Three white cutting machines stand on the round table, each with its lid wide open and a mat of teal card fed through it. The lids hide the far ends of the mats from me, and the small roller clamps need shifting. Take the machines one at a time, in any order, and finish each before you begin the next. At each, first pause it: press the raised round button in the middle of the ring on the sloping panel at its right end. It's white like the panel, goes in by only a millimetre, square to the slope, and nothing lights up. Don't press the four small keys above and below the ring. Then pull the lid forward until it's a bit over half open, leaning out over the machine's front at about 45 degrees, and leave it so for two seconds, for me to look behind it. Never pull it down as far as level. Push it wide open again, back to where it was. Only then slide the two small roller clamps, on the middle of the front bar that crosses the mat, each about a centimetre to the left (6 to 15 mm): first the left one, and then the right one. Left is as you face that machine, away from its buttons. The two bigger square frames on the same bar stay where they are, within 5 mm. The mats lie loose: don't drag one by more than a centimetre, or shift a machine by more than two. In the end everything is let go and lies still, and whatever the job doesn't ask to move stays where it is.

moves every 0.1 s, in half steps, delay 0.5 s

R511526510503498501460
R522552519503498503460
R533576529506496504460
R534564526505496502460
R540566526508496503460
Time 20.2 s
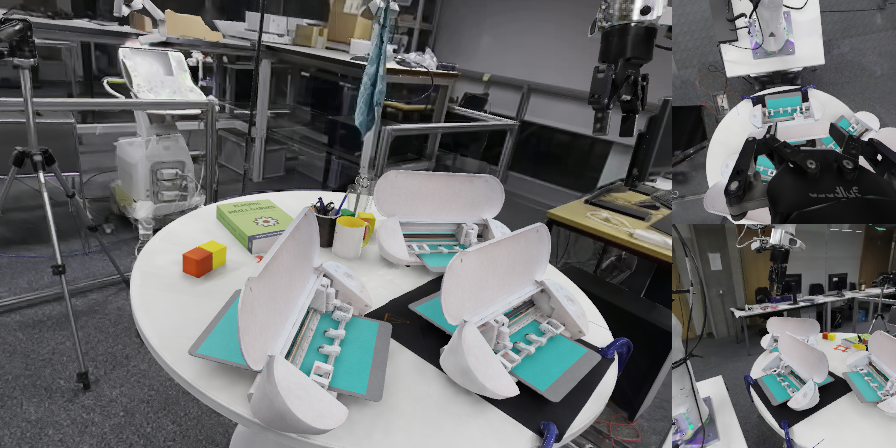C523 R617524430510597478417496445087e691461356

R543568526511496504460
R547576531511494504460
R541558523510494502462
R544560524509494505472
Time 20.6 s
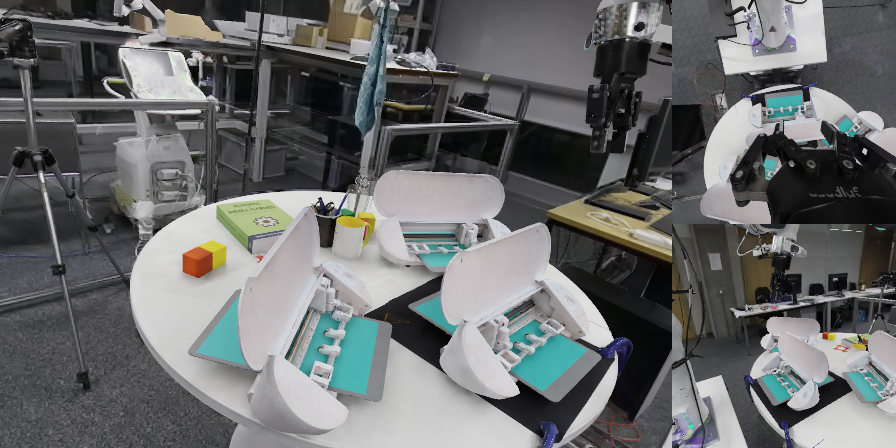C523 R619533432509597478417495444056e691461356

R543564526511494504480
R546574529511494504490
R541558523510496502500
R541560523511496504500
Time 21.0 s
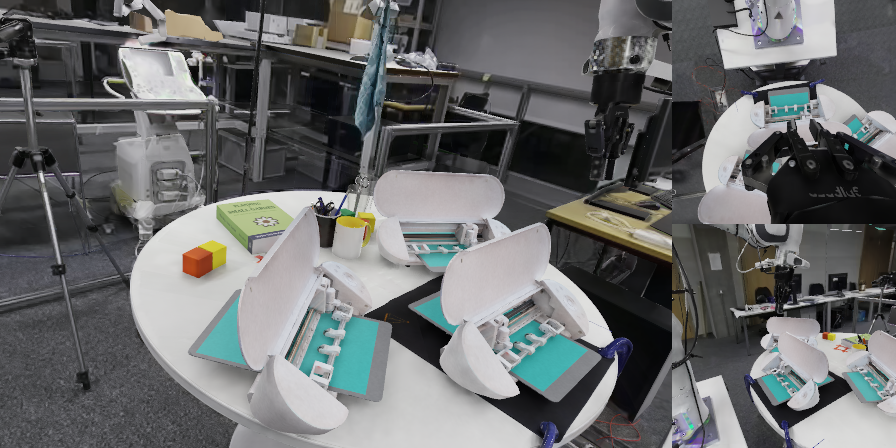C523 R623544436508598481418496443020e692461356

R541564527511494504500
R547574531511494504500
R541558523508494503500
R540562526508494503500
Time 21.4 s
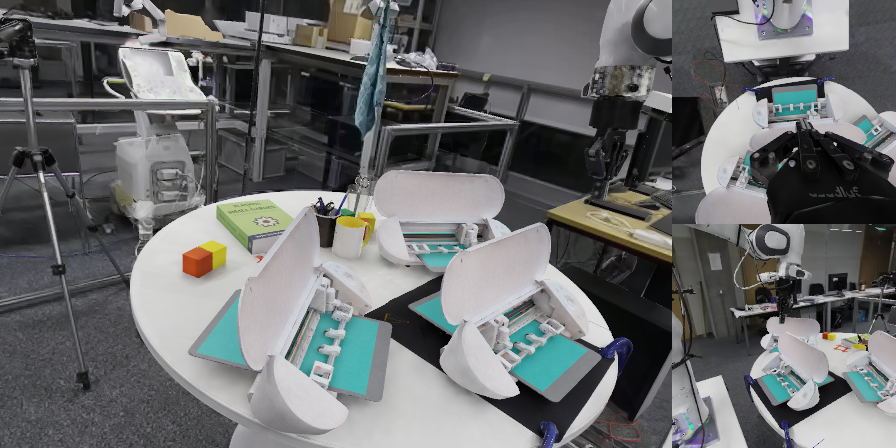C523 R628554440507598484419496442000e692461356

R538566531508494503500
R543578535510494502500
R538564529507494501500
R538568531507494501500
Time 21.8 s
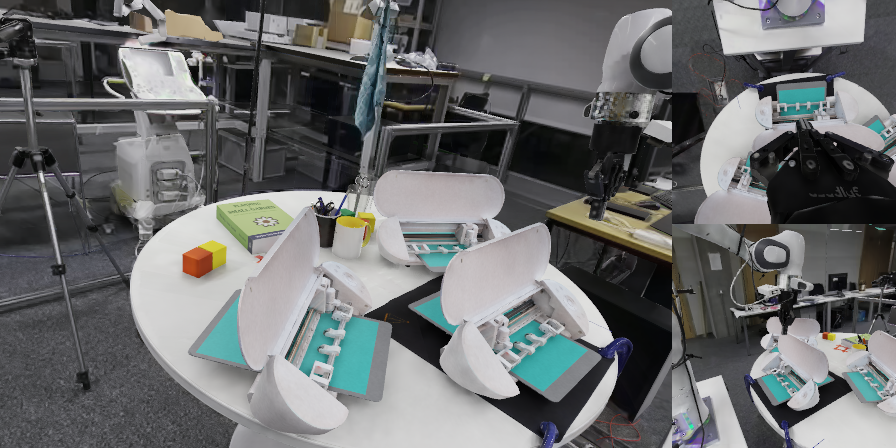C523 R632564443505599487419496441000e693461356

R539570533507494501500
R543578537510494502500
R536562530507494501500
R538566529507494501500
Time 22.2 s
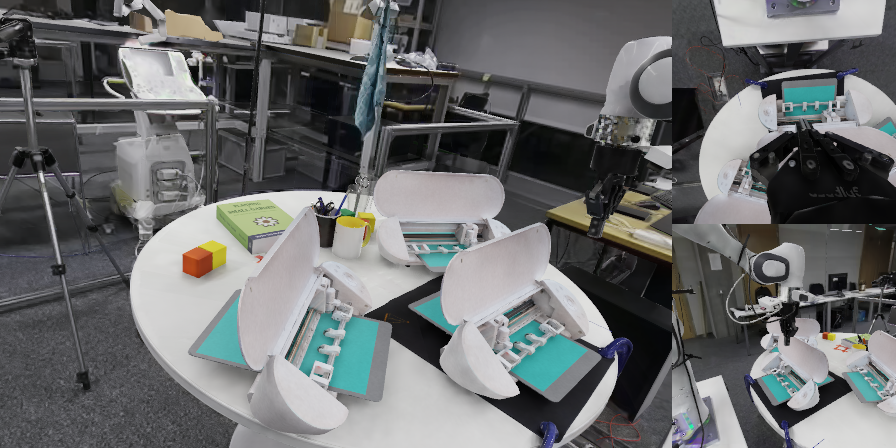C523 R637574446503599490420497439000e692461358

R537568533507494501500
R540574534510494502500
R538564529507494501500
R534558526506494499500
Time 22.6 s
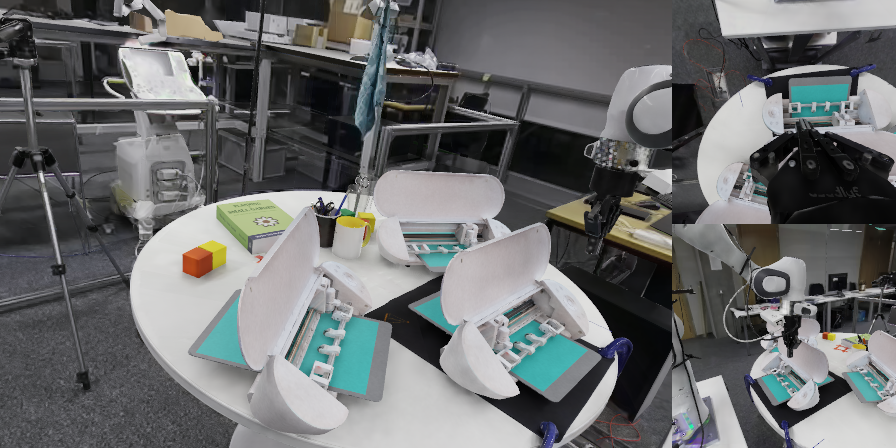C523 R641584450502600493421497438000e690461362

R529548524506494499500
R526542523505496502500
R525536521504496500500
R522530519
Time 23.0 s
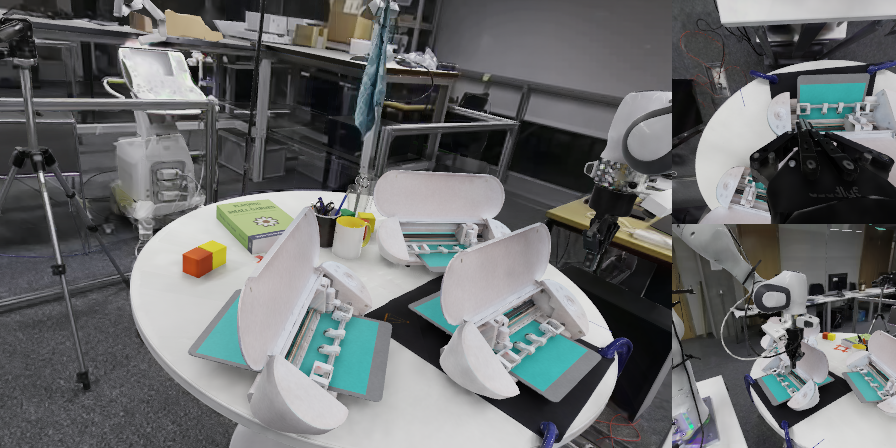C523 R645594453501600496422498437000e687461368

R518526516503496503500
R516522515
R515520513
R514518511
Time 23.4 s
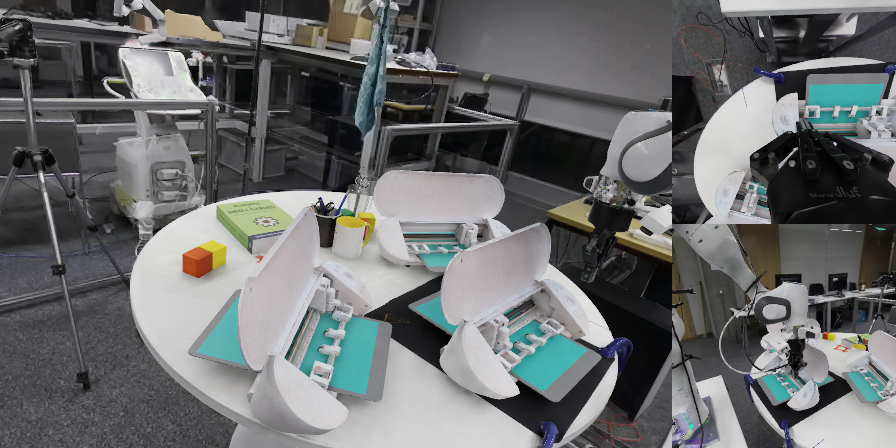C523 R648601456501600498423499436000e684462373

R512518512
R510514508503500503500
R508508507
R507504506
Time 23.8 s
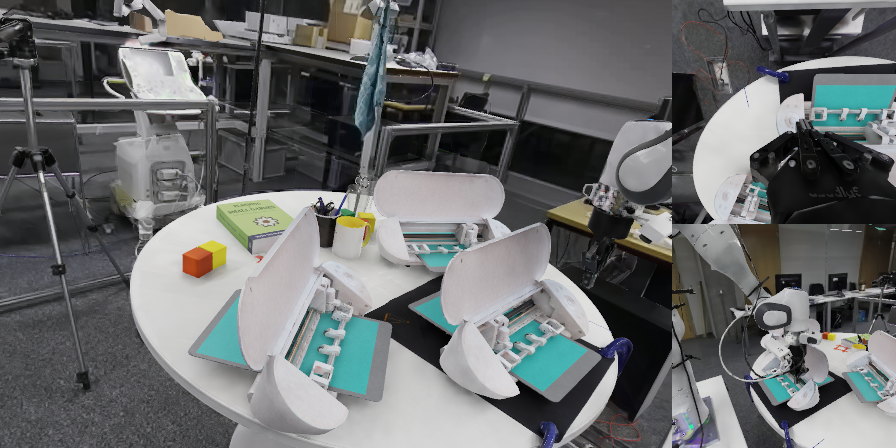C523 R650605457501600499424500435000e682463376

R507500506
R506500504
R506500504
R506500504
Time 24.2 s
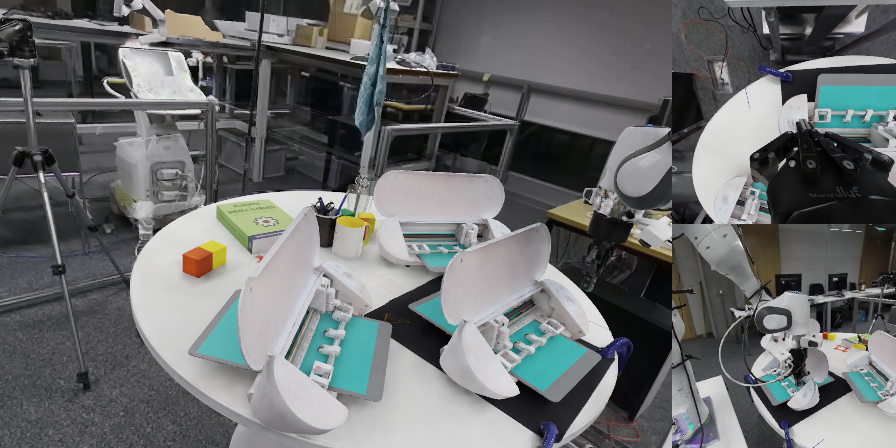C523 R651607458501600499424500435000e682463378

hold
hold
hold
hold
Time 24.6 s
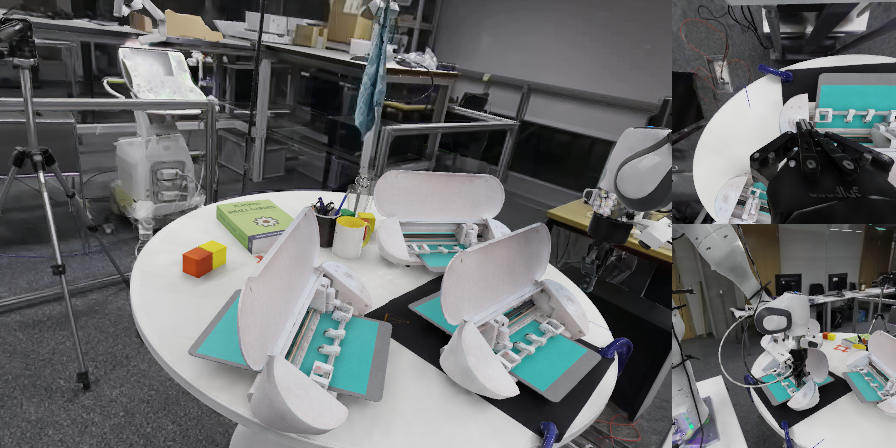C523 R651607459501600500424500435000e681463378

hold
hold
hold
hold
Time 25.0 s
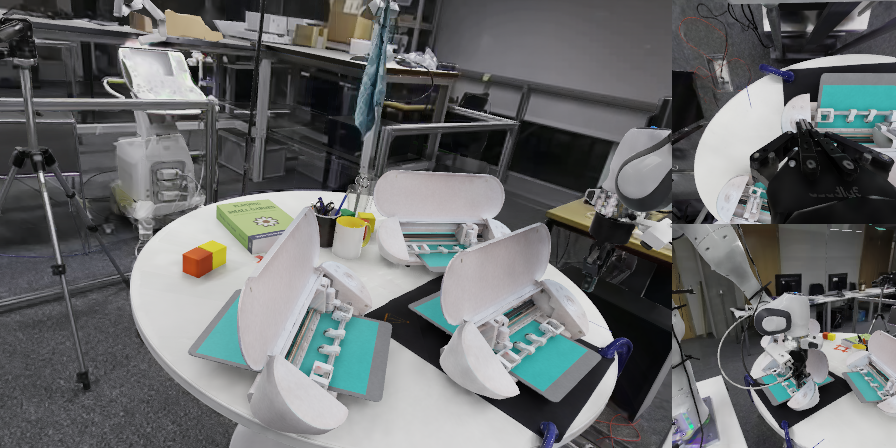C523 R652607459500600500424500435000e682463378

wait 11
R497504499
R496510502
R496512502
R497518503
R495522504
R495524504
R496526506
R494528507
R494526507
R493526508
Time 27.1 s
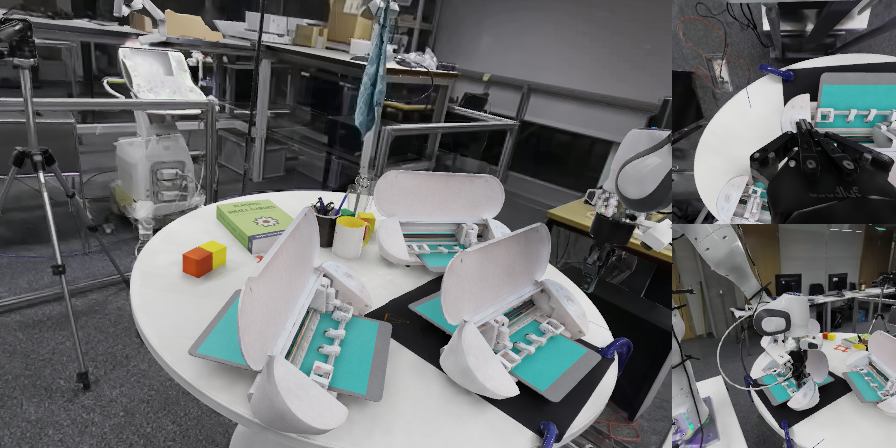C523 R652608459499600500424500435000e681463378

R493528508
R492524510
R492526510
R492526512
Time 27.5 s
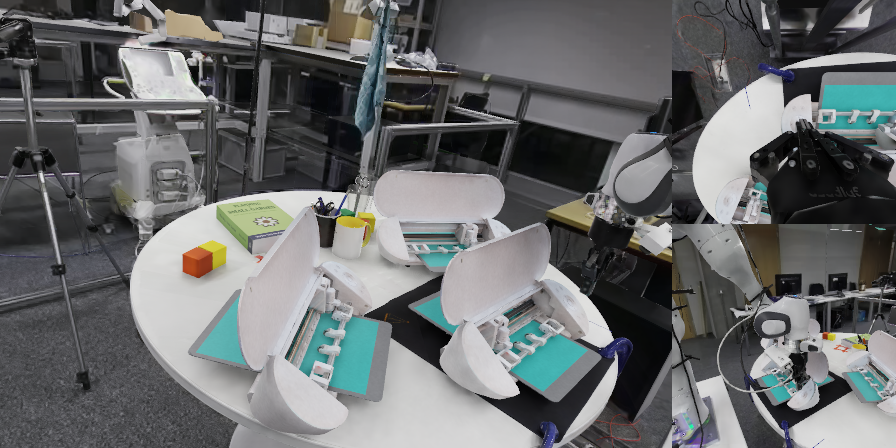C523 R652610459499600501424500435000e680464380

R491524513
R489524514
R488524517
R488522517
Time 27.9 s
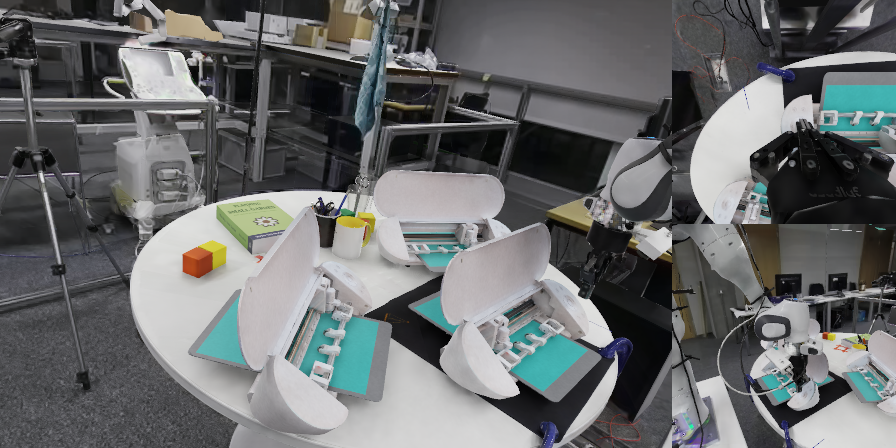C523 R652612459499600501424500435000e679465382

R490522516
R490520516
R490520516
R489520514
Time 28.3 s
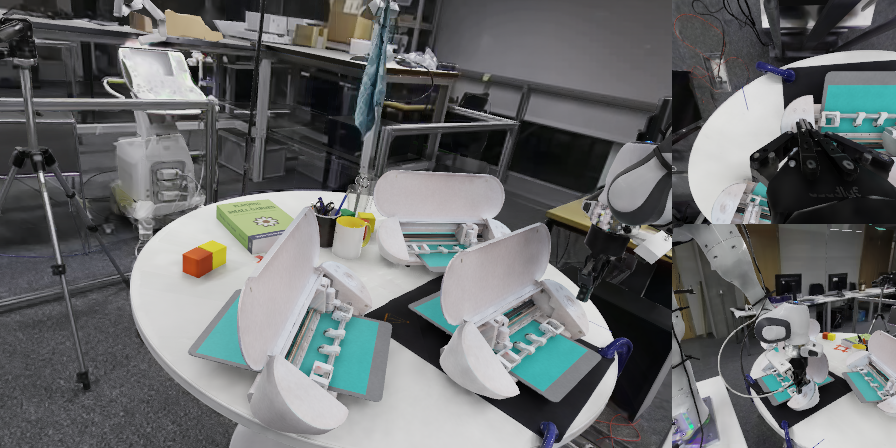C523 R652614460499600501424500435000e678465384

R489520514
R489518514
R491516513
R492512512
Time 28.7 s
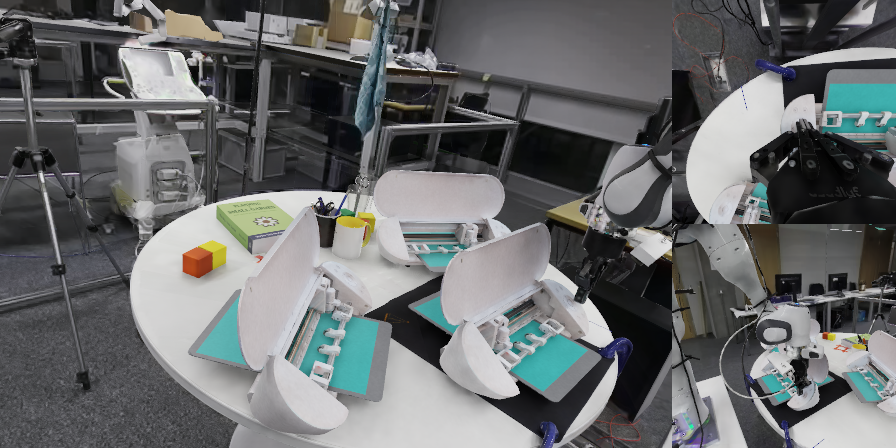C523 R651616460499600501424500435000e676466385

R492512510
R492510510
R493510510
R496508506
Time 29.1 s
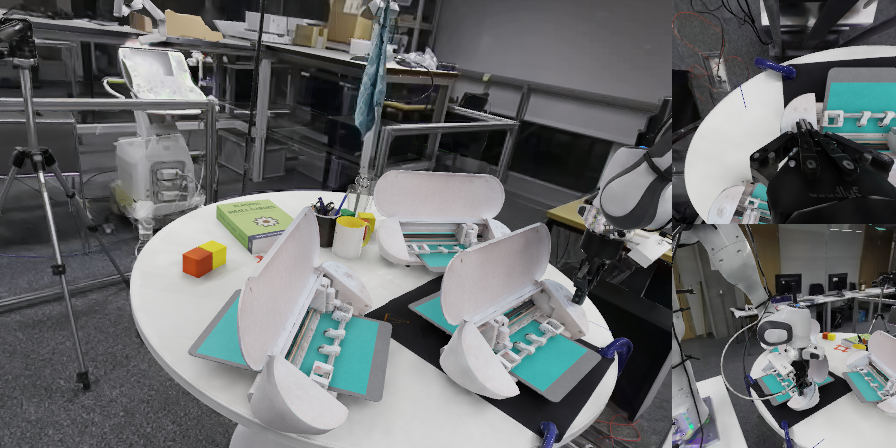C523 R651617461499600500424500435000e675467387

R498506505
R500500500
hold
hold
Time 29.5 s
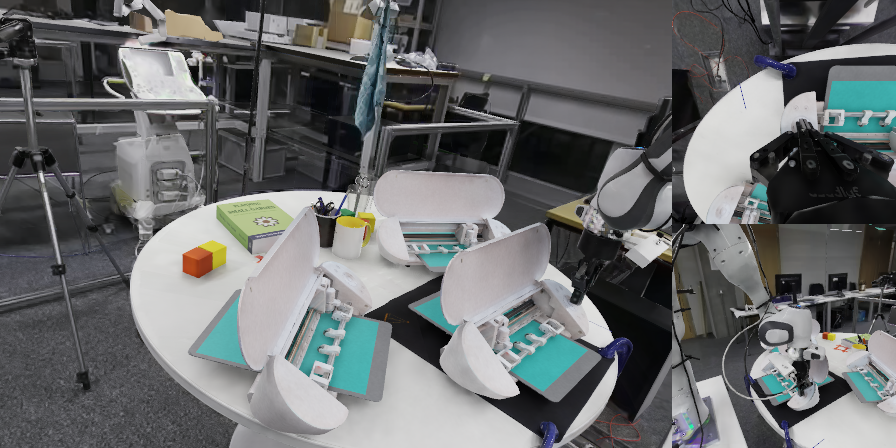C523 R650618462499600500424500435000e675467387

hold
R506480495
R512460488
R495420485
R477384480503500501500
R462356475503500503500
R454342471504502505500
R453340464504502505500
R457346465505502502500
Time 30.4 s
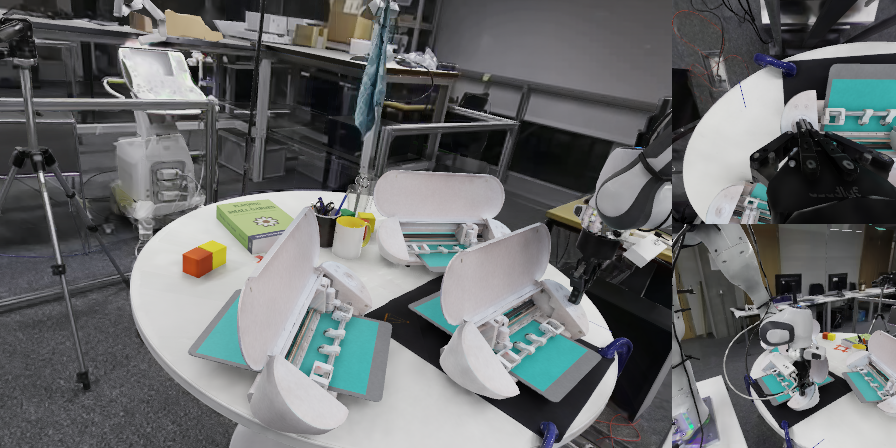C523 R649616462499600501425500434000e676466385

R454360471504502500500
R446372479506504499500
R439404491505504497500
R435432501503504497500
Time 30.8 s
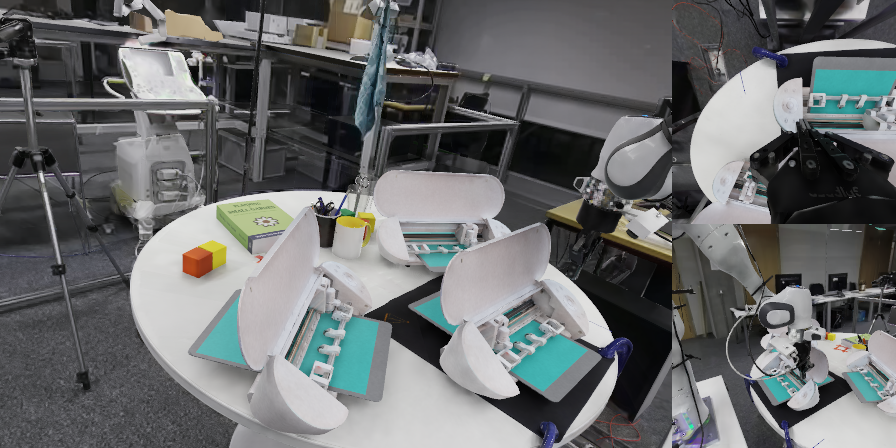C523 R641597462495600503425498433000e683463374

R448460506501504493500
R445480514499506494500
R440492523499506494500
R447500524499506494500
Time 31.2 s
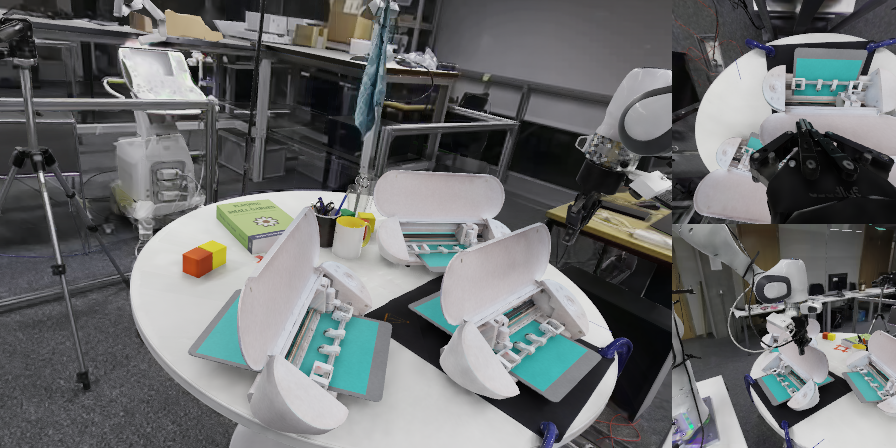C523 R629578460490599507426498433000e688461364

R438502528499506494500
R431502532500506496500
R439500530500506496500
R446512527500506496500
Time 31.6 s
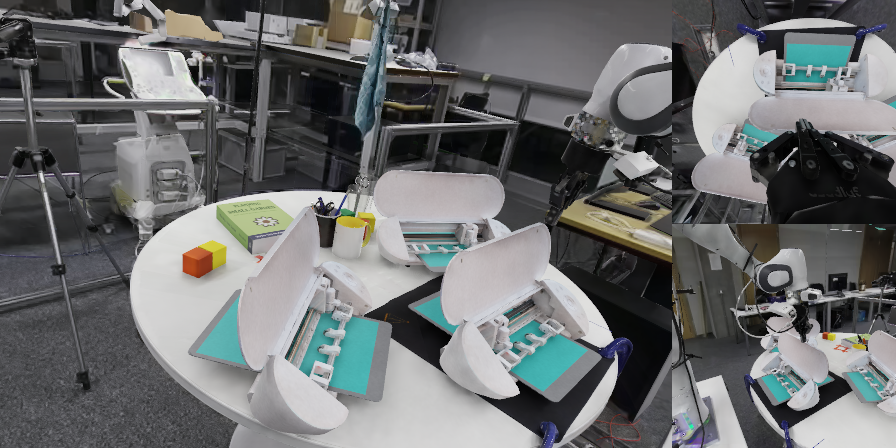C523 R618572462489599510426498433000e686461365

R456526524500506496500
R475540518500506496500
R491548513501506497500
R502552508501506497500
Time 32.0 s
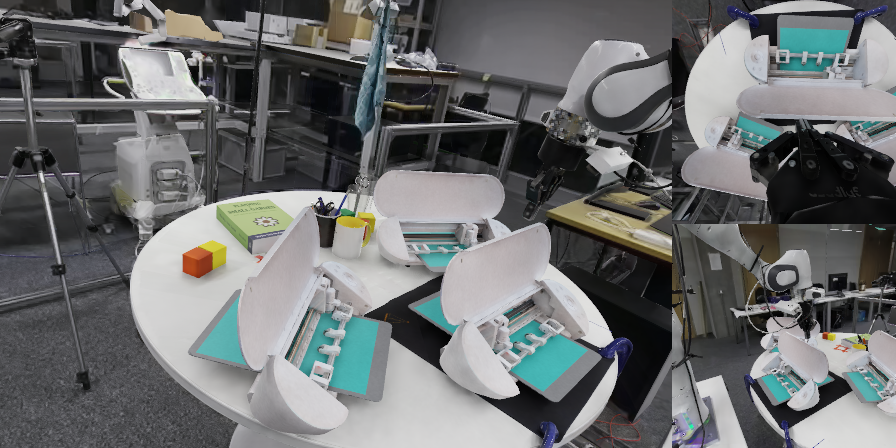C523 R607573465489599510426499433000e680462370

R508552503
R511534499
R512518497
R529500476
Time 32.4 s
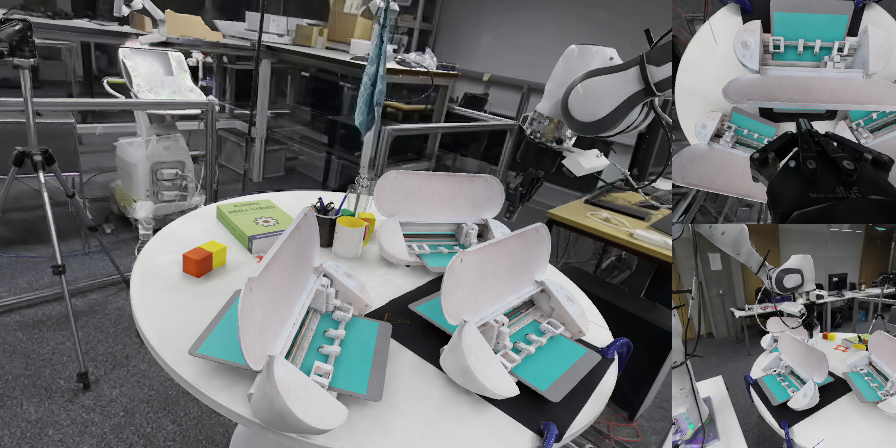C523 R601578467490599510426499433000e675464376

R545488455499506498500
R563482436498504496500
R575476424498504496500
R582478416497504495500
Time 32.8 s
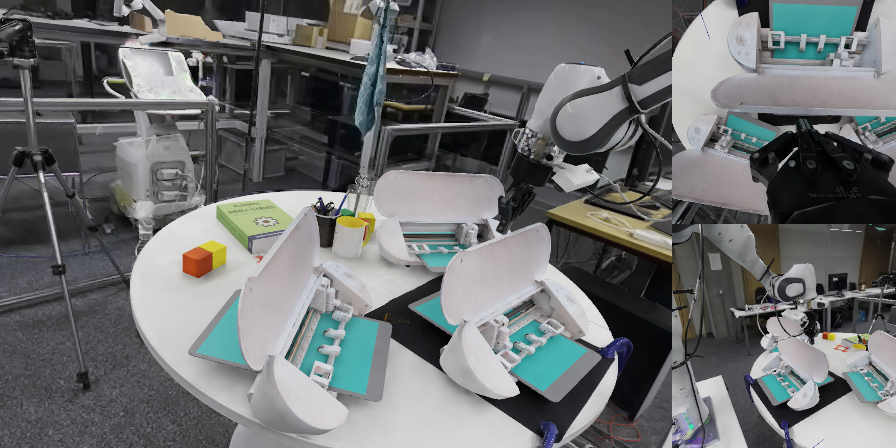C523 R601585468490599509426499433000e673465379

R590486408497504493500
R594498406494504492500
R595508406494504492500
R592518414493504490500
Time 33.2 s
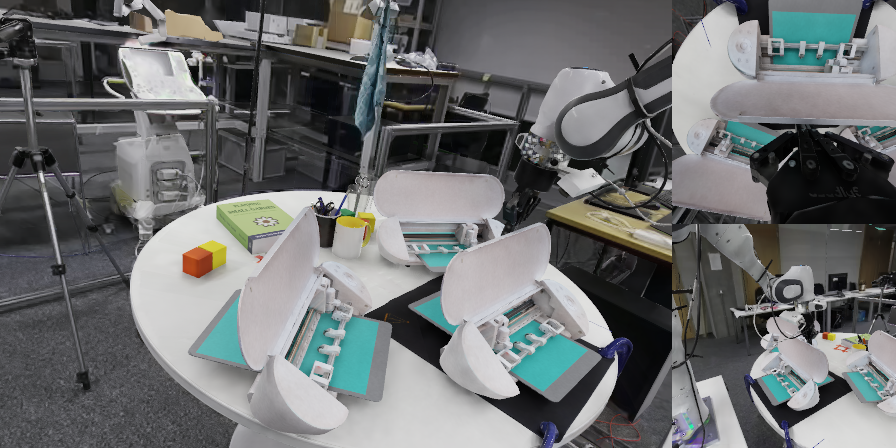C523 R604585464491599509426499433000e675464376

R587524421493504490500
R577526434496504491500
R569526444497504493500
R556516463499504494500
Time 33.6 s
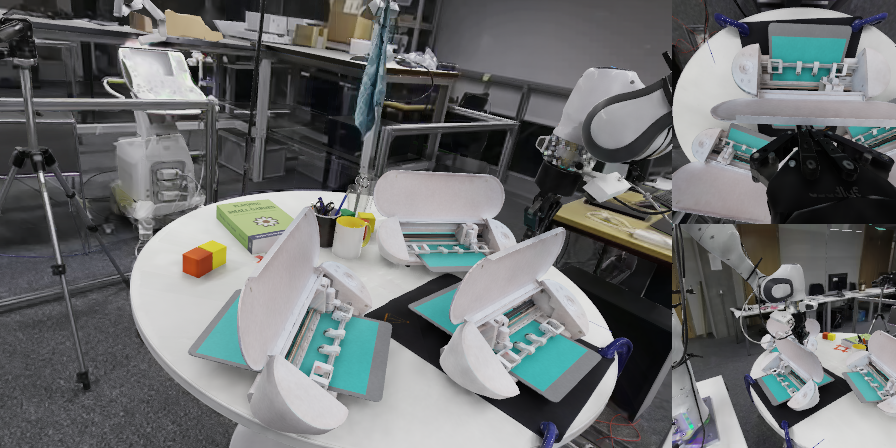C523 R612584454491599507426498433000e681462369

R543506478502504495500
R534478489503504497500
R530452493503504497500
R539442484503504497500
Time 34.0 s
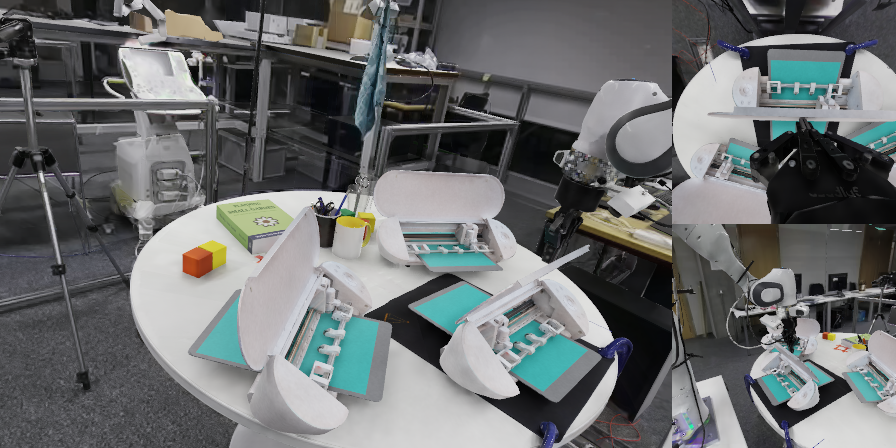C523 R619589444494600503426498433000e685461364

R550436470502504495500
R565450455502504495500
R578468440502504495500
R585490432501504493500
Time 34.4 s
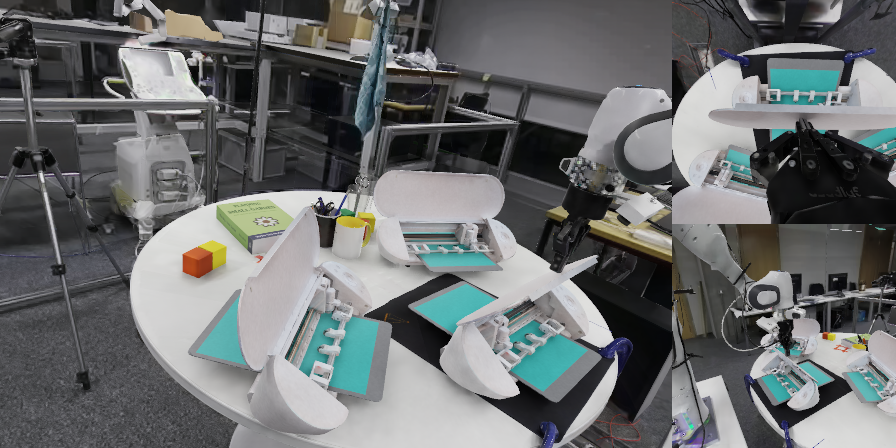C523 R621589443494600503426498433000e687461361

R587504431501504493500
R573504449501504493500
R557516467504504494500
R544524482504504494500
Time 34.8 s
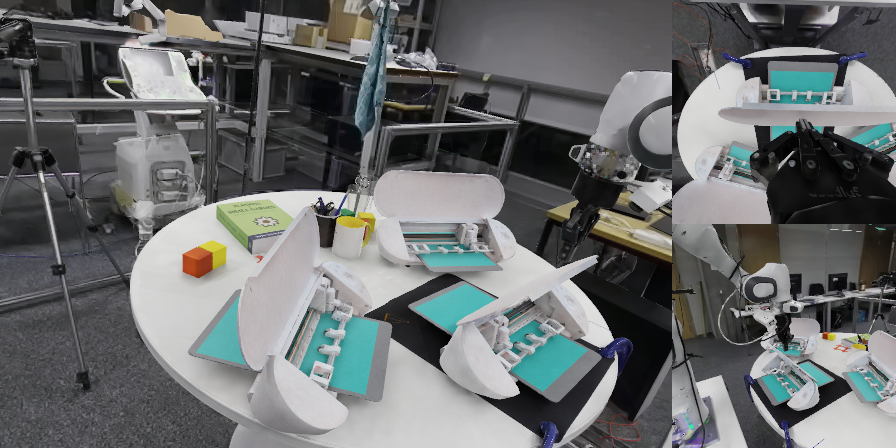C523 R623582439493600503426497433000e693461355

R536532492504504494500
R530526499504504494500
R526526504504504494500
R523524507505504496500
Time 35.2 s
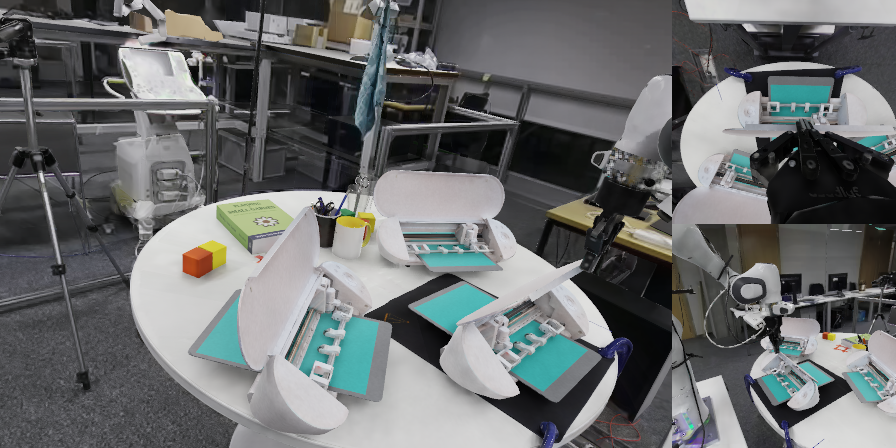C523 R630584432494600502426497433000e698462349

R521524508505504496500
R521524508504504494500
R521524508504504494500
R521524508504504494500
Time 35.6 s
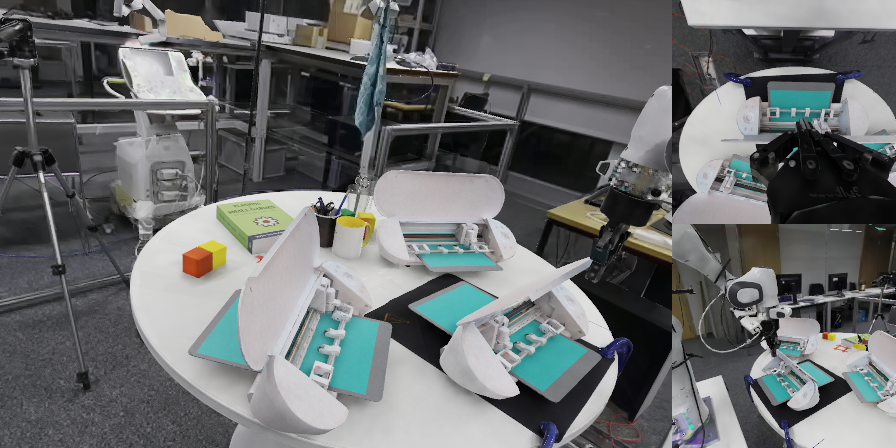C523 R631587430494600502426497433000e699462348

R520520506505504496500
R522514505505504496500
R521508503505502496500
R523504503505502496500
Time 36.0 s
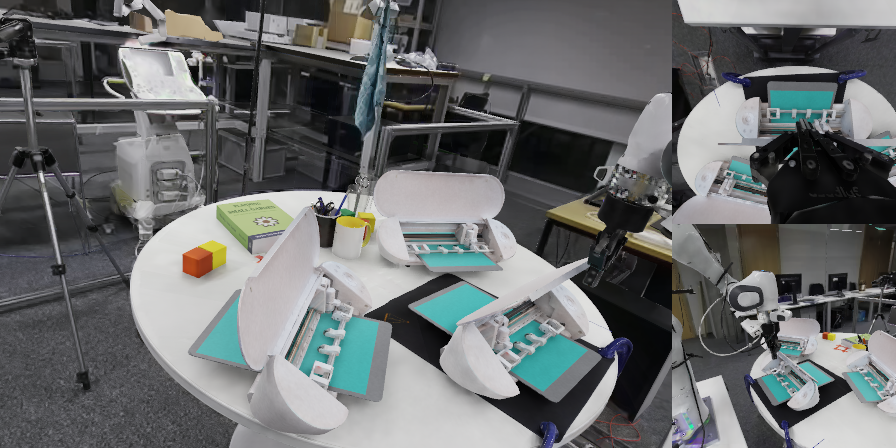C523 R631590430494600502426497433000e697462350

R523502503505502496500
R523502503503502497500
R521502502
R513500500
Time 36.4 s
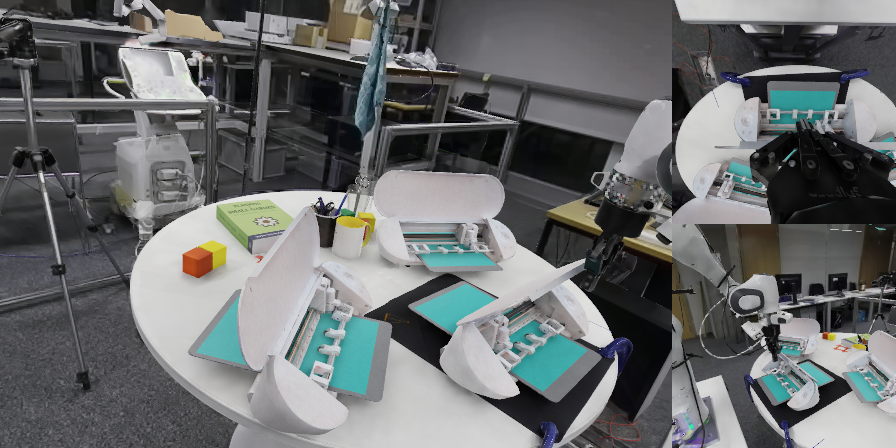C523 R631592431494600502425497433000e696462352

R508496498
R504496498
R501496497
R499496498
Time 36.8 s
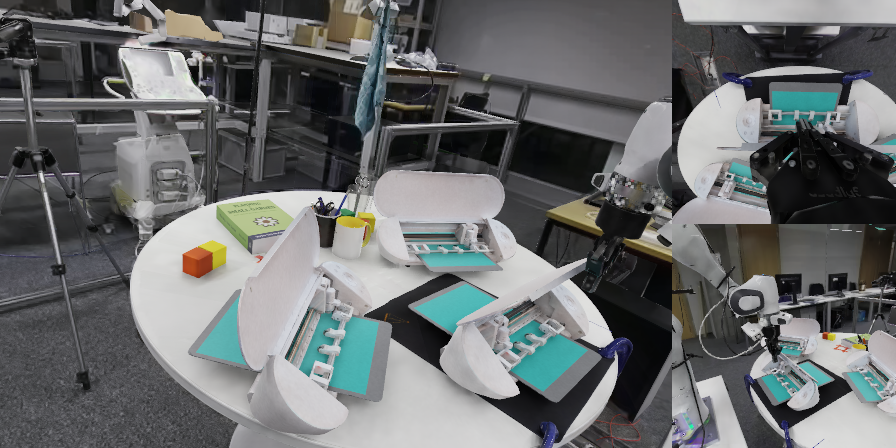C523 R633593431496600503425499433000e696462352

hold
hold
hold
hold
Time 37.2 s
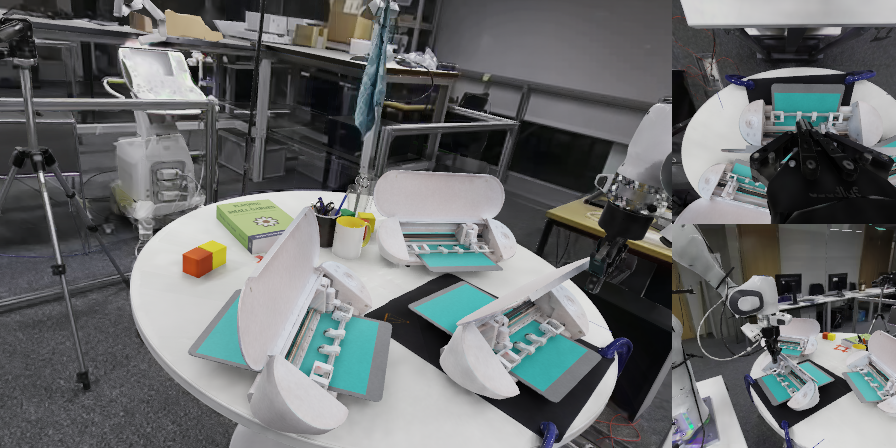C523 R634593431496600504425499434000e696462351

hold
hold
hold
hold
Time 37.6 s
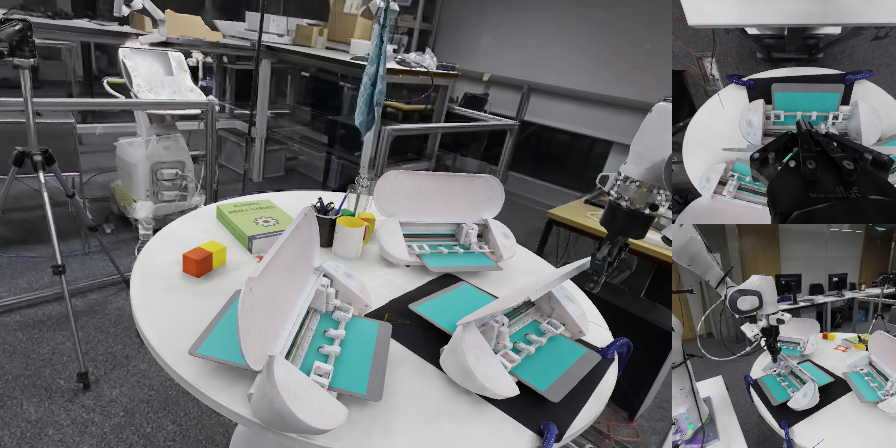C523 R634592431496600504425499434000e696462351

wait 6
R484490518
R467480537500500500500
R452468553
R442460562503500501500
R438460566
R432462568503500503500
R430468572
R427476575503500503500
R425488576503500503500
R423498577503500503500
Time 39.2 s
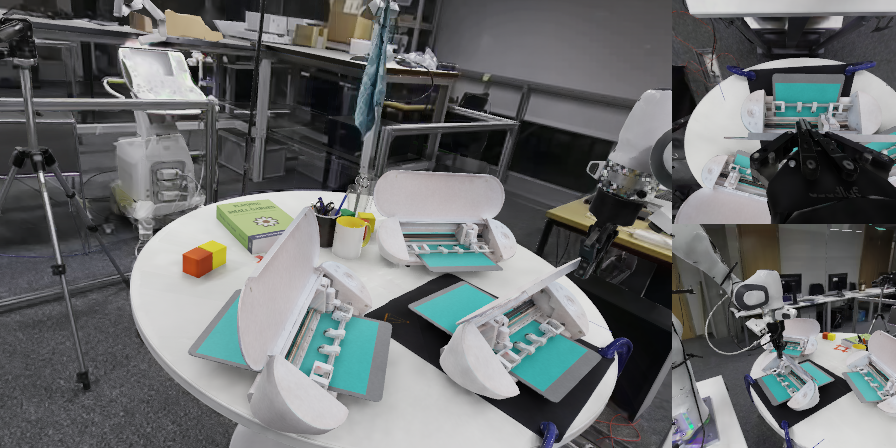C523 R628587438495600506425500434000e694461355

R429508570503502505500
R431514565
R438518557503502505500
R442518551503500507500
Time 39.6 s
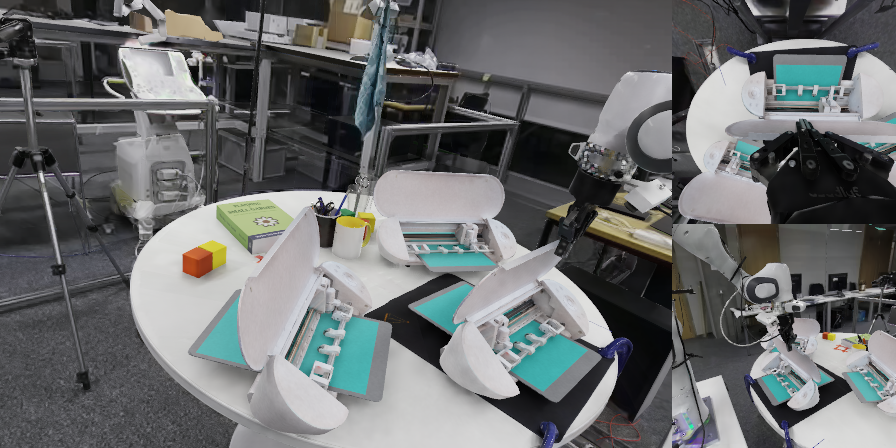C523 R621582448493599508425500434000e689461361

R453514537503500507500
R463508524503500507500
R470502516503500507500
R474498510503502507500
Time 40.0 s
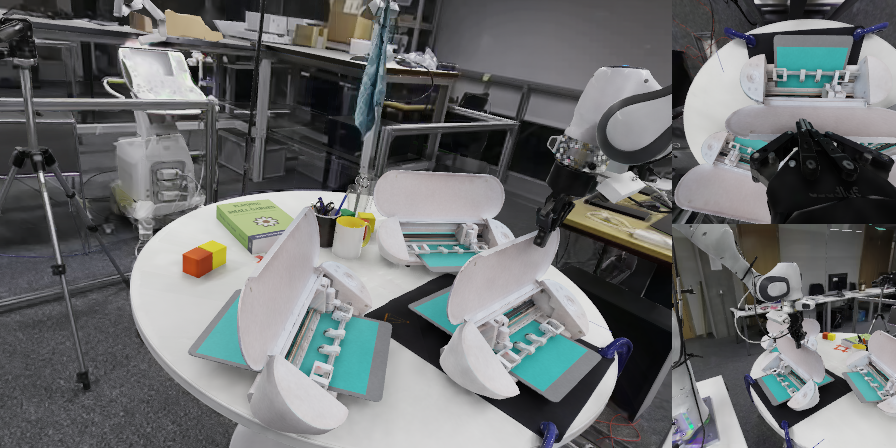C523 R614583456494599509425501434000e682462368

R488506483503502507500
R500514456503502507500
R512520440503500505500
R524526418
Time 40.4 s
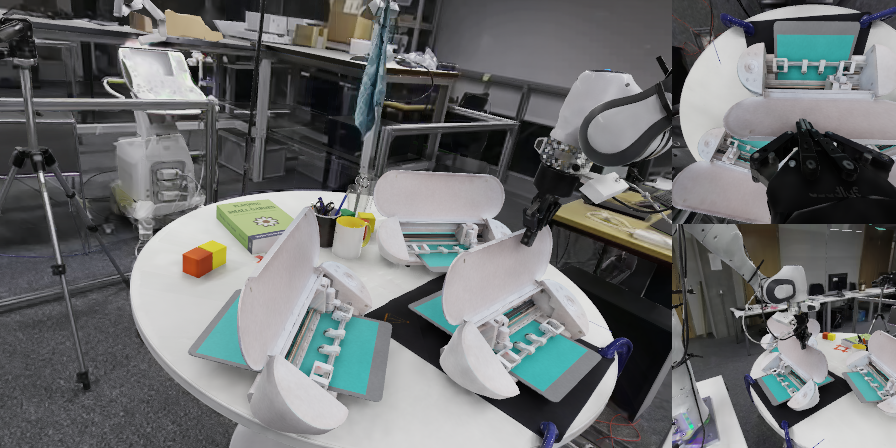C523 R611585460494599509425501434000e679462372

R533526410503500505500
R534522412503502505500
R530536420503502505500
R523552430503502507500
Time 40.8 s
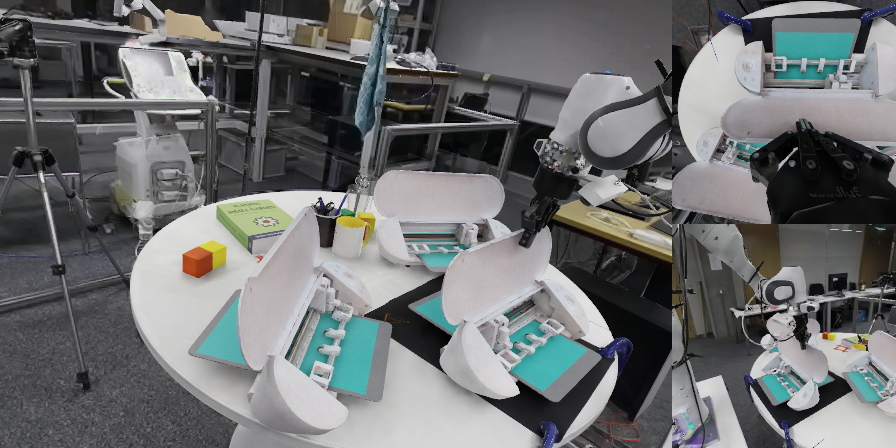C523 R611587457493599510425501434000e679462371

R516560440504500505500
R507574453
R496584467
R490588478
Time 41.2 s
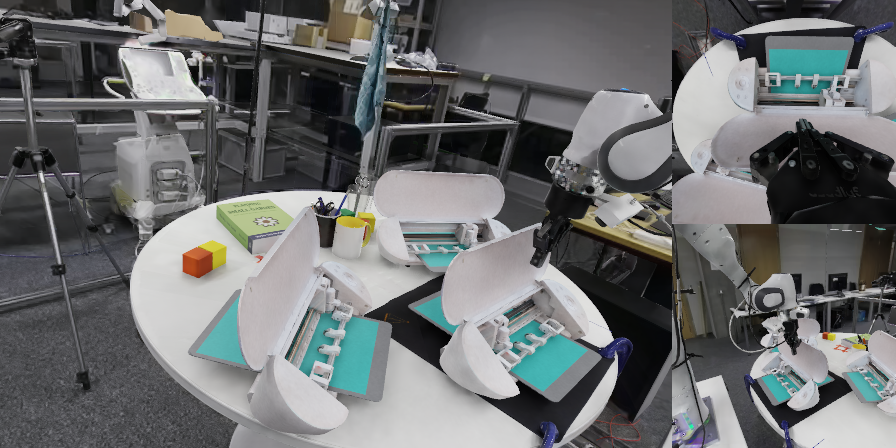C523 R615593446492599509425501434000e682462368

R488572488
R488564492
R489554494502500504500
R487546495
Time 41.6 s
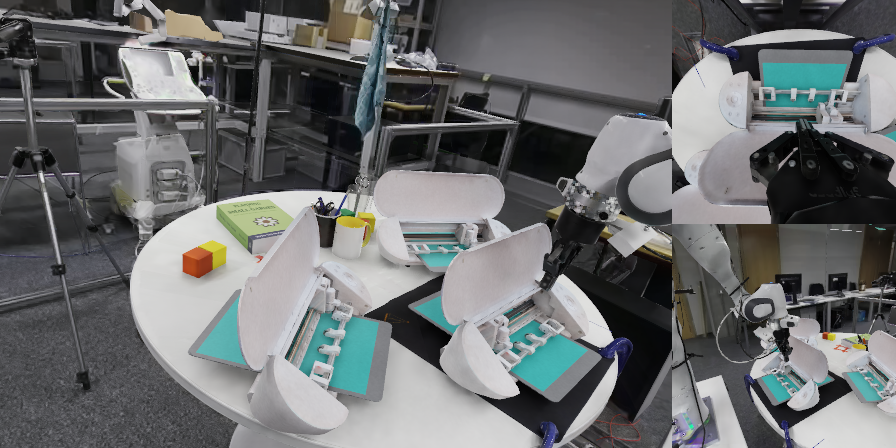C523 R618602439491599511425500434000e680462368

R487540495
R489536494
R489530494
R487524495
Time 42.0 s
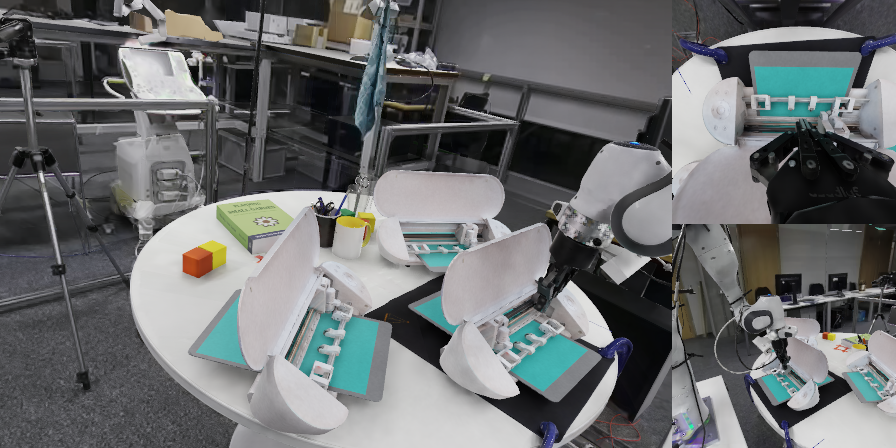C523 R617612438491599511425500434000e674464375

R488522497
R488522497
R488520497
R488516499
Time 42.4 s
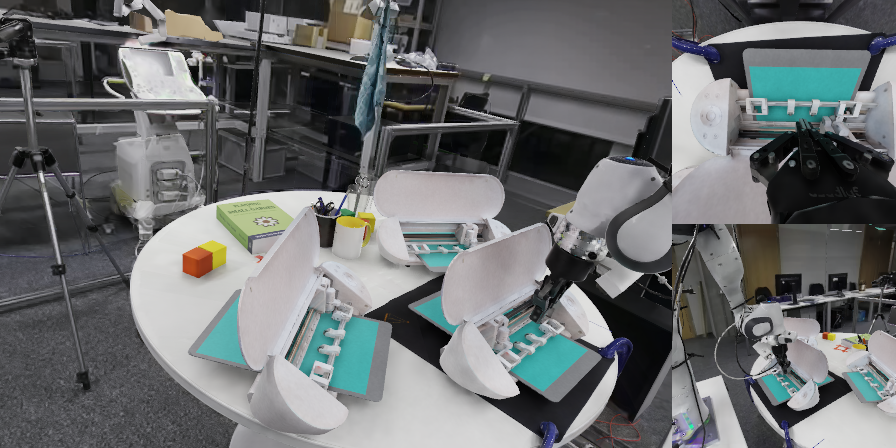C523 R617618437490599511425500434000e670465379

R488510499
R489504501
R491502500
R491500500
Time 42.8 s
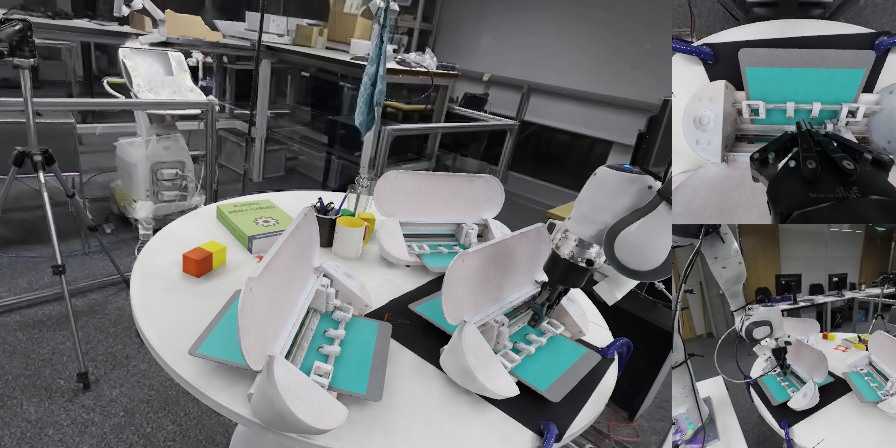C523 R616620437490599511425500434000e668467381

R492500497
R492502497
R495502498
hold
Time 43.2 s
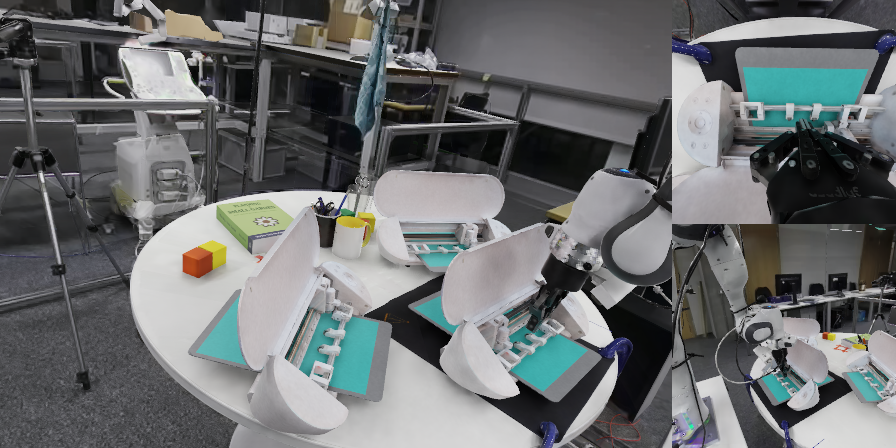C523 R616622437490599511425500434000e666467382

hold
hold
hold
hold
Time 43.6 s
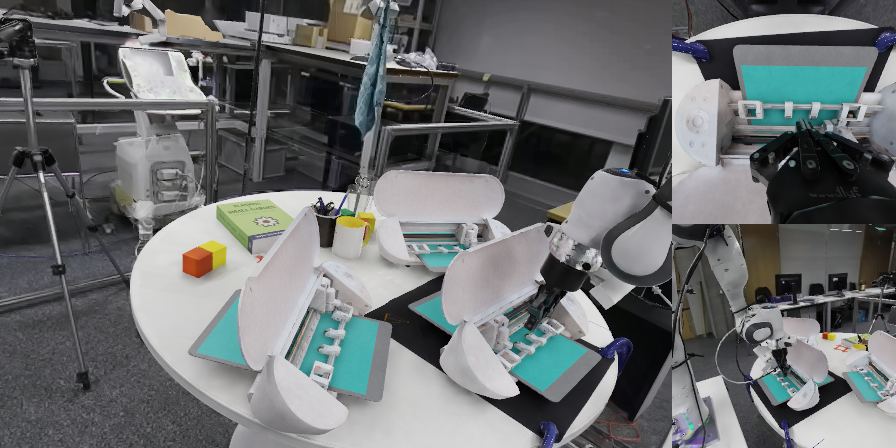C523 R615622437490599511425500434000e666467383

R500508500
R501518502
R501528502
R501534502
R499536503
R497534503
R497526503
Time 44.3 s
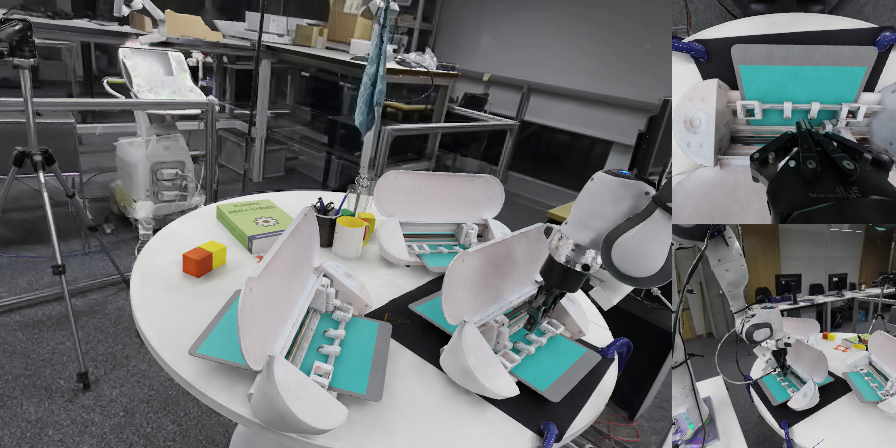C523 R615622437489599512425500434000e665468384

R494516501
R489508496
R487502495
R486500493
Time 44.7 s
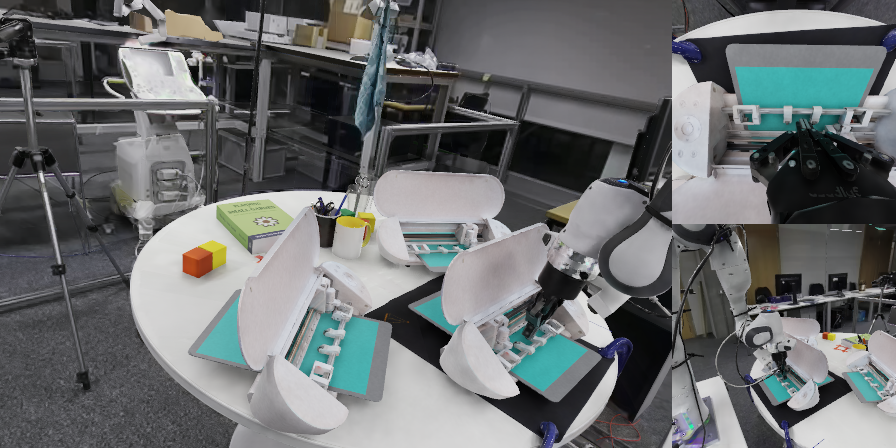C523 R615627436489599512425500434000e663470386

R489500494
R493500494
R494500496
R494500496
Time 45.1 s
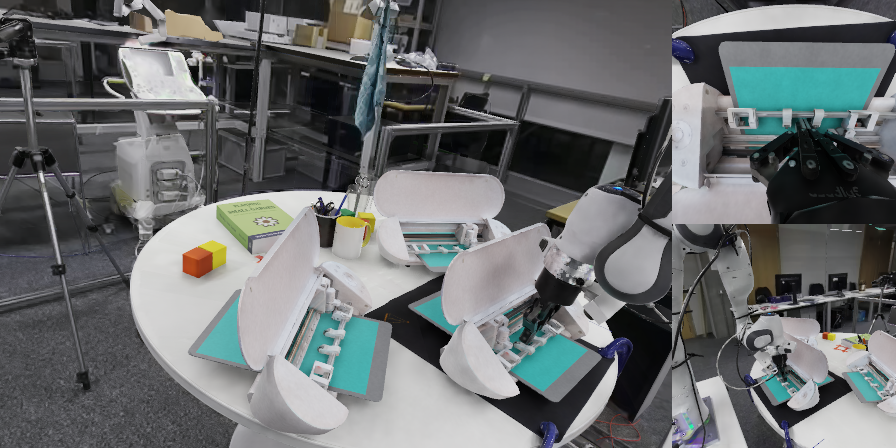C523 R614629436489599511425499434000e660471388

R497500497
hold
hold
hold
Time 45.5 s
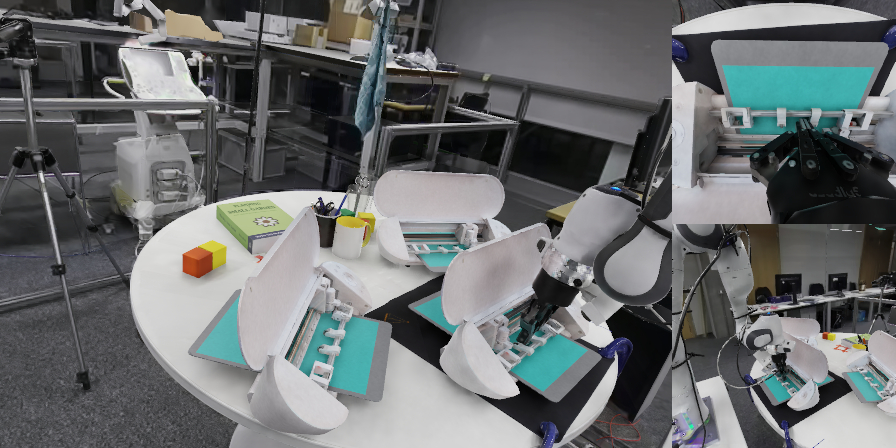C523 R612629435489599511425499434000e660471388

hold
hold
hold
hold
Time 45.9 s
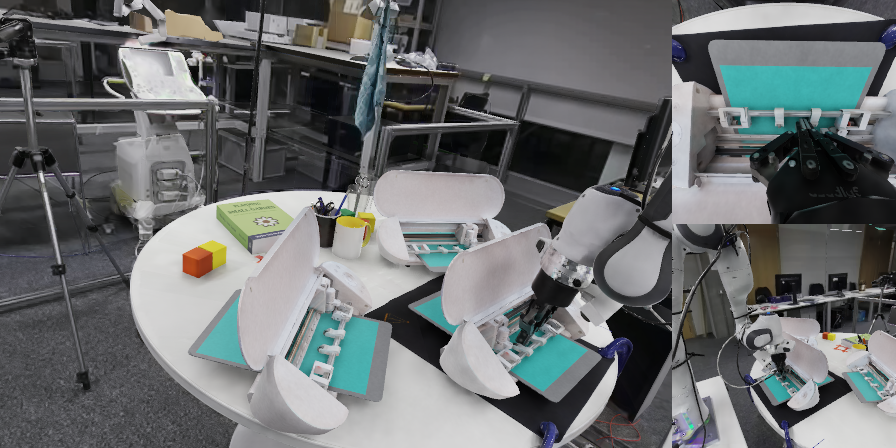C523 R612629435489599511425499434000e659471387

hold
hold
R501480502
R502460504
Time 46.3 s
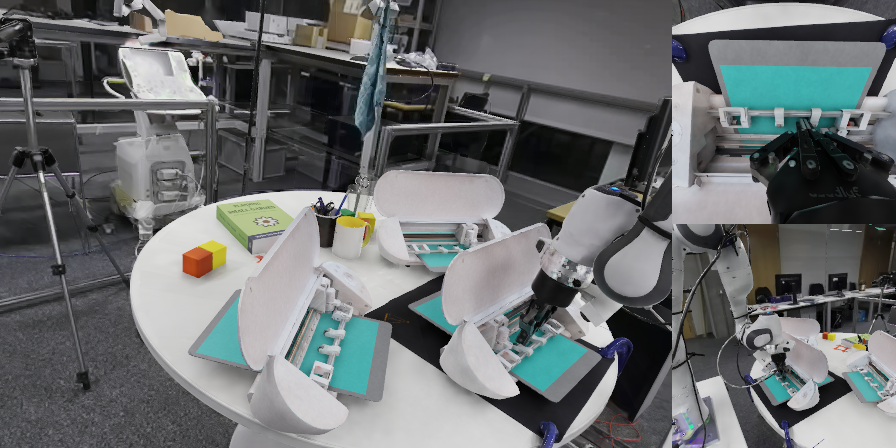C523 R612629435489599512425500434000e659471387

R507450506
R516444506
R534454517499500498527
R552466527498500496527
R563482531498500496524
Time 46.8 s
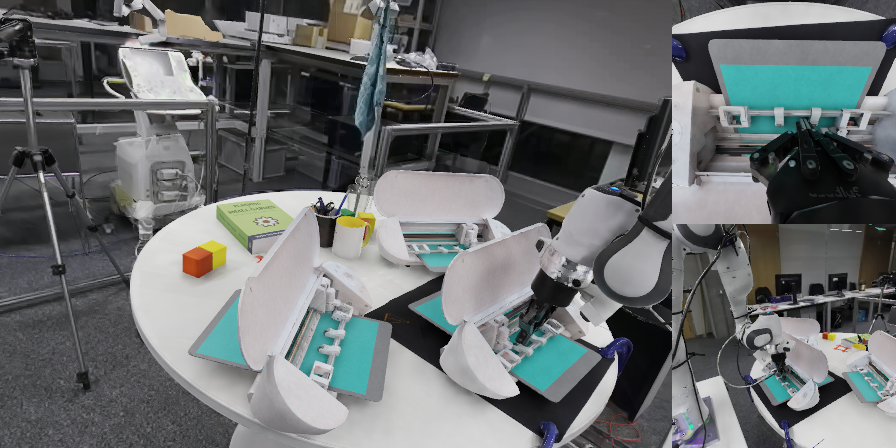C523 R611628435489599512425500434000e660471386

R563494528497498497515
R549506515497498497506
R532514503
R519522493
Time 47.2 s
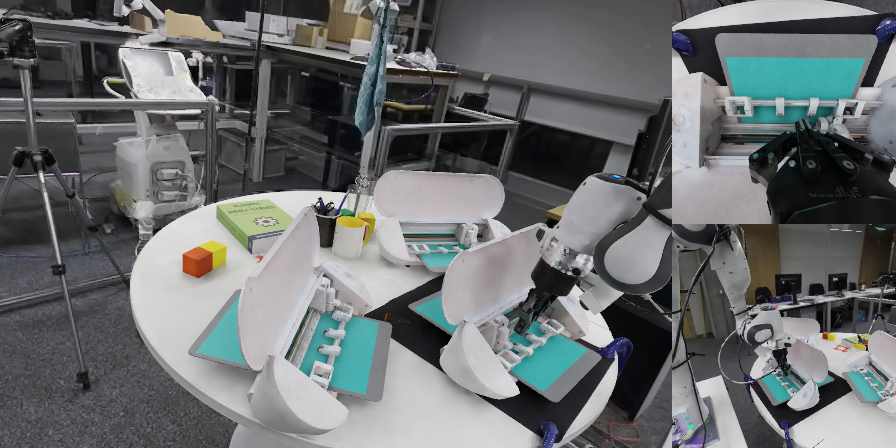C523 R611623438488598513424500435012e663469384

R511528491
R509532496
R509532500
R508524503
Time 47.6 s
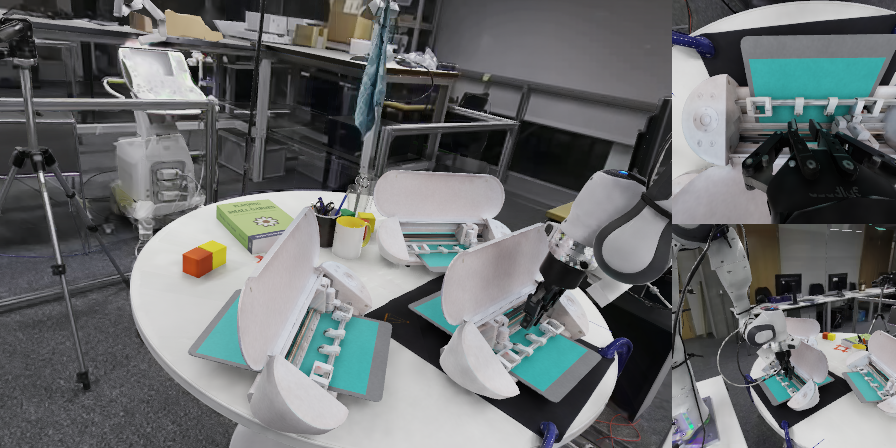C523 R618623442489599513423500436027e665469386

R501516502
R495506498
R492502497
R489498496
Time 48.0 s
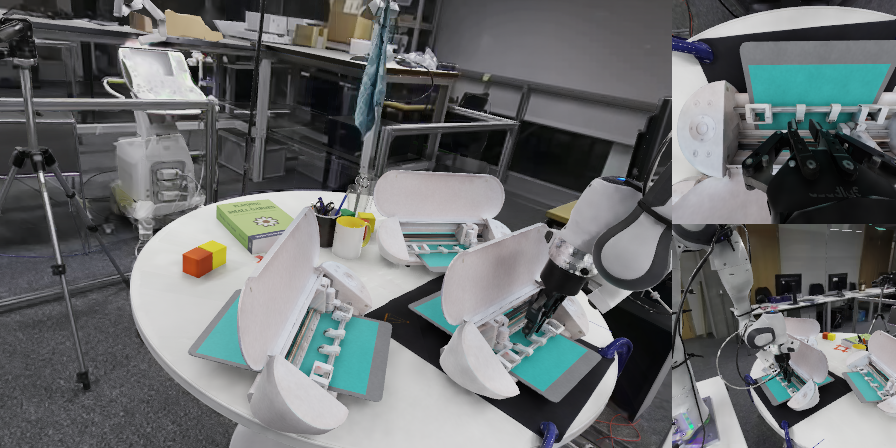C523 R619627441490599512424500435027e663470388

R489498494
R490500493
R490500493
R490500493
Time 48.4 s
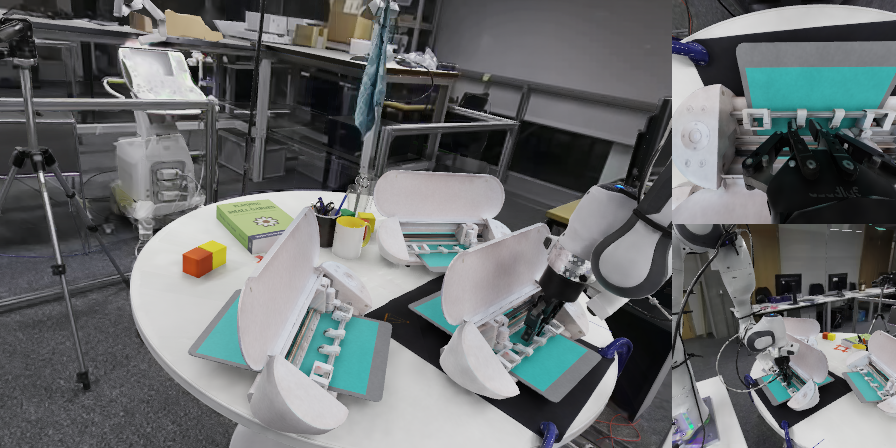C523 R619629440491599511424500435027e661471389

R491500495
R494500496
R495500498
hold
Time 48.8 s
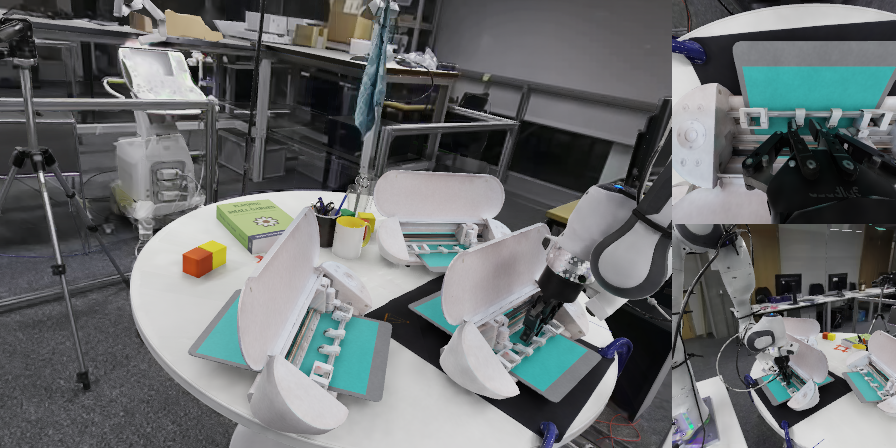C523 R618629440490599511424500435027e661471389

hold
hold
hold
hold
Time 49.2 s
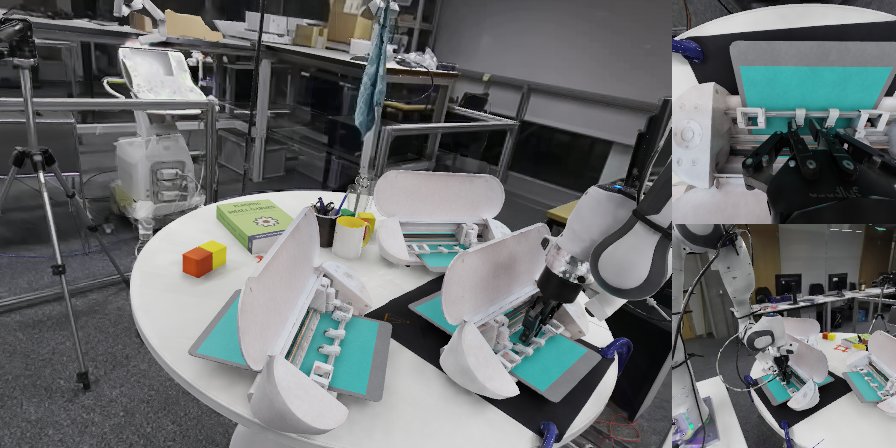C523 R617629439490599511424500434027e661471389

hold
hold
R499500498
R497500497
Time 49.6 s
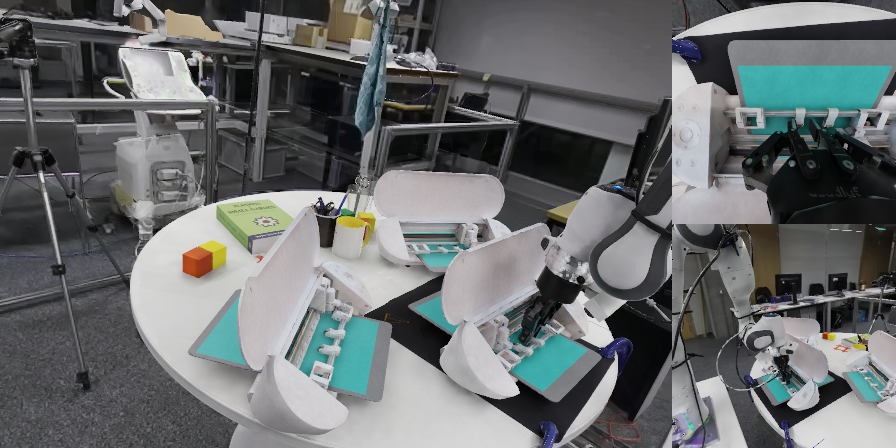C523 R617629439490599512424500435027e661472389

R497500497
hold
hold
hold
hold
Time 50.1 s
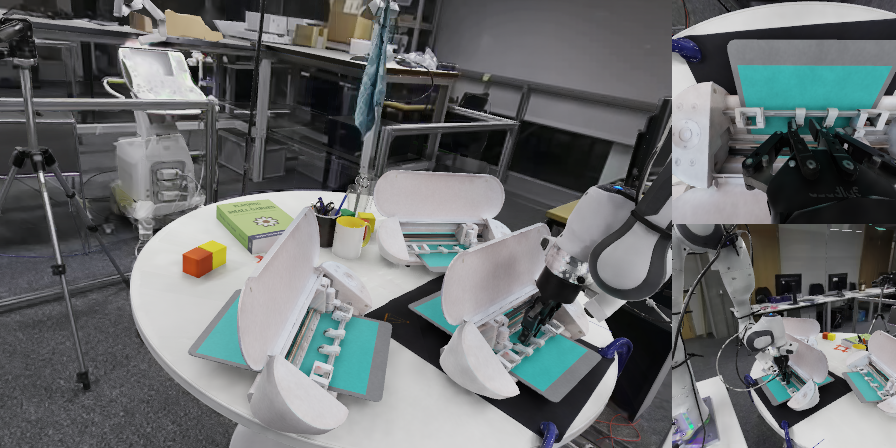C523 R616629439490599512425500434027e661471389

R506458495
R513418490
R522378490
R537350490
R554338508499506498473
R567340526499508498473
R574350547501512497477
R579362563500512496486
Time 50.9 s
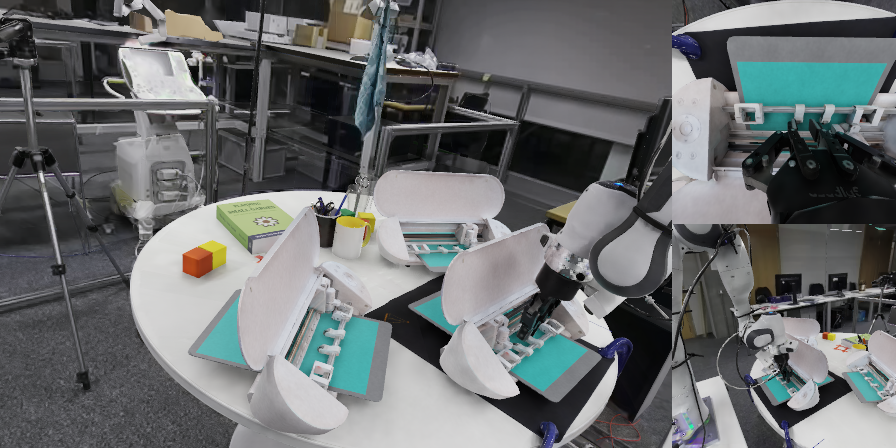C523 R615624439489599512425500434027e665469384

R579368576500512496495
R576372584500512496500
R575376591499512494500
R574380594499512494500
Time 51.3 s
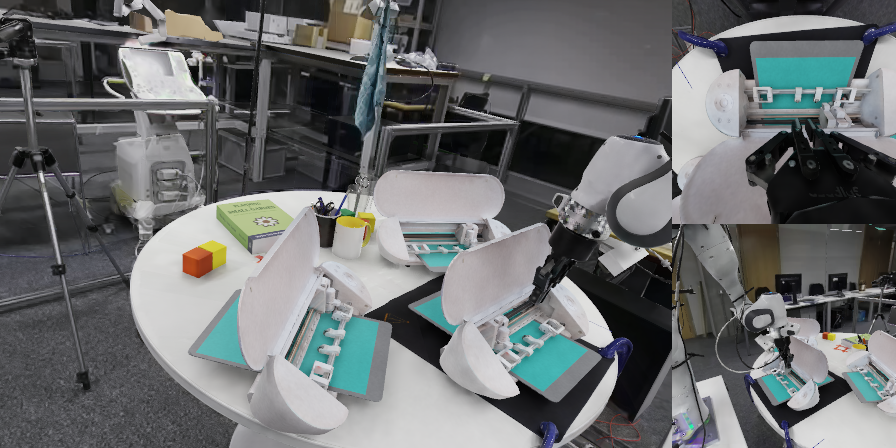C523 R618602443487598513423498437005e679462370

R569406594498512492500
R564430592498510492500
R561450591498510490500
R552474566498508490500
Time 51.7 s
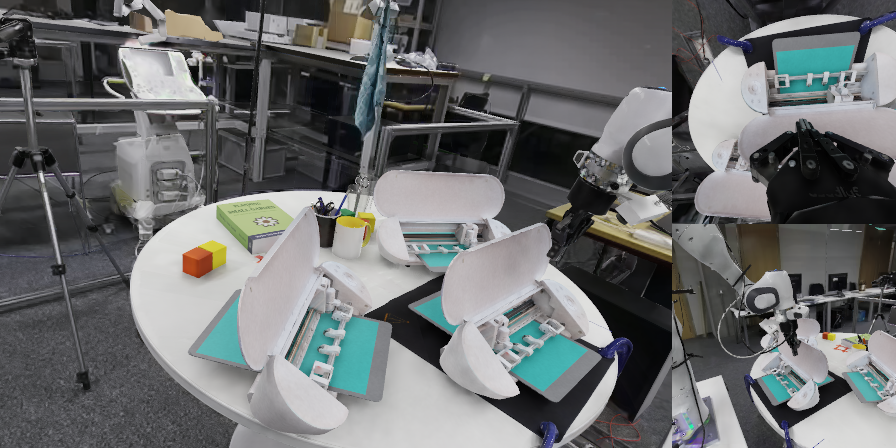C523 R624583455486598515419497442000e689461362

R549494572498510490500
R548508581498512490500
R550514596498514490500
R546514580496510491500
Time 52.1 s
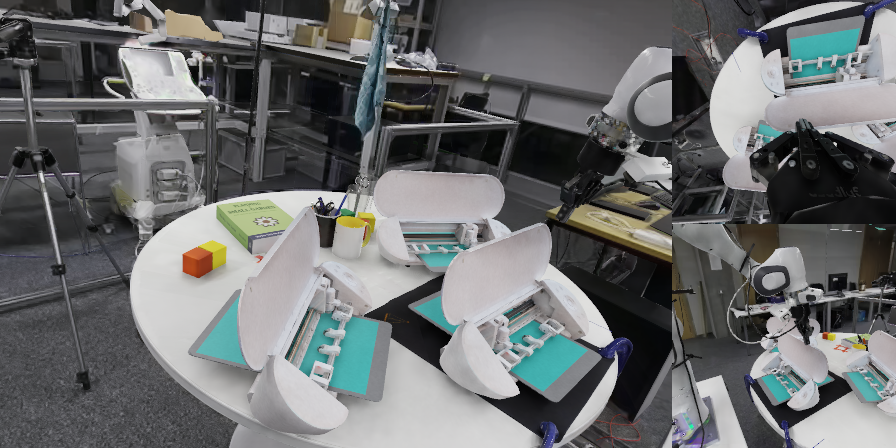C523 R630569468486598517416497446000e691461361

R542518586497510493500
R539522590497512495500
R539524599497512495500
R535520581498510496500
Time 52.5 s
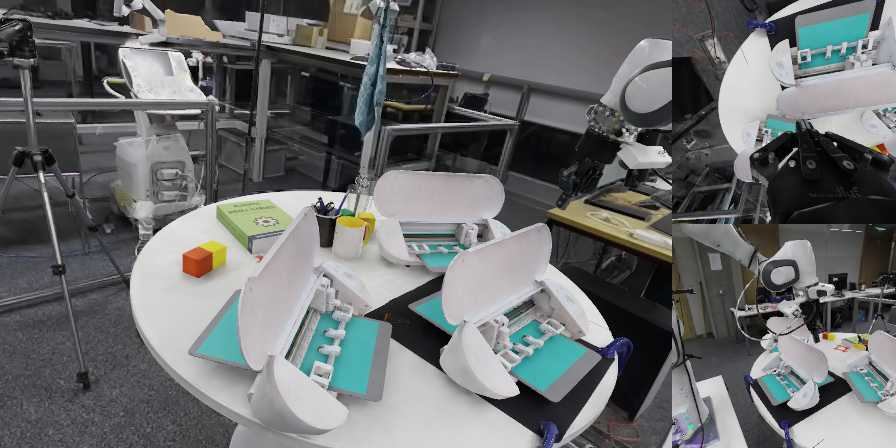C523 R632568478487598518413498450000e688461366

R536522587498510496500
R535524592499512498500
R539524603501514497500
R537520584501510497500
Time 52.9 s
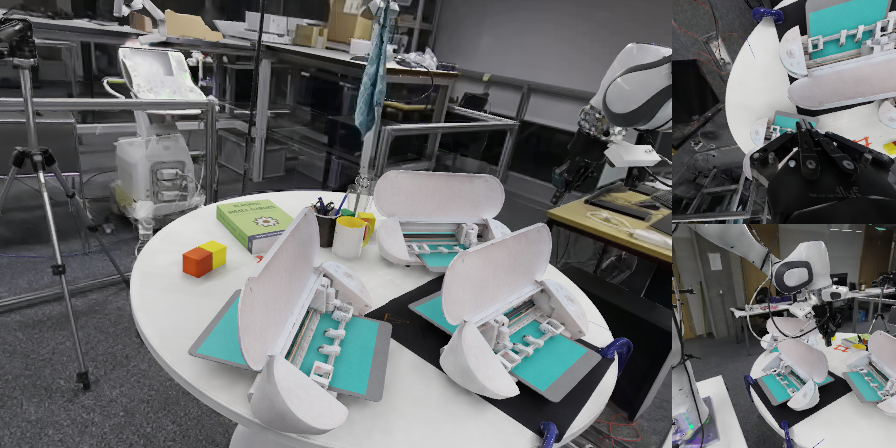C523 R635571489489598518411499454000e683463375

R536522589500510496500
R536522593501512497500
R539522605501512497500
R539518585501510497500
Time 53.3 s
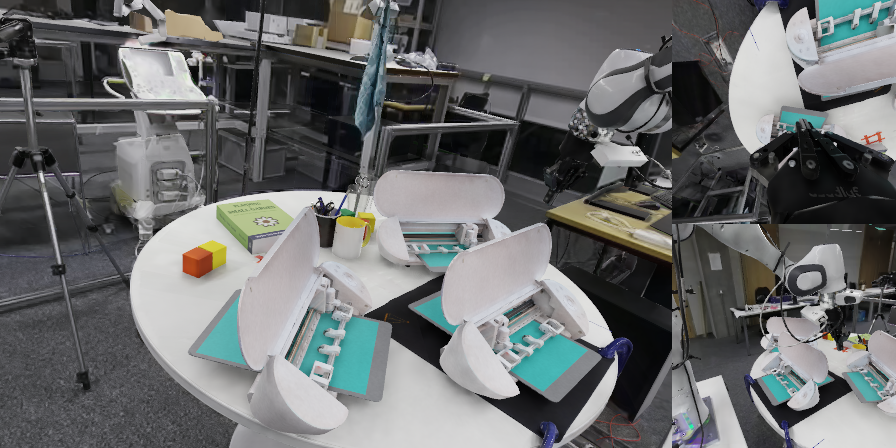C523 R637574499490598519409499458000e678465383

R541524589500512496500
R540526592500514496500
R540528601499518498500
R538524582499516498500
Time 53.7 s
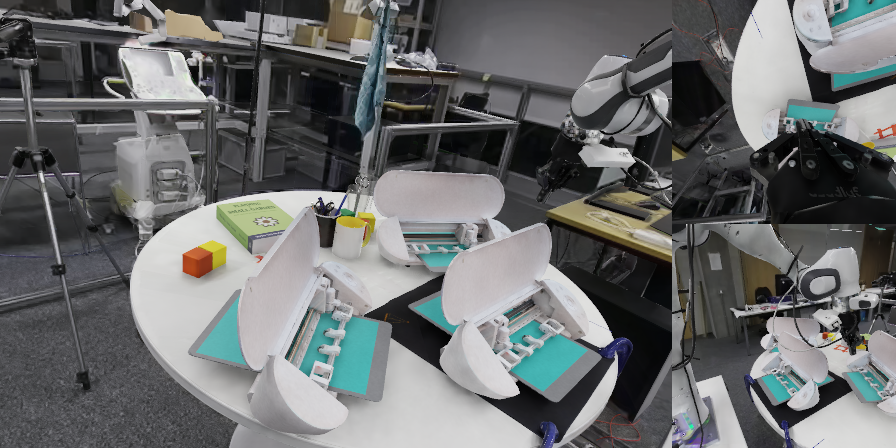C523 R638577510490598520407499462000e674469391

R538534582498514496500
R535544581498512496500
R536552587497510497500
R534540568497508497500
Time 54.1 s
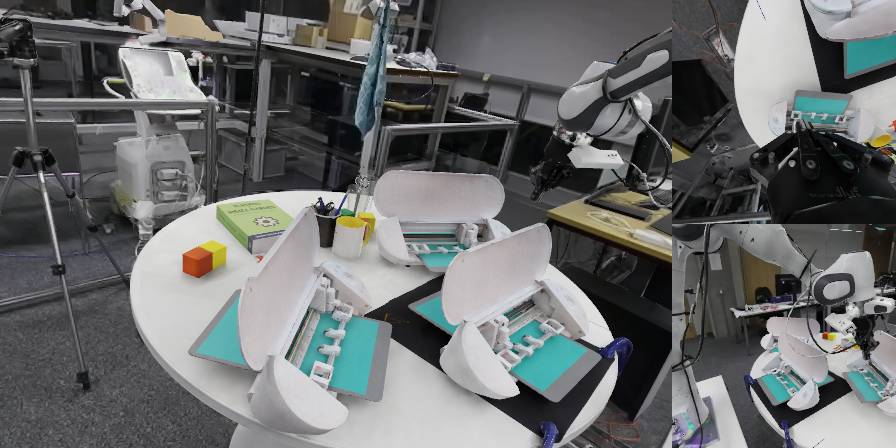C523 R640580522491597522406499466000e671474400

R530554561497506497500
R526566552497504497500
R522572547
R523560540
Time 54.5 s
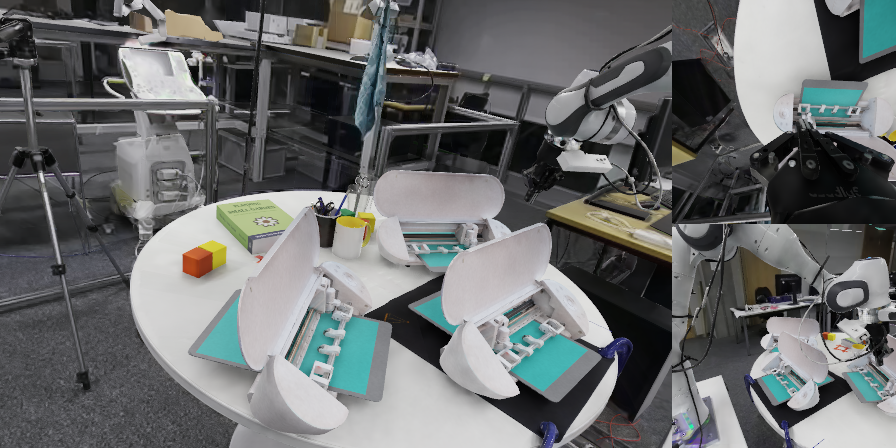C523 R641585532492597523404499471000e668480408

R522554538
R522546534
R522540529
R522534525
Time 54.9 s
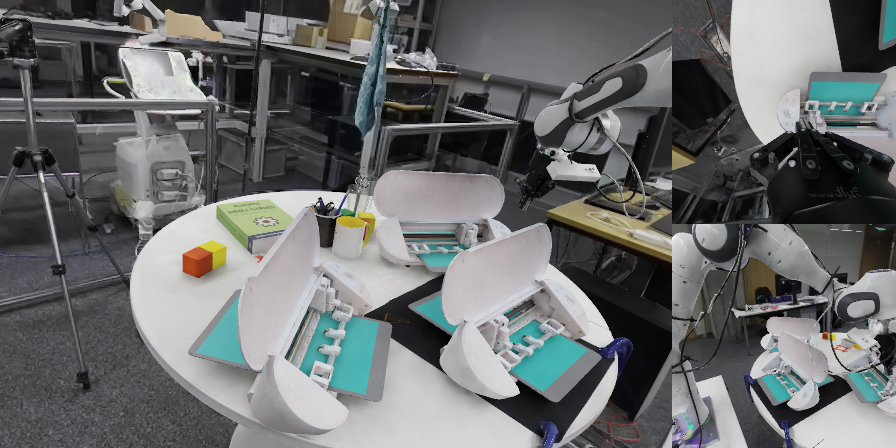C523 R642594538493597522404499472000e666487415

R522530523
R523524522
R523520520
R524518520
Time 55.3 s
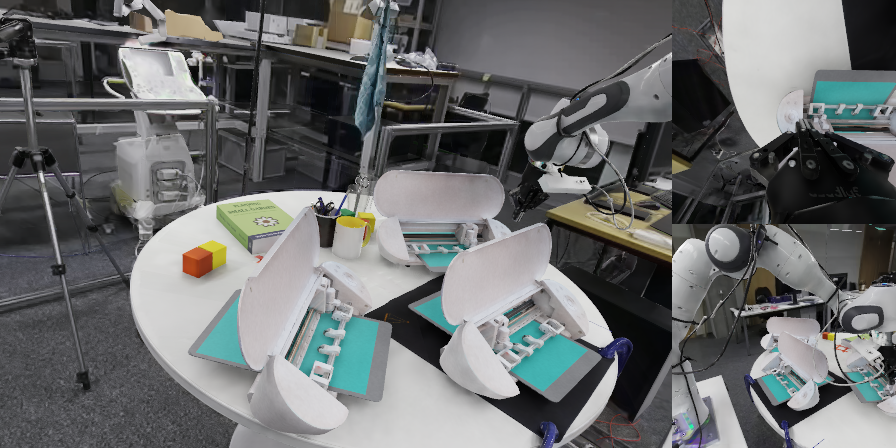C523 R642603541493597521404499473000e664493420

R524518520
R524516518
R524512518
R525506515
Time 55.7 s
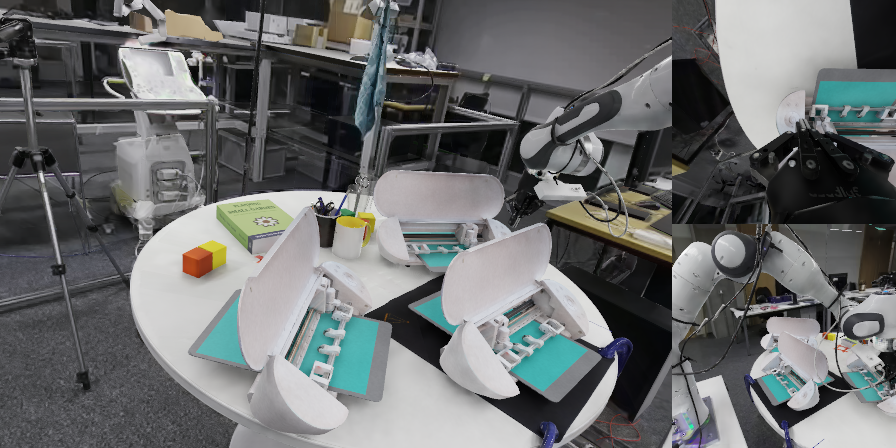C523 R641607542493597521404499473000e664496422

R525502515
R526500512
R526498512
R526498512
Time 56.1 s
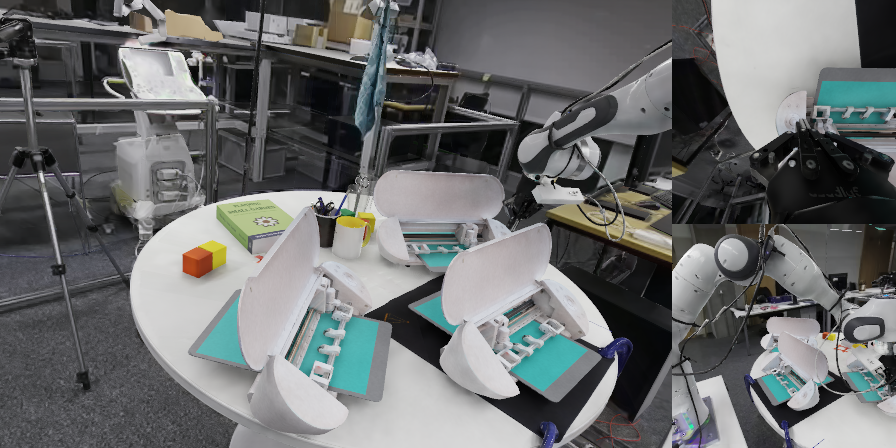C523 R641610543493597521404499473000e663497423

R523500512
R517500508
R505502502
hold
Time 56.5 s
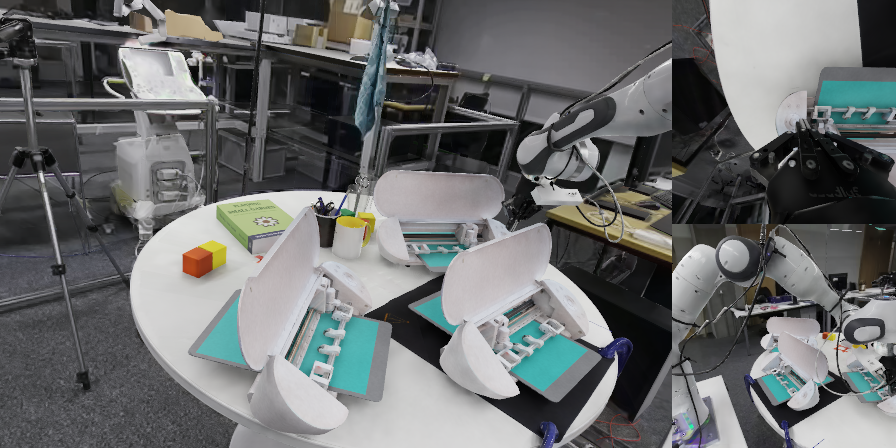C523 R641610543493597521404499473000e664498423

R497500497
hold
hold
R503498497
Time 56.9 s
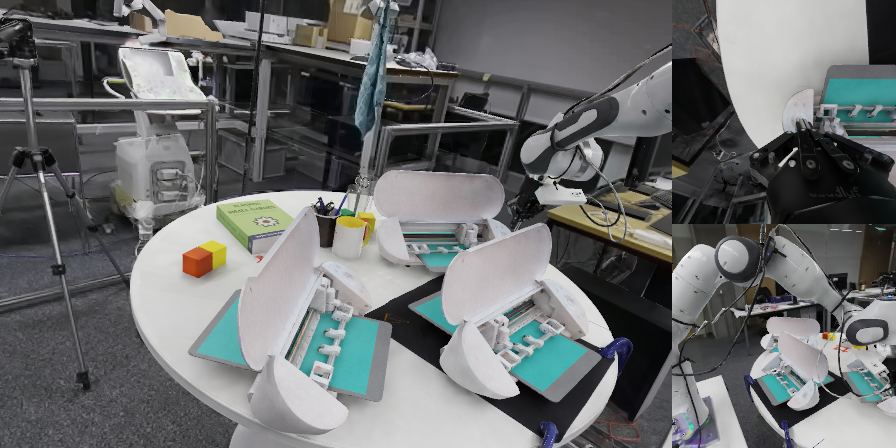C523 R645610545493597522404499474000e665498424

R503500497
R503500497
R503500497
R503500497
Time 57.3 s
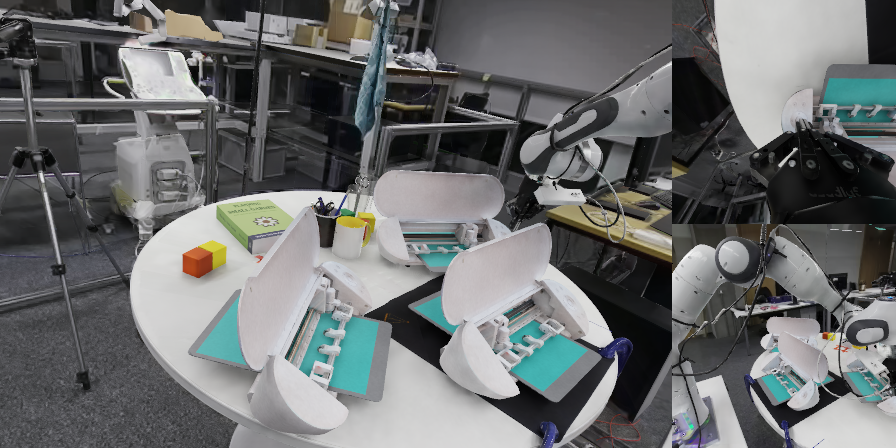C523 R644610545493597522404499473000e665498424

hold
hold
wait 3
R500504500
R500510504
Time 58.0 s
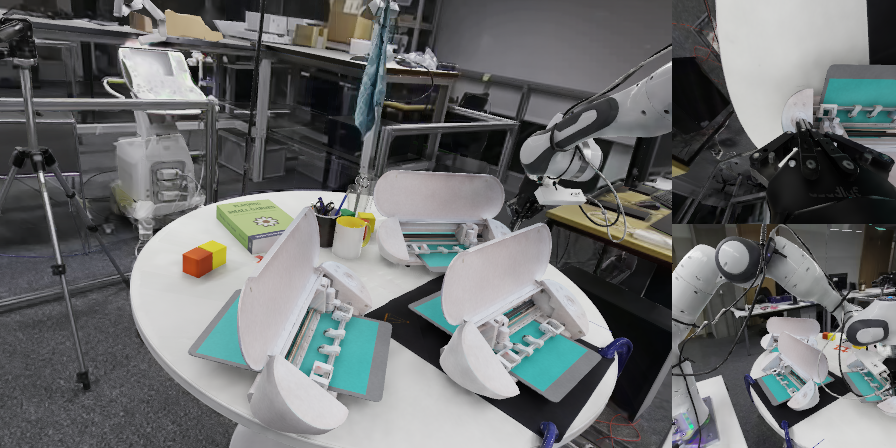C523 R644610545493597521404500473000e665499424

R498512505
R497516508
R497518512
R496518515
R495518518
R495518518
R495518518
R493518519
R494518520
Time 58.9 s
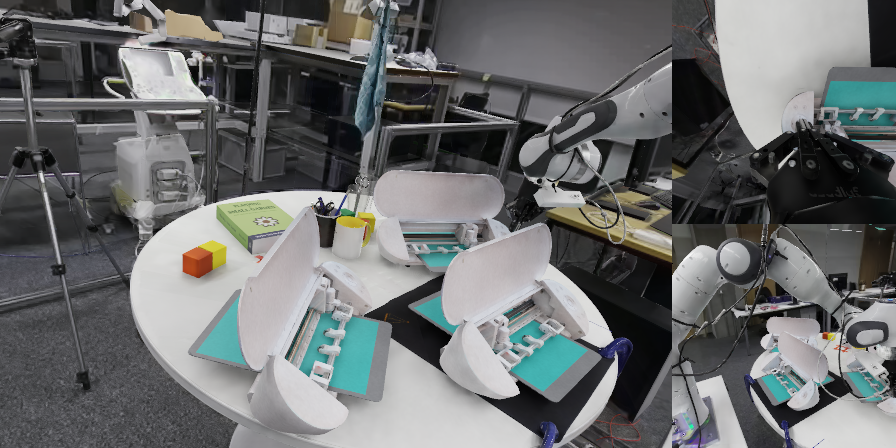C523 R644613544494598521404500473000e664500425

R494518520
R494518520
R494516520
R496514520
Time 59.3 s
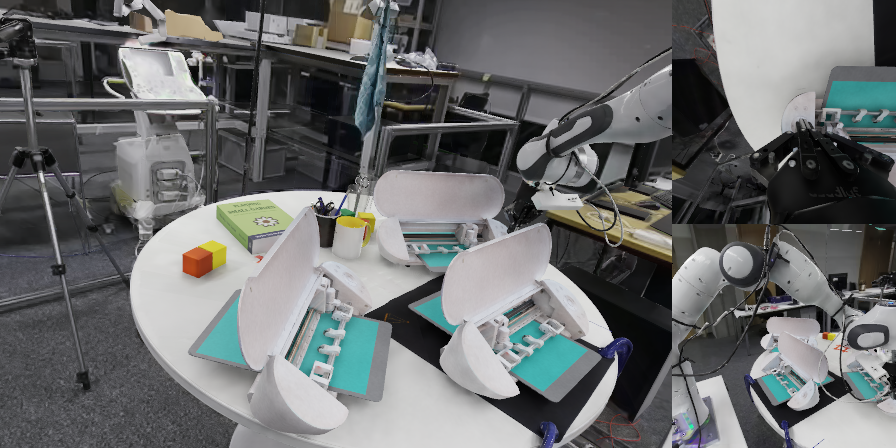C523 R644615545494598520404500473000e664502426

R496512520
R496512520
R496512520
R498512519
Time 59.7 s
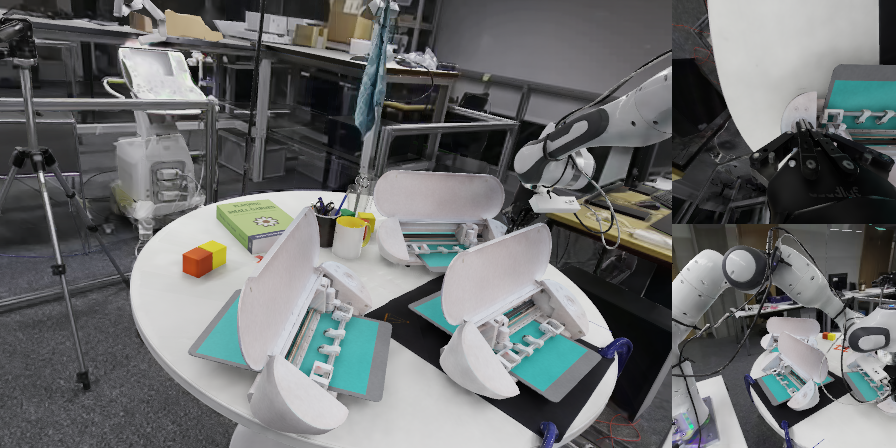C523 R643617546495598520404500473000e664504427

R498512519
R499508516
R499506516
R499506516
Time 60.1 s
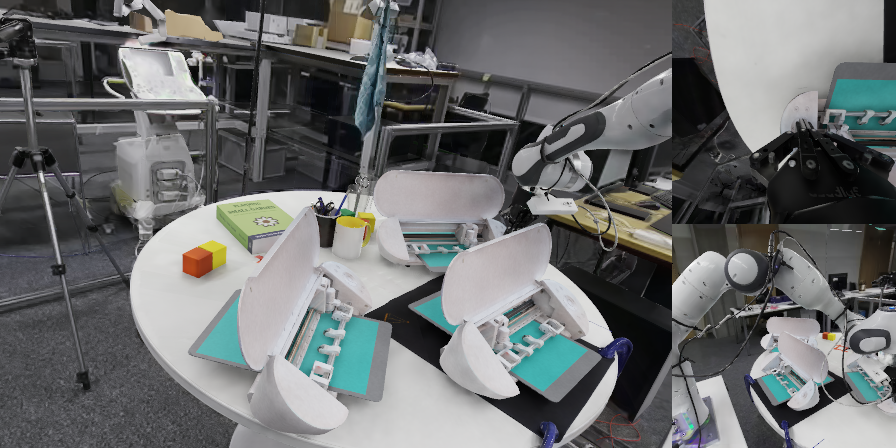C523 R643619547495598520404501472000e663505428

R499506516
R498506514
R500506513
R499508512
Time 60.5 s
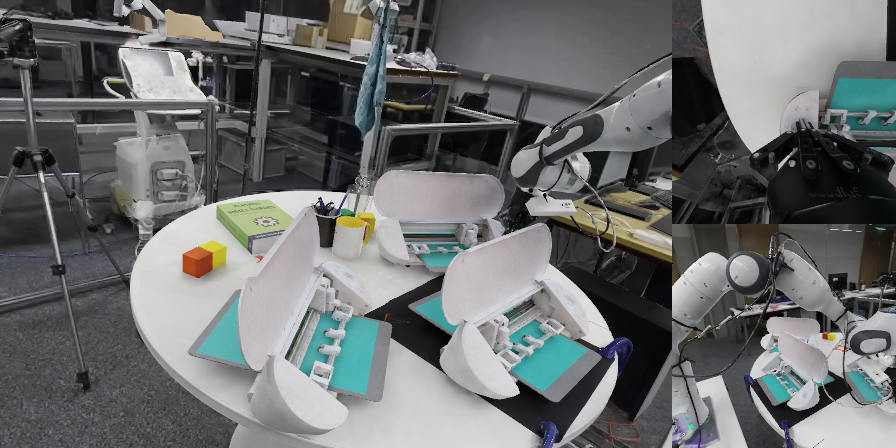C523 R643619548495598521404501473000e663506428

R498508510
R498508510
R498508510
R497508508
R499498503
R501486497
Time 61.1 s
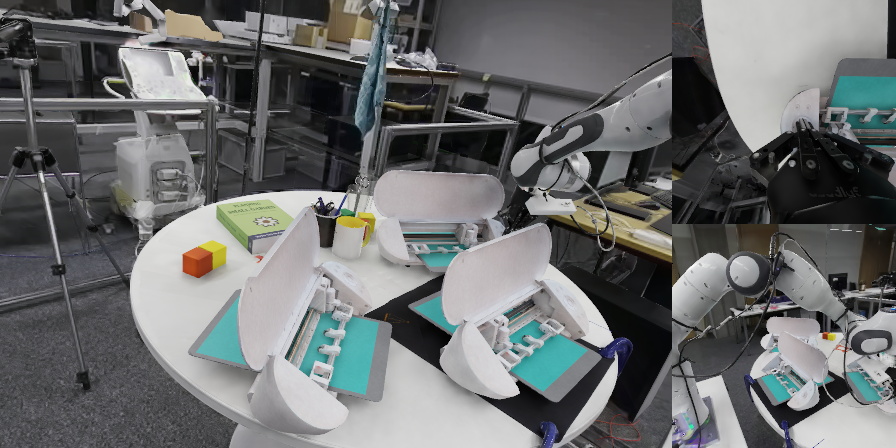C523 R643619548495598521404501473000e663506429

R501474493
R502464486
R484422490508500503500
R466382493513500505500
R451350494518500505500
R440334490520500506500
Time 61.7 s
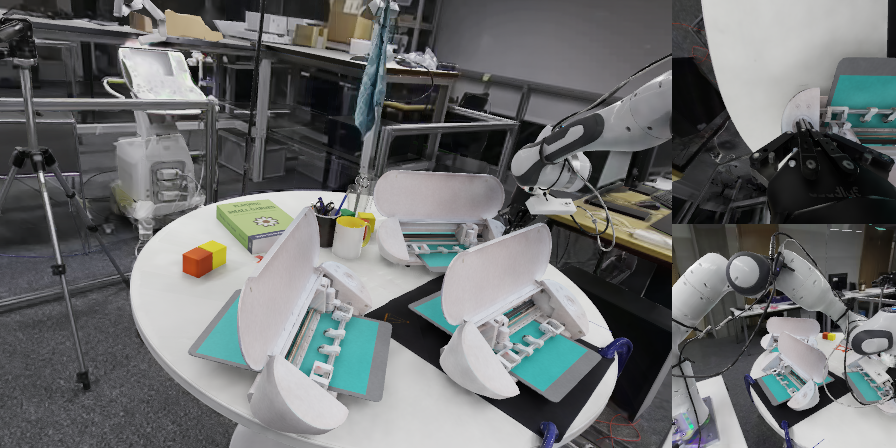C523 R643619549494598521404500473000e664506429

R440334484521500503500
R447342480521500503500
R446362492521500503500
R442378507521500503500
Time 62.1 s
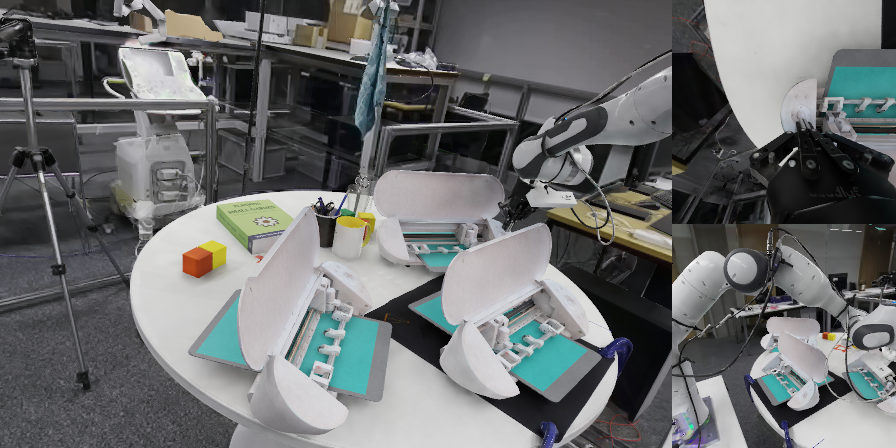C523 R640608552492596526404499473000e664502426

R441416525518502501500
R440444541515502500500
R446468545513502499500
R443486557512500497500
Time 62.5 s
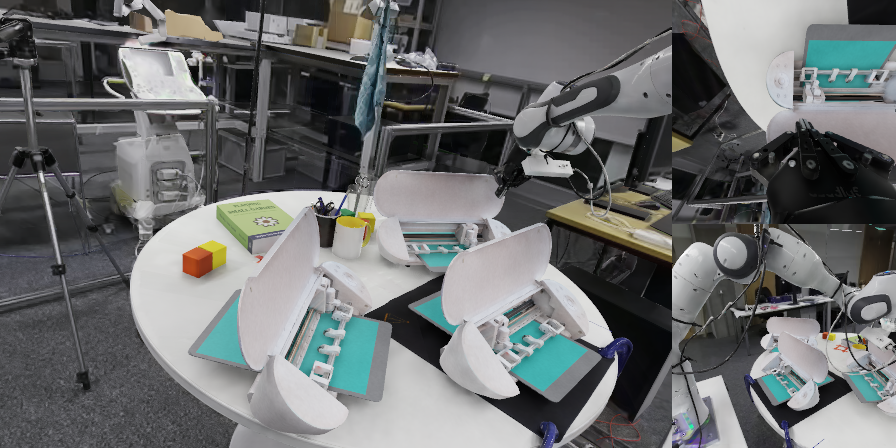C523 R629584555488592537404498473000e662495421

R442496566510500498500
R444498565510500498500
R440504567510500498500
R438510570510500498500
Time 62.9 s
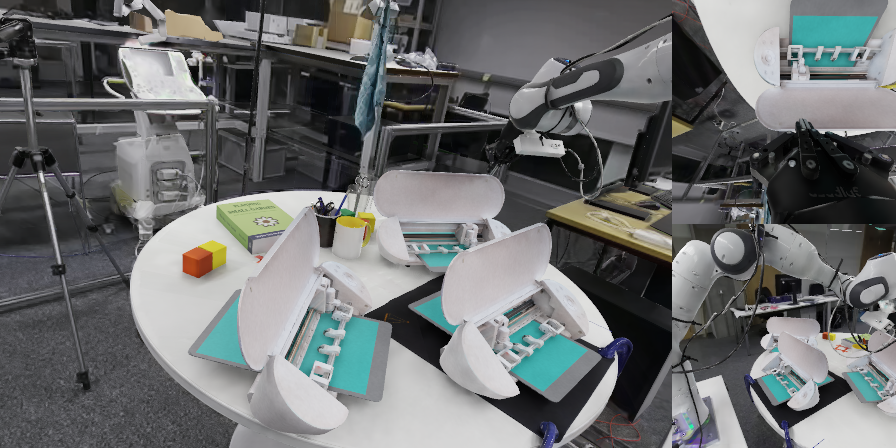C523 R619573559486589544404498473000e660495420

R453506557507500497500
R469520543505500496500
R485532529505500496500
R495540518
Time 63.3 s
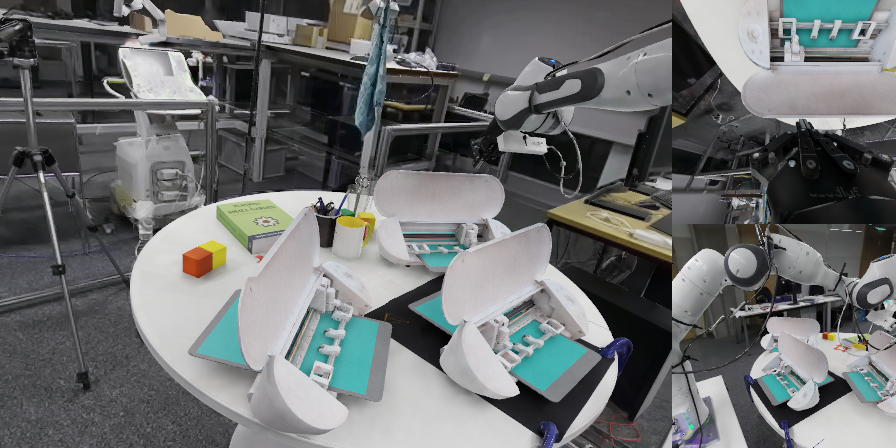C523 R611574568484586548404498473000e657505425

R498544510
R497524508
R497504508
R503490479498500496500
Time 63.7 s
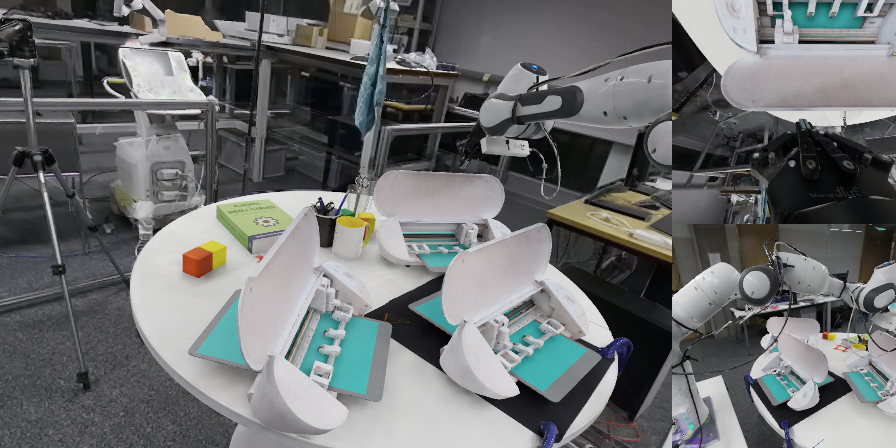C523 R605578574484585550404498473000e655517430

R512482448493500494500
R520480423486500493500
R526480398481500491500
R531488380478498490500
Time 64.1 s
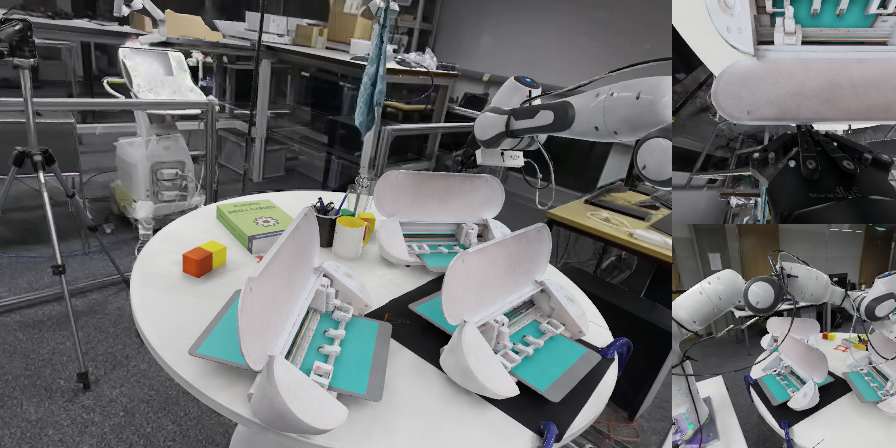C523 R605585575485585550404498473000e655521431

R534496368475498489500
R536508362473498488500
R539518359472498487500
R537526364470498487500
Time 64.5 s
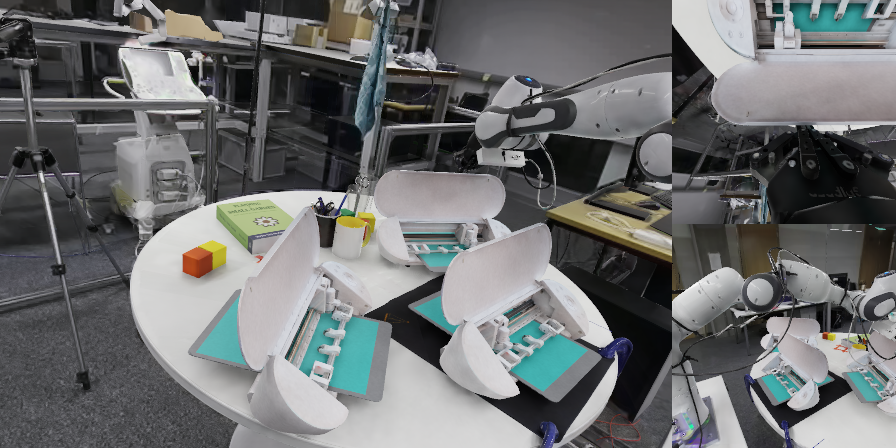C523 R606584572485587548403498474000e655517430

R538530372473498488500
R534532387475498489500
R530528403478496490500
R524514423483496492500
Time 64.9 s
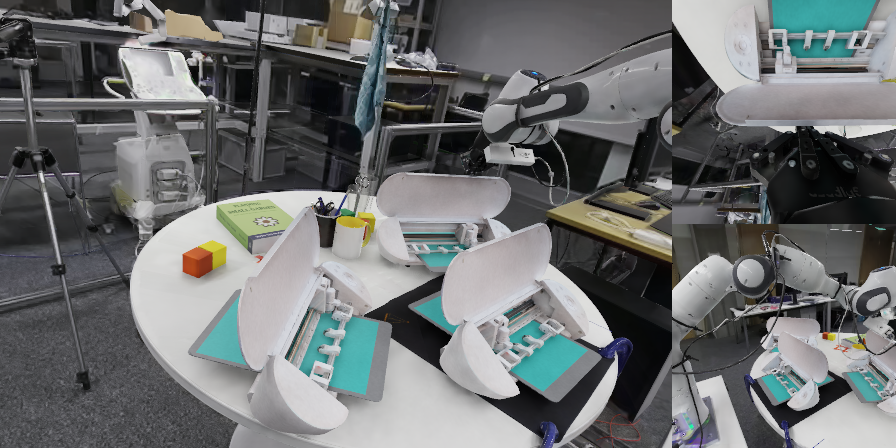C523 R609585560488591539403498474000e655506425

R518502439489496494500
R513470452493496494500
R512444459494496496500
R513432448494496496500
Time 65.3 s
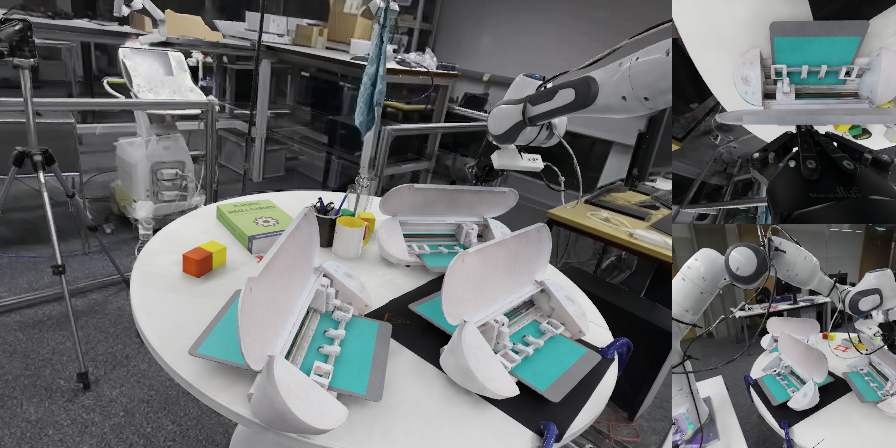C523 R612590549491595530403499475000e655500421

R516428435496496495500
R526446413496496495500
R531466391496496495500
R535492385496498495500
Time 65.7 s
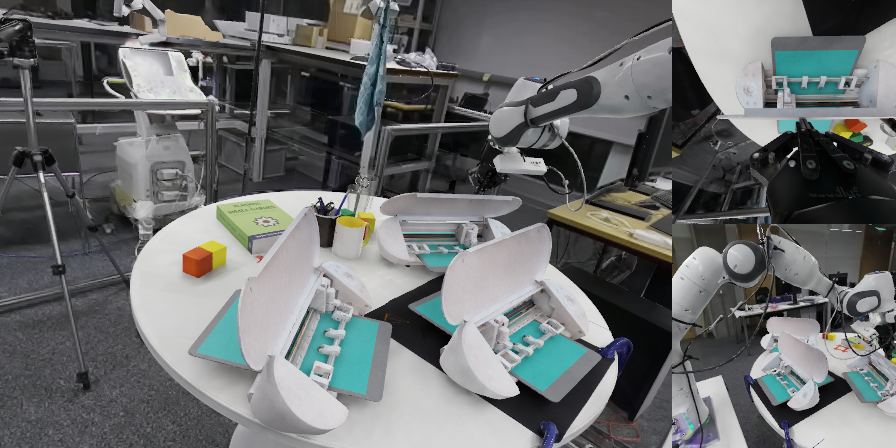C523 R613591546492596527403499475000e656497420

R532508388
R528508412
R522518437
R516522458
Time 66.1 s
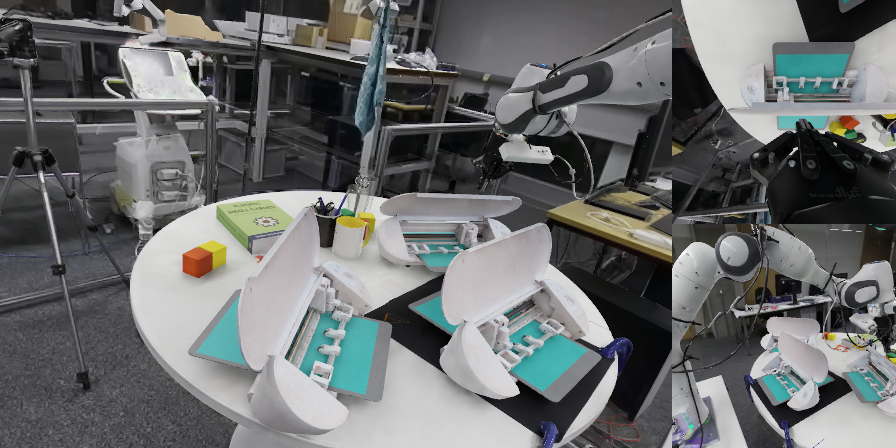C523 R613583542492596526403499474000e657492416

R513524472
R509516476
R505516482
R502514486
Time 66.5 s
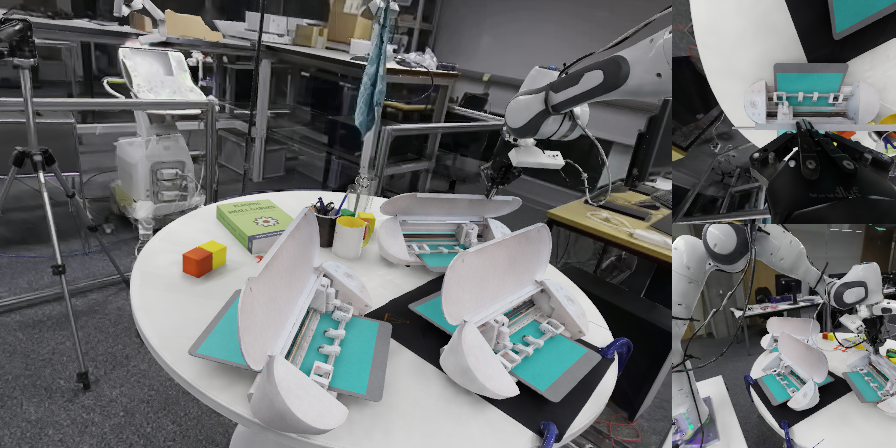C523 R616586532493597524404499474000e659486411

R502516486
R500518487
R500516487
R499516487
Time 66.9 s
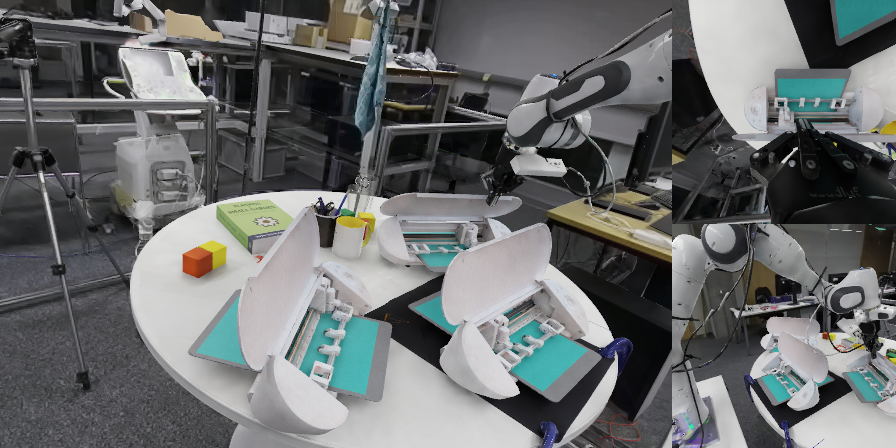C523 R617590531493597524403500474000e659486411

R499512487
R499506487
R498500486
R498496486
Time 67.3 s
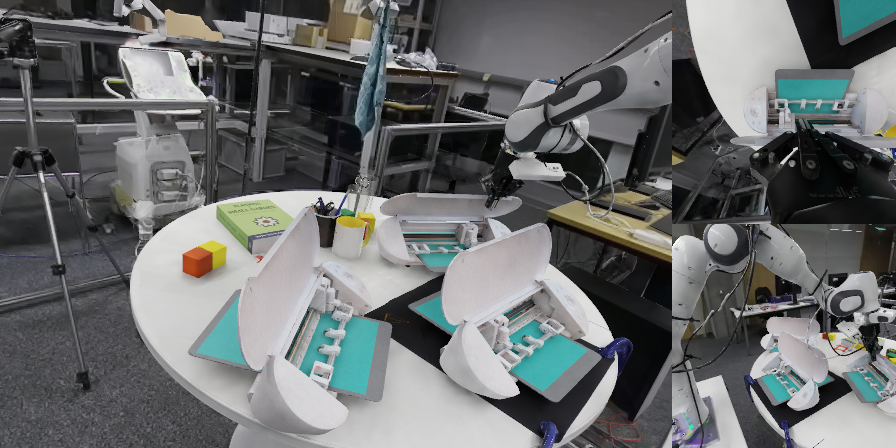C523 R617593531494597524403500474000e658487411

R498494486
R497494484
R499494483
R501492484
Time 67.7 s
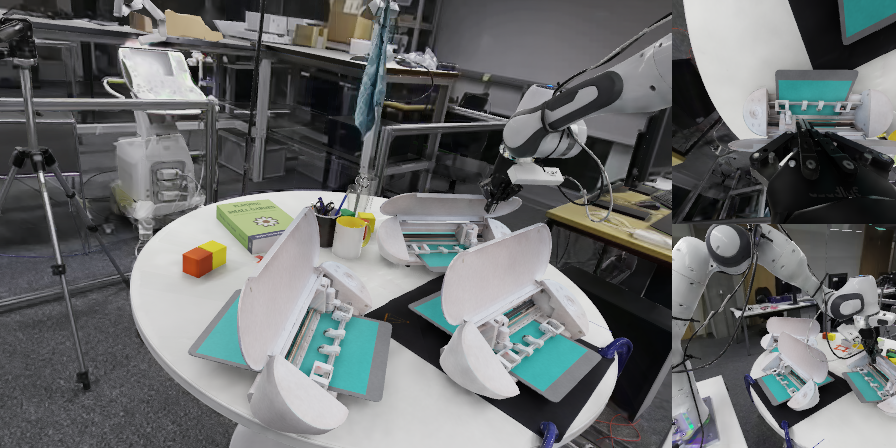C523 R618595532494597524403501474000e657488412

R504492489
R504492494
R504496498
hold
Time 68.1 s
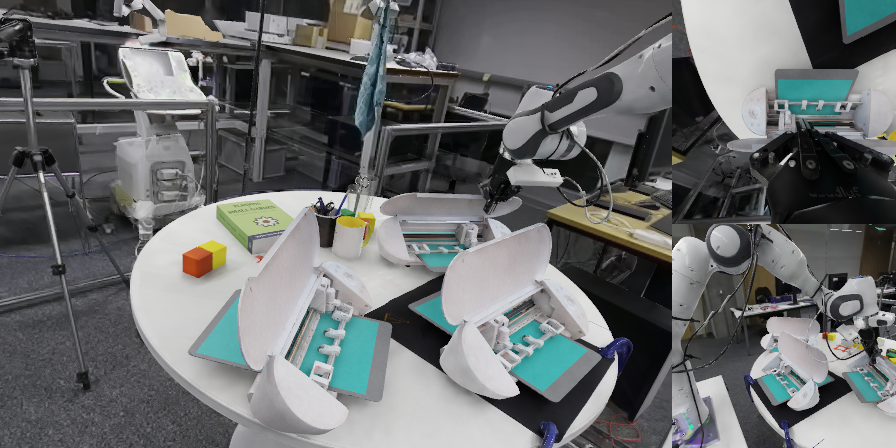C523 R617595531494597525404501473000e657488412

hold
R499504503
R499502503
R499502503
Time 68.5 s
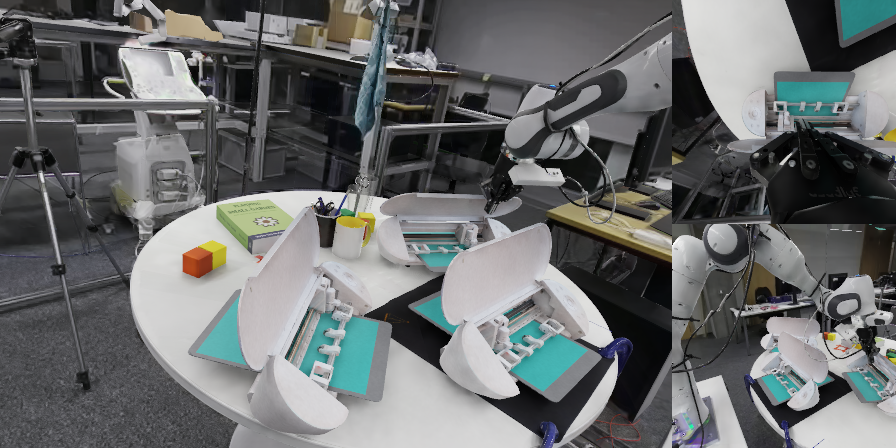C523 R617594529493597525404500474000e658486410

R499502503
R500502504
R500502504
R500502504
R499502503
R497504503
R497502503
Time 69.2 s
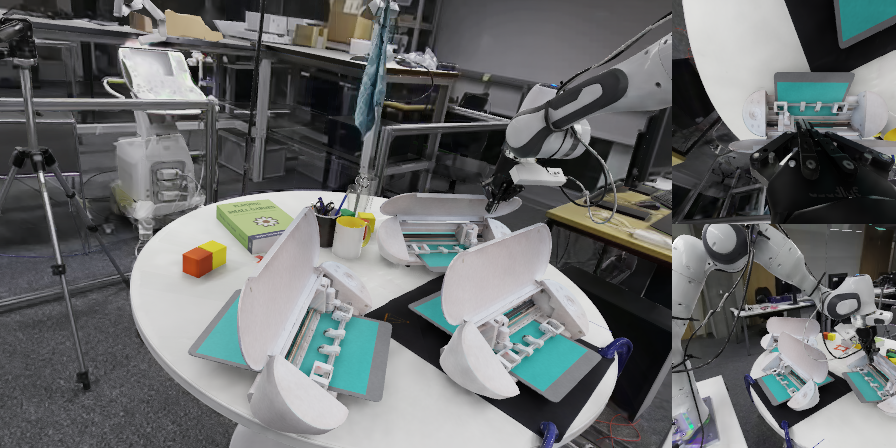C523 R617594529493597525404500474000e658486410

R497502503
R497502503
R497500503
R497500503
R499500503
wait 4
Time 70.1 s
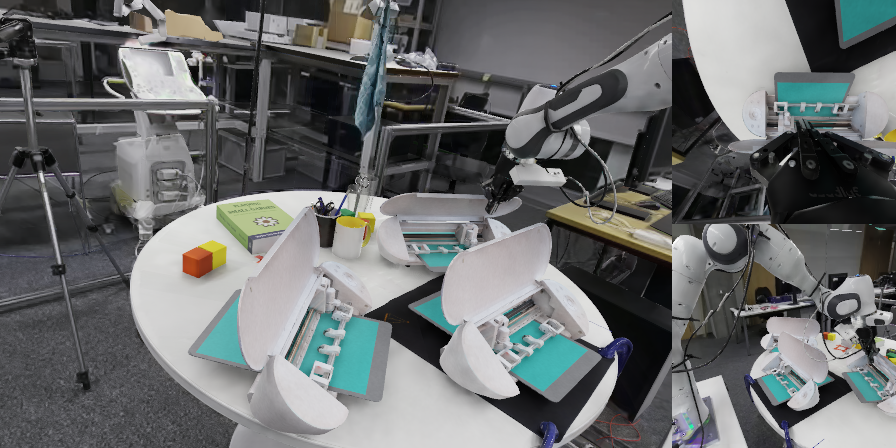C523 R617594529493597525404500473000e658486410

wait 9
R495488522
R489476547503498501500
R484464565
R481460575503498501500
R479462580503498501500
R478464587505498502500
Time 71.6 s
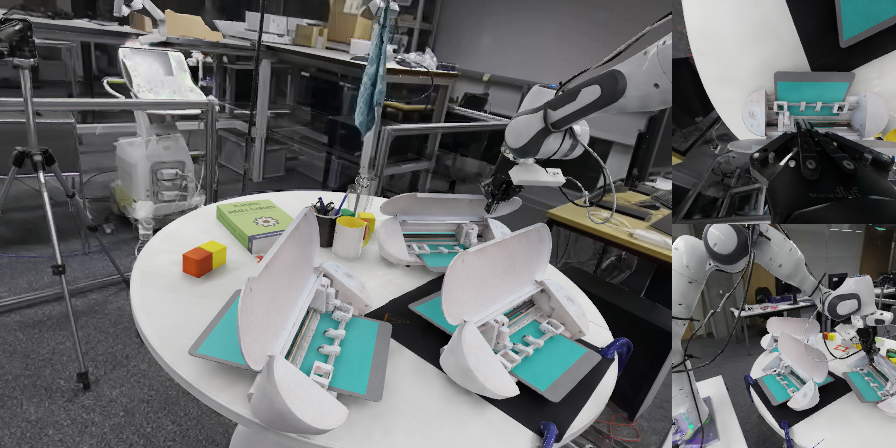C523 R617594530493596525404500473000e658487411

R476474592507498501500
R475482595507498501500
R473494598508498503500
R471502599506498504500
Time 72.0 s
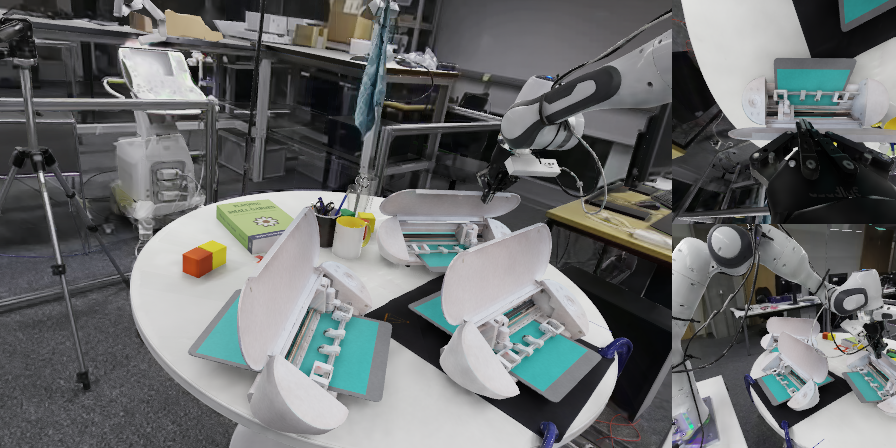C523 R615588539492596528404500473000e657490414

R474510591506498504500
R475514584
R480516571503498503500
R481516564
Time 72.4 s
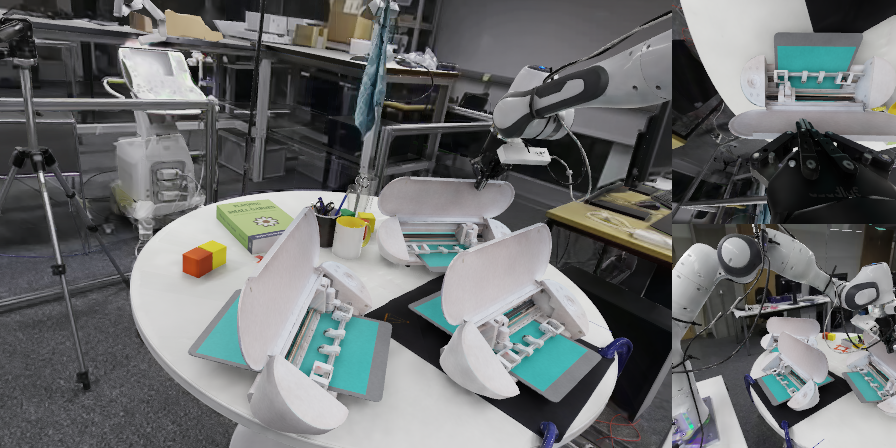C523 R612584550492594532404501473000e656498419

R486510546
R492506530e507554525
R496502520
R499498512
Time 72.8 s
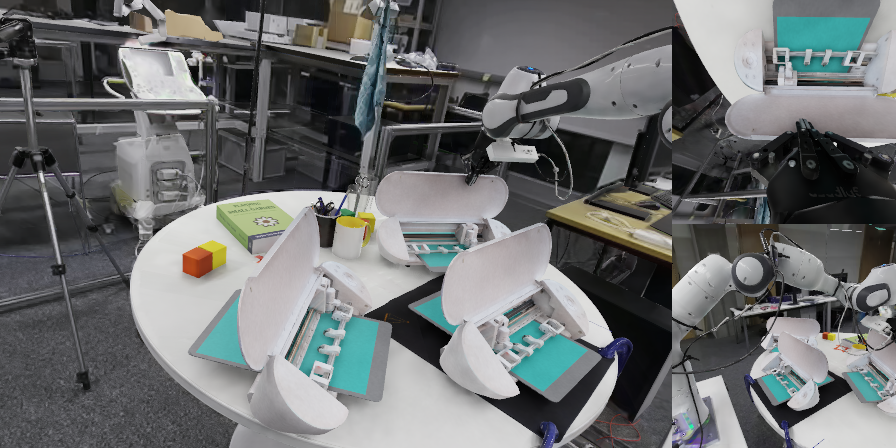C523 R609585561491593535404501473000e654509426

R499504478
R498512448493502503500
R497518431492502502500
R497522407489502501500
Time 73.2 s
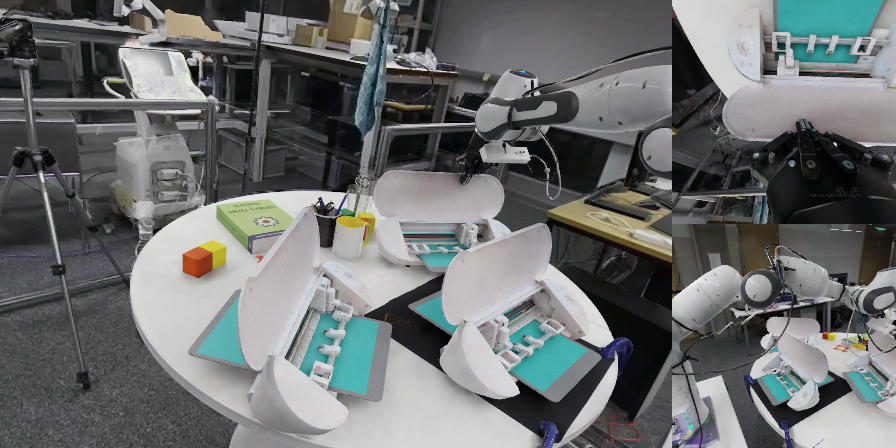C523 R607587566491593536404502472000e654518430

R496522392488502499500
R500520390488502499500
R502536398488504497500
R503552406488504497500
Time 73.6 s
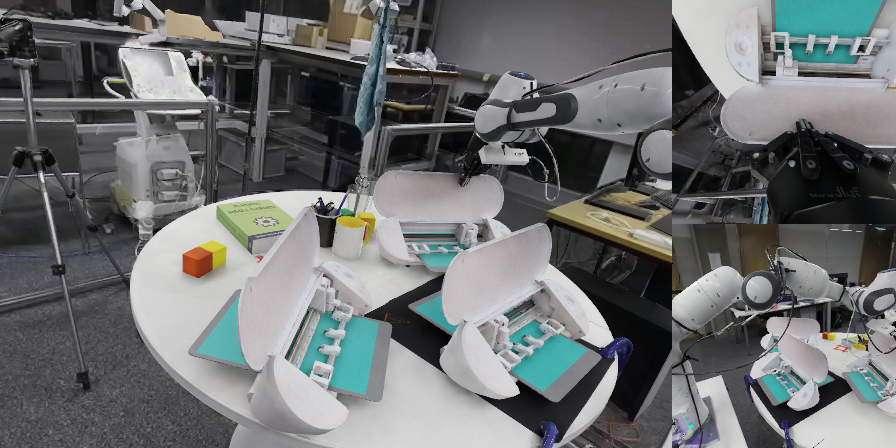C523 R606589564490593535404501472000e654516429

R504558421489504496500
R501572440490504498500
R498578457492504497500
R494578472493504499500
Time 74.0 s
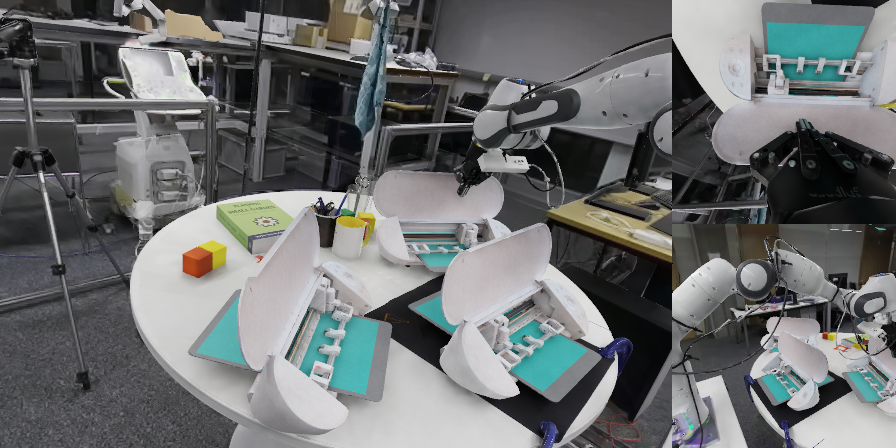C523 R604594553491595529404500471000e652509425

R493562485
R490556492
R488546497498504501500
R487540500
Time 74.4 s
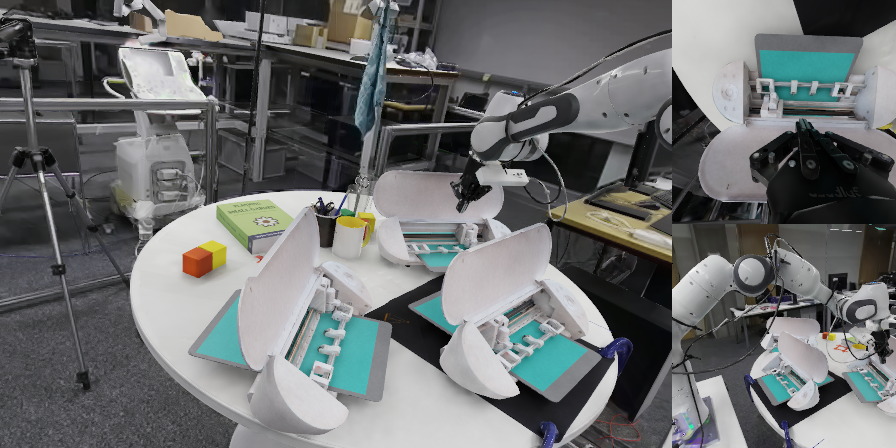C523 R603604544493597523404500471000e650508423

R487536501
R490530502498504501500
R490526502
R490522502
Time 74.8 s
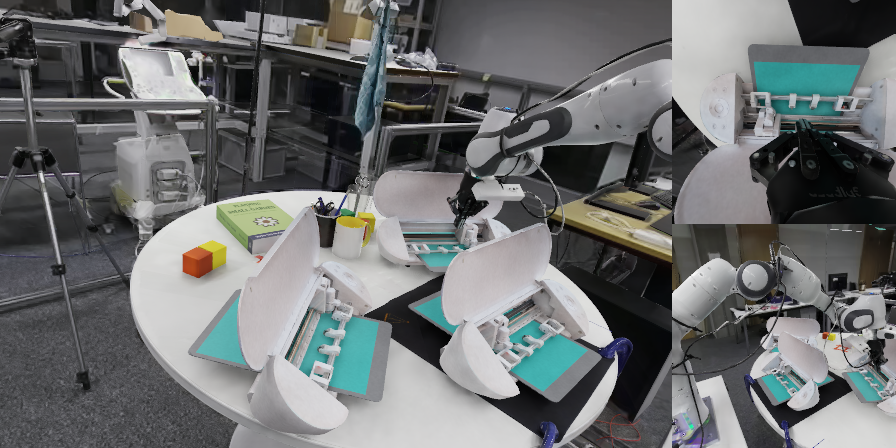C523 R603614541494598520404500471000e649511424

R491520500
R493520499
R493518499498502501500
R496514500
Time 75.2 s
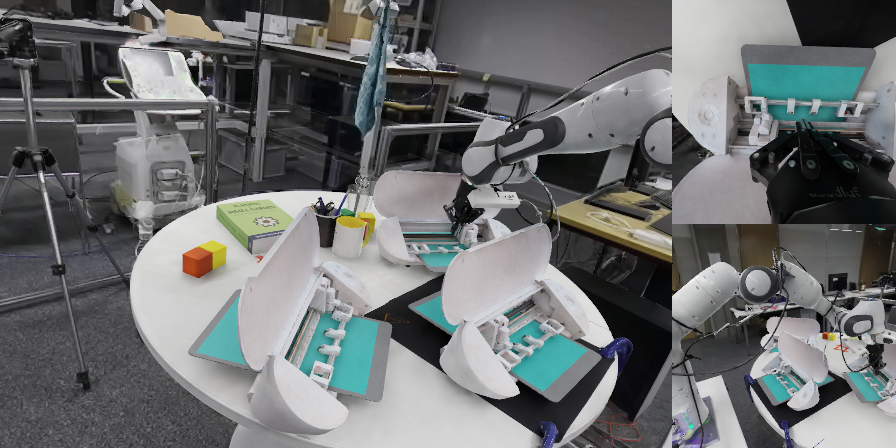C523 R602619541495598519404501471000e649514425

R496508500
R497504499
hold
hold
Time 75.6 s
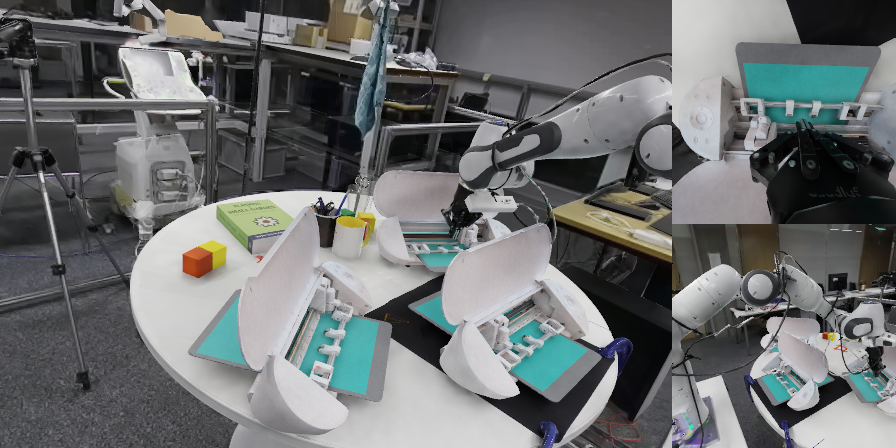C523 R601621541495598519404501471000e648517426

hold
hold
hold
hold
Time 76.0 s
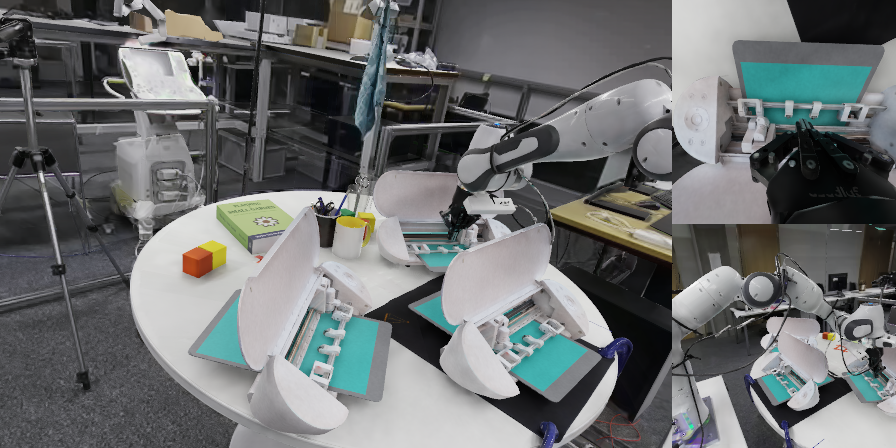C523 R600622542495598519404501471000e648518426

hold
hold
hold
R499514498
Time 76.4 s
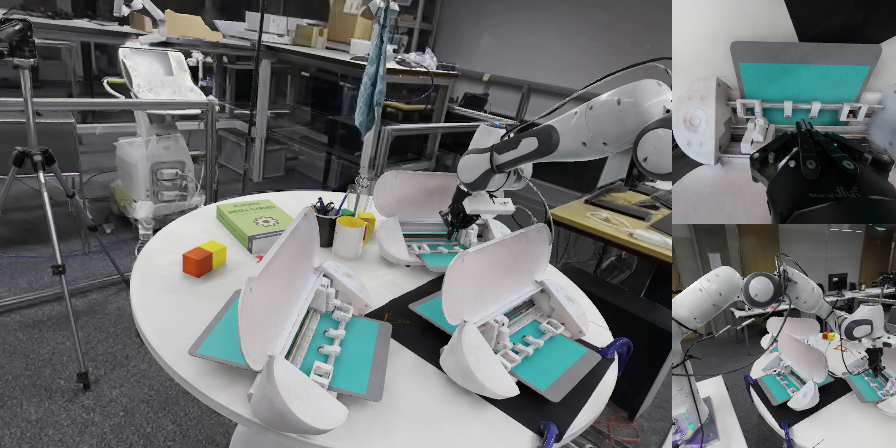C523 R600623541494598519404500472000e648518426

R500528500499502498500
R500538500
R499540503
R498536505
R492524506
R485512507
R483504506
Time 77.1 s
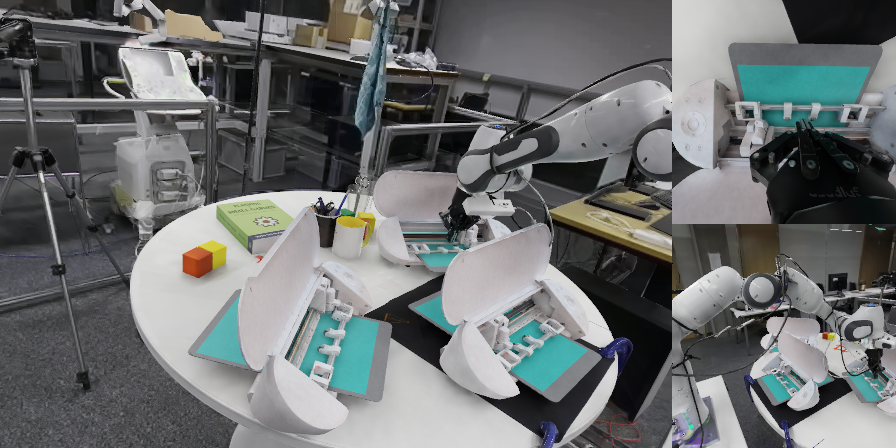C523 R600625541495598518404499473000e648519427

R484502503
R484502503
R487502501
R487502500
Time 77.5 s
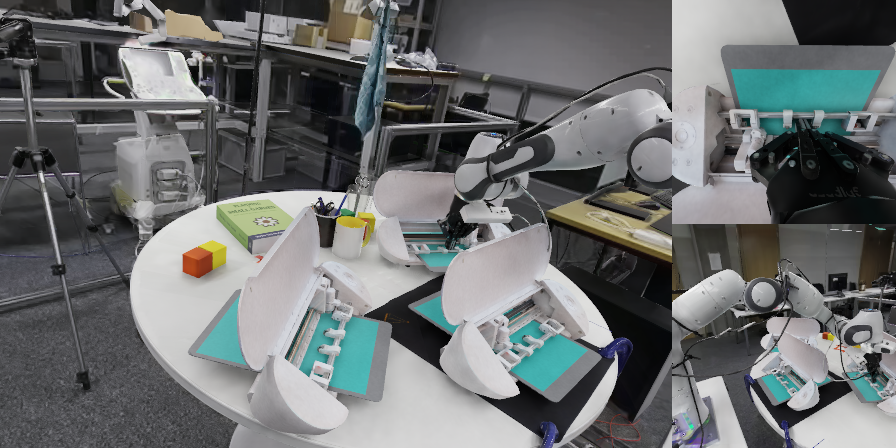C523 R600629540495598517404500473000e648522427

R486504498
R486504498
R488504497
R488504499
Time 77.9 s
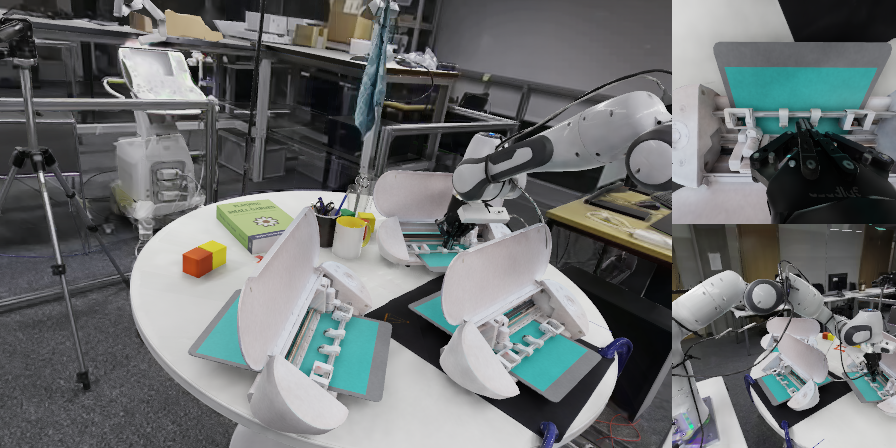C523 R598629541494598517404499474000e647523428

R490504498
R490504498
R492504497
R495504498
hold
R505502502
R508500503
R508498503
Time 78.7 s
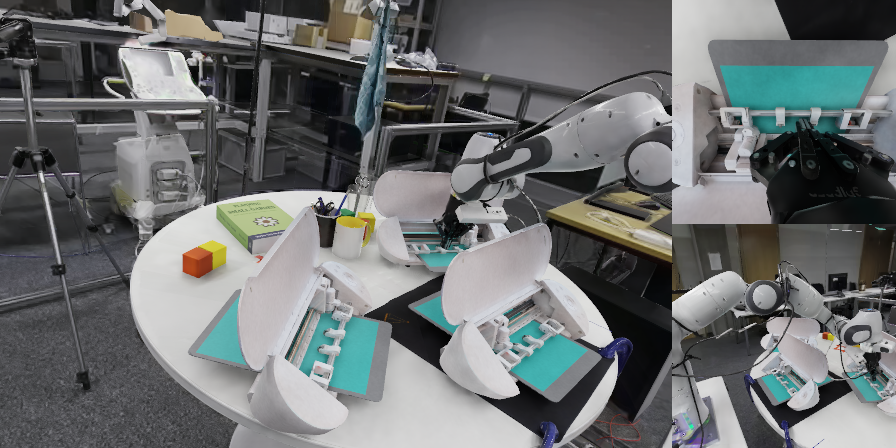C523 R596629540494598518404499474000e647524427

R506496504
R506496504
R504496505
R503496503
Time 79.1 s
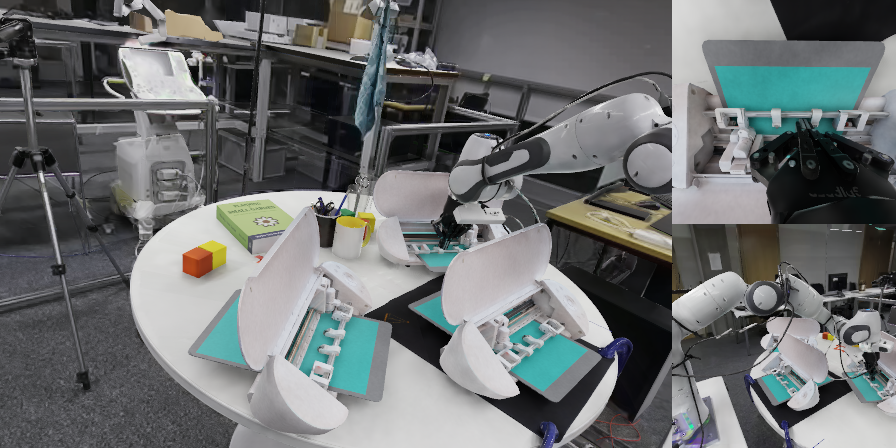C523 R596630540494598518404499473000e646524427

hold
hold
hold
hold
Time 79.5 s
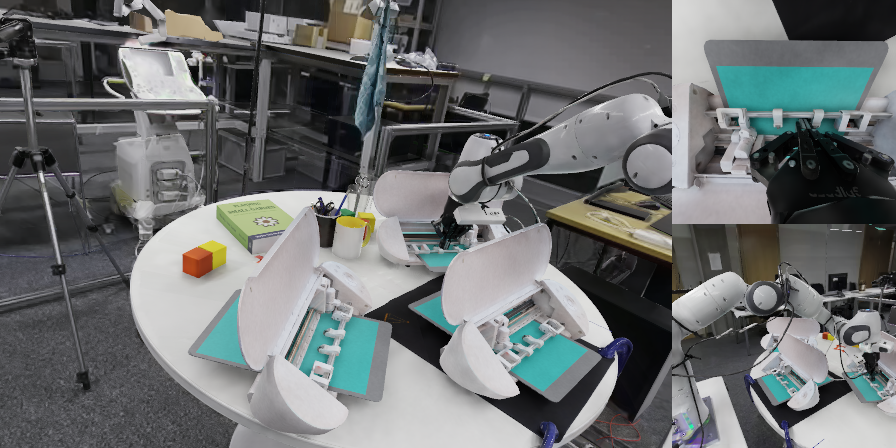C523 R596630540495598518404500473000e646524427

R502478499
R503456501
R509448500
R514446498
R534460498497500499527
R555476499496498500527
R563494498496498500524
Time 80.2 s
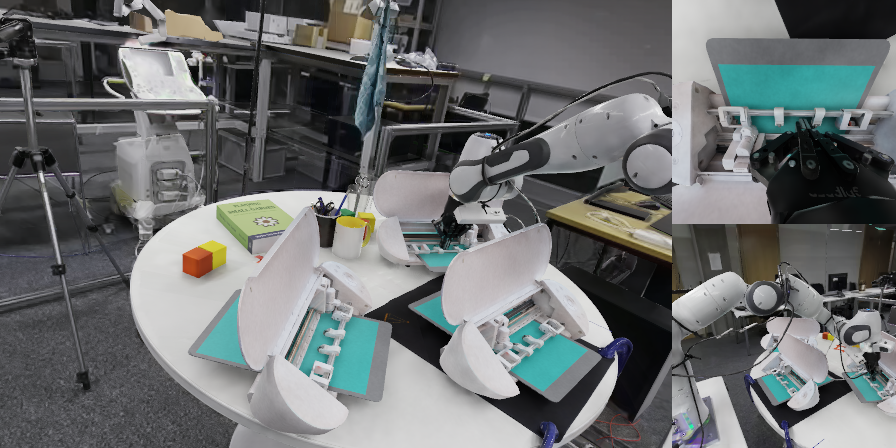C523 R596628541495598519404500473000e646523427

R563504498496496500515
R543514493496496502506
R523520487496496502500
R507524486497494503500
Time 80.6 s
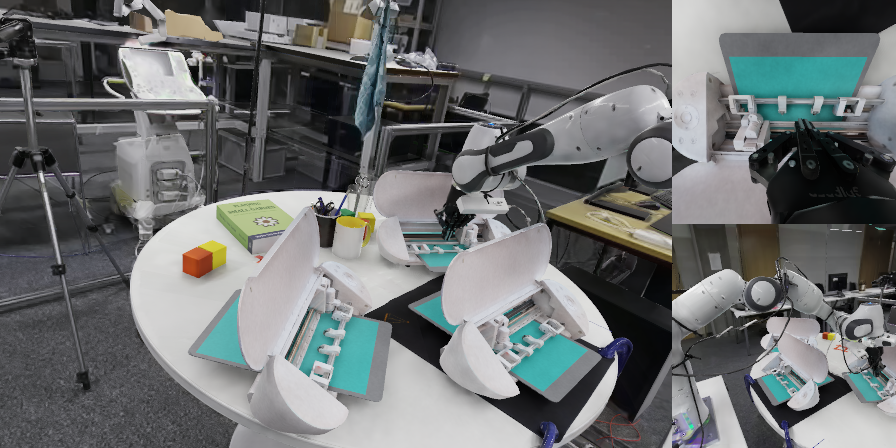C523 R598622544495598520403501474012e647521427

R499526487500494504500
R494530492500494504500
R493534494501494506500
R492530497503494505500
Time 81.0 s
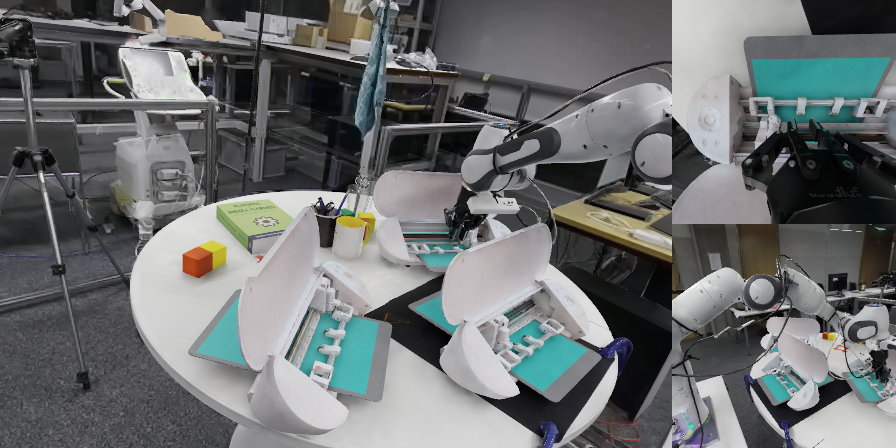C523 R607624545497598519403502476027e649520428

R486522498503494505500
R480512496503494505500
R478506495501494506500
R476504496503496505500
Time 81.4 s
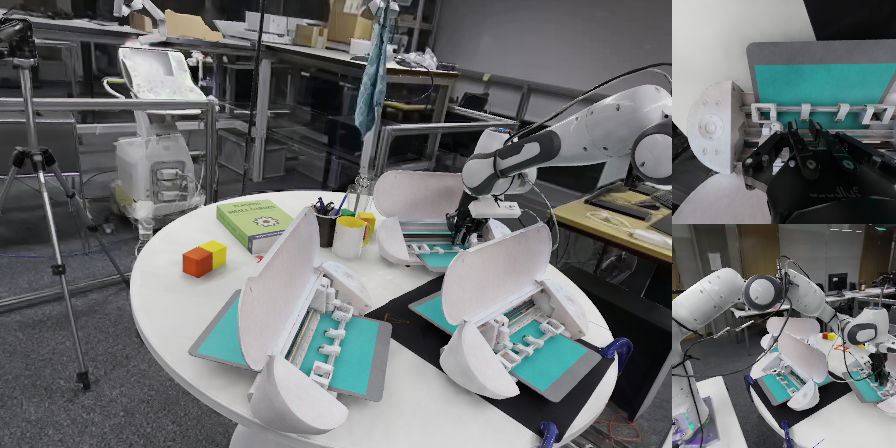C523 R607627543498598517403502475027e650520428

R477504497503496505500
R478504499503496505500
R480504500503496505500
R483504501503498505500
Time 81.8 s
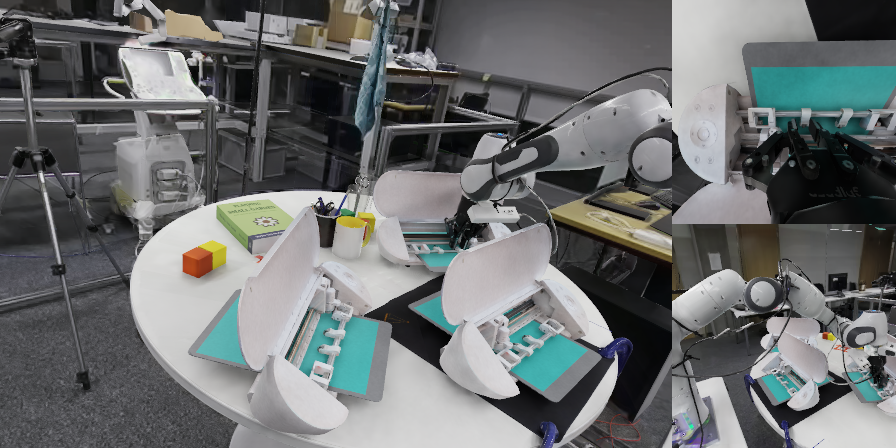C523 R607629543497598518403502475027e649521428

R486504502
R486504502
R486504502
R486504502
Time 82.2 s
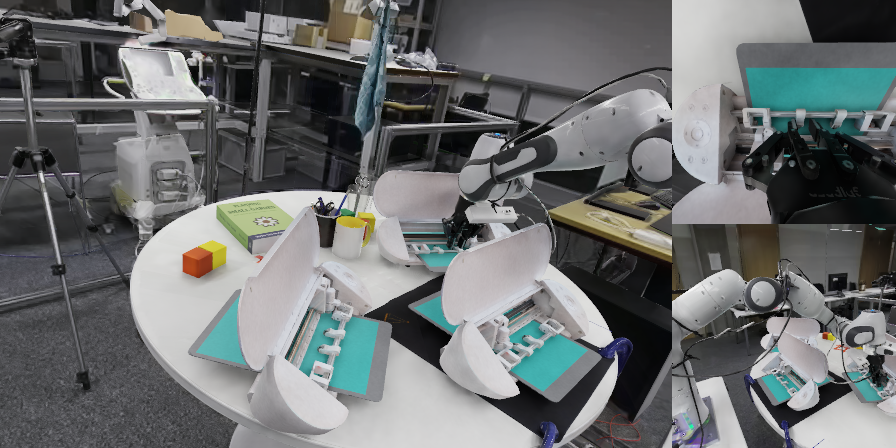C523 R605629542497598518403502474027e649522428

R486504502
R489504501
R493504499
R497502499
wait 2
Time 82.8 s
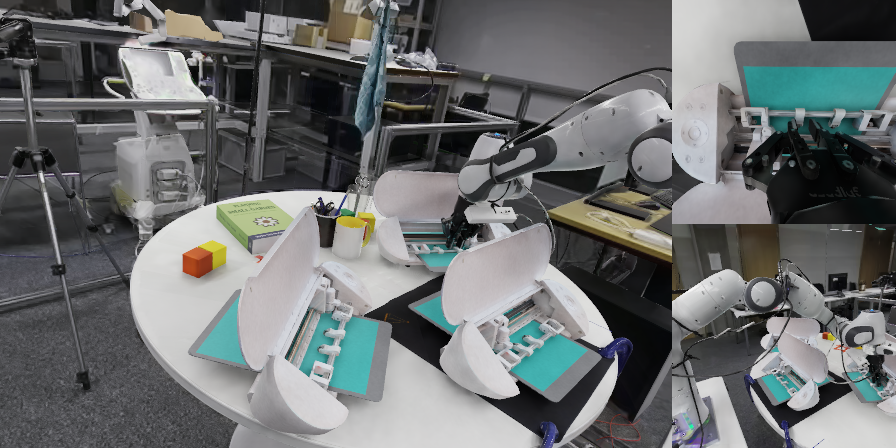C523 R604629542496598519404502474027e648522428

hold
hold
hold
hold
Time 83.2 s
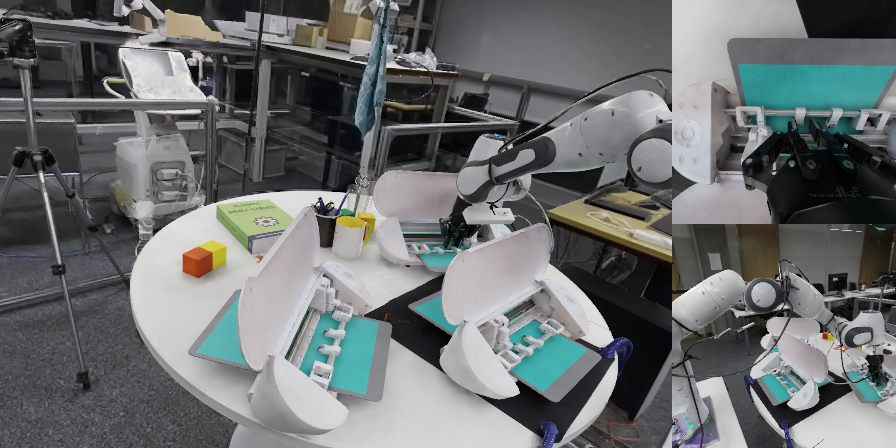C523 R603629543495598519404501473027e648522428

hold
hold
R507458490
R511416482
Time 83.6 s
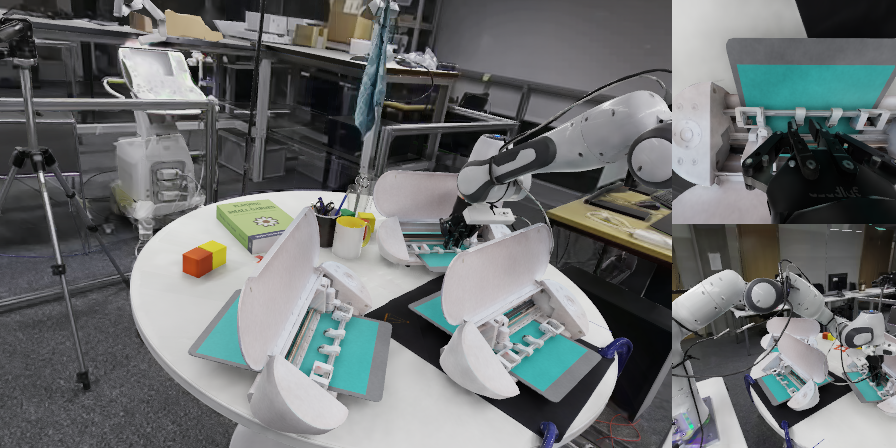C523 R603630543495598519404500474027e649522428

R501378469
R493352455
R470372439494494496473
R452404429493486494473
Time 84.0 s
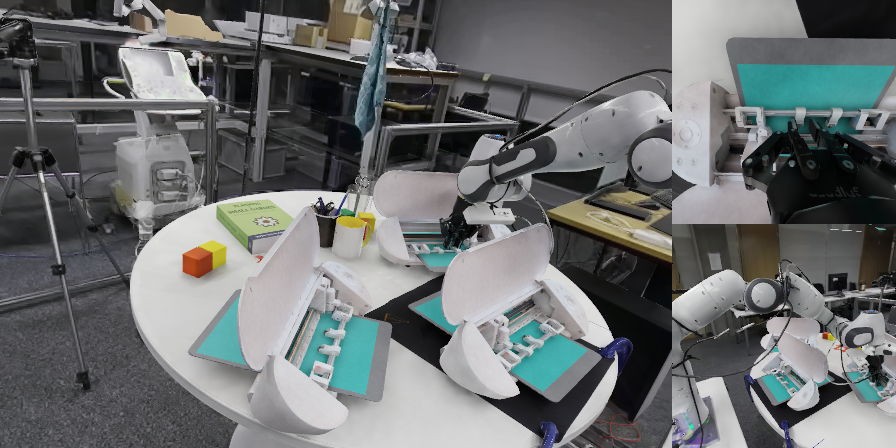C523 R603629543494598519404500473027e649520428

R442434432495482494477
R439458438497482493486
R437468443496482491495
R435468449496482491500
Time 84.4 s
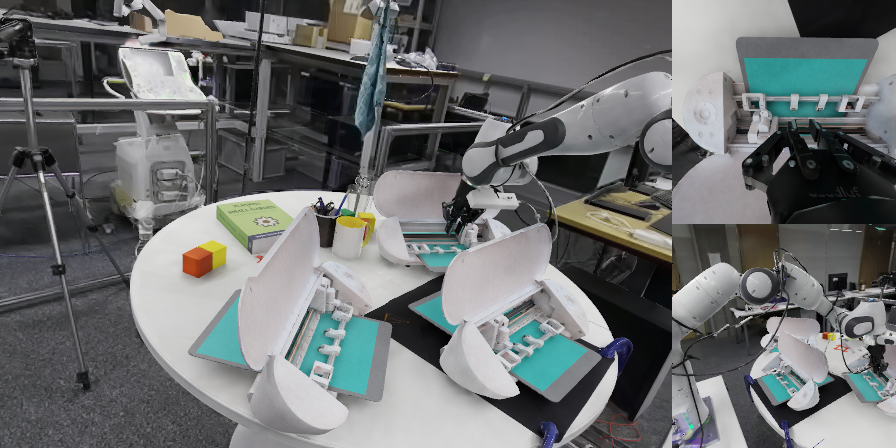C523 R599612542491597521404498472023e649513425

R456472461498486490500
R454466466498488490500
R450464468499486489500
R438460467500484491500
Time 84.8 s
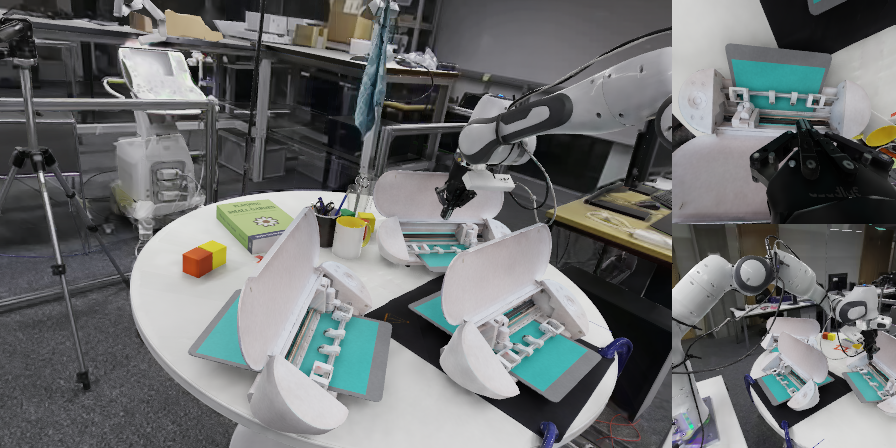C523 R587604534489597519407496464000e647506420

R451466474500488491500
R448466473500488491500
R445468472500486491500
R436468470500484491500
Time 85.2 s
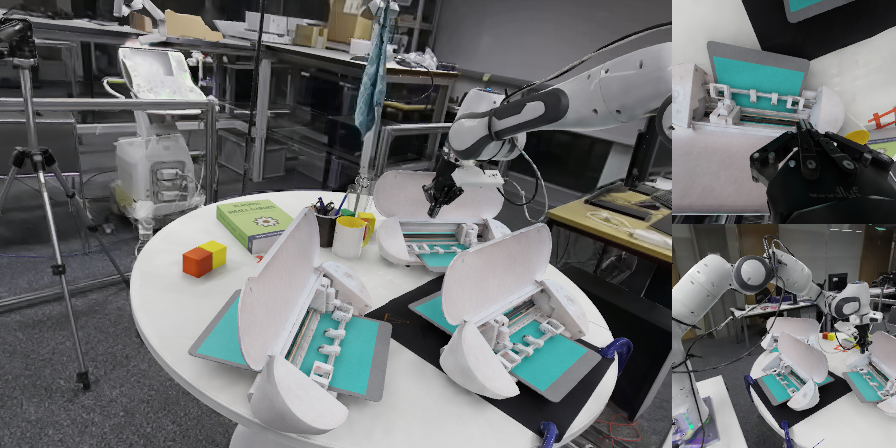C523 R577601529487598518410496457000e644506418

R450476477500486491500
R449480471502484490500
R447484465502482490500
R440484455502480490500
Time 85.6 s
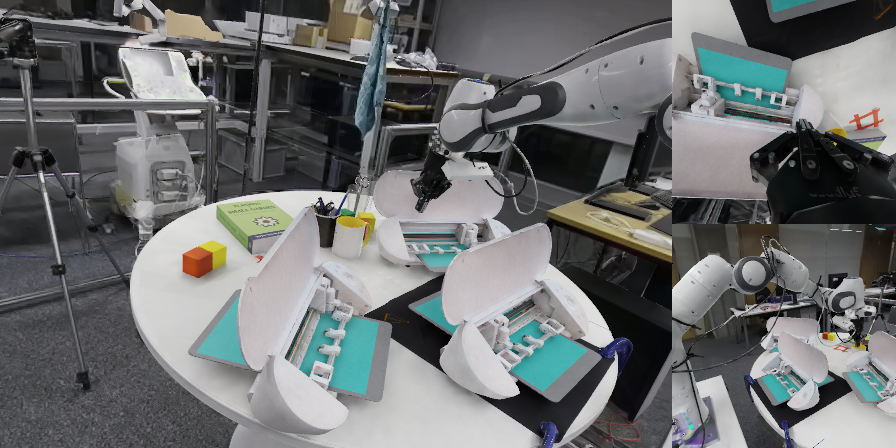C523 R567596524485597517413496450000e642506416

R456488465502484490500
R460492457504478489500
R463496449504472489500
R470496450504472489500
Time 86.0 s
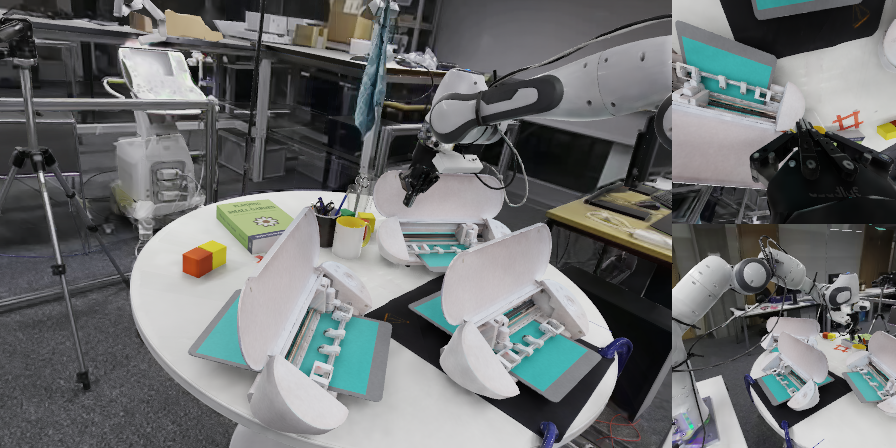C523 R557593518484597515418495443000e640506414

R475498437503470492500
R481500425503468492500
R490500425505470491500
R493500417506468493500
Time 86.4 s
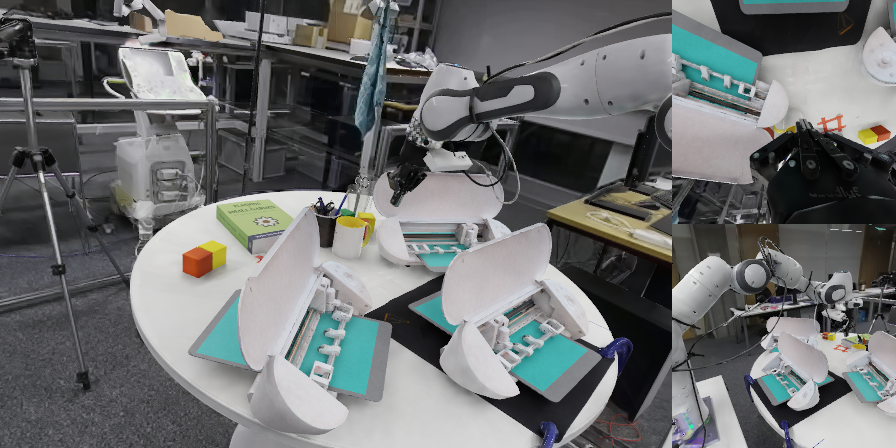C523 R548591511482597514425496434000e637506412

R496500409506466495500
R502500418506468495500
R505502414506468493500
R505504410507466492500
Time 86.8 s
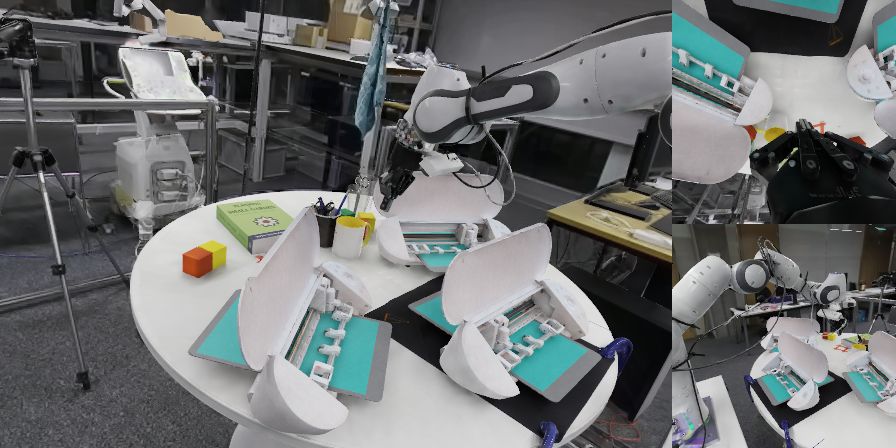C523 R541593501480597510436495423000e636505410

R507502420508468494500
R505504421508464494500
R507504424506460495500
R503514424506464495500
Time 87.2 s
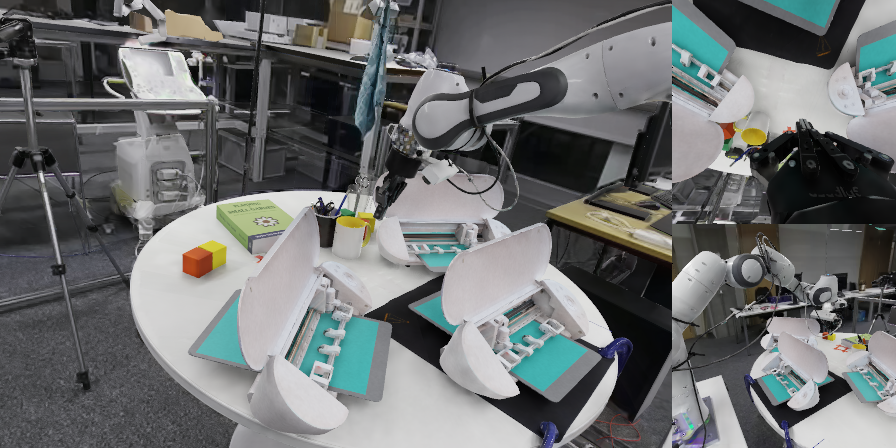C523 R537594489478597508450495413000e637500406

R500524423507472497500
R500528432507480497500
R500536447506488495500
R503536463506494495500
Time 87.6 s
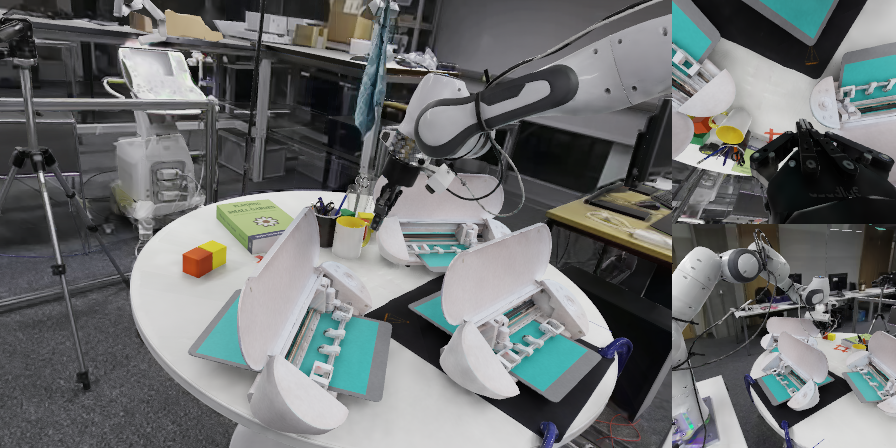C523 R534596477477597504467496406000e638496403

R503534479506498495500
R503530488506500495500
R501528493506500495500
R498526496506500495500
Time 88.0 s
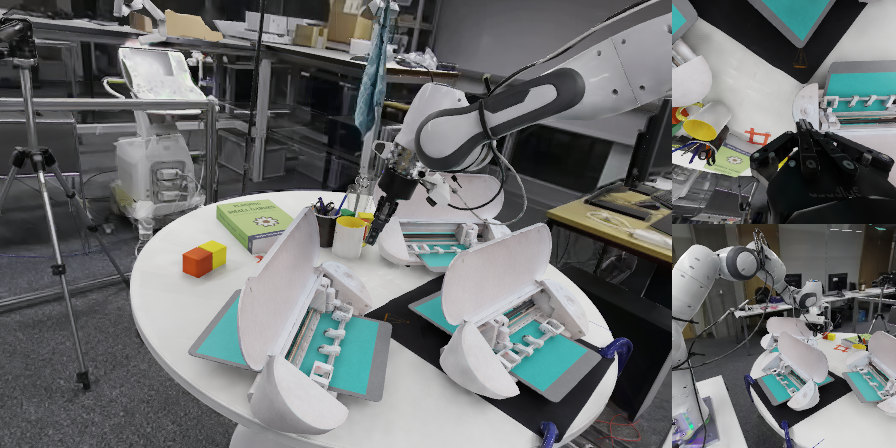C523 R531601466476597501479496402000e638494401

R499524498507502497500
R497522499507502497500
R497522499506502495500
R499520498506502495500
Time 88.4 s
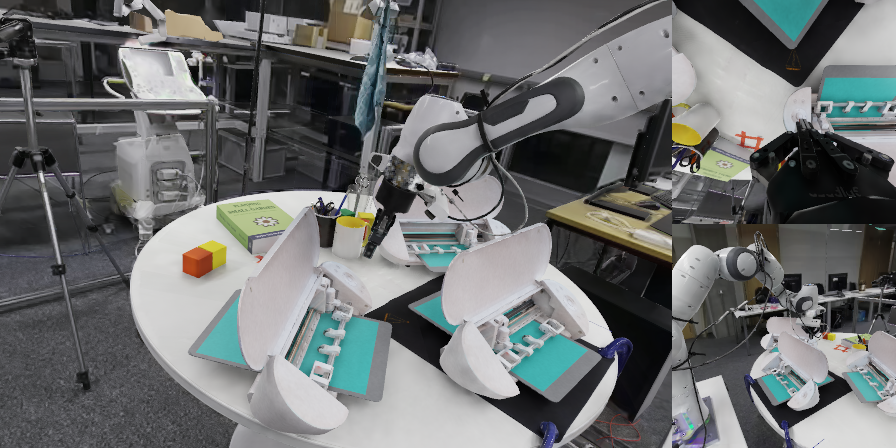C523 R531605462476597501481496402000e637495401

R499516503506504495500
R500510504507504497500
R502506508507504497500
R503504507506504495500
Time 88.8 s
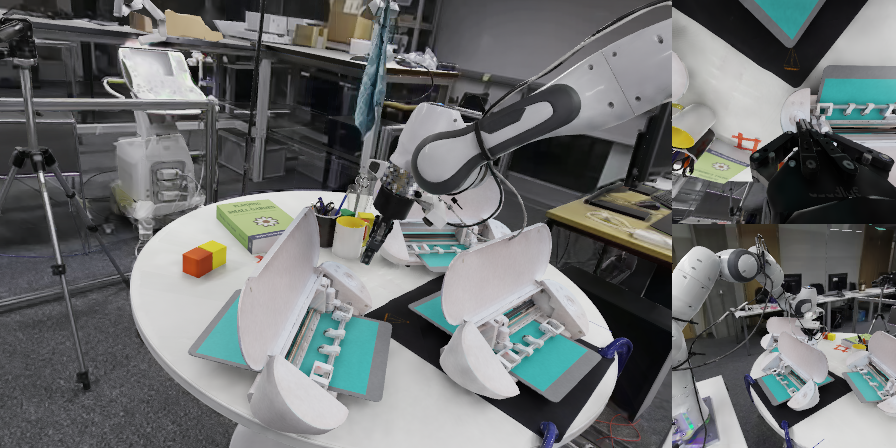C523 R530608461476597501481497402000e636496401

R503504507506504495500
R503504507506504495500
R503504507505504496500
R503504507
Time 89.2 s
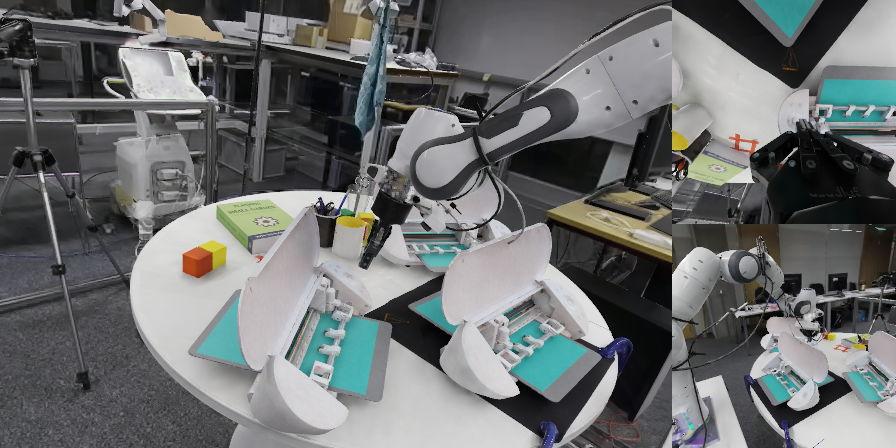C523 R530609460476597501482497402000e635496401

R503502505
R501500506
hold
hold
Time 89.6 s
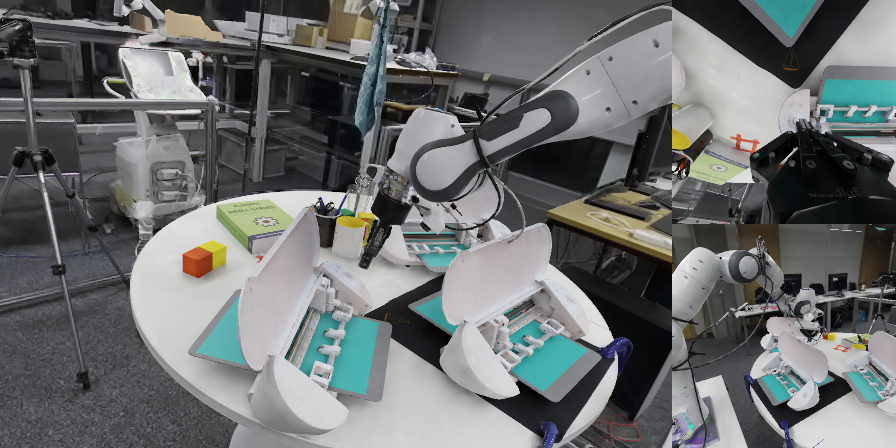C523 R530610460477597503481499402000e635496400

hold
hold
hold
hold
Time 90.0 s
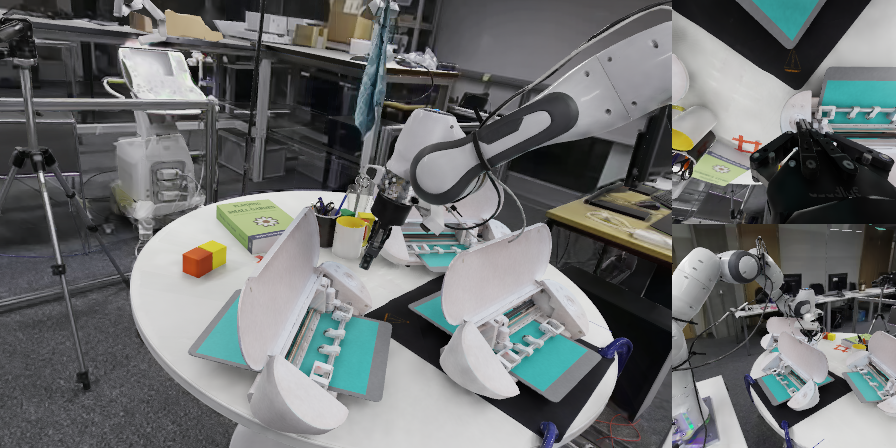C523 R530610461478598504480500402000e634497400

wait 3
R497506499
R496512500
R494514501
R492516502
R490516502
R491514504
R489514505
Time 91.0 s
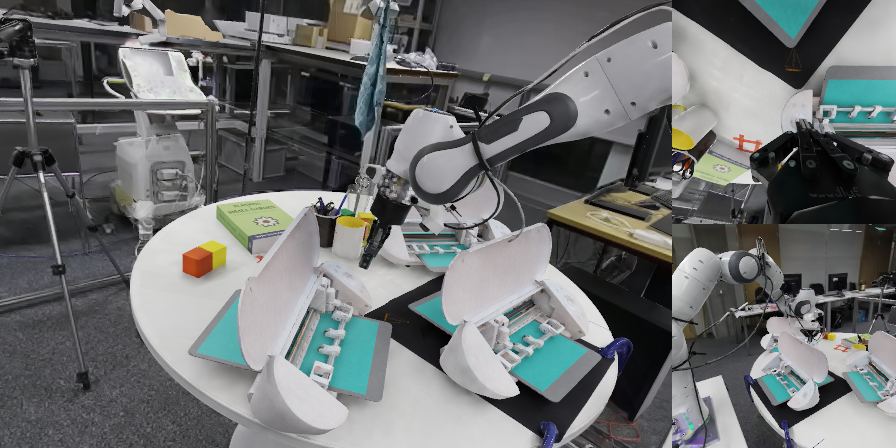C523 R530610461478597504480500402000e634497400

R489516505
R492514506
R490514507
R490516507
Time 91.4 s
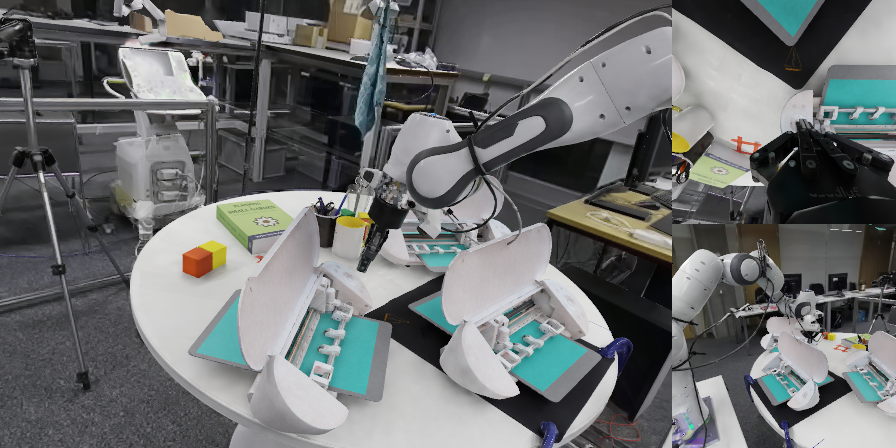C523 R529613461478598504480500402000e633499401

R490514507
R489514505
R489514505
R492512506
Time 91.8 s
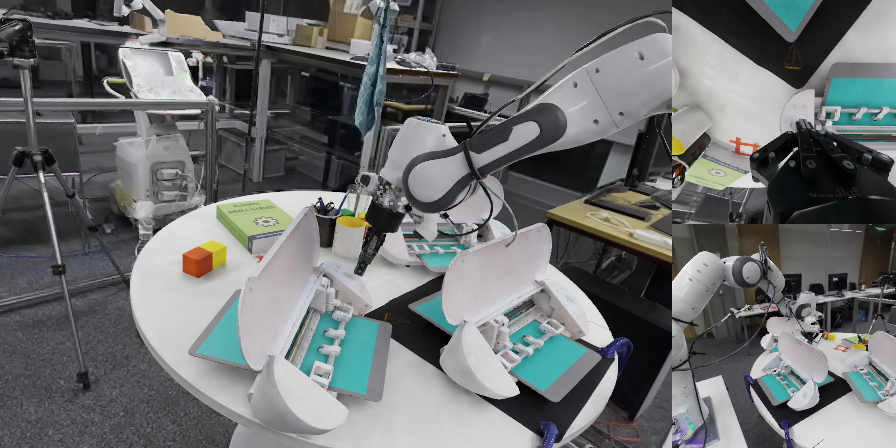C523 R528615461478598504480499402000e632501401

R492510506
R492508506
R494508505
R494508505
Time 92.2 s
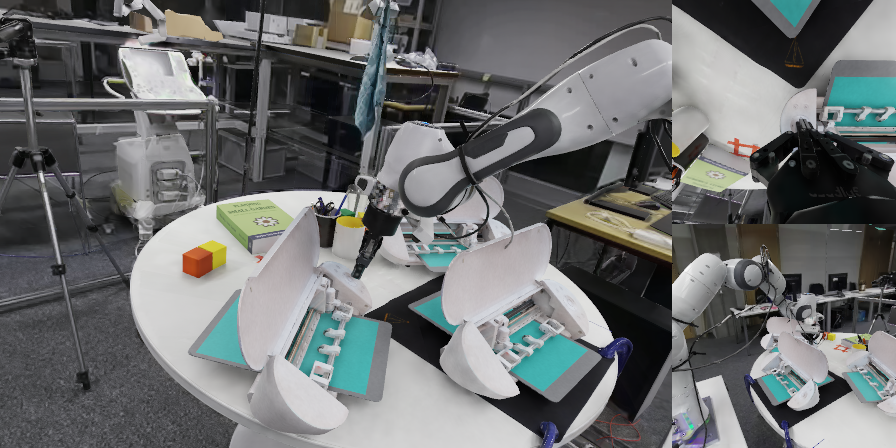C523 R527617462478598504480499402000e631503402

R494510505
R494510505
R494510505
R495510503
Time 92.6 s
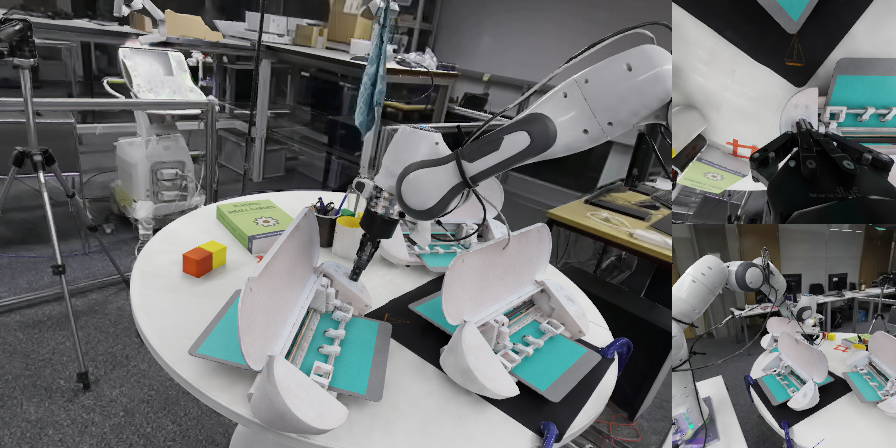C523 R526619462478598504481499402000e630505402

R495510503
R495510503
R495510503
R495510503
R495510503
R501500502
R504488500
R511476499
R516464497
R503428479501500502500
R493394455500500504500
R483368435500500504500
R482354418497500503500
R487352409496500502500
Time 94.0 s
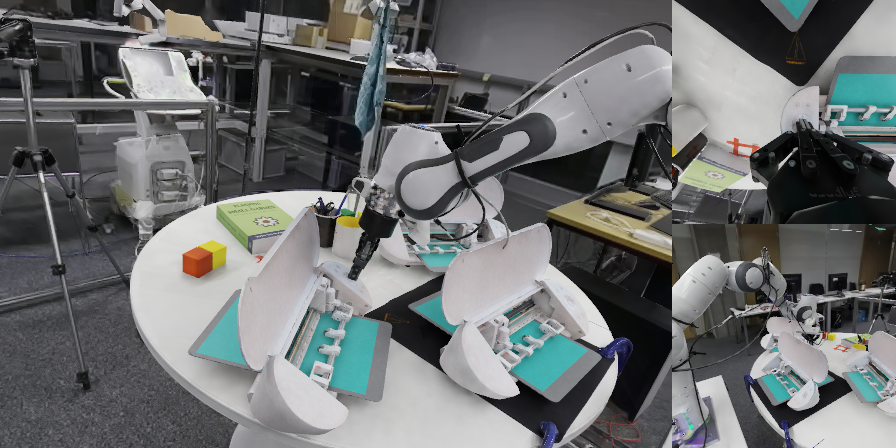C523 R525617463478597504480500402000e630504402

R490356410496500502500
R487370414496500502500
R480382414496500502500
R469414422
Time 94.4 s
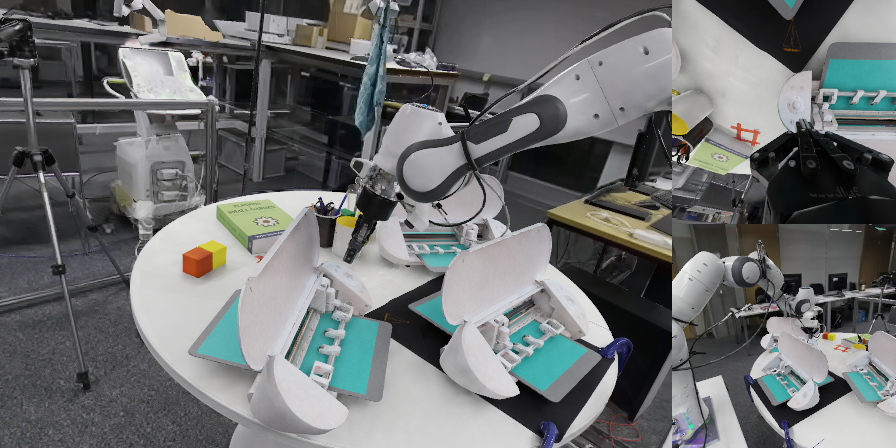C523 R519602459473596507480501402000e632498398

R457440430497500499500
R454462444
R443482452
R432494457497500499500
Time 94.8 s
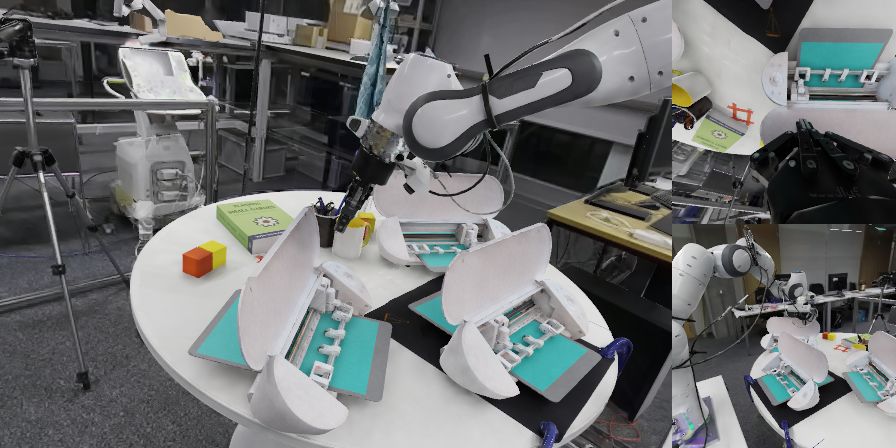C523 R512581447469595507480501402000e634491391

R431502465
R425506466
R421506466497500499500
R425502471
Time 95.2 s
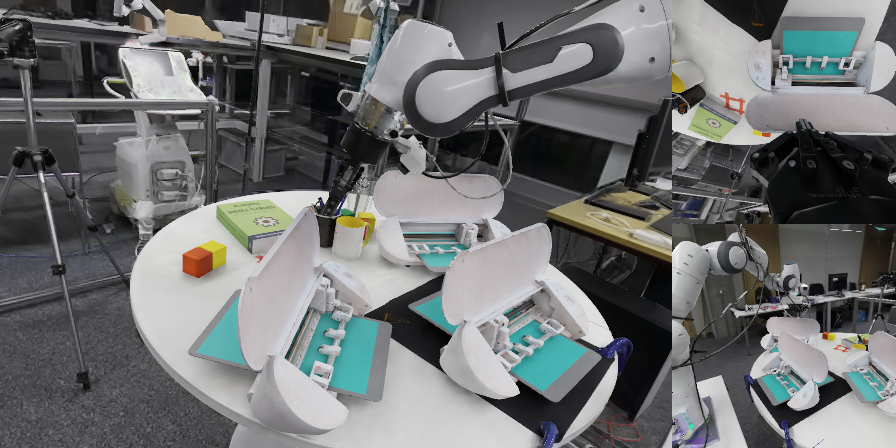C523 R504573437468594507481501402000e633490387

R424510469498500501500
R423520471
R443536482
R464548494
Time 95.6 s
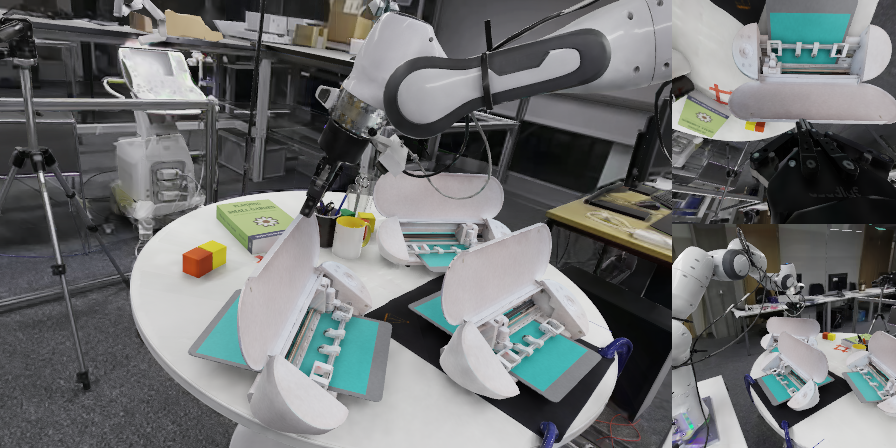C523 R494573431467594507481500402000e627496386

R485556505
R496556511
R499534512
R498514510
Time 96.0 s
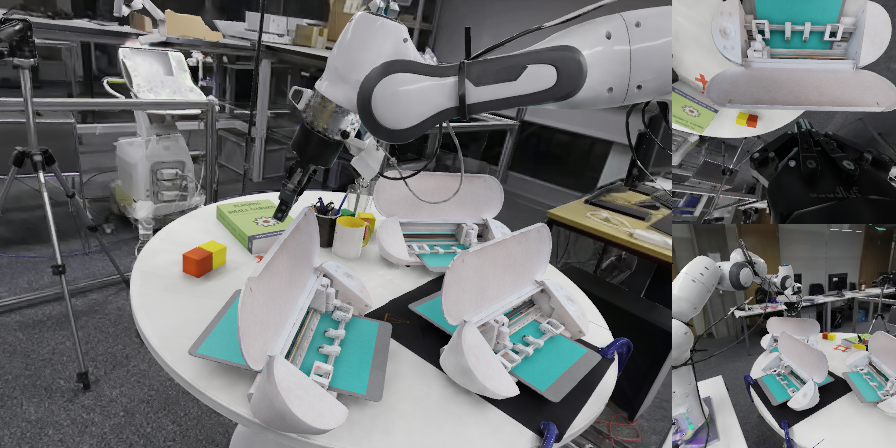C523 R483575425466594506481500402000e621505385

R525496502
R551486496500502500500
R581484489500502496500
R607480484498502492500
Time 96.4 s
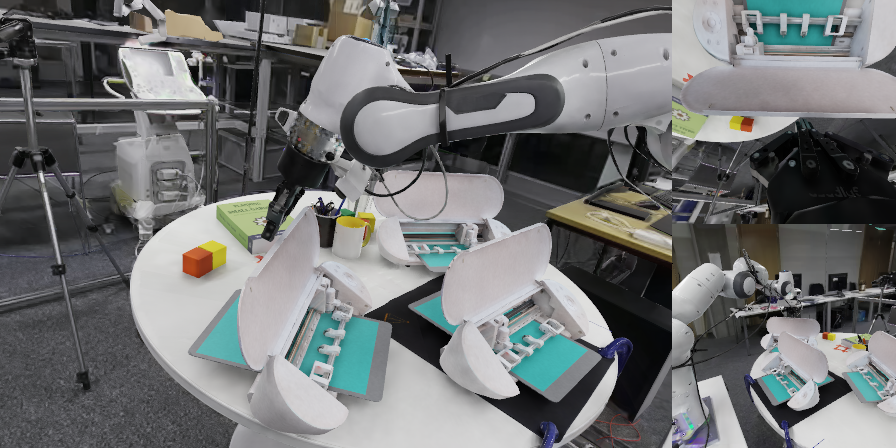C523 R482584425467594506481499402000e617512385

R623484481498502490500
R636492479497500488500
R641506477497500488500
R640518475495500489500
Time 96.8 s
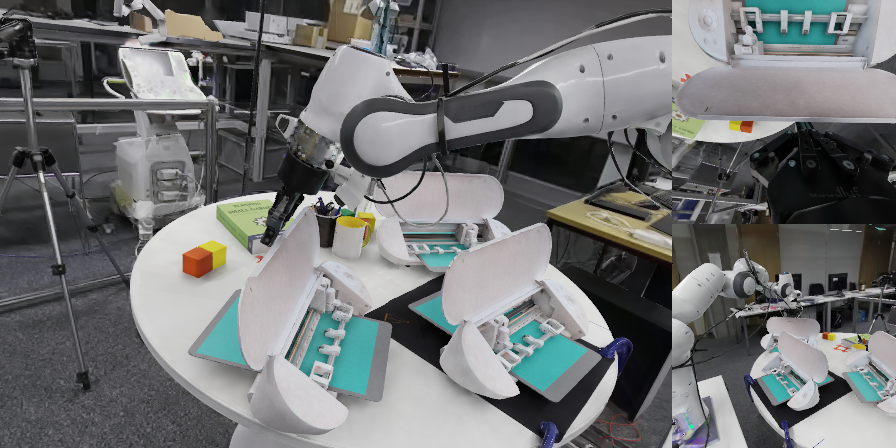C523 R483585425466594507481500402000e619509385

R632528472496500491500
R624534472496500491500
R607532473497498493500
R592530475495498494500
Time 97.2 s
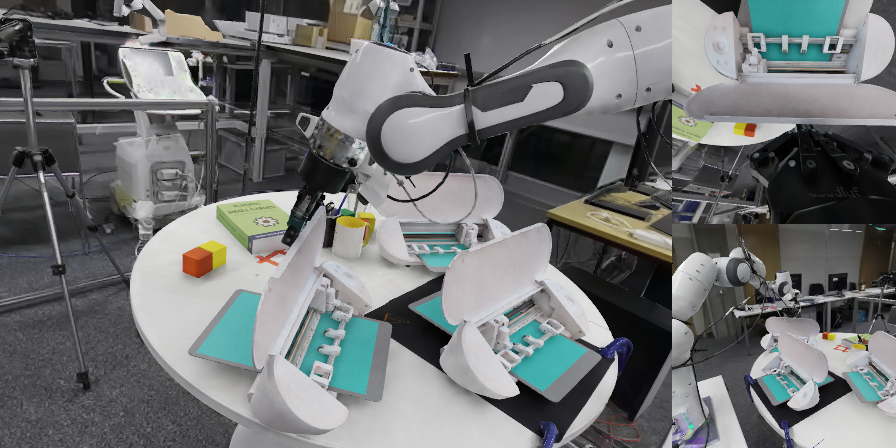C523 R494583423469595507480501402000e625497384

R570518481496498495500
R552506485
R539476489
R529450491
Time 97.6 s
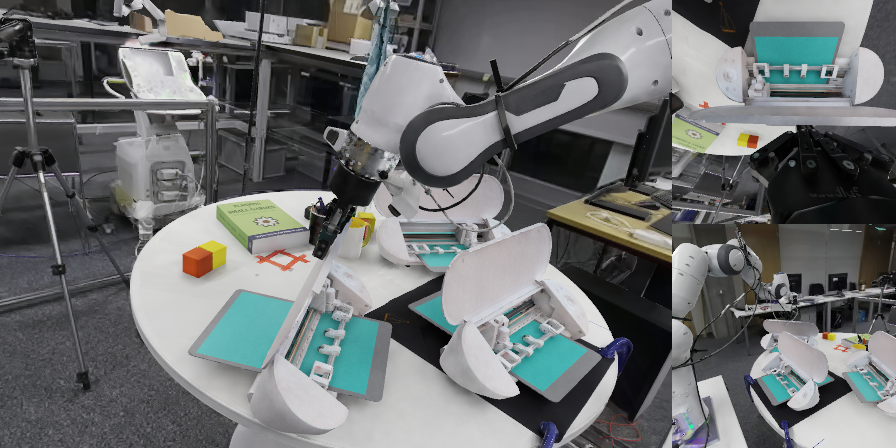C523 R507588421473596507480501402000e632489383

R541438488
R557436485
R584454477496498495500
R606472471494498496500
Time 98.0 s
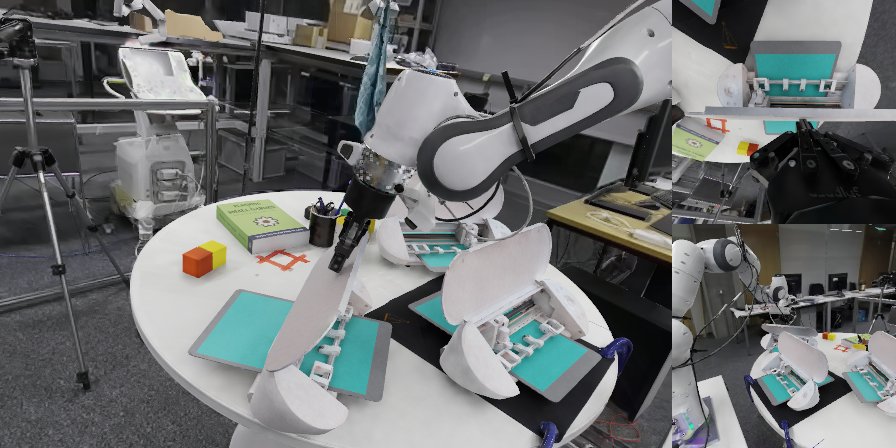C523 R512591420474596507480501402000e634486382

R612498466493498494500
R608512466494498496500
R582512471494496501500
R553522476495496503500
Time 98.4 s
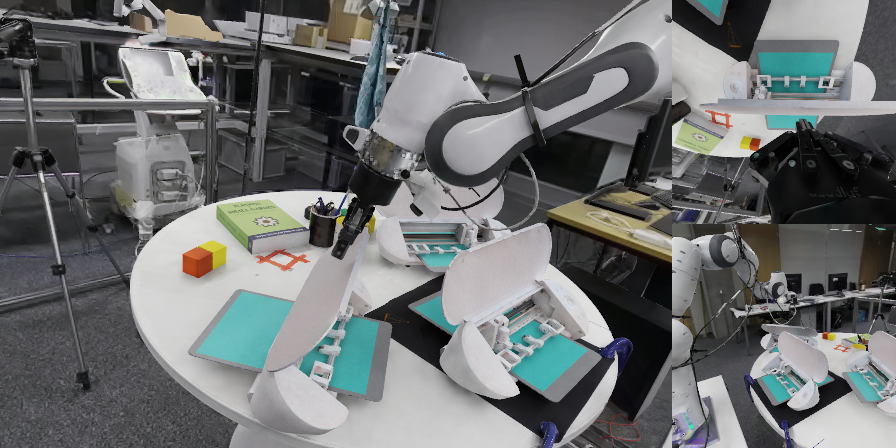C523 R514583420472596508479502402000e638482380

R533528481495496503500
R519532485495496503500
R514524487495496503500
R508522490495496503500
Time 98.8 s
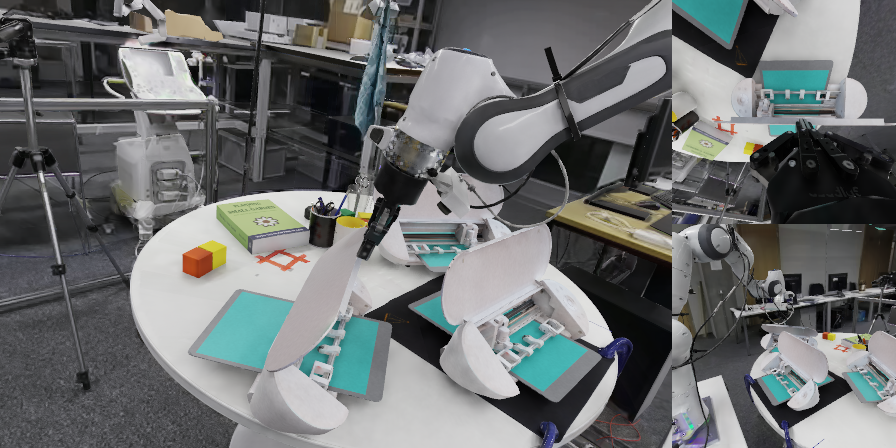C523 R525584418476597508478502402000e644477378

R507522490495496503500
R505522491496496502500
R505522491496496502500
R505522491496496502500
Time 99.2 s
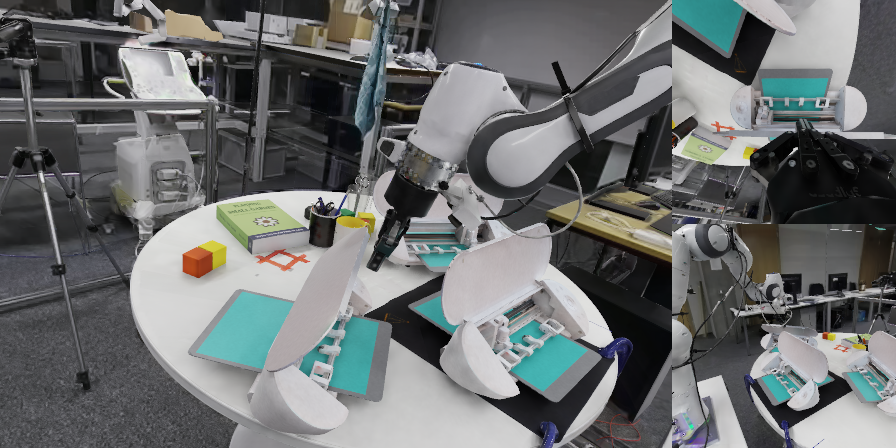C523 R528588417475597507478502402000e645476378

R503522492496496502500
R503518492496496502500
R503512492496496502500
R503506492496496502500
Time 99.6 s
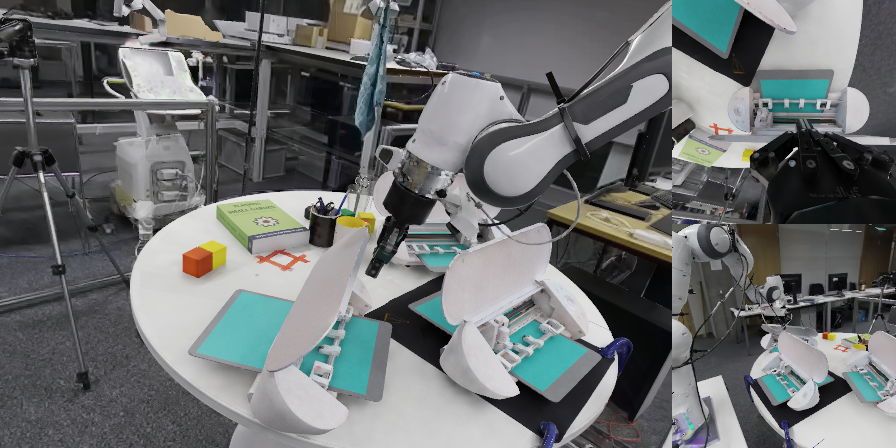C523 R527591417475597507478502402000e644477379

R503500492496496502500
R503498492496496502500
R504498494
R505500496
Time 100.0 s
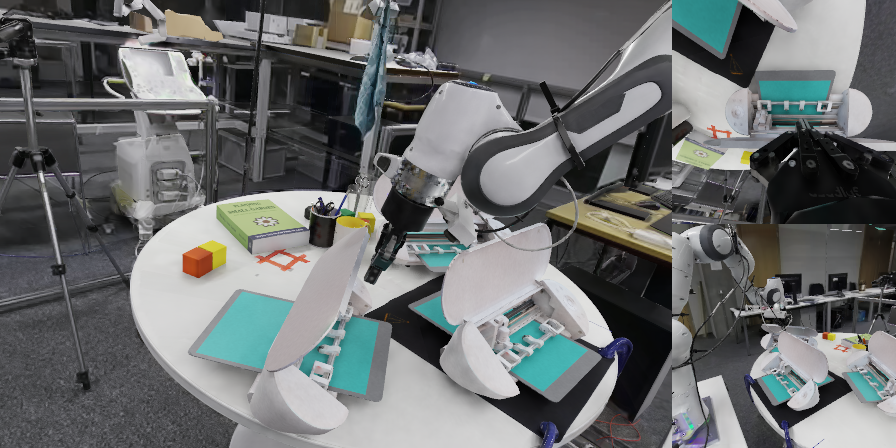C523 R527594417476597507478501402000e642478379

R505500497
R505500497
R505500496
R505500496
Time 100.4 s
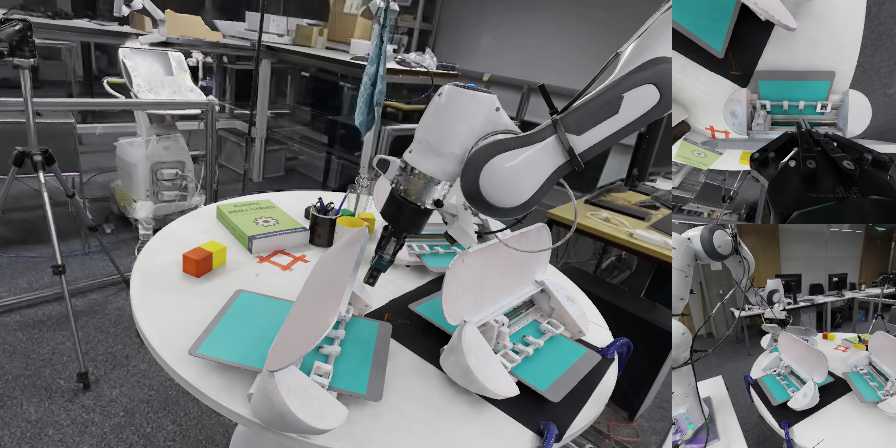C523 R527594417475597506480501402000e642478379

R505498497
R504496498
R504496500
R503496501
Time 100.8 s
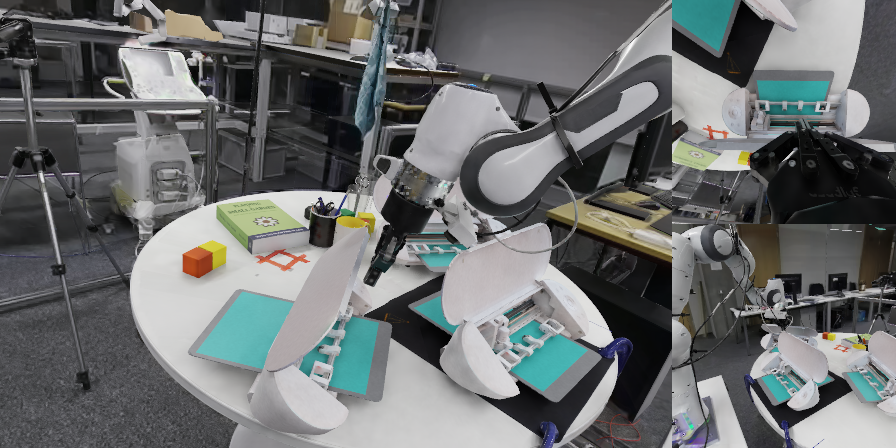C523 R527594417475597505480500402000e643478380

R503496501
hold
hold
hold
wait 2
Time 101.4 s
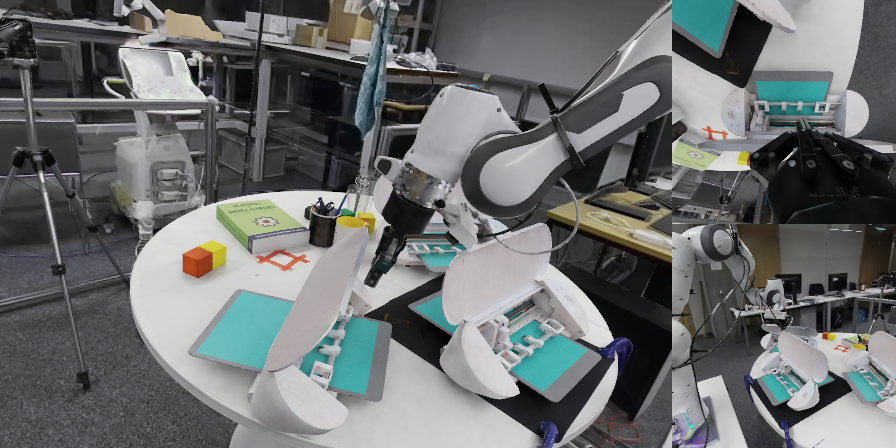C523 R527594416475597505480500402000e643478380

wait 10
R478488504
R453476508
R433464513
R418460513
R407466514
R399470515
R392480519
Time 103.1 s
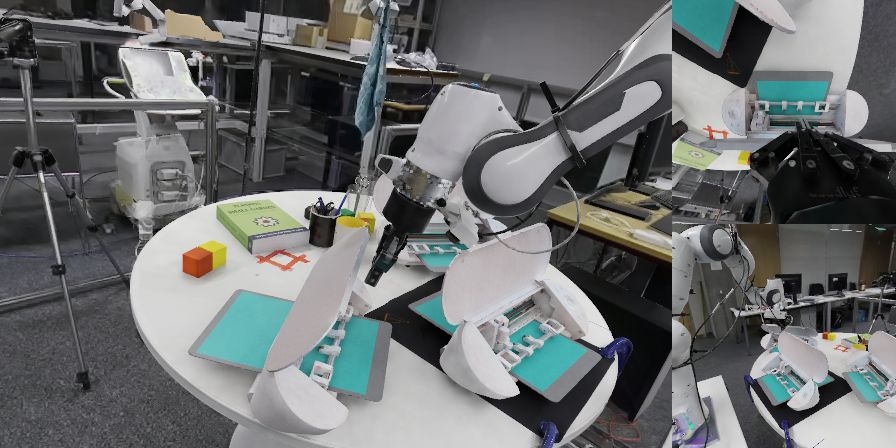C523 R527592417474596505480500402000e643478380

R388490520
R387502521
R386512524
R393520525
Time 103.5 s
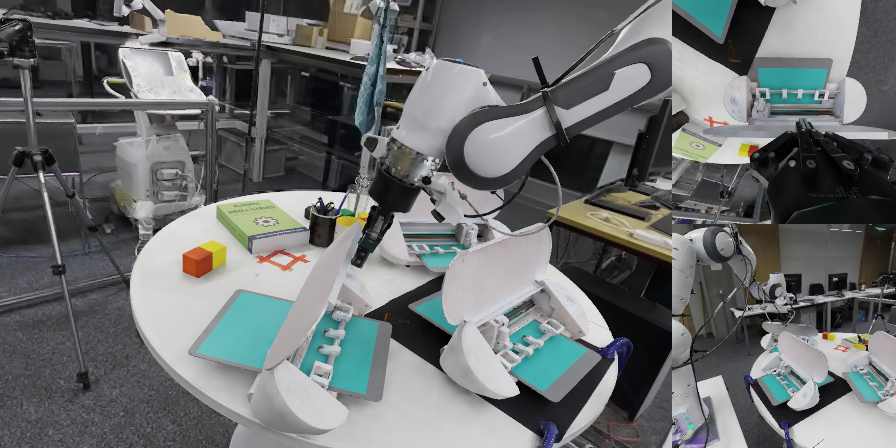C523 R518585418474597504481499402000e640481381

R402524527505502497500
R417526525505504497500
R428526524505504497500
R446522521508504498500
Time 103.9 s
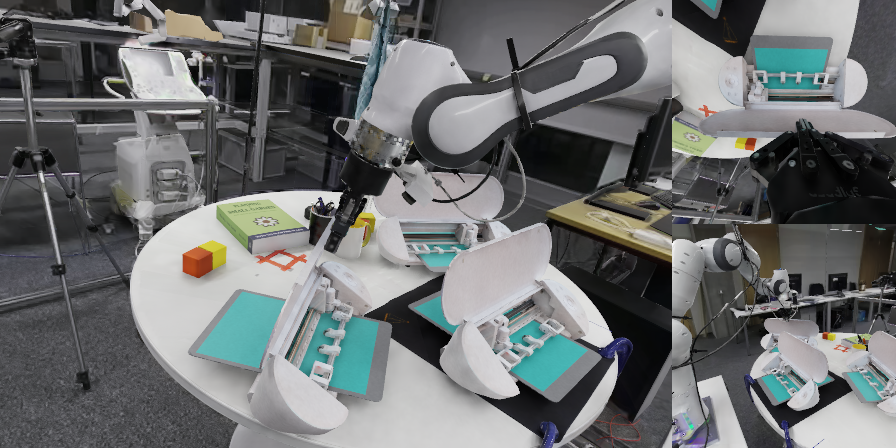C523 R506582420474596502481497402000e632488383

R462516518508504498500
R475512513507504497500
R483510512507504497500
R516518506506504495500
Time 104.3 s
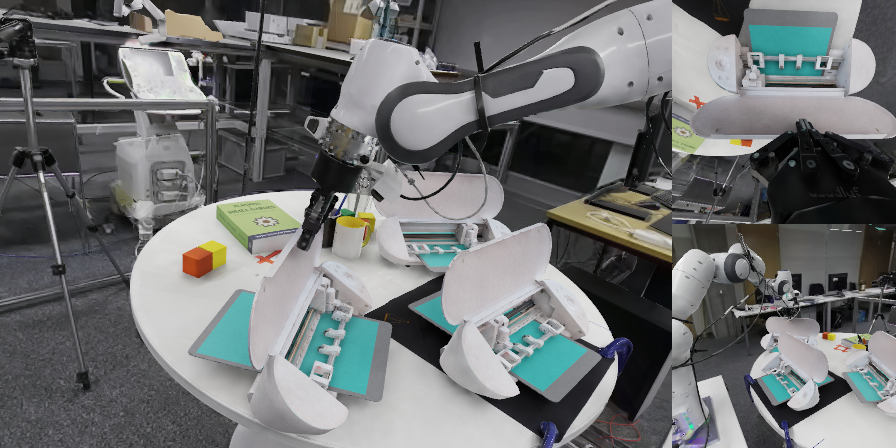C523 R495584422474596501482496402000e625498385

R546528499506504493500
R559530495506502493500
R579530490505502496500
R593526488505502496500
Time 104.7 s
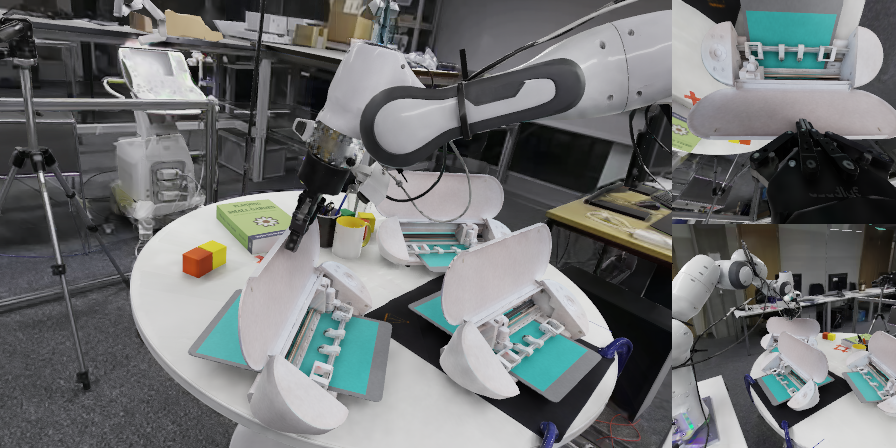C523 R492585422473596501482496402000e623502386

R593522488
R588538490
R580554492503502497500
R567562493
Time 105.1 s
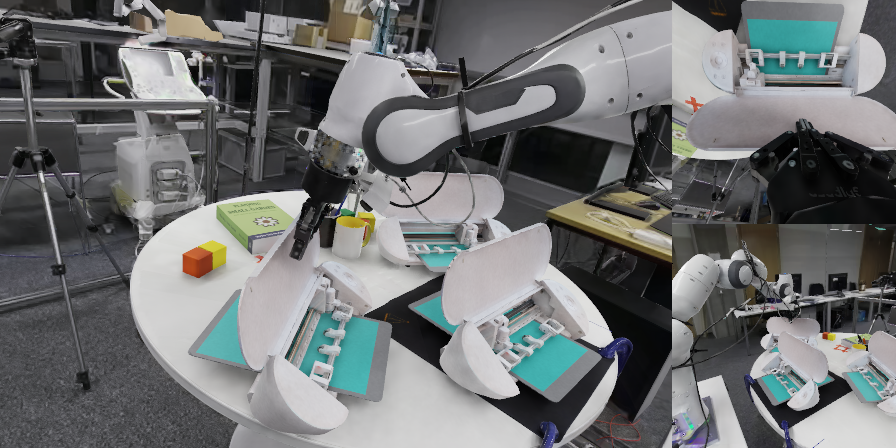C523 R496590422476597502481498402000e624500385

R547574498
R529578502504500498500
R518578505
R506560508
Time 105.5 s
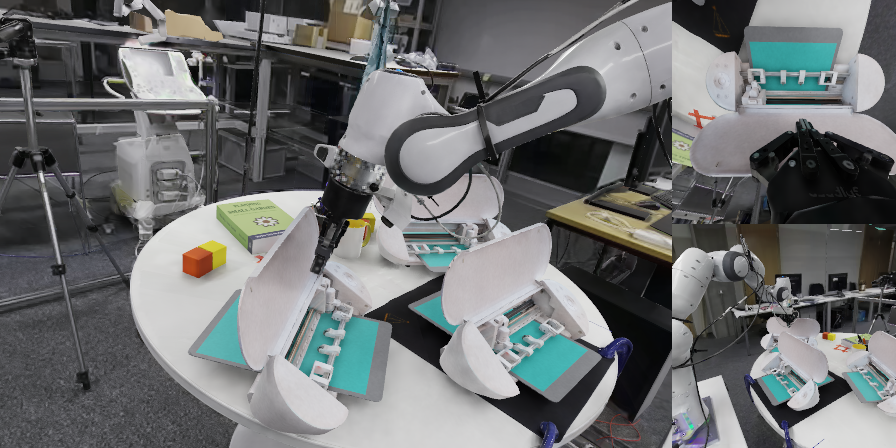C523 R507596420478598503481498402000e628494384

R500556509
R497548508
R495544509504500500500
R495540509
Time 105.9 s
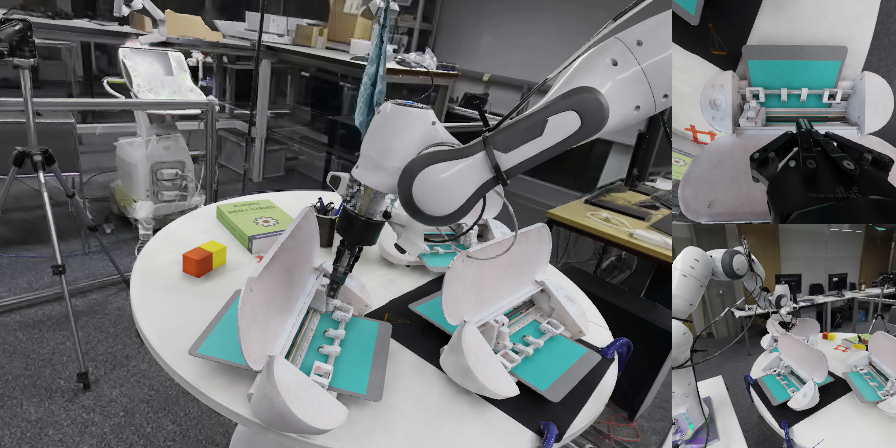C523 R513607420481598502480498402000e628494385

R493534510
R489528509
R487524510
R486524508
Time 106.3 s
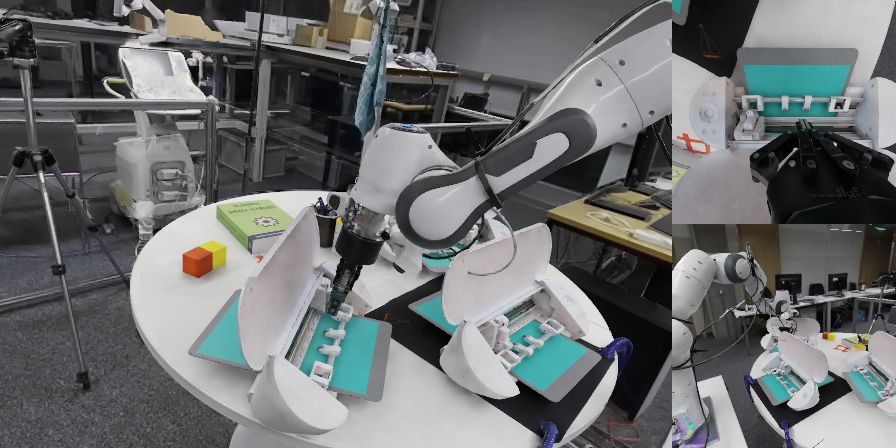C523 R514615420481598502480498402000e626497386

R486524508
R486522508
R486516508
R486510508
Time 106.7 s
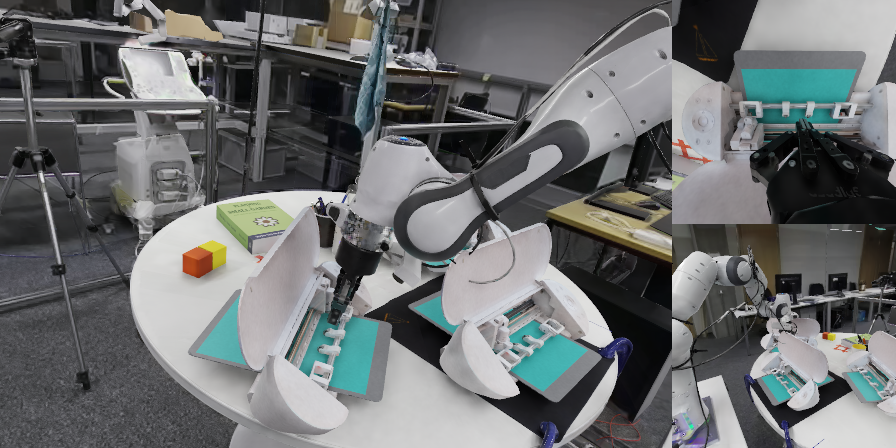C523 R515619420482598502480498402000e625499386

R486506508
R488504508
R490506507
R493506503
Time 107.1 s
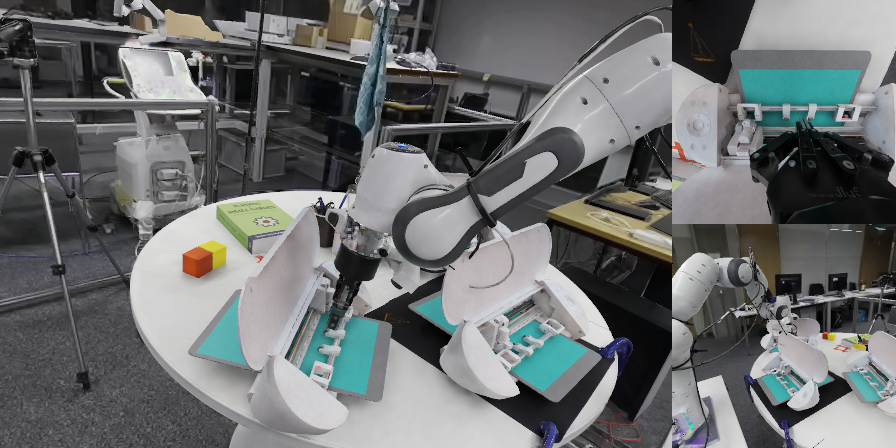C523 R515621420482598502480498402000e624500387

R496504502
hold
hold
hold
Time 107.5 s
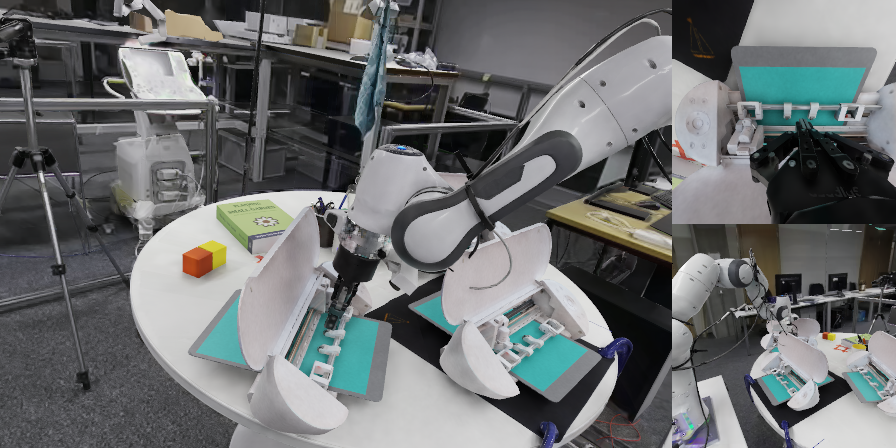C523 R513622421481598503480500402000e624501387

hold
hold
R502512499
R502526499
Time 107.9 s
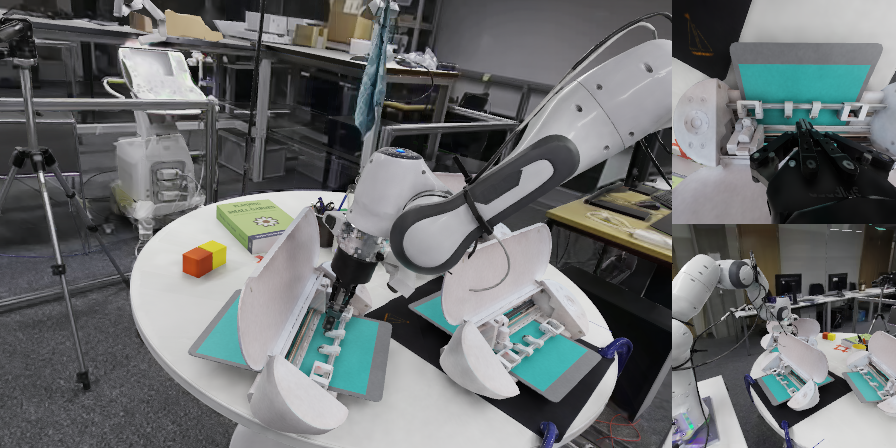C523 R513622421481598504480500402000e623502387

R502538499
R500542500
R497538499
R496524500
R493512494
R493504490
R494500487
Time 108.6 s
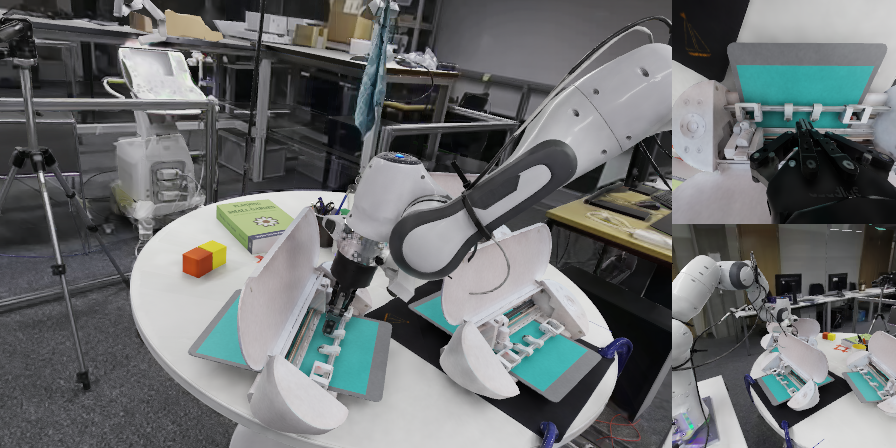C523 R513626421481598504480500402000e622504387

R494500487
R497500488
R498500490
R497500488
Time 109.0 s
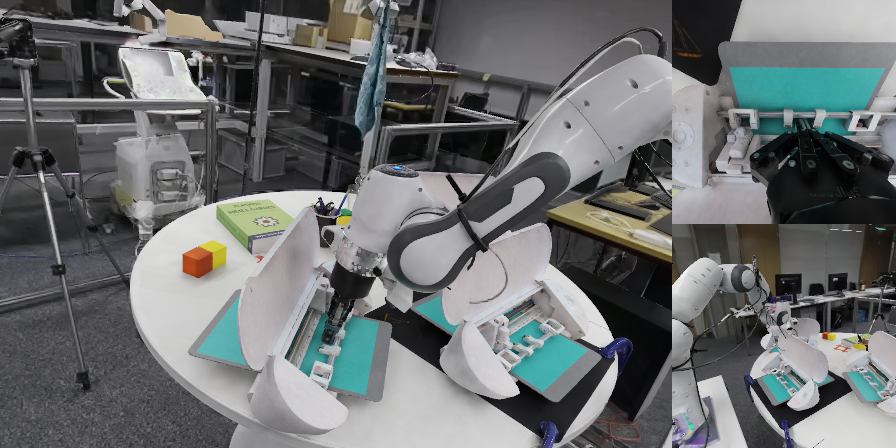C523 R513629420481598504480500402000e621506387

R499500487
R499500487
R499500489
R499500489
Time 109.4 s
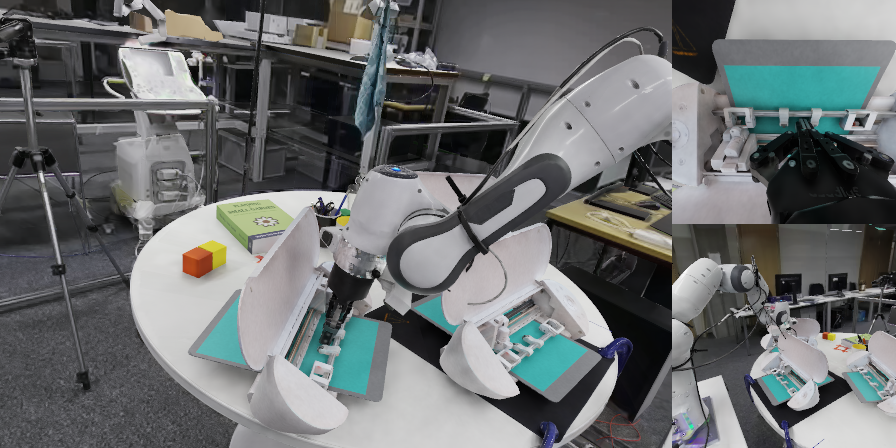C523 R512629419481598504480500402000e621506387

R500500491
R500500491
R501500493
R500500496
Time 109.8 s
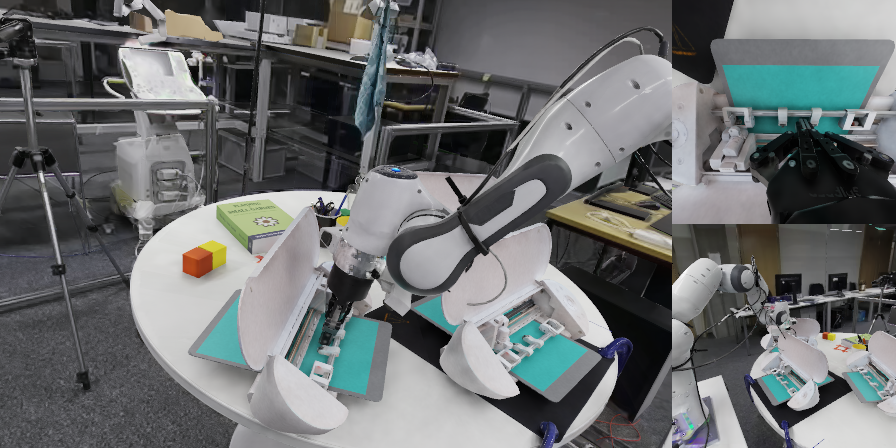C523 R512629419481598504480501402000e621506386

hold
hold
hold
R501500497
R503500497
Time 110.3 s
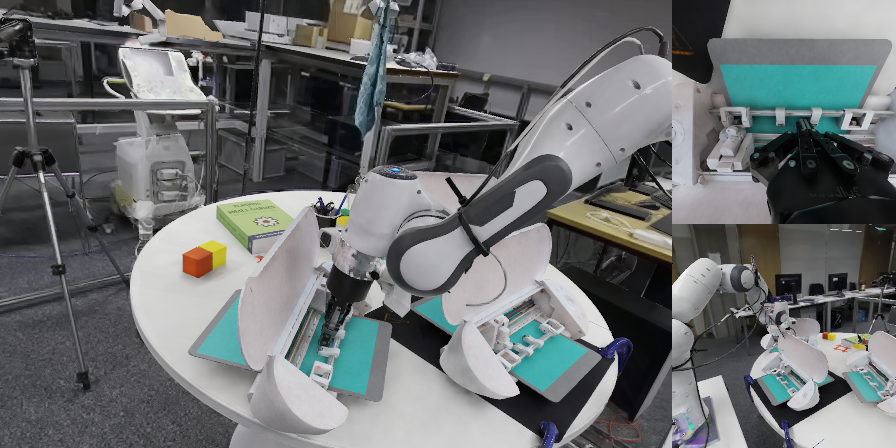C523 R512629418481598504480500402000e621506386

R502500495
R501500493
R501500493
R502500495
R502500495
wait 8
R503478503
R504458505
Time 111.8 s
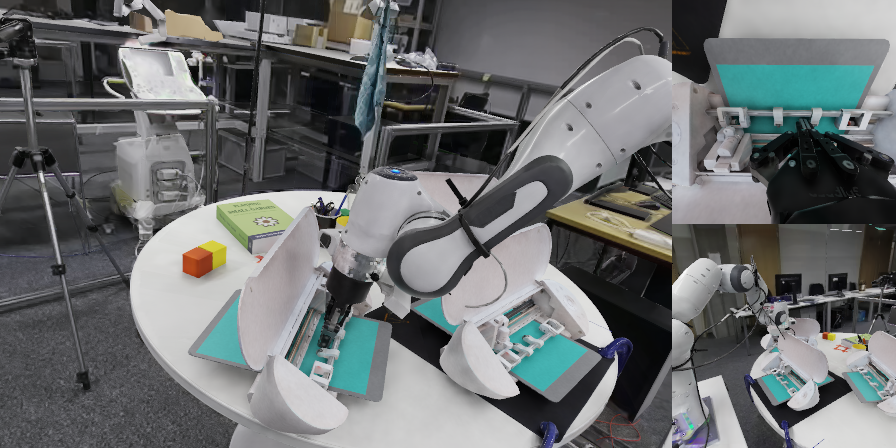C523 R512629417481598504480500402000e621505386

R504448509
R508446516
R517460536498500496527
R524476557497500495527
R525492563497500495524
R522502562496498495515
R515512542496496495506
R506522523497494497500
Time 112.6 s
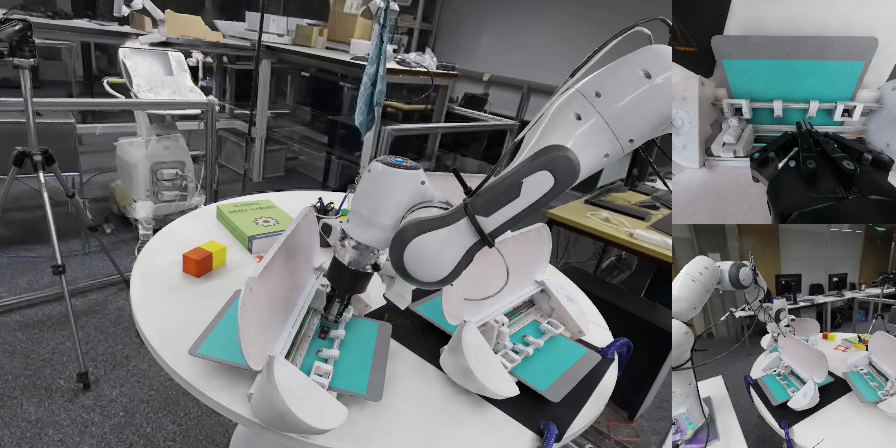C523 R511623418479598505480501402003e622503386

R500530509497494497500
R497536503497494497500
R494538507
R492536510
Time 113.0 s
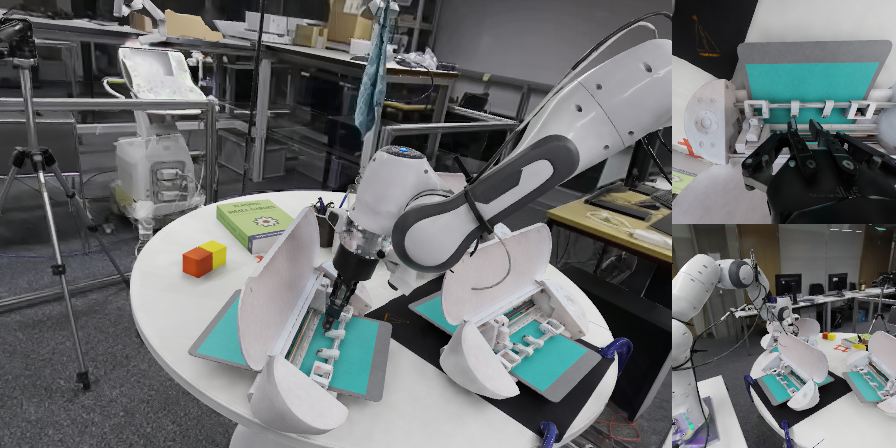C523 R514622426480598506478501403027e624502388

R489528514
R483518510
R480510505
R481510502
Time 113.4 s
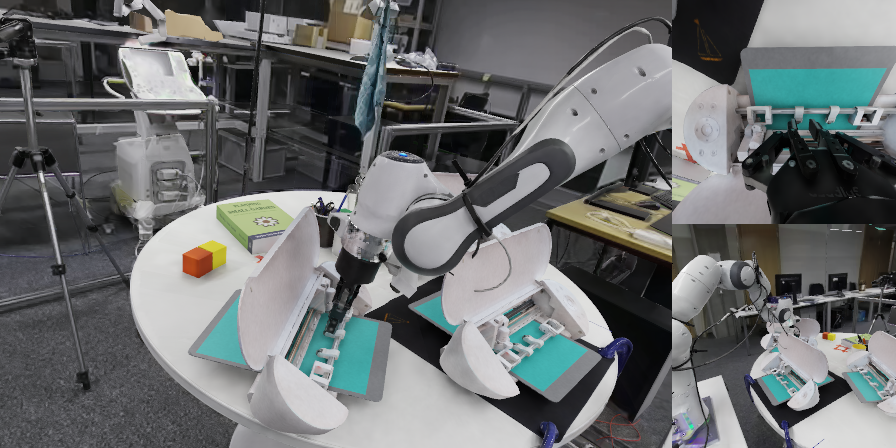C523 R516626425482598504478500402027e623503389

R479510498
R480510494
R480510494
R480510494
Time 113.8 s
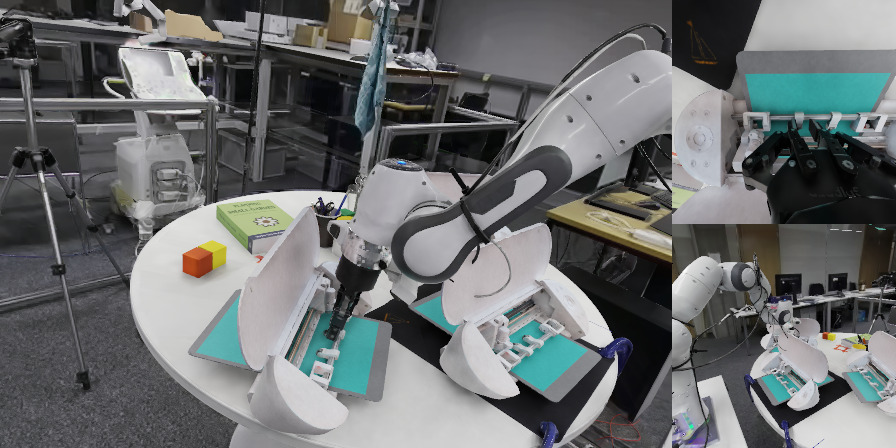C523 R516628425482598504479500402027e623504389

R480510496
R481510498
R483510501
R484510503
R484510503
R484510503
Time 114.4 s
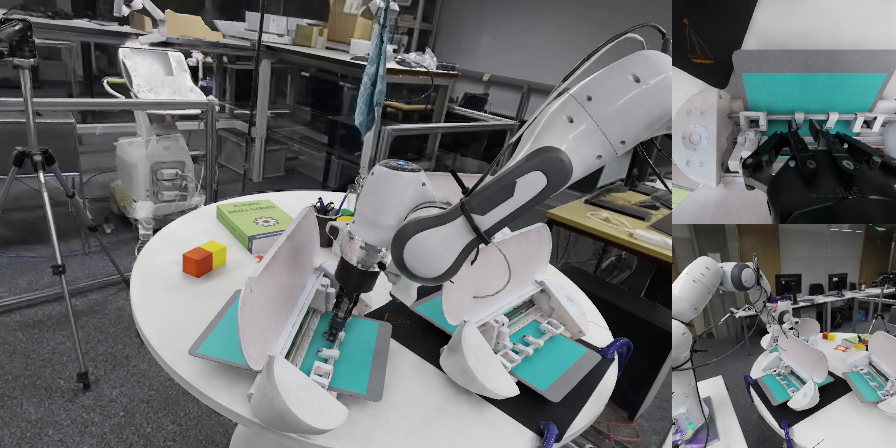C523 R515628423482598504479500402027e623504389

R486508504
R491506504
R495502504
R498496505
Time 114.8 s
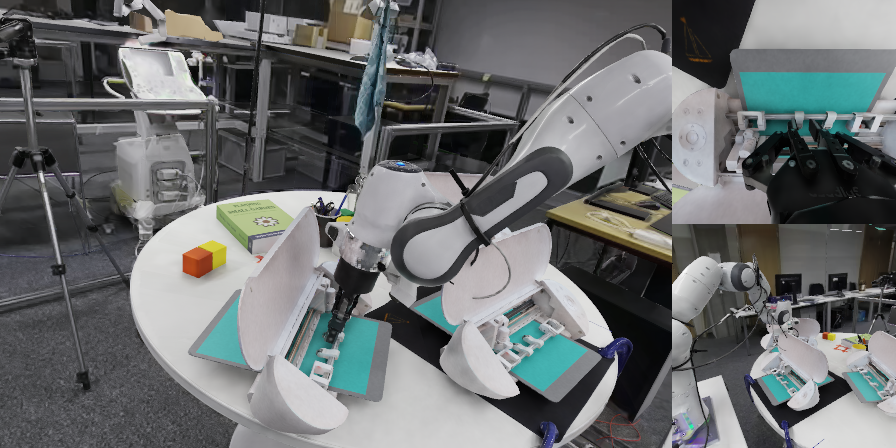C523 R515628423482598504480500402027e622505389

R500494504
R502492504
R505494502
R507496501
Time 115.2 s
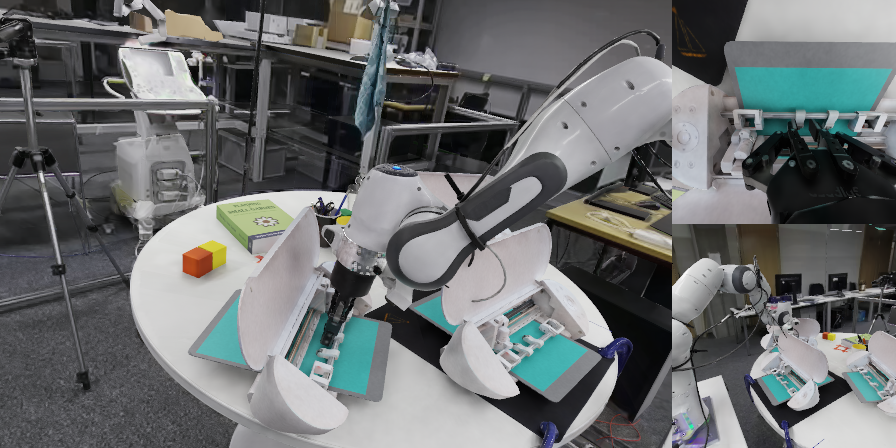C523 R513630423481598504480500402027e621507389

R507498501
R507498501
R507498501
R507498501
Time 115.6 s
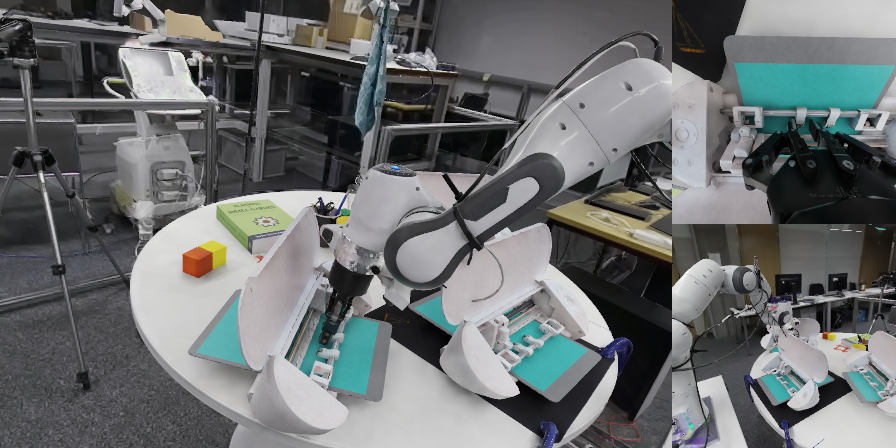C523 R512630423481598504481500402027e621507389

R507498501
R507498501
R506498499
R506498499
R506498499
R505496497
R504496498
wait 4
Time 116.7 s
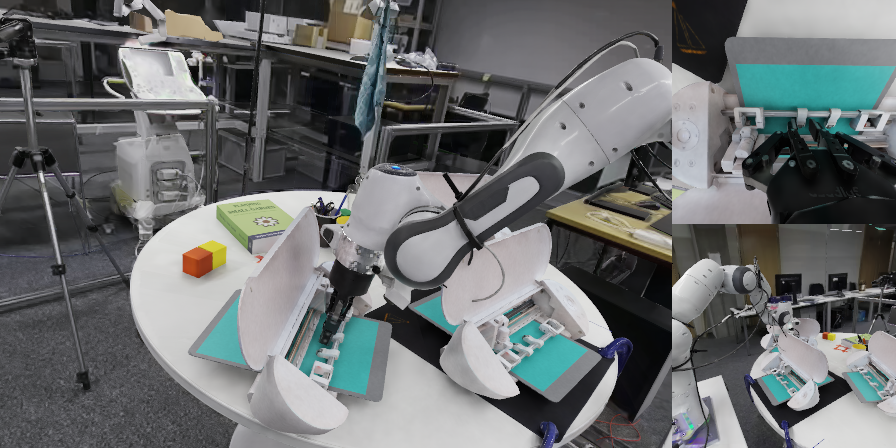C523 R513630424481598504480500402027e621507389

hold
R504466500
R508432503
R516400501
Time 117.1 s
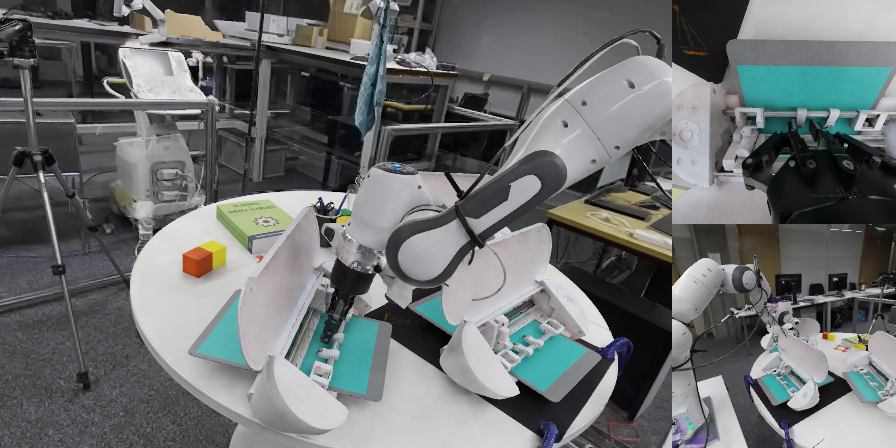C523 R513629423481598504481500402027e622505389

R522380501
R535370495
R545368488
R555370481497500499540
R562370476497500499540
R565370474497500499540
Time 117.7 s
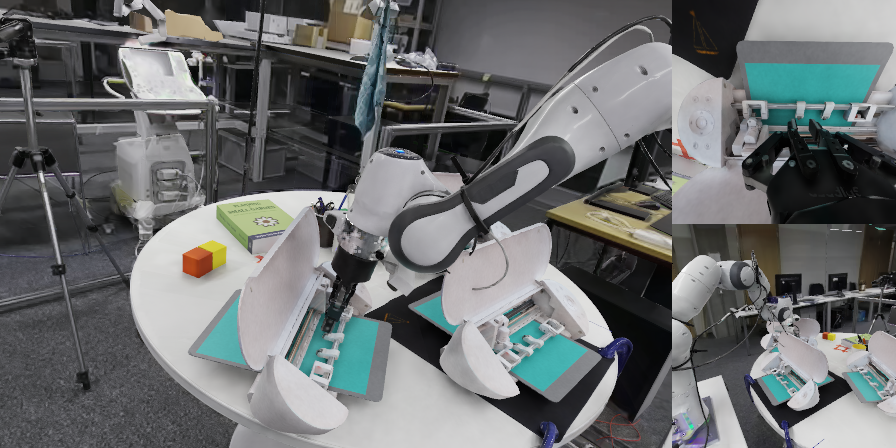C523 R513619424481598504480500402027e625500388

R566370472497500499540
R551408477497498499539
R534448482498498501531
R517484488498498501522
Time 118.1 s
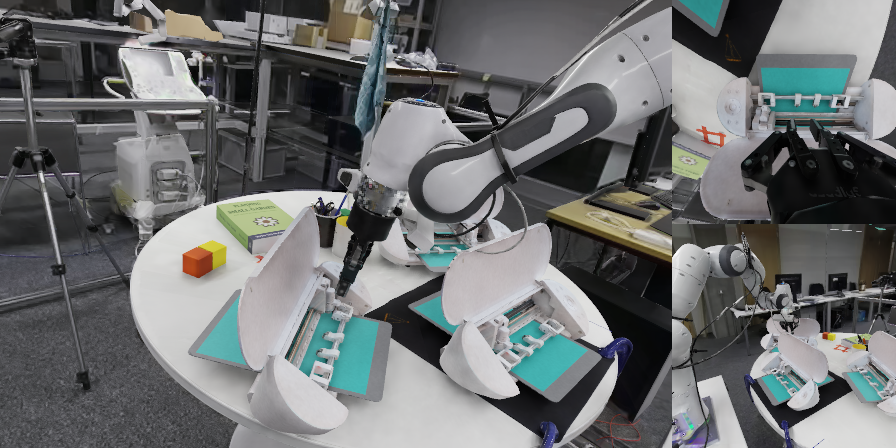C523 R519599424481598505480501402039e634488384

R506506493498500501514
R496510495498500501505
R492506497
R489502501
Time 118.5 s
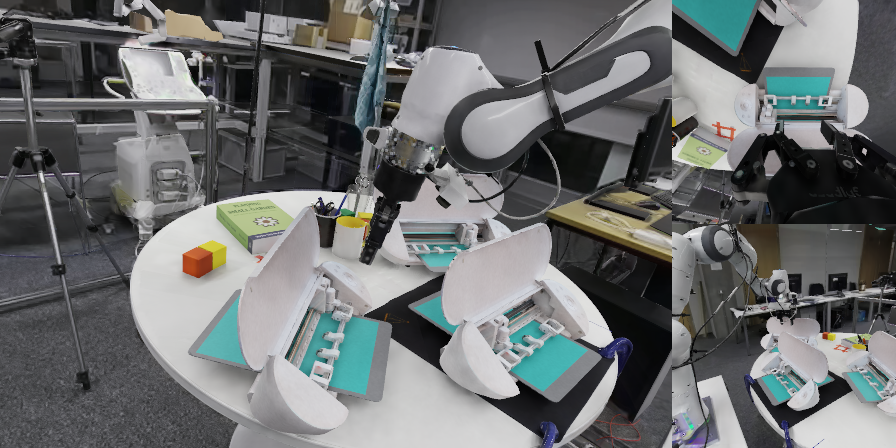C523 R527581422481598504480500402073e643478380

R488502503
R488502503
R488502503
R488502503
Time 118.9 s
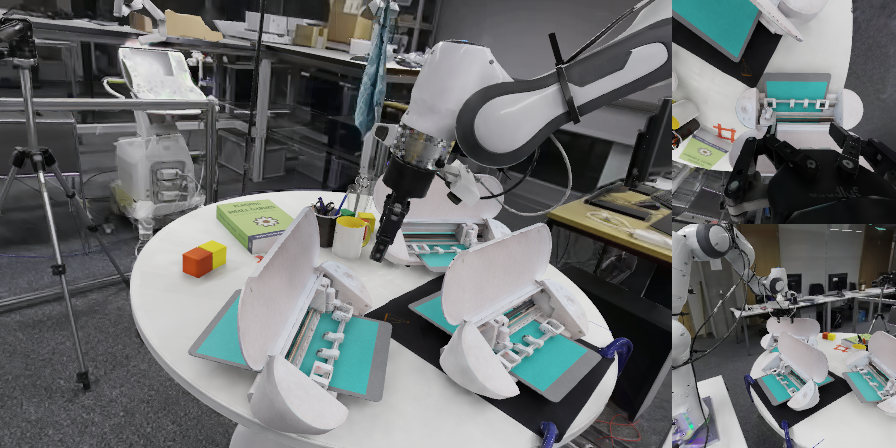C523 R529582420482598504480500402087e645476379

R490502502
R493500503
R495500503
R496498502
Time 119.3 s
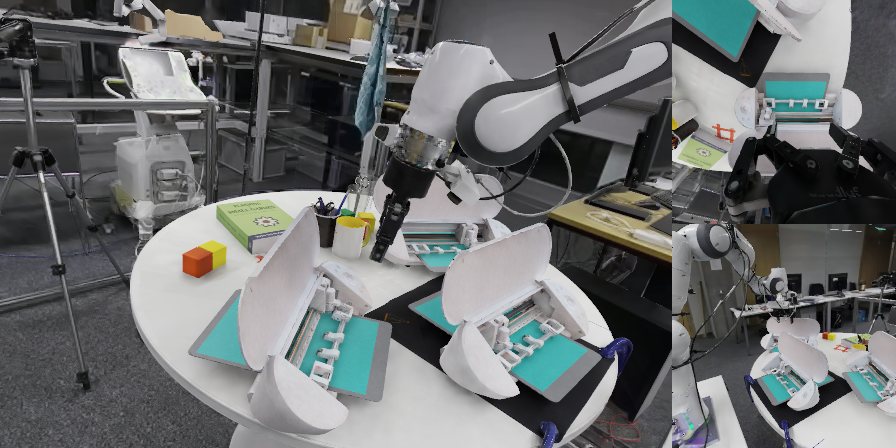C523 R528582420481598503480499402087e645476380

hold
hold
hold
hold
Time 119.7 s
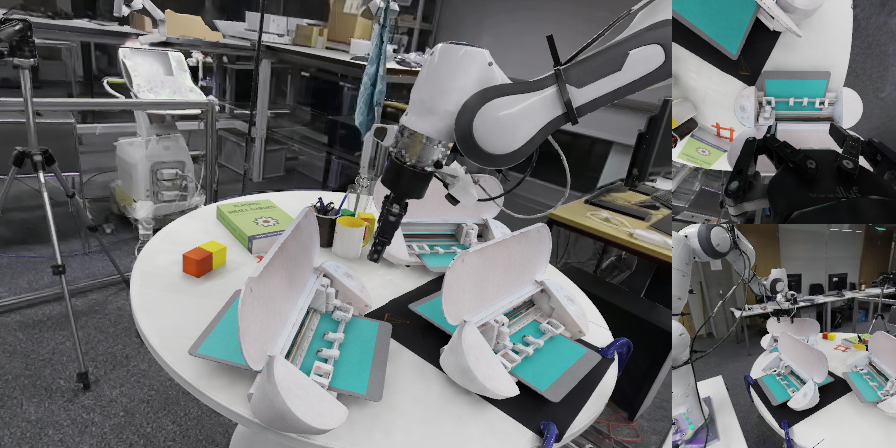C523 R527582420481598503480499402087e645477380

hold
hold
hold
hold
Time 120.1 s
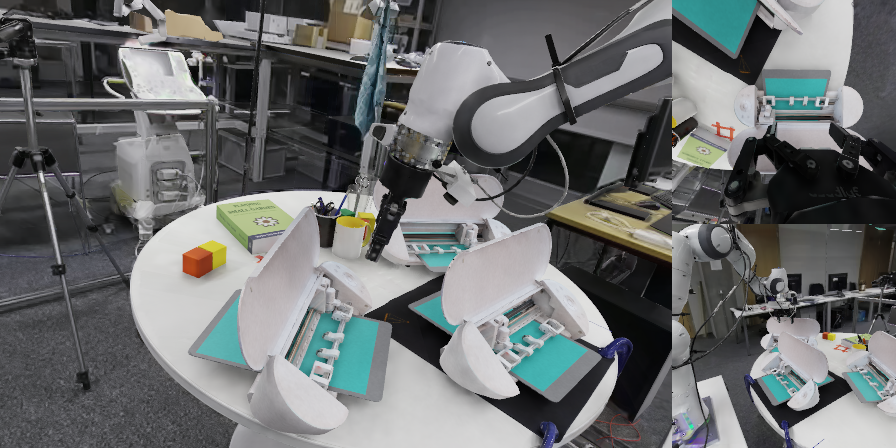C523 R527582421480598503480499402087e645477380

hold
hold
hold
hold
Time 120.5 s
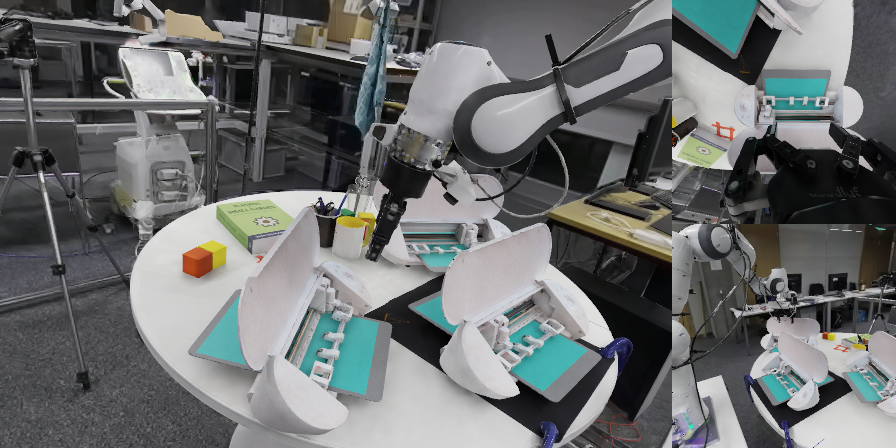C523 R527582421480598503480499402087e645477380

hold
hold
hold
hold
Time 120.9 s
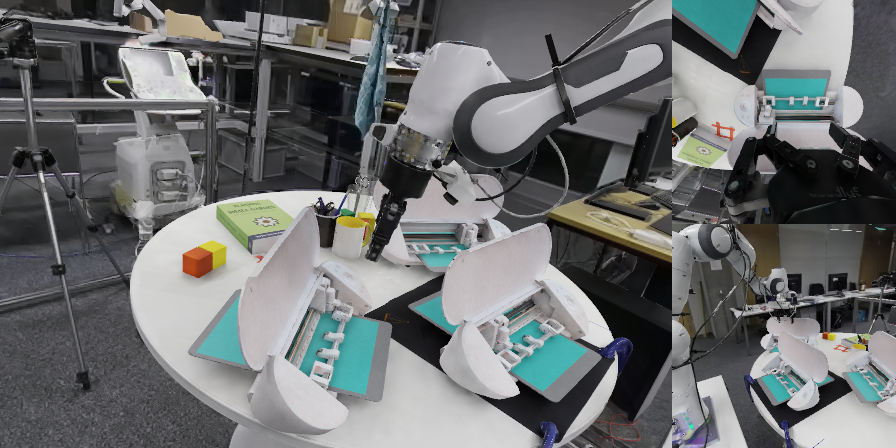C523 R527582421480598503480499402087e645477380

done
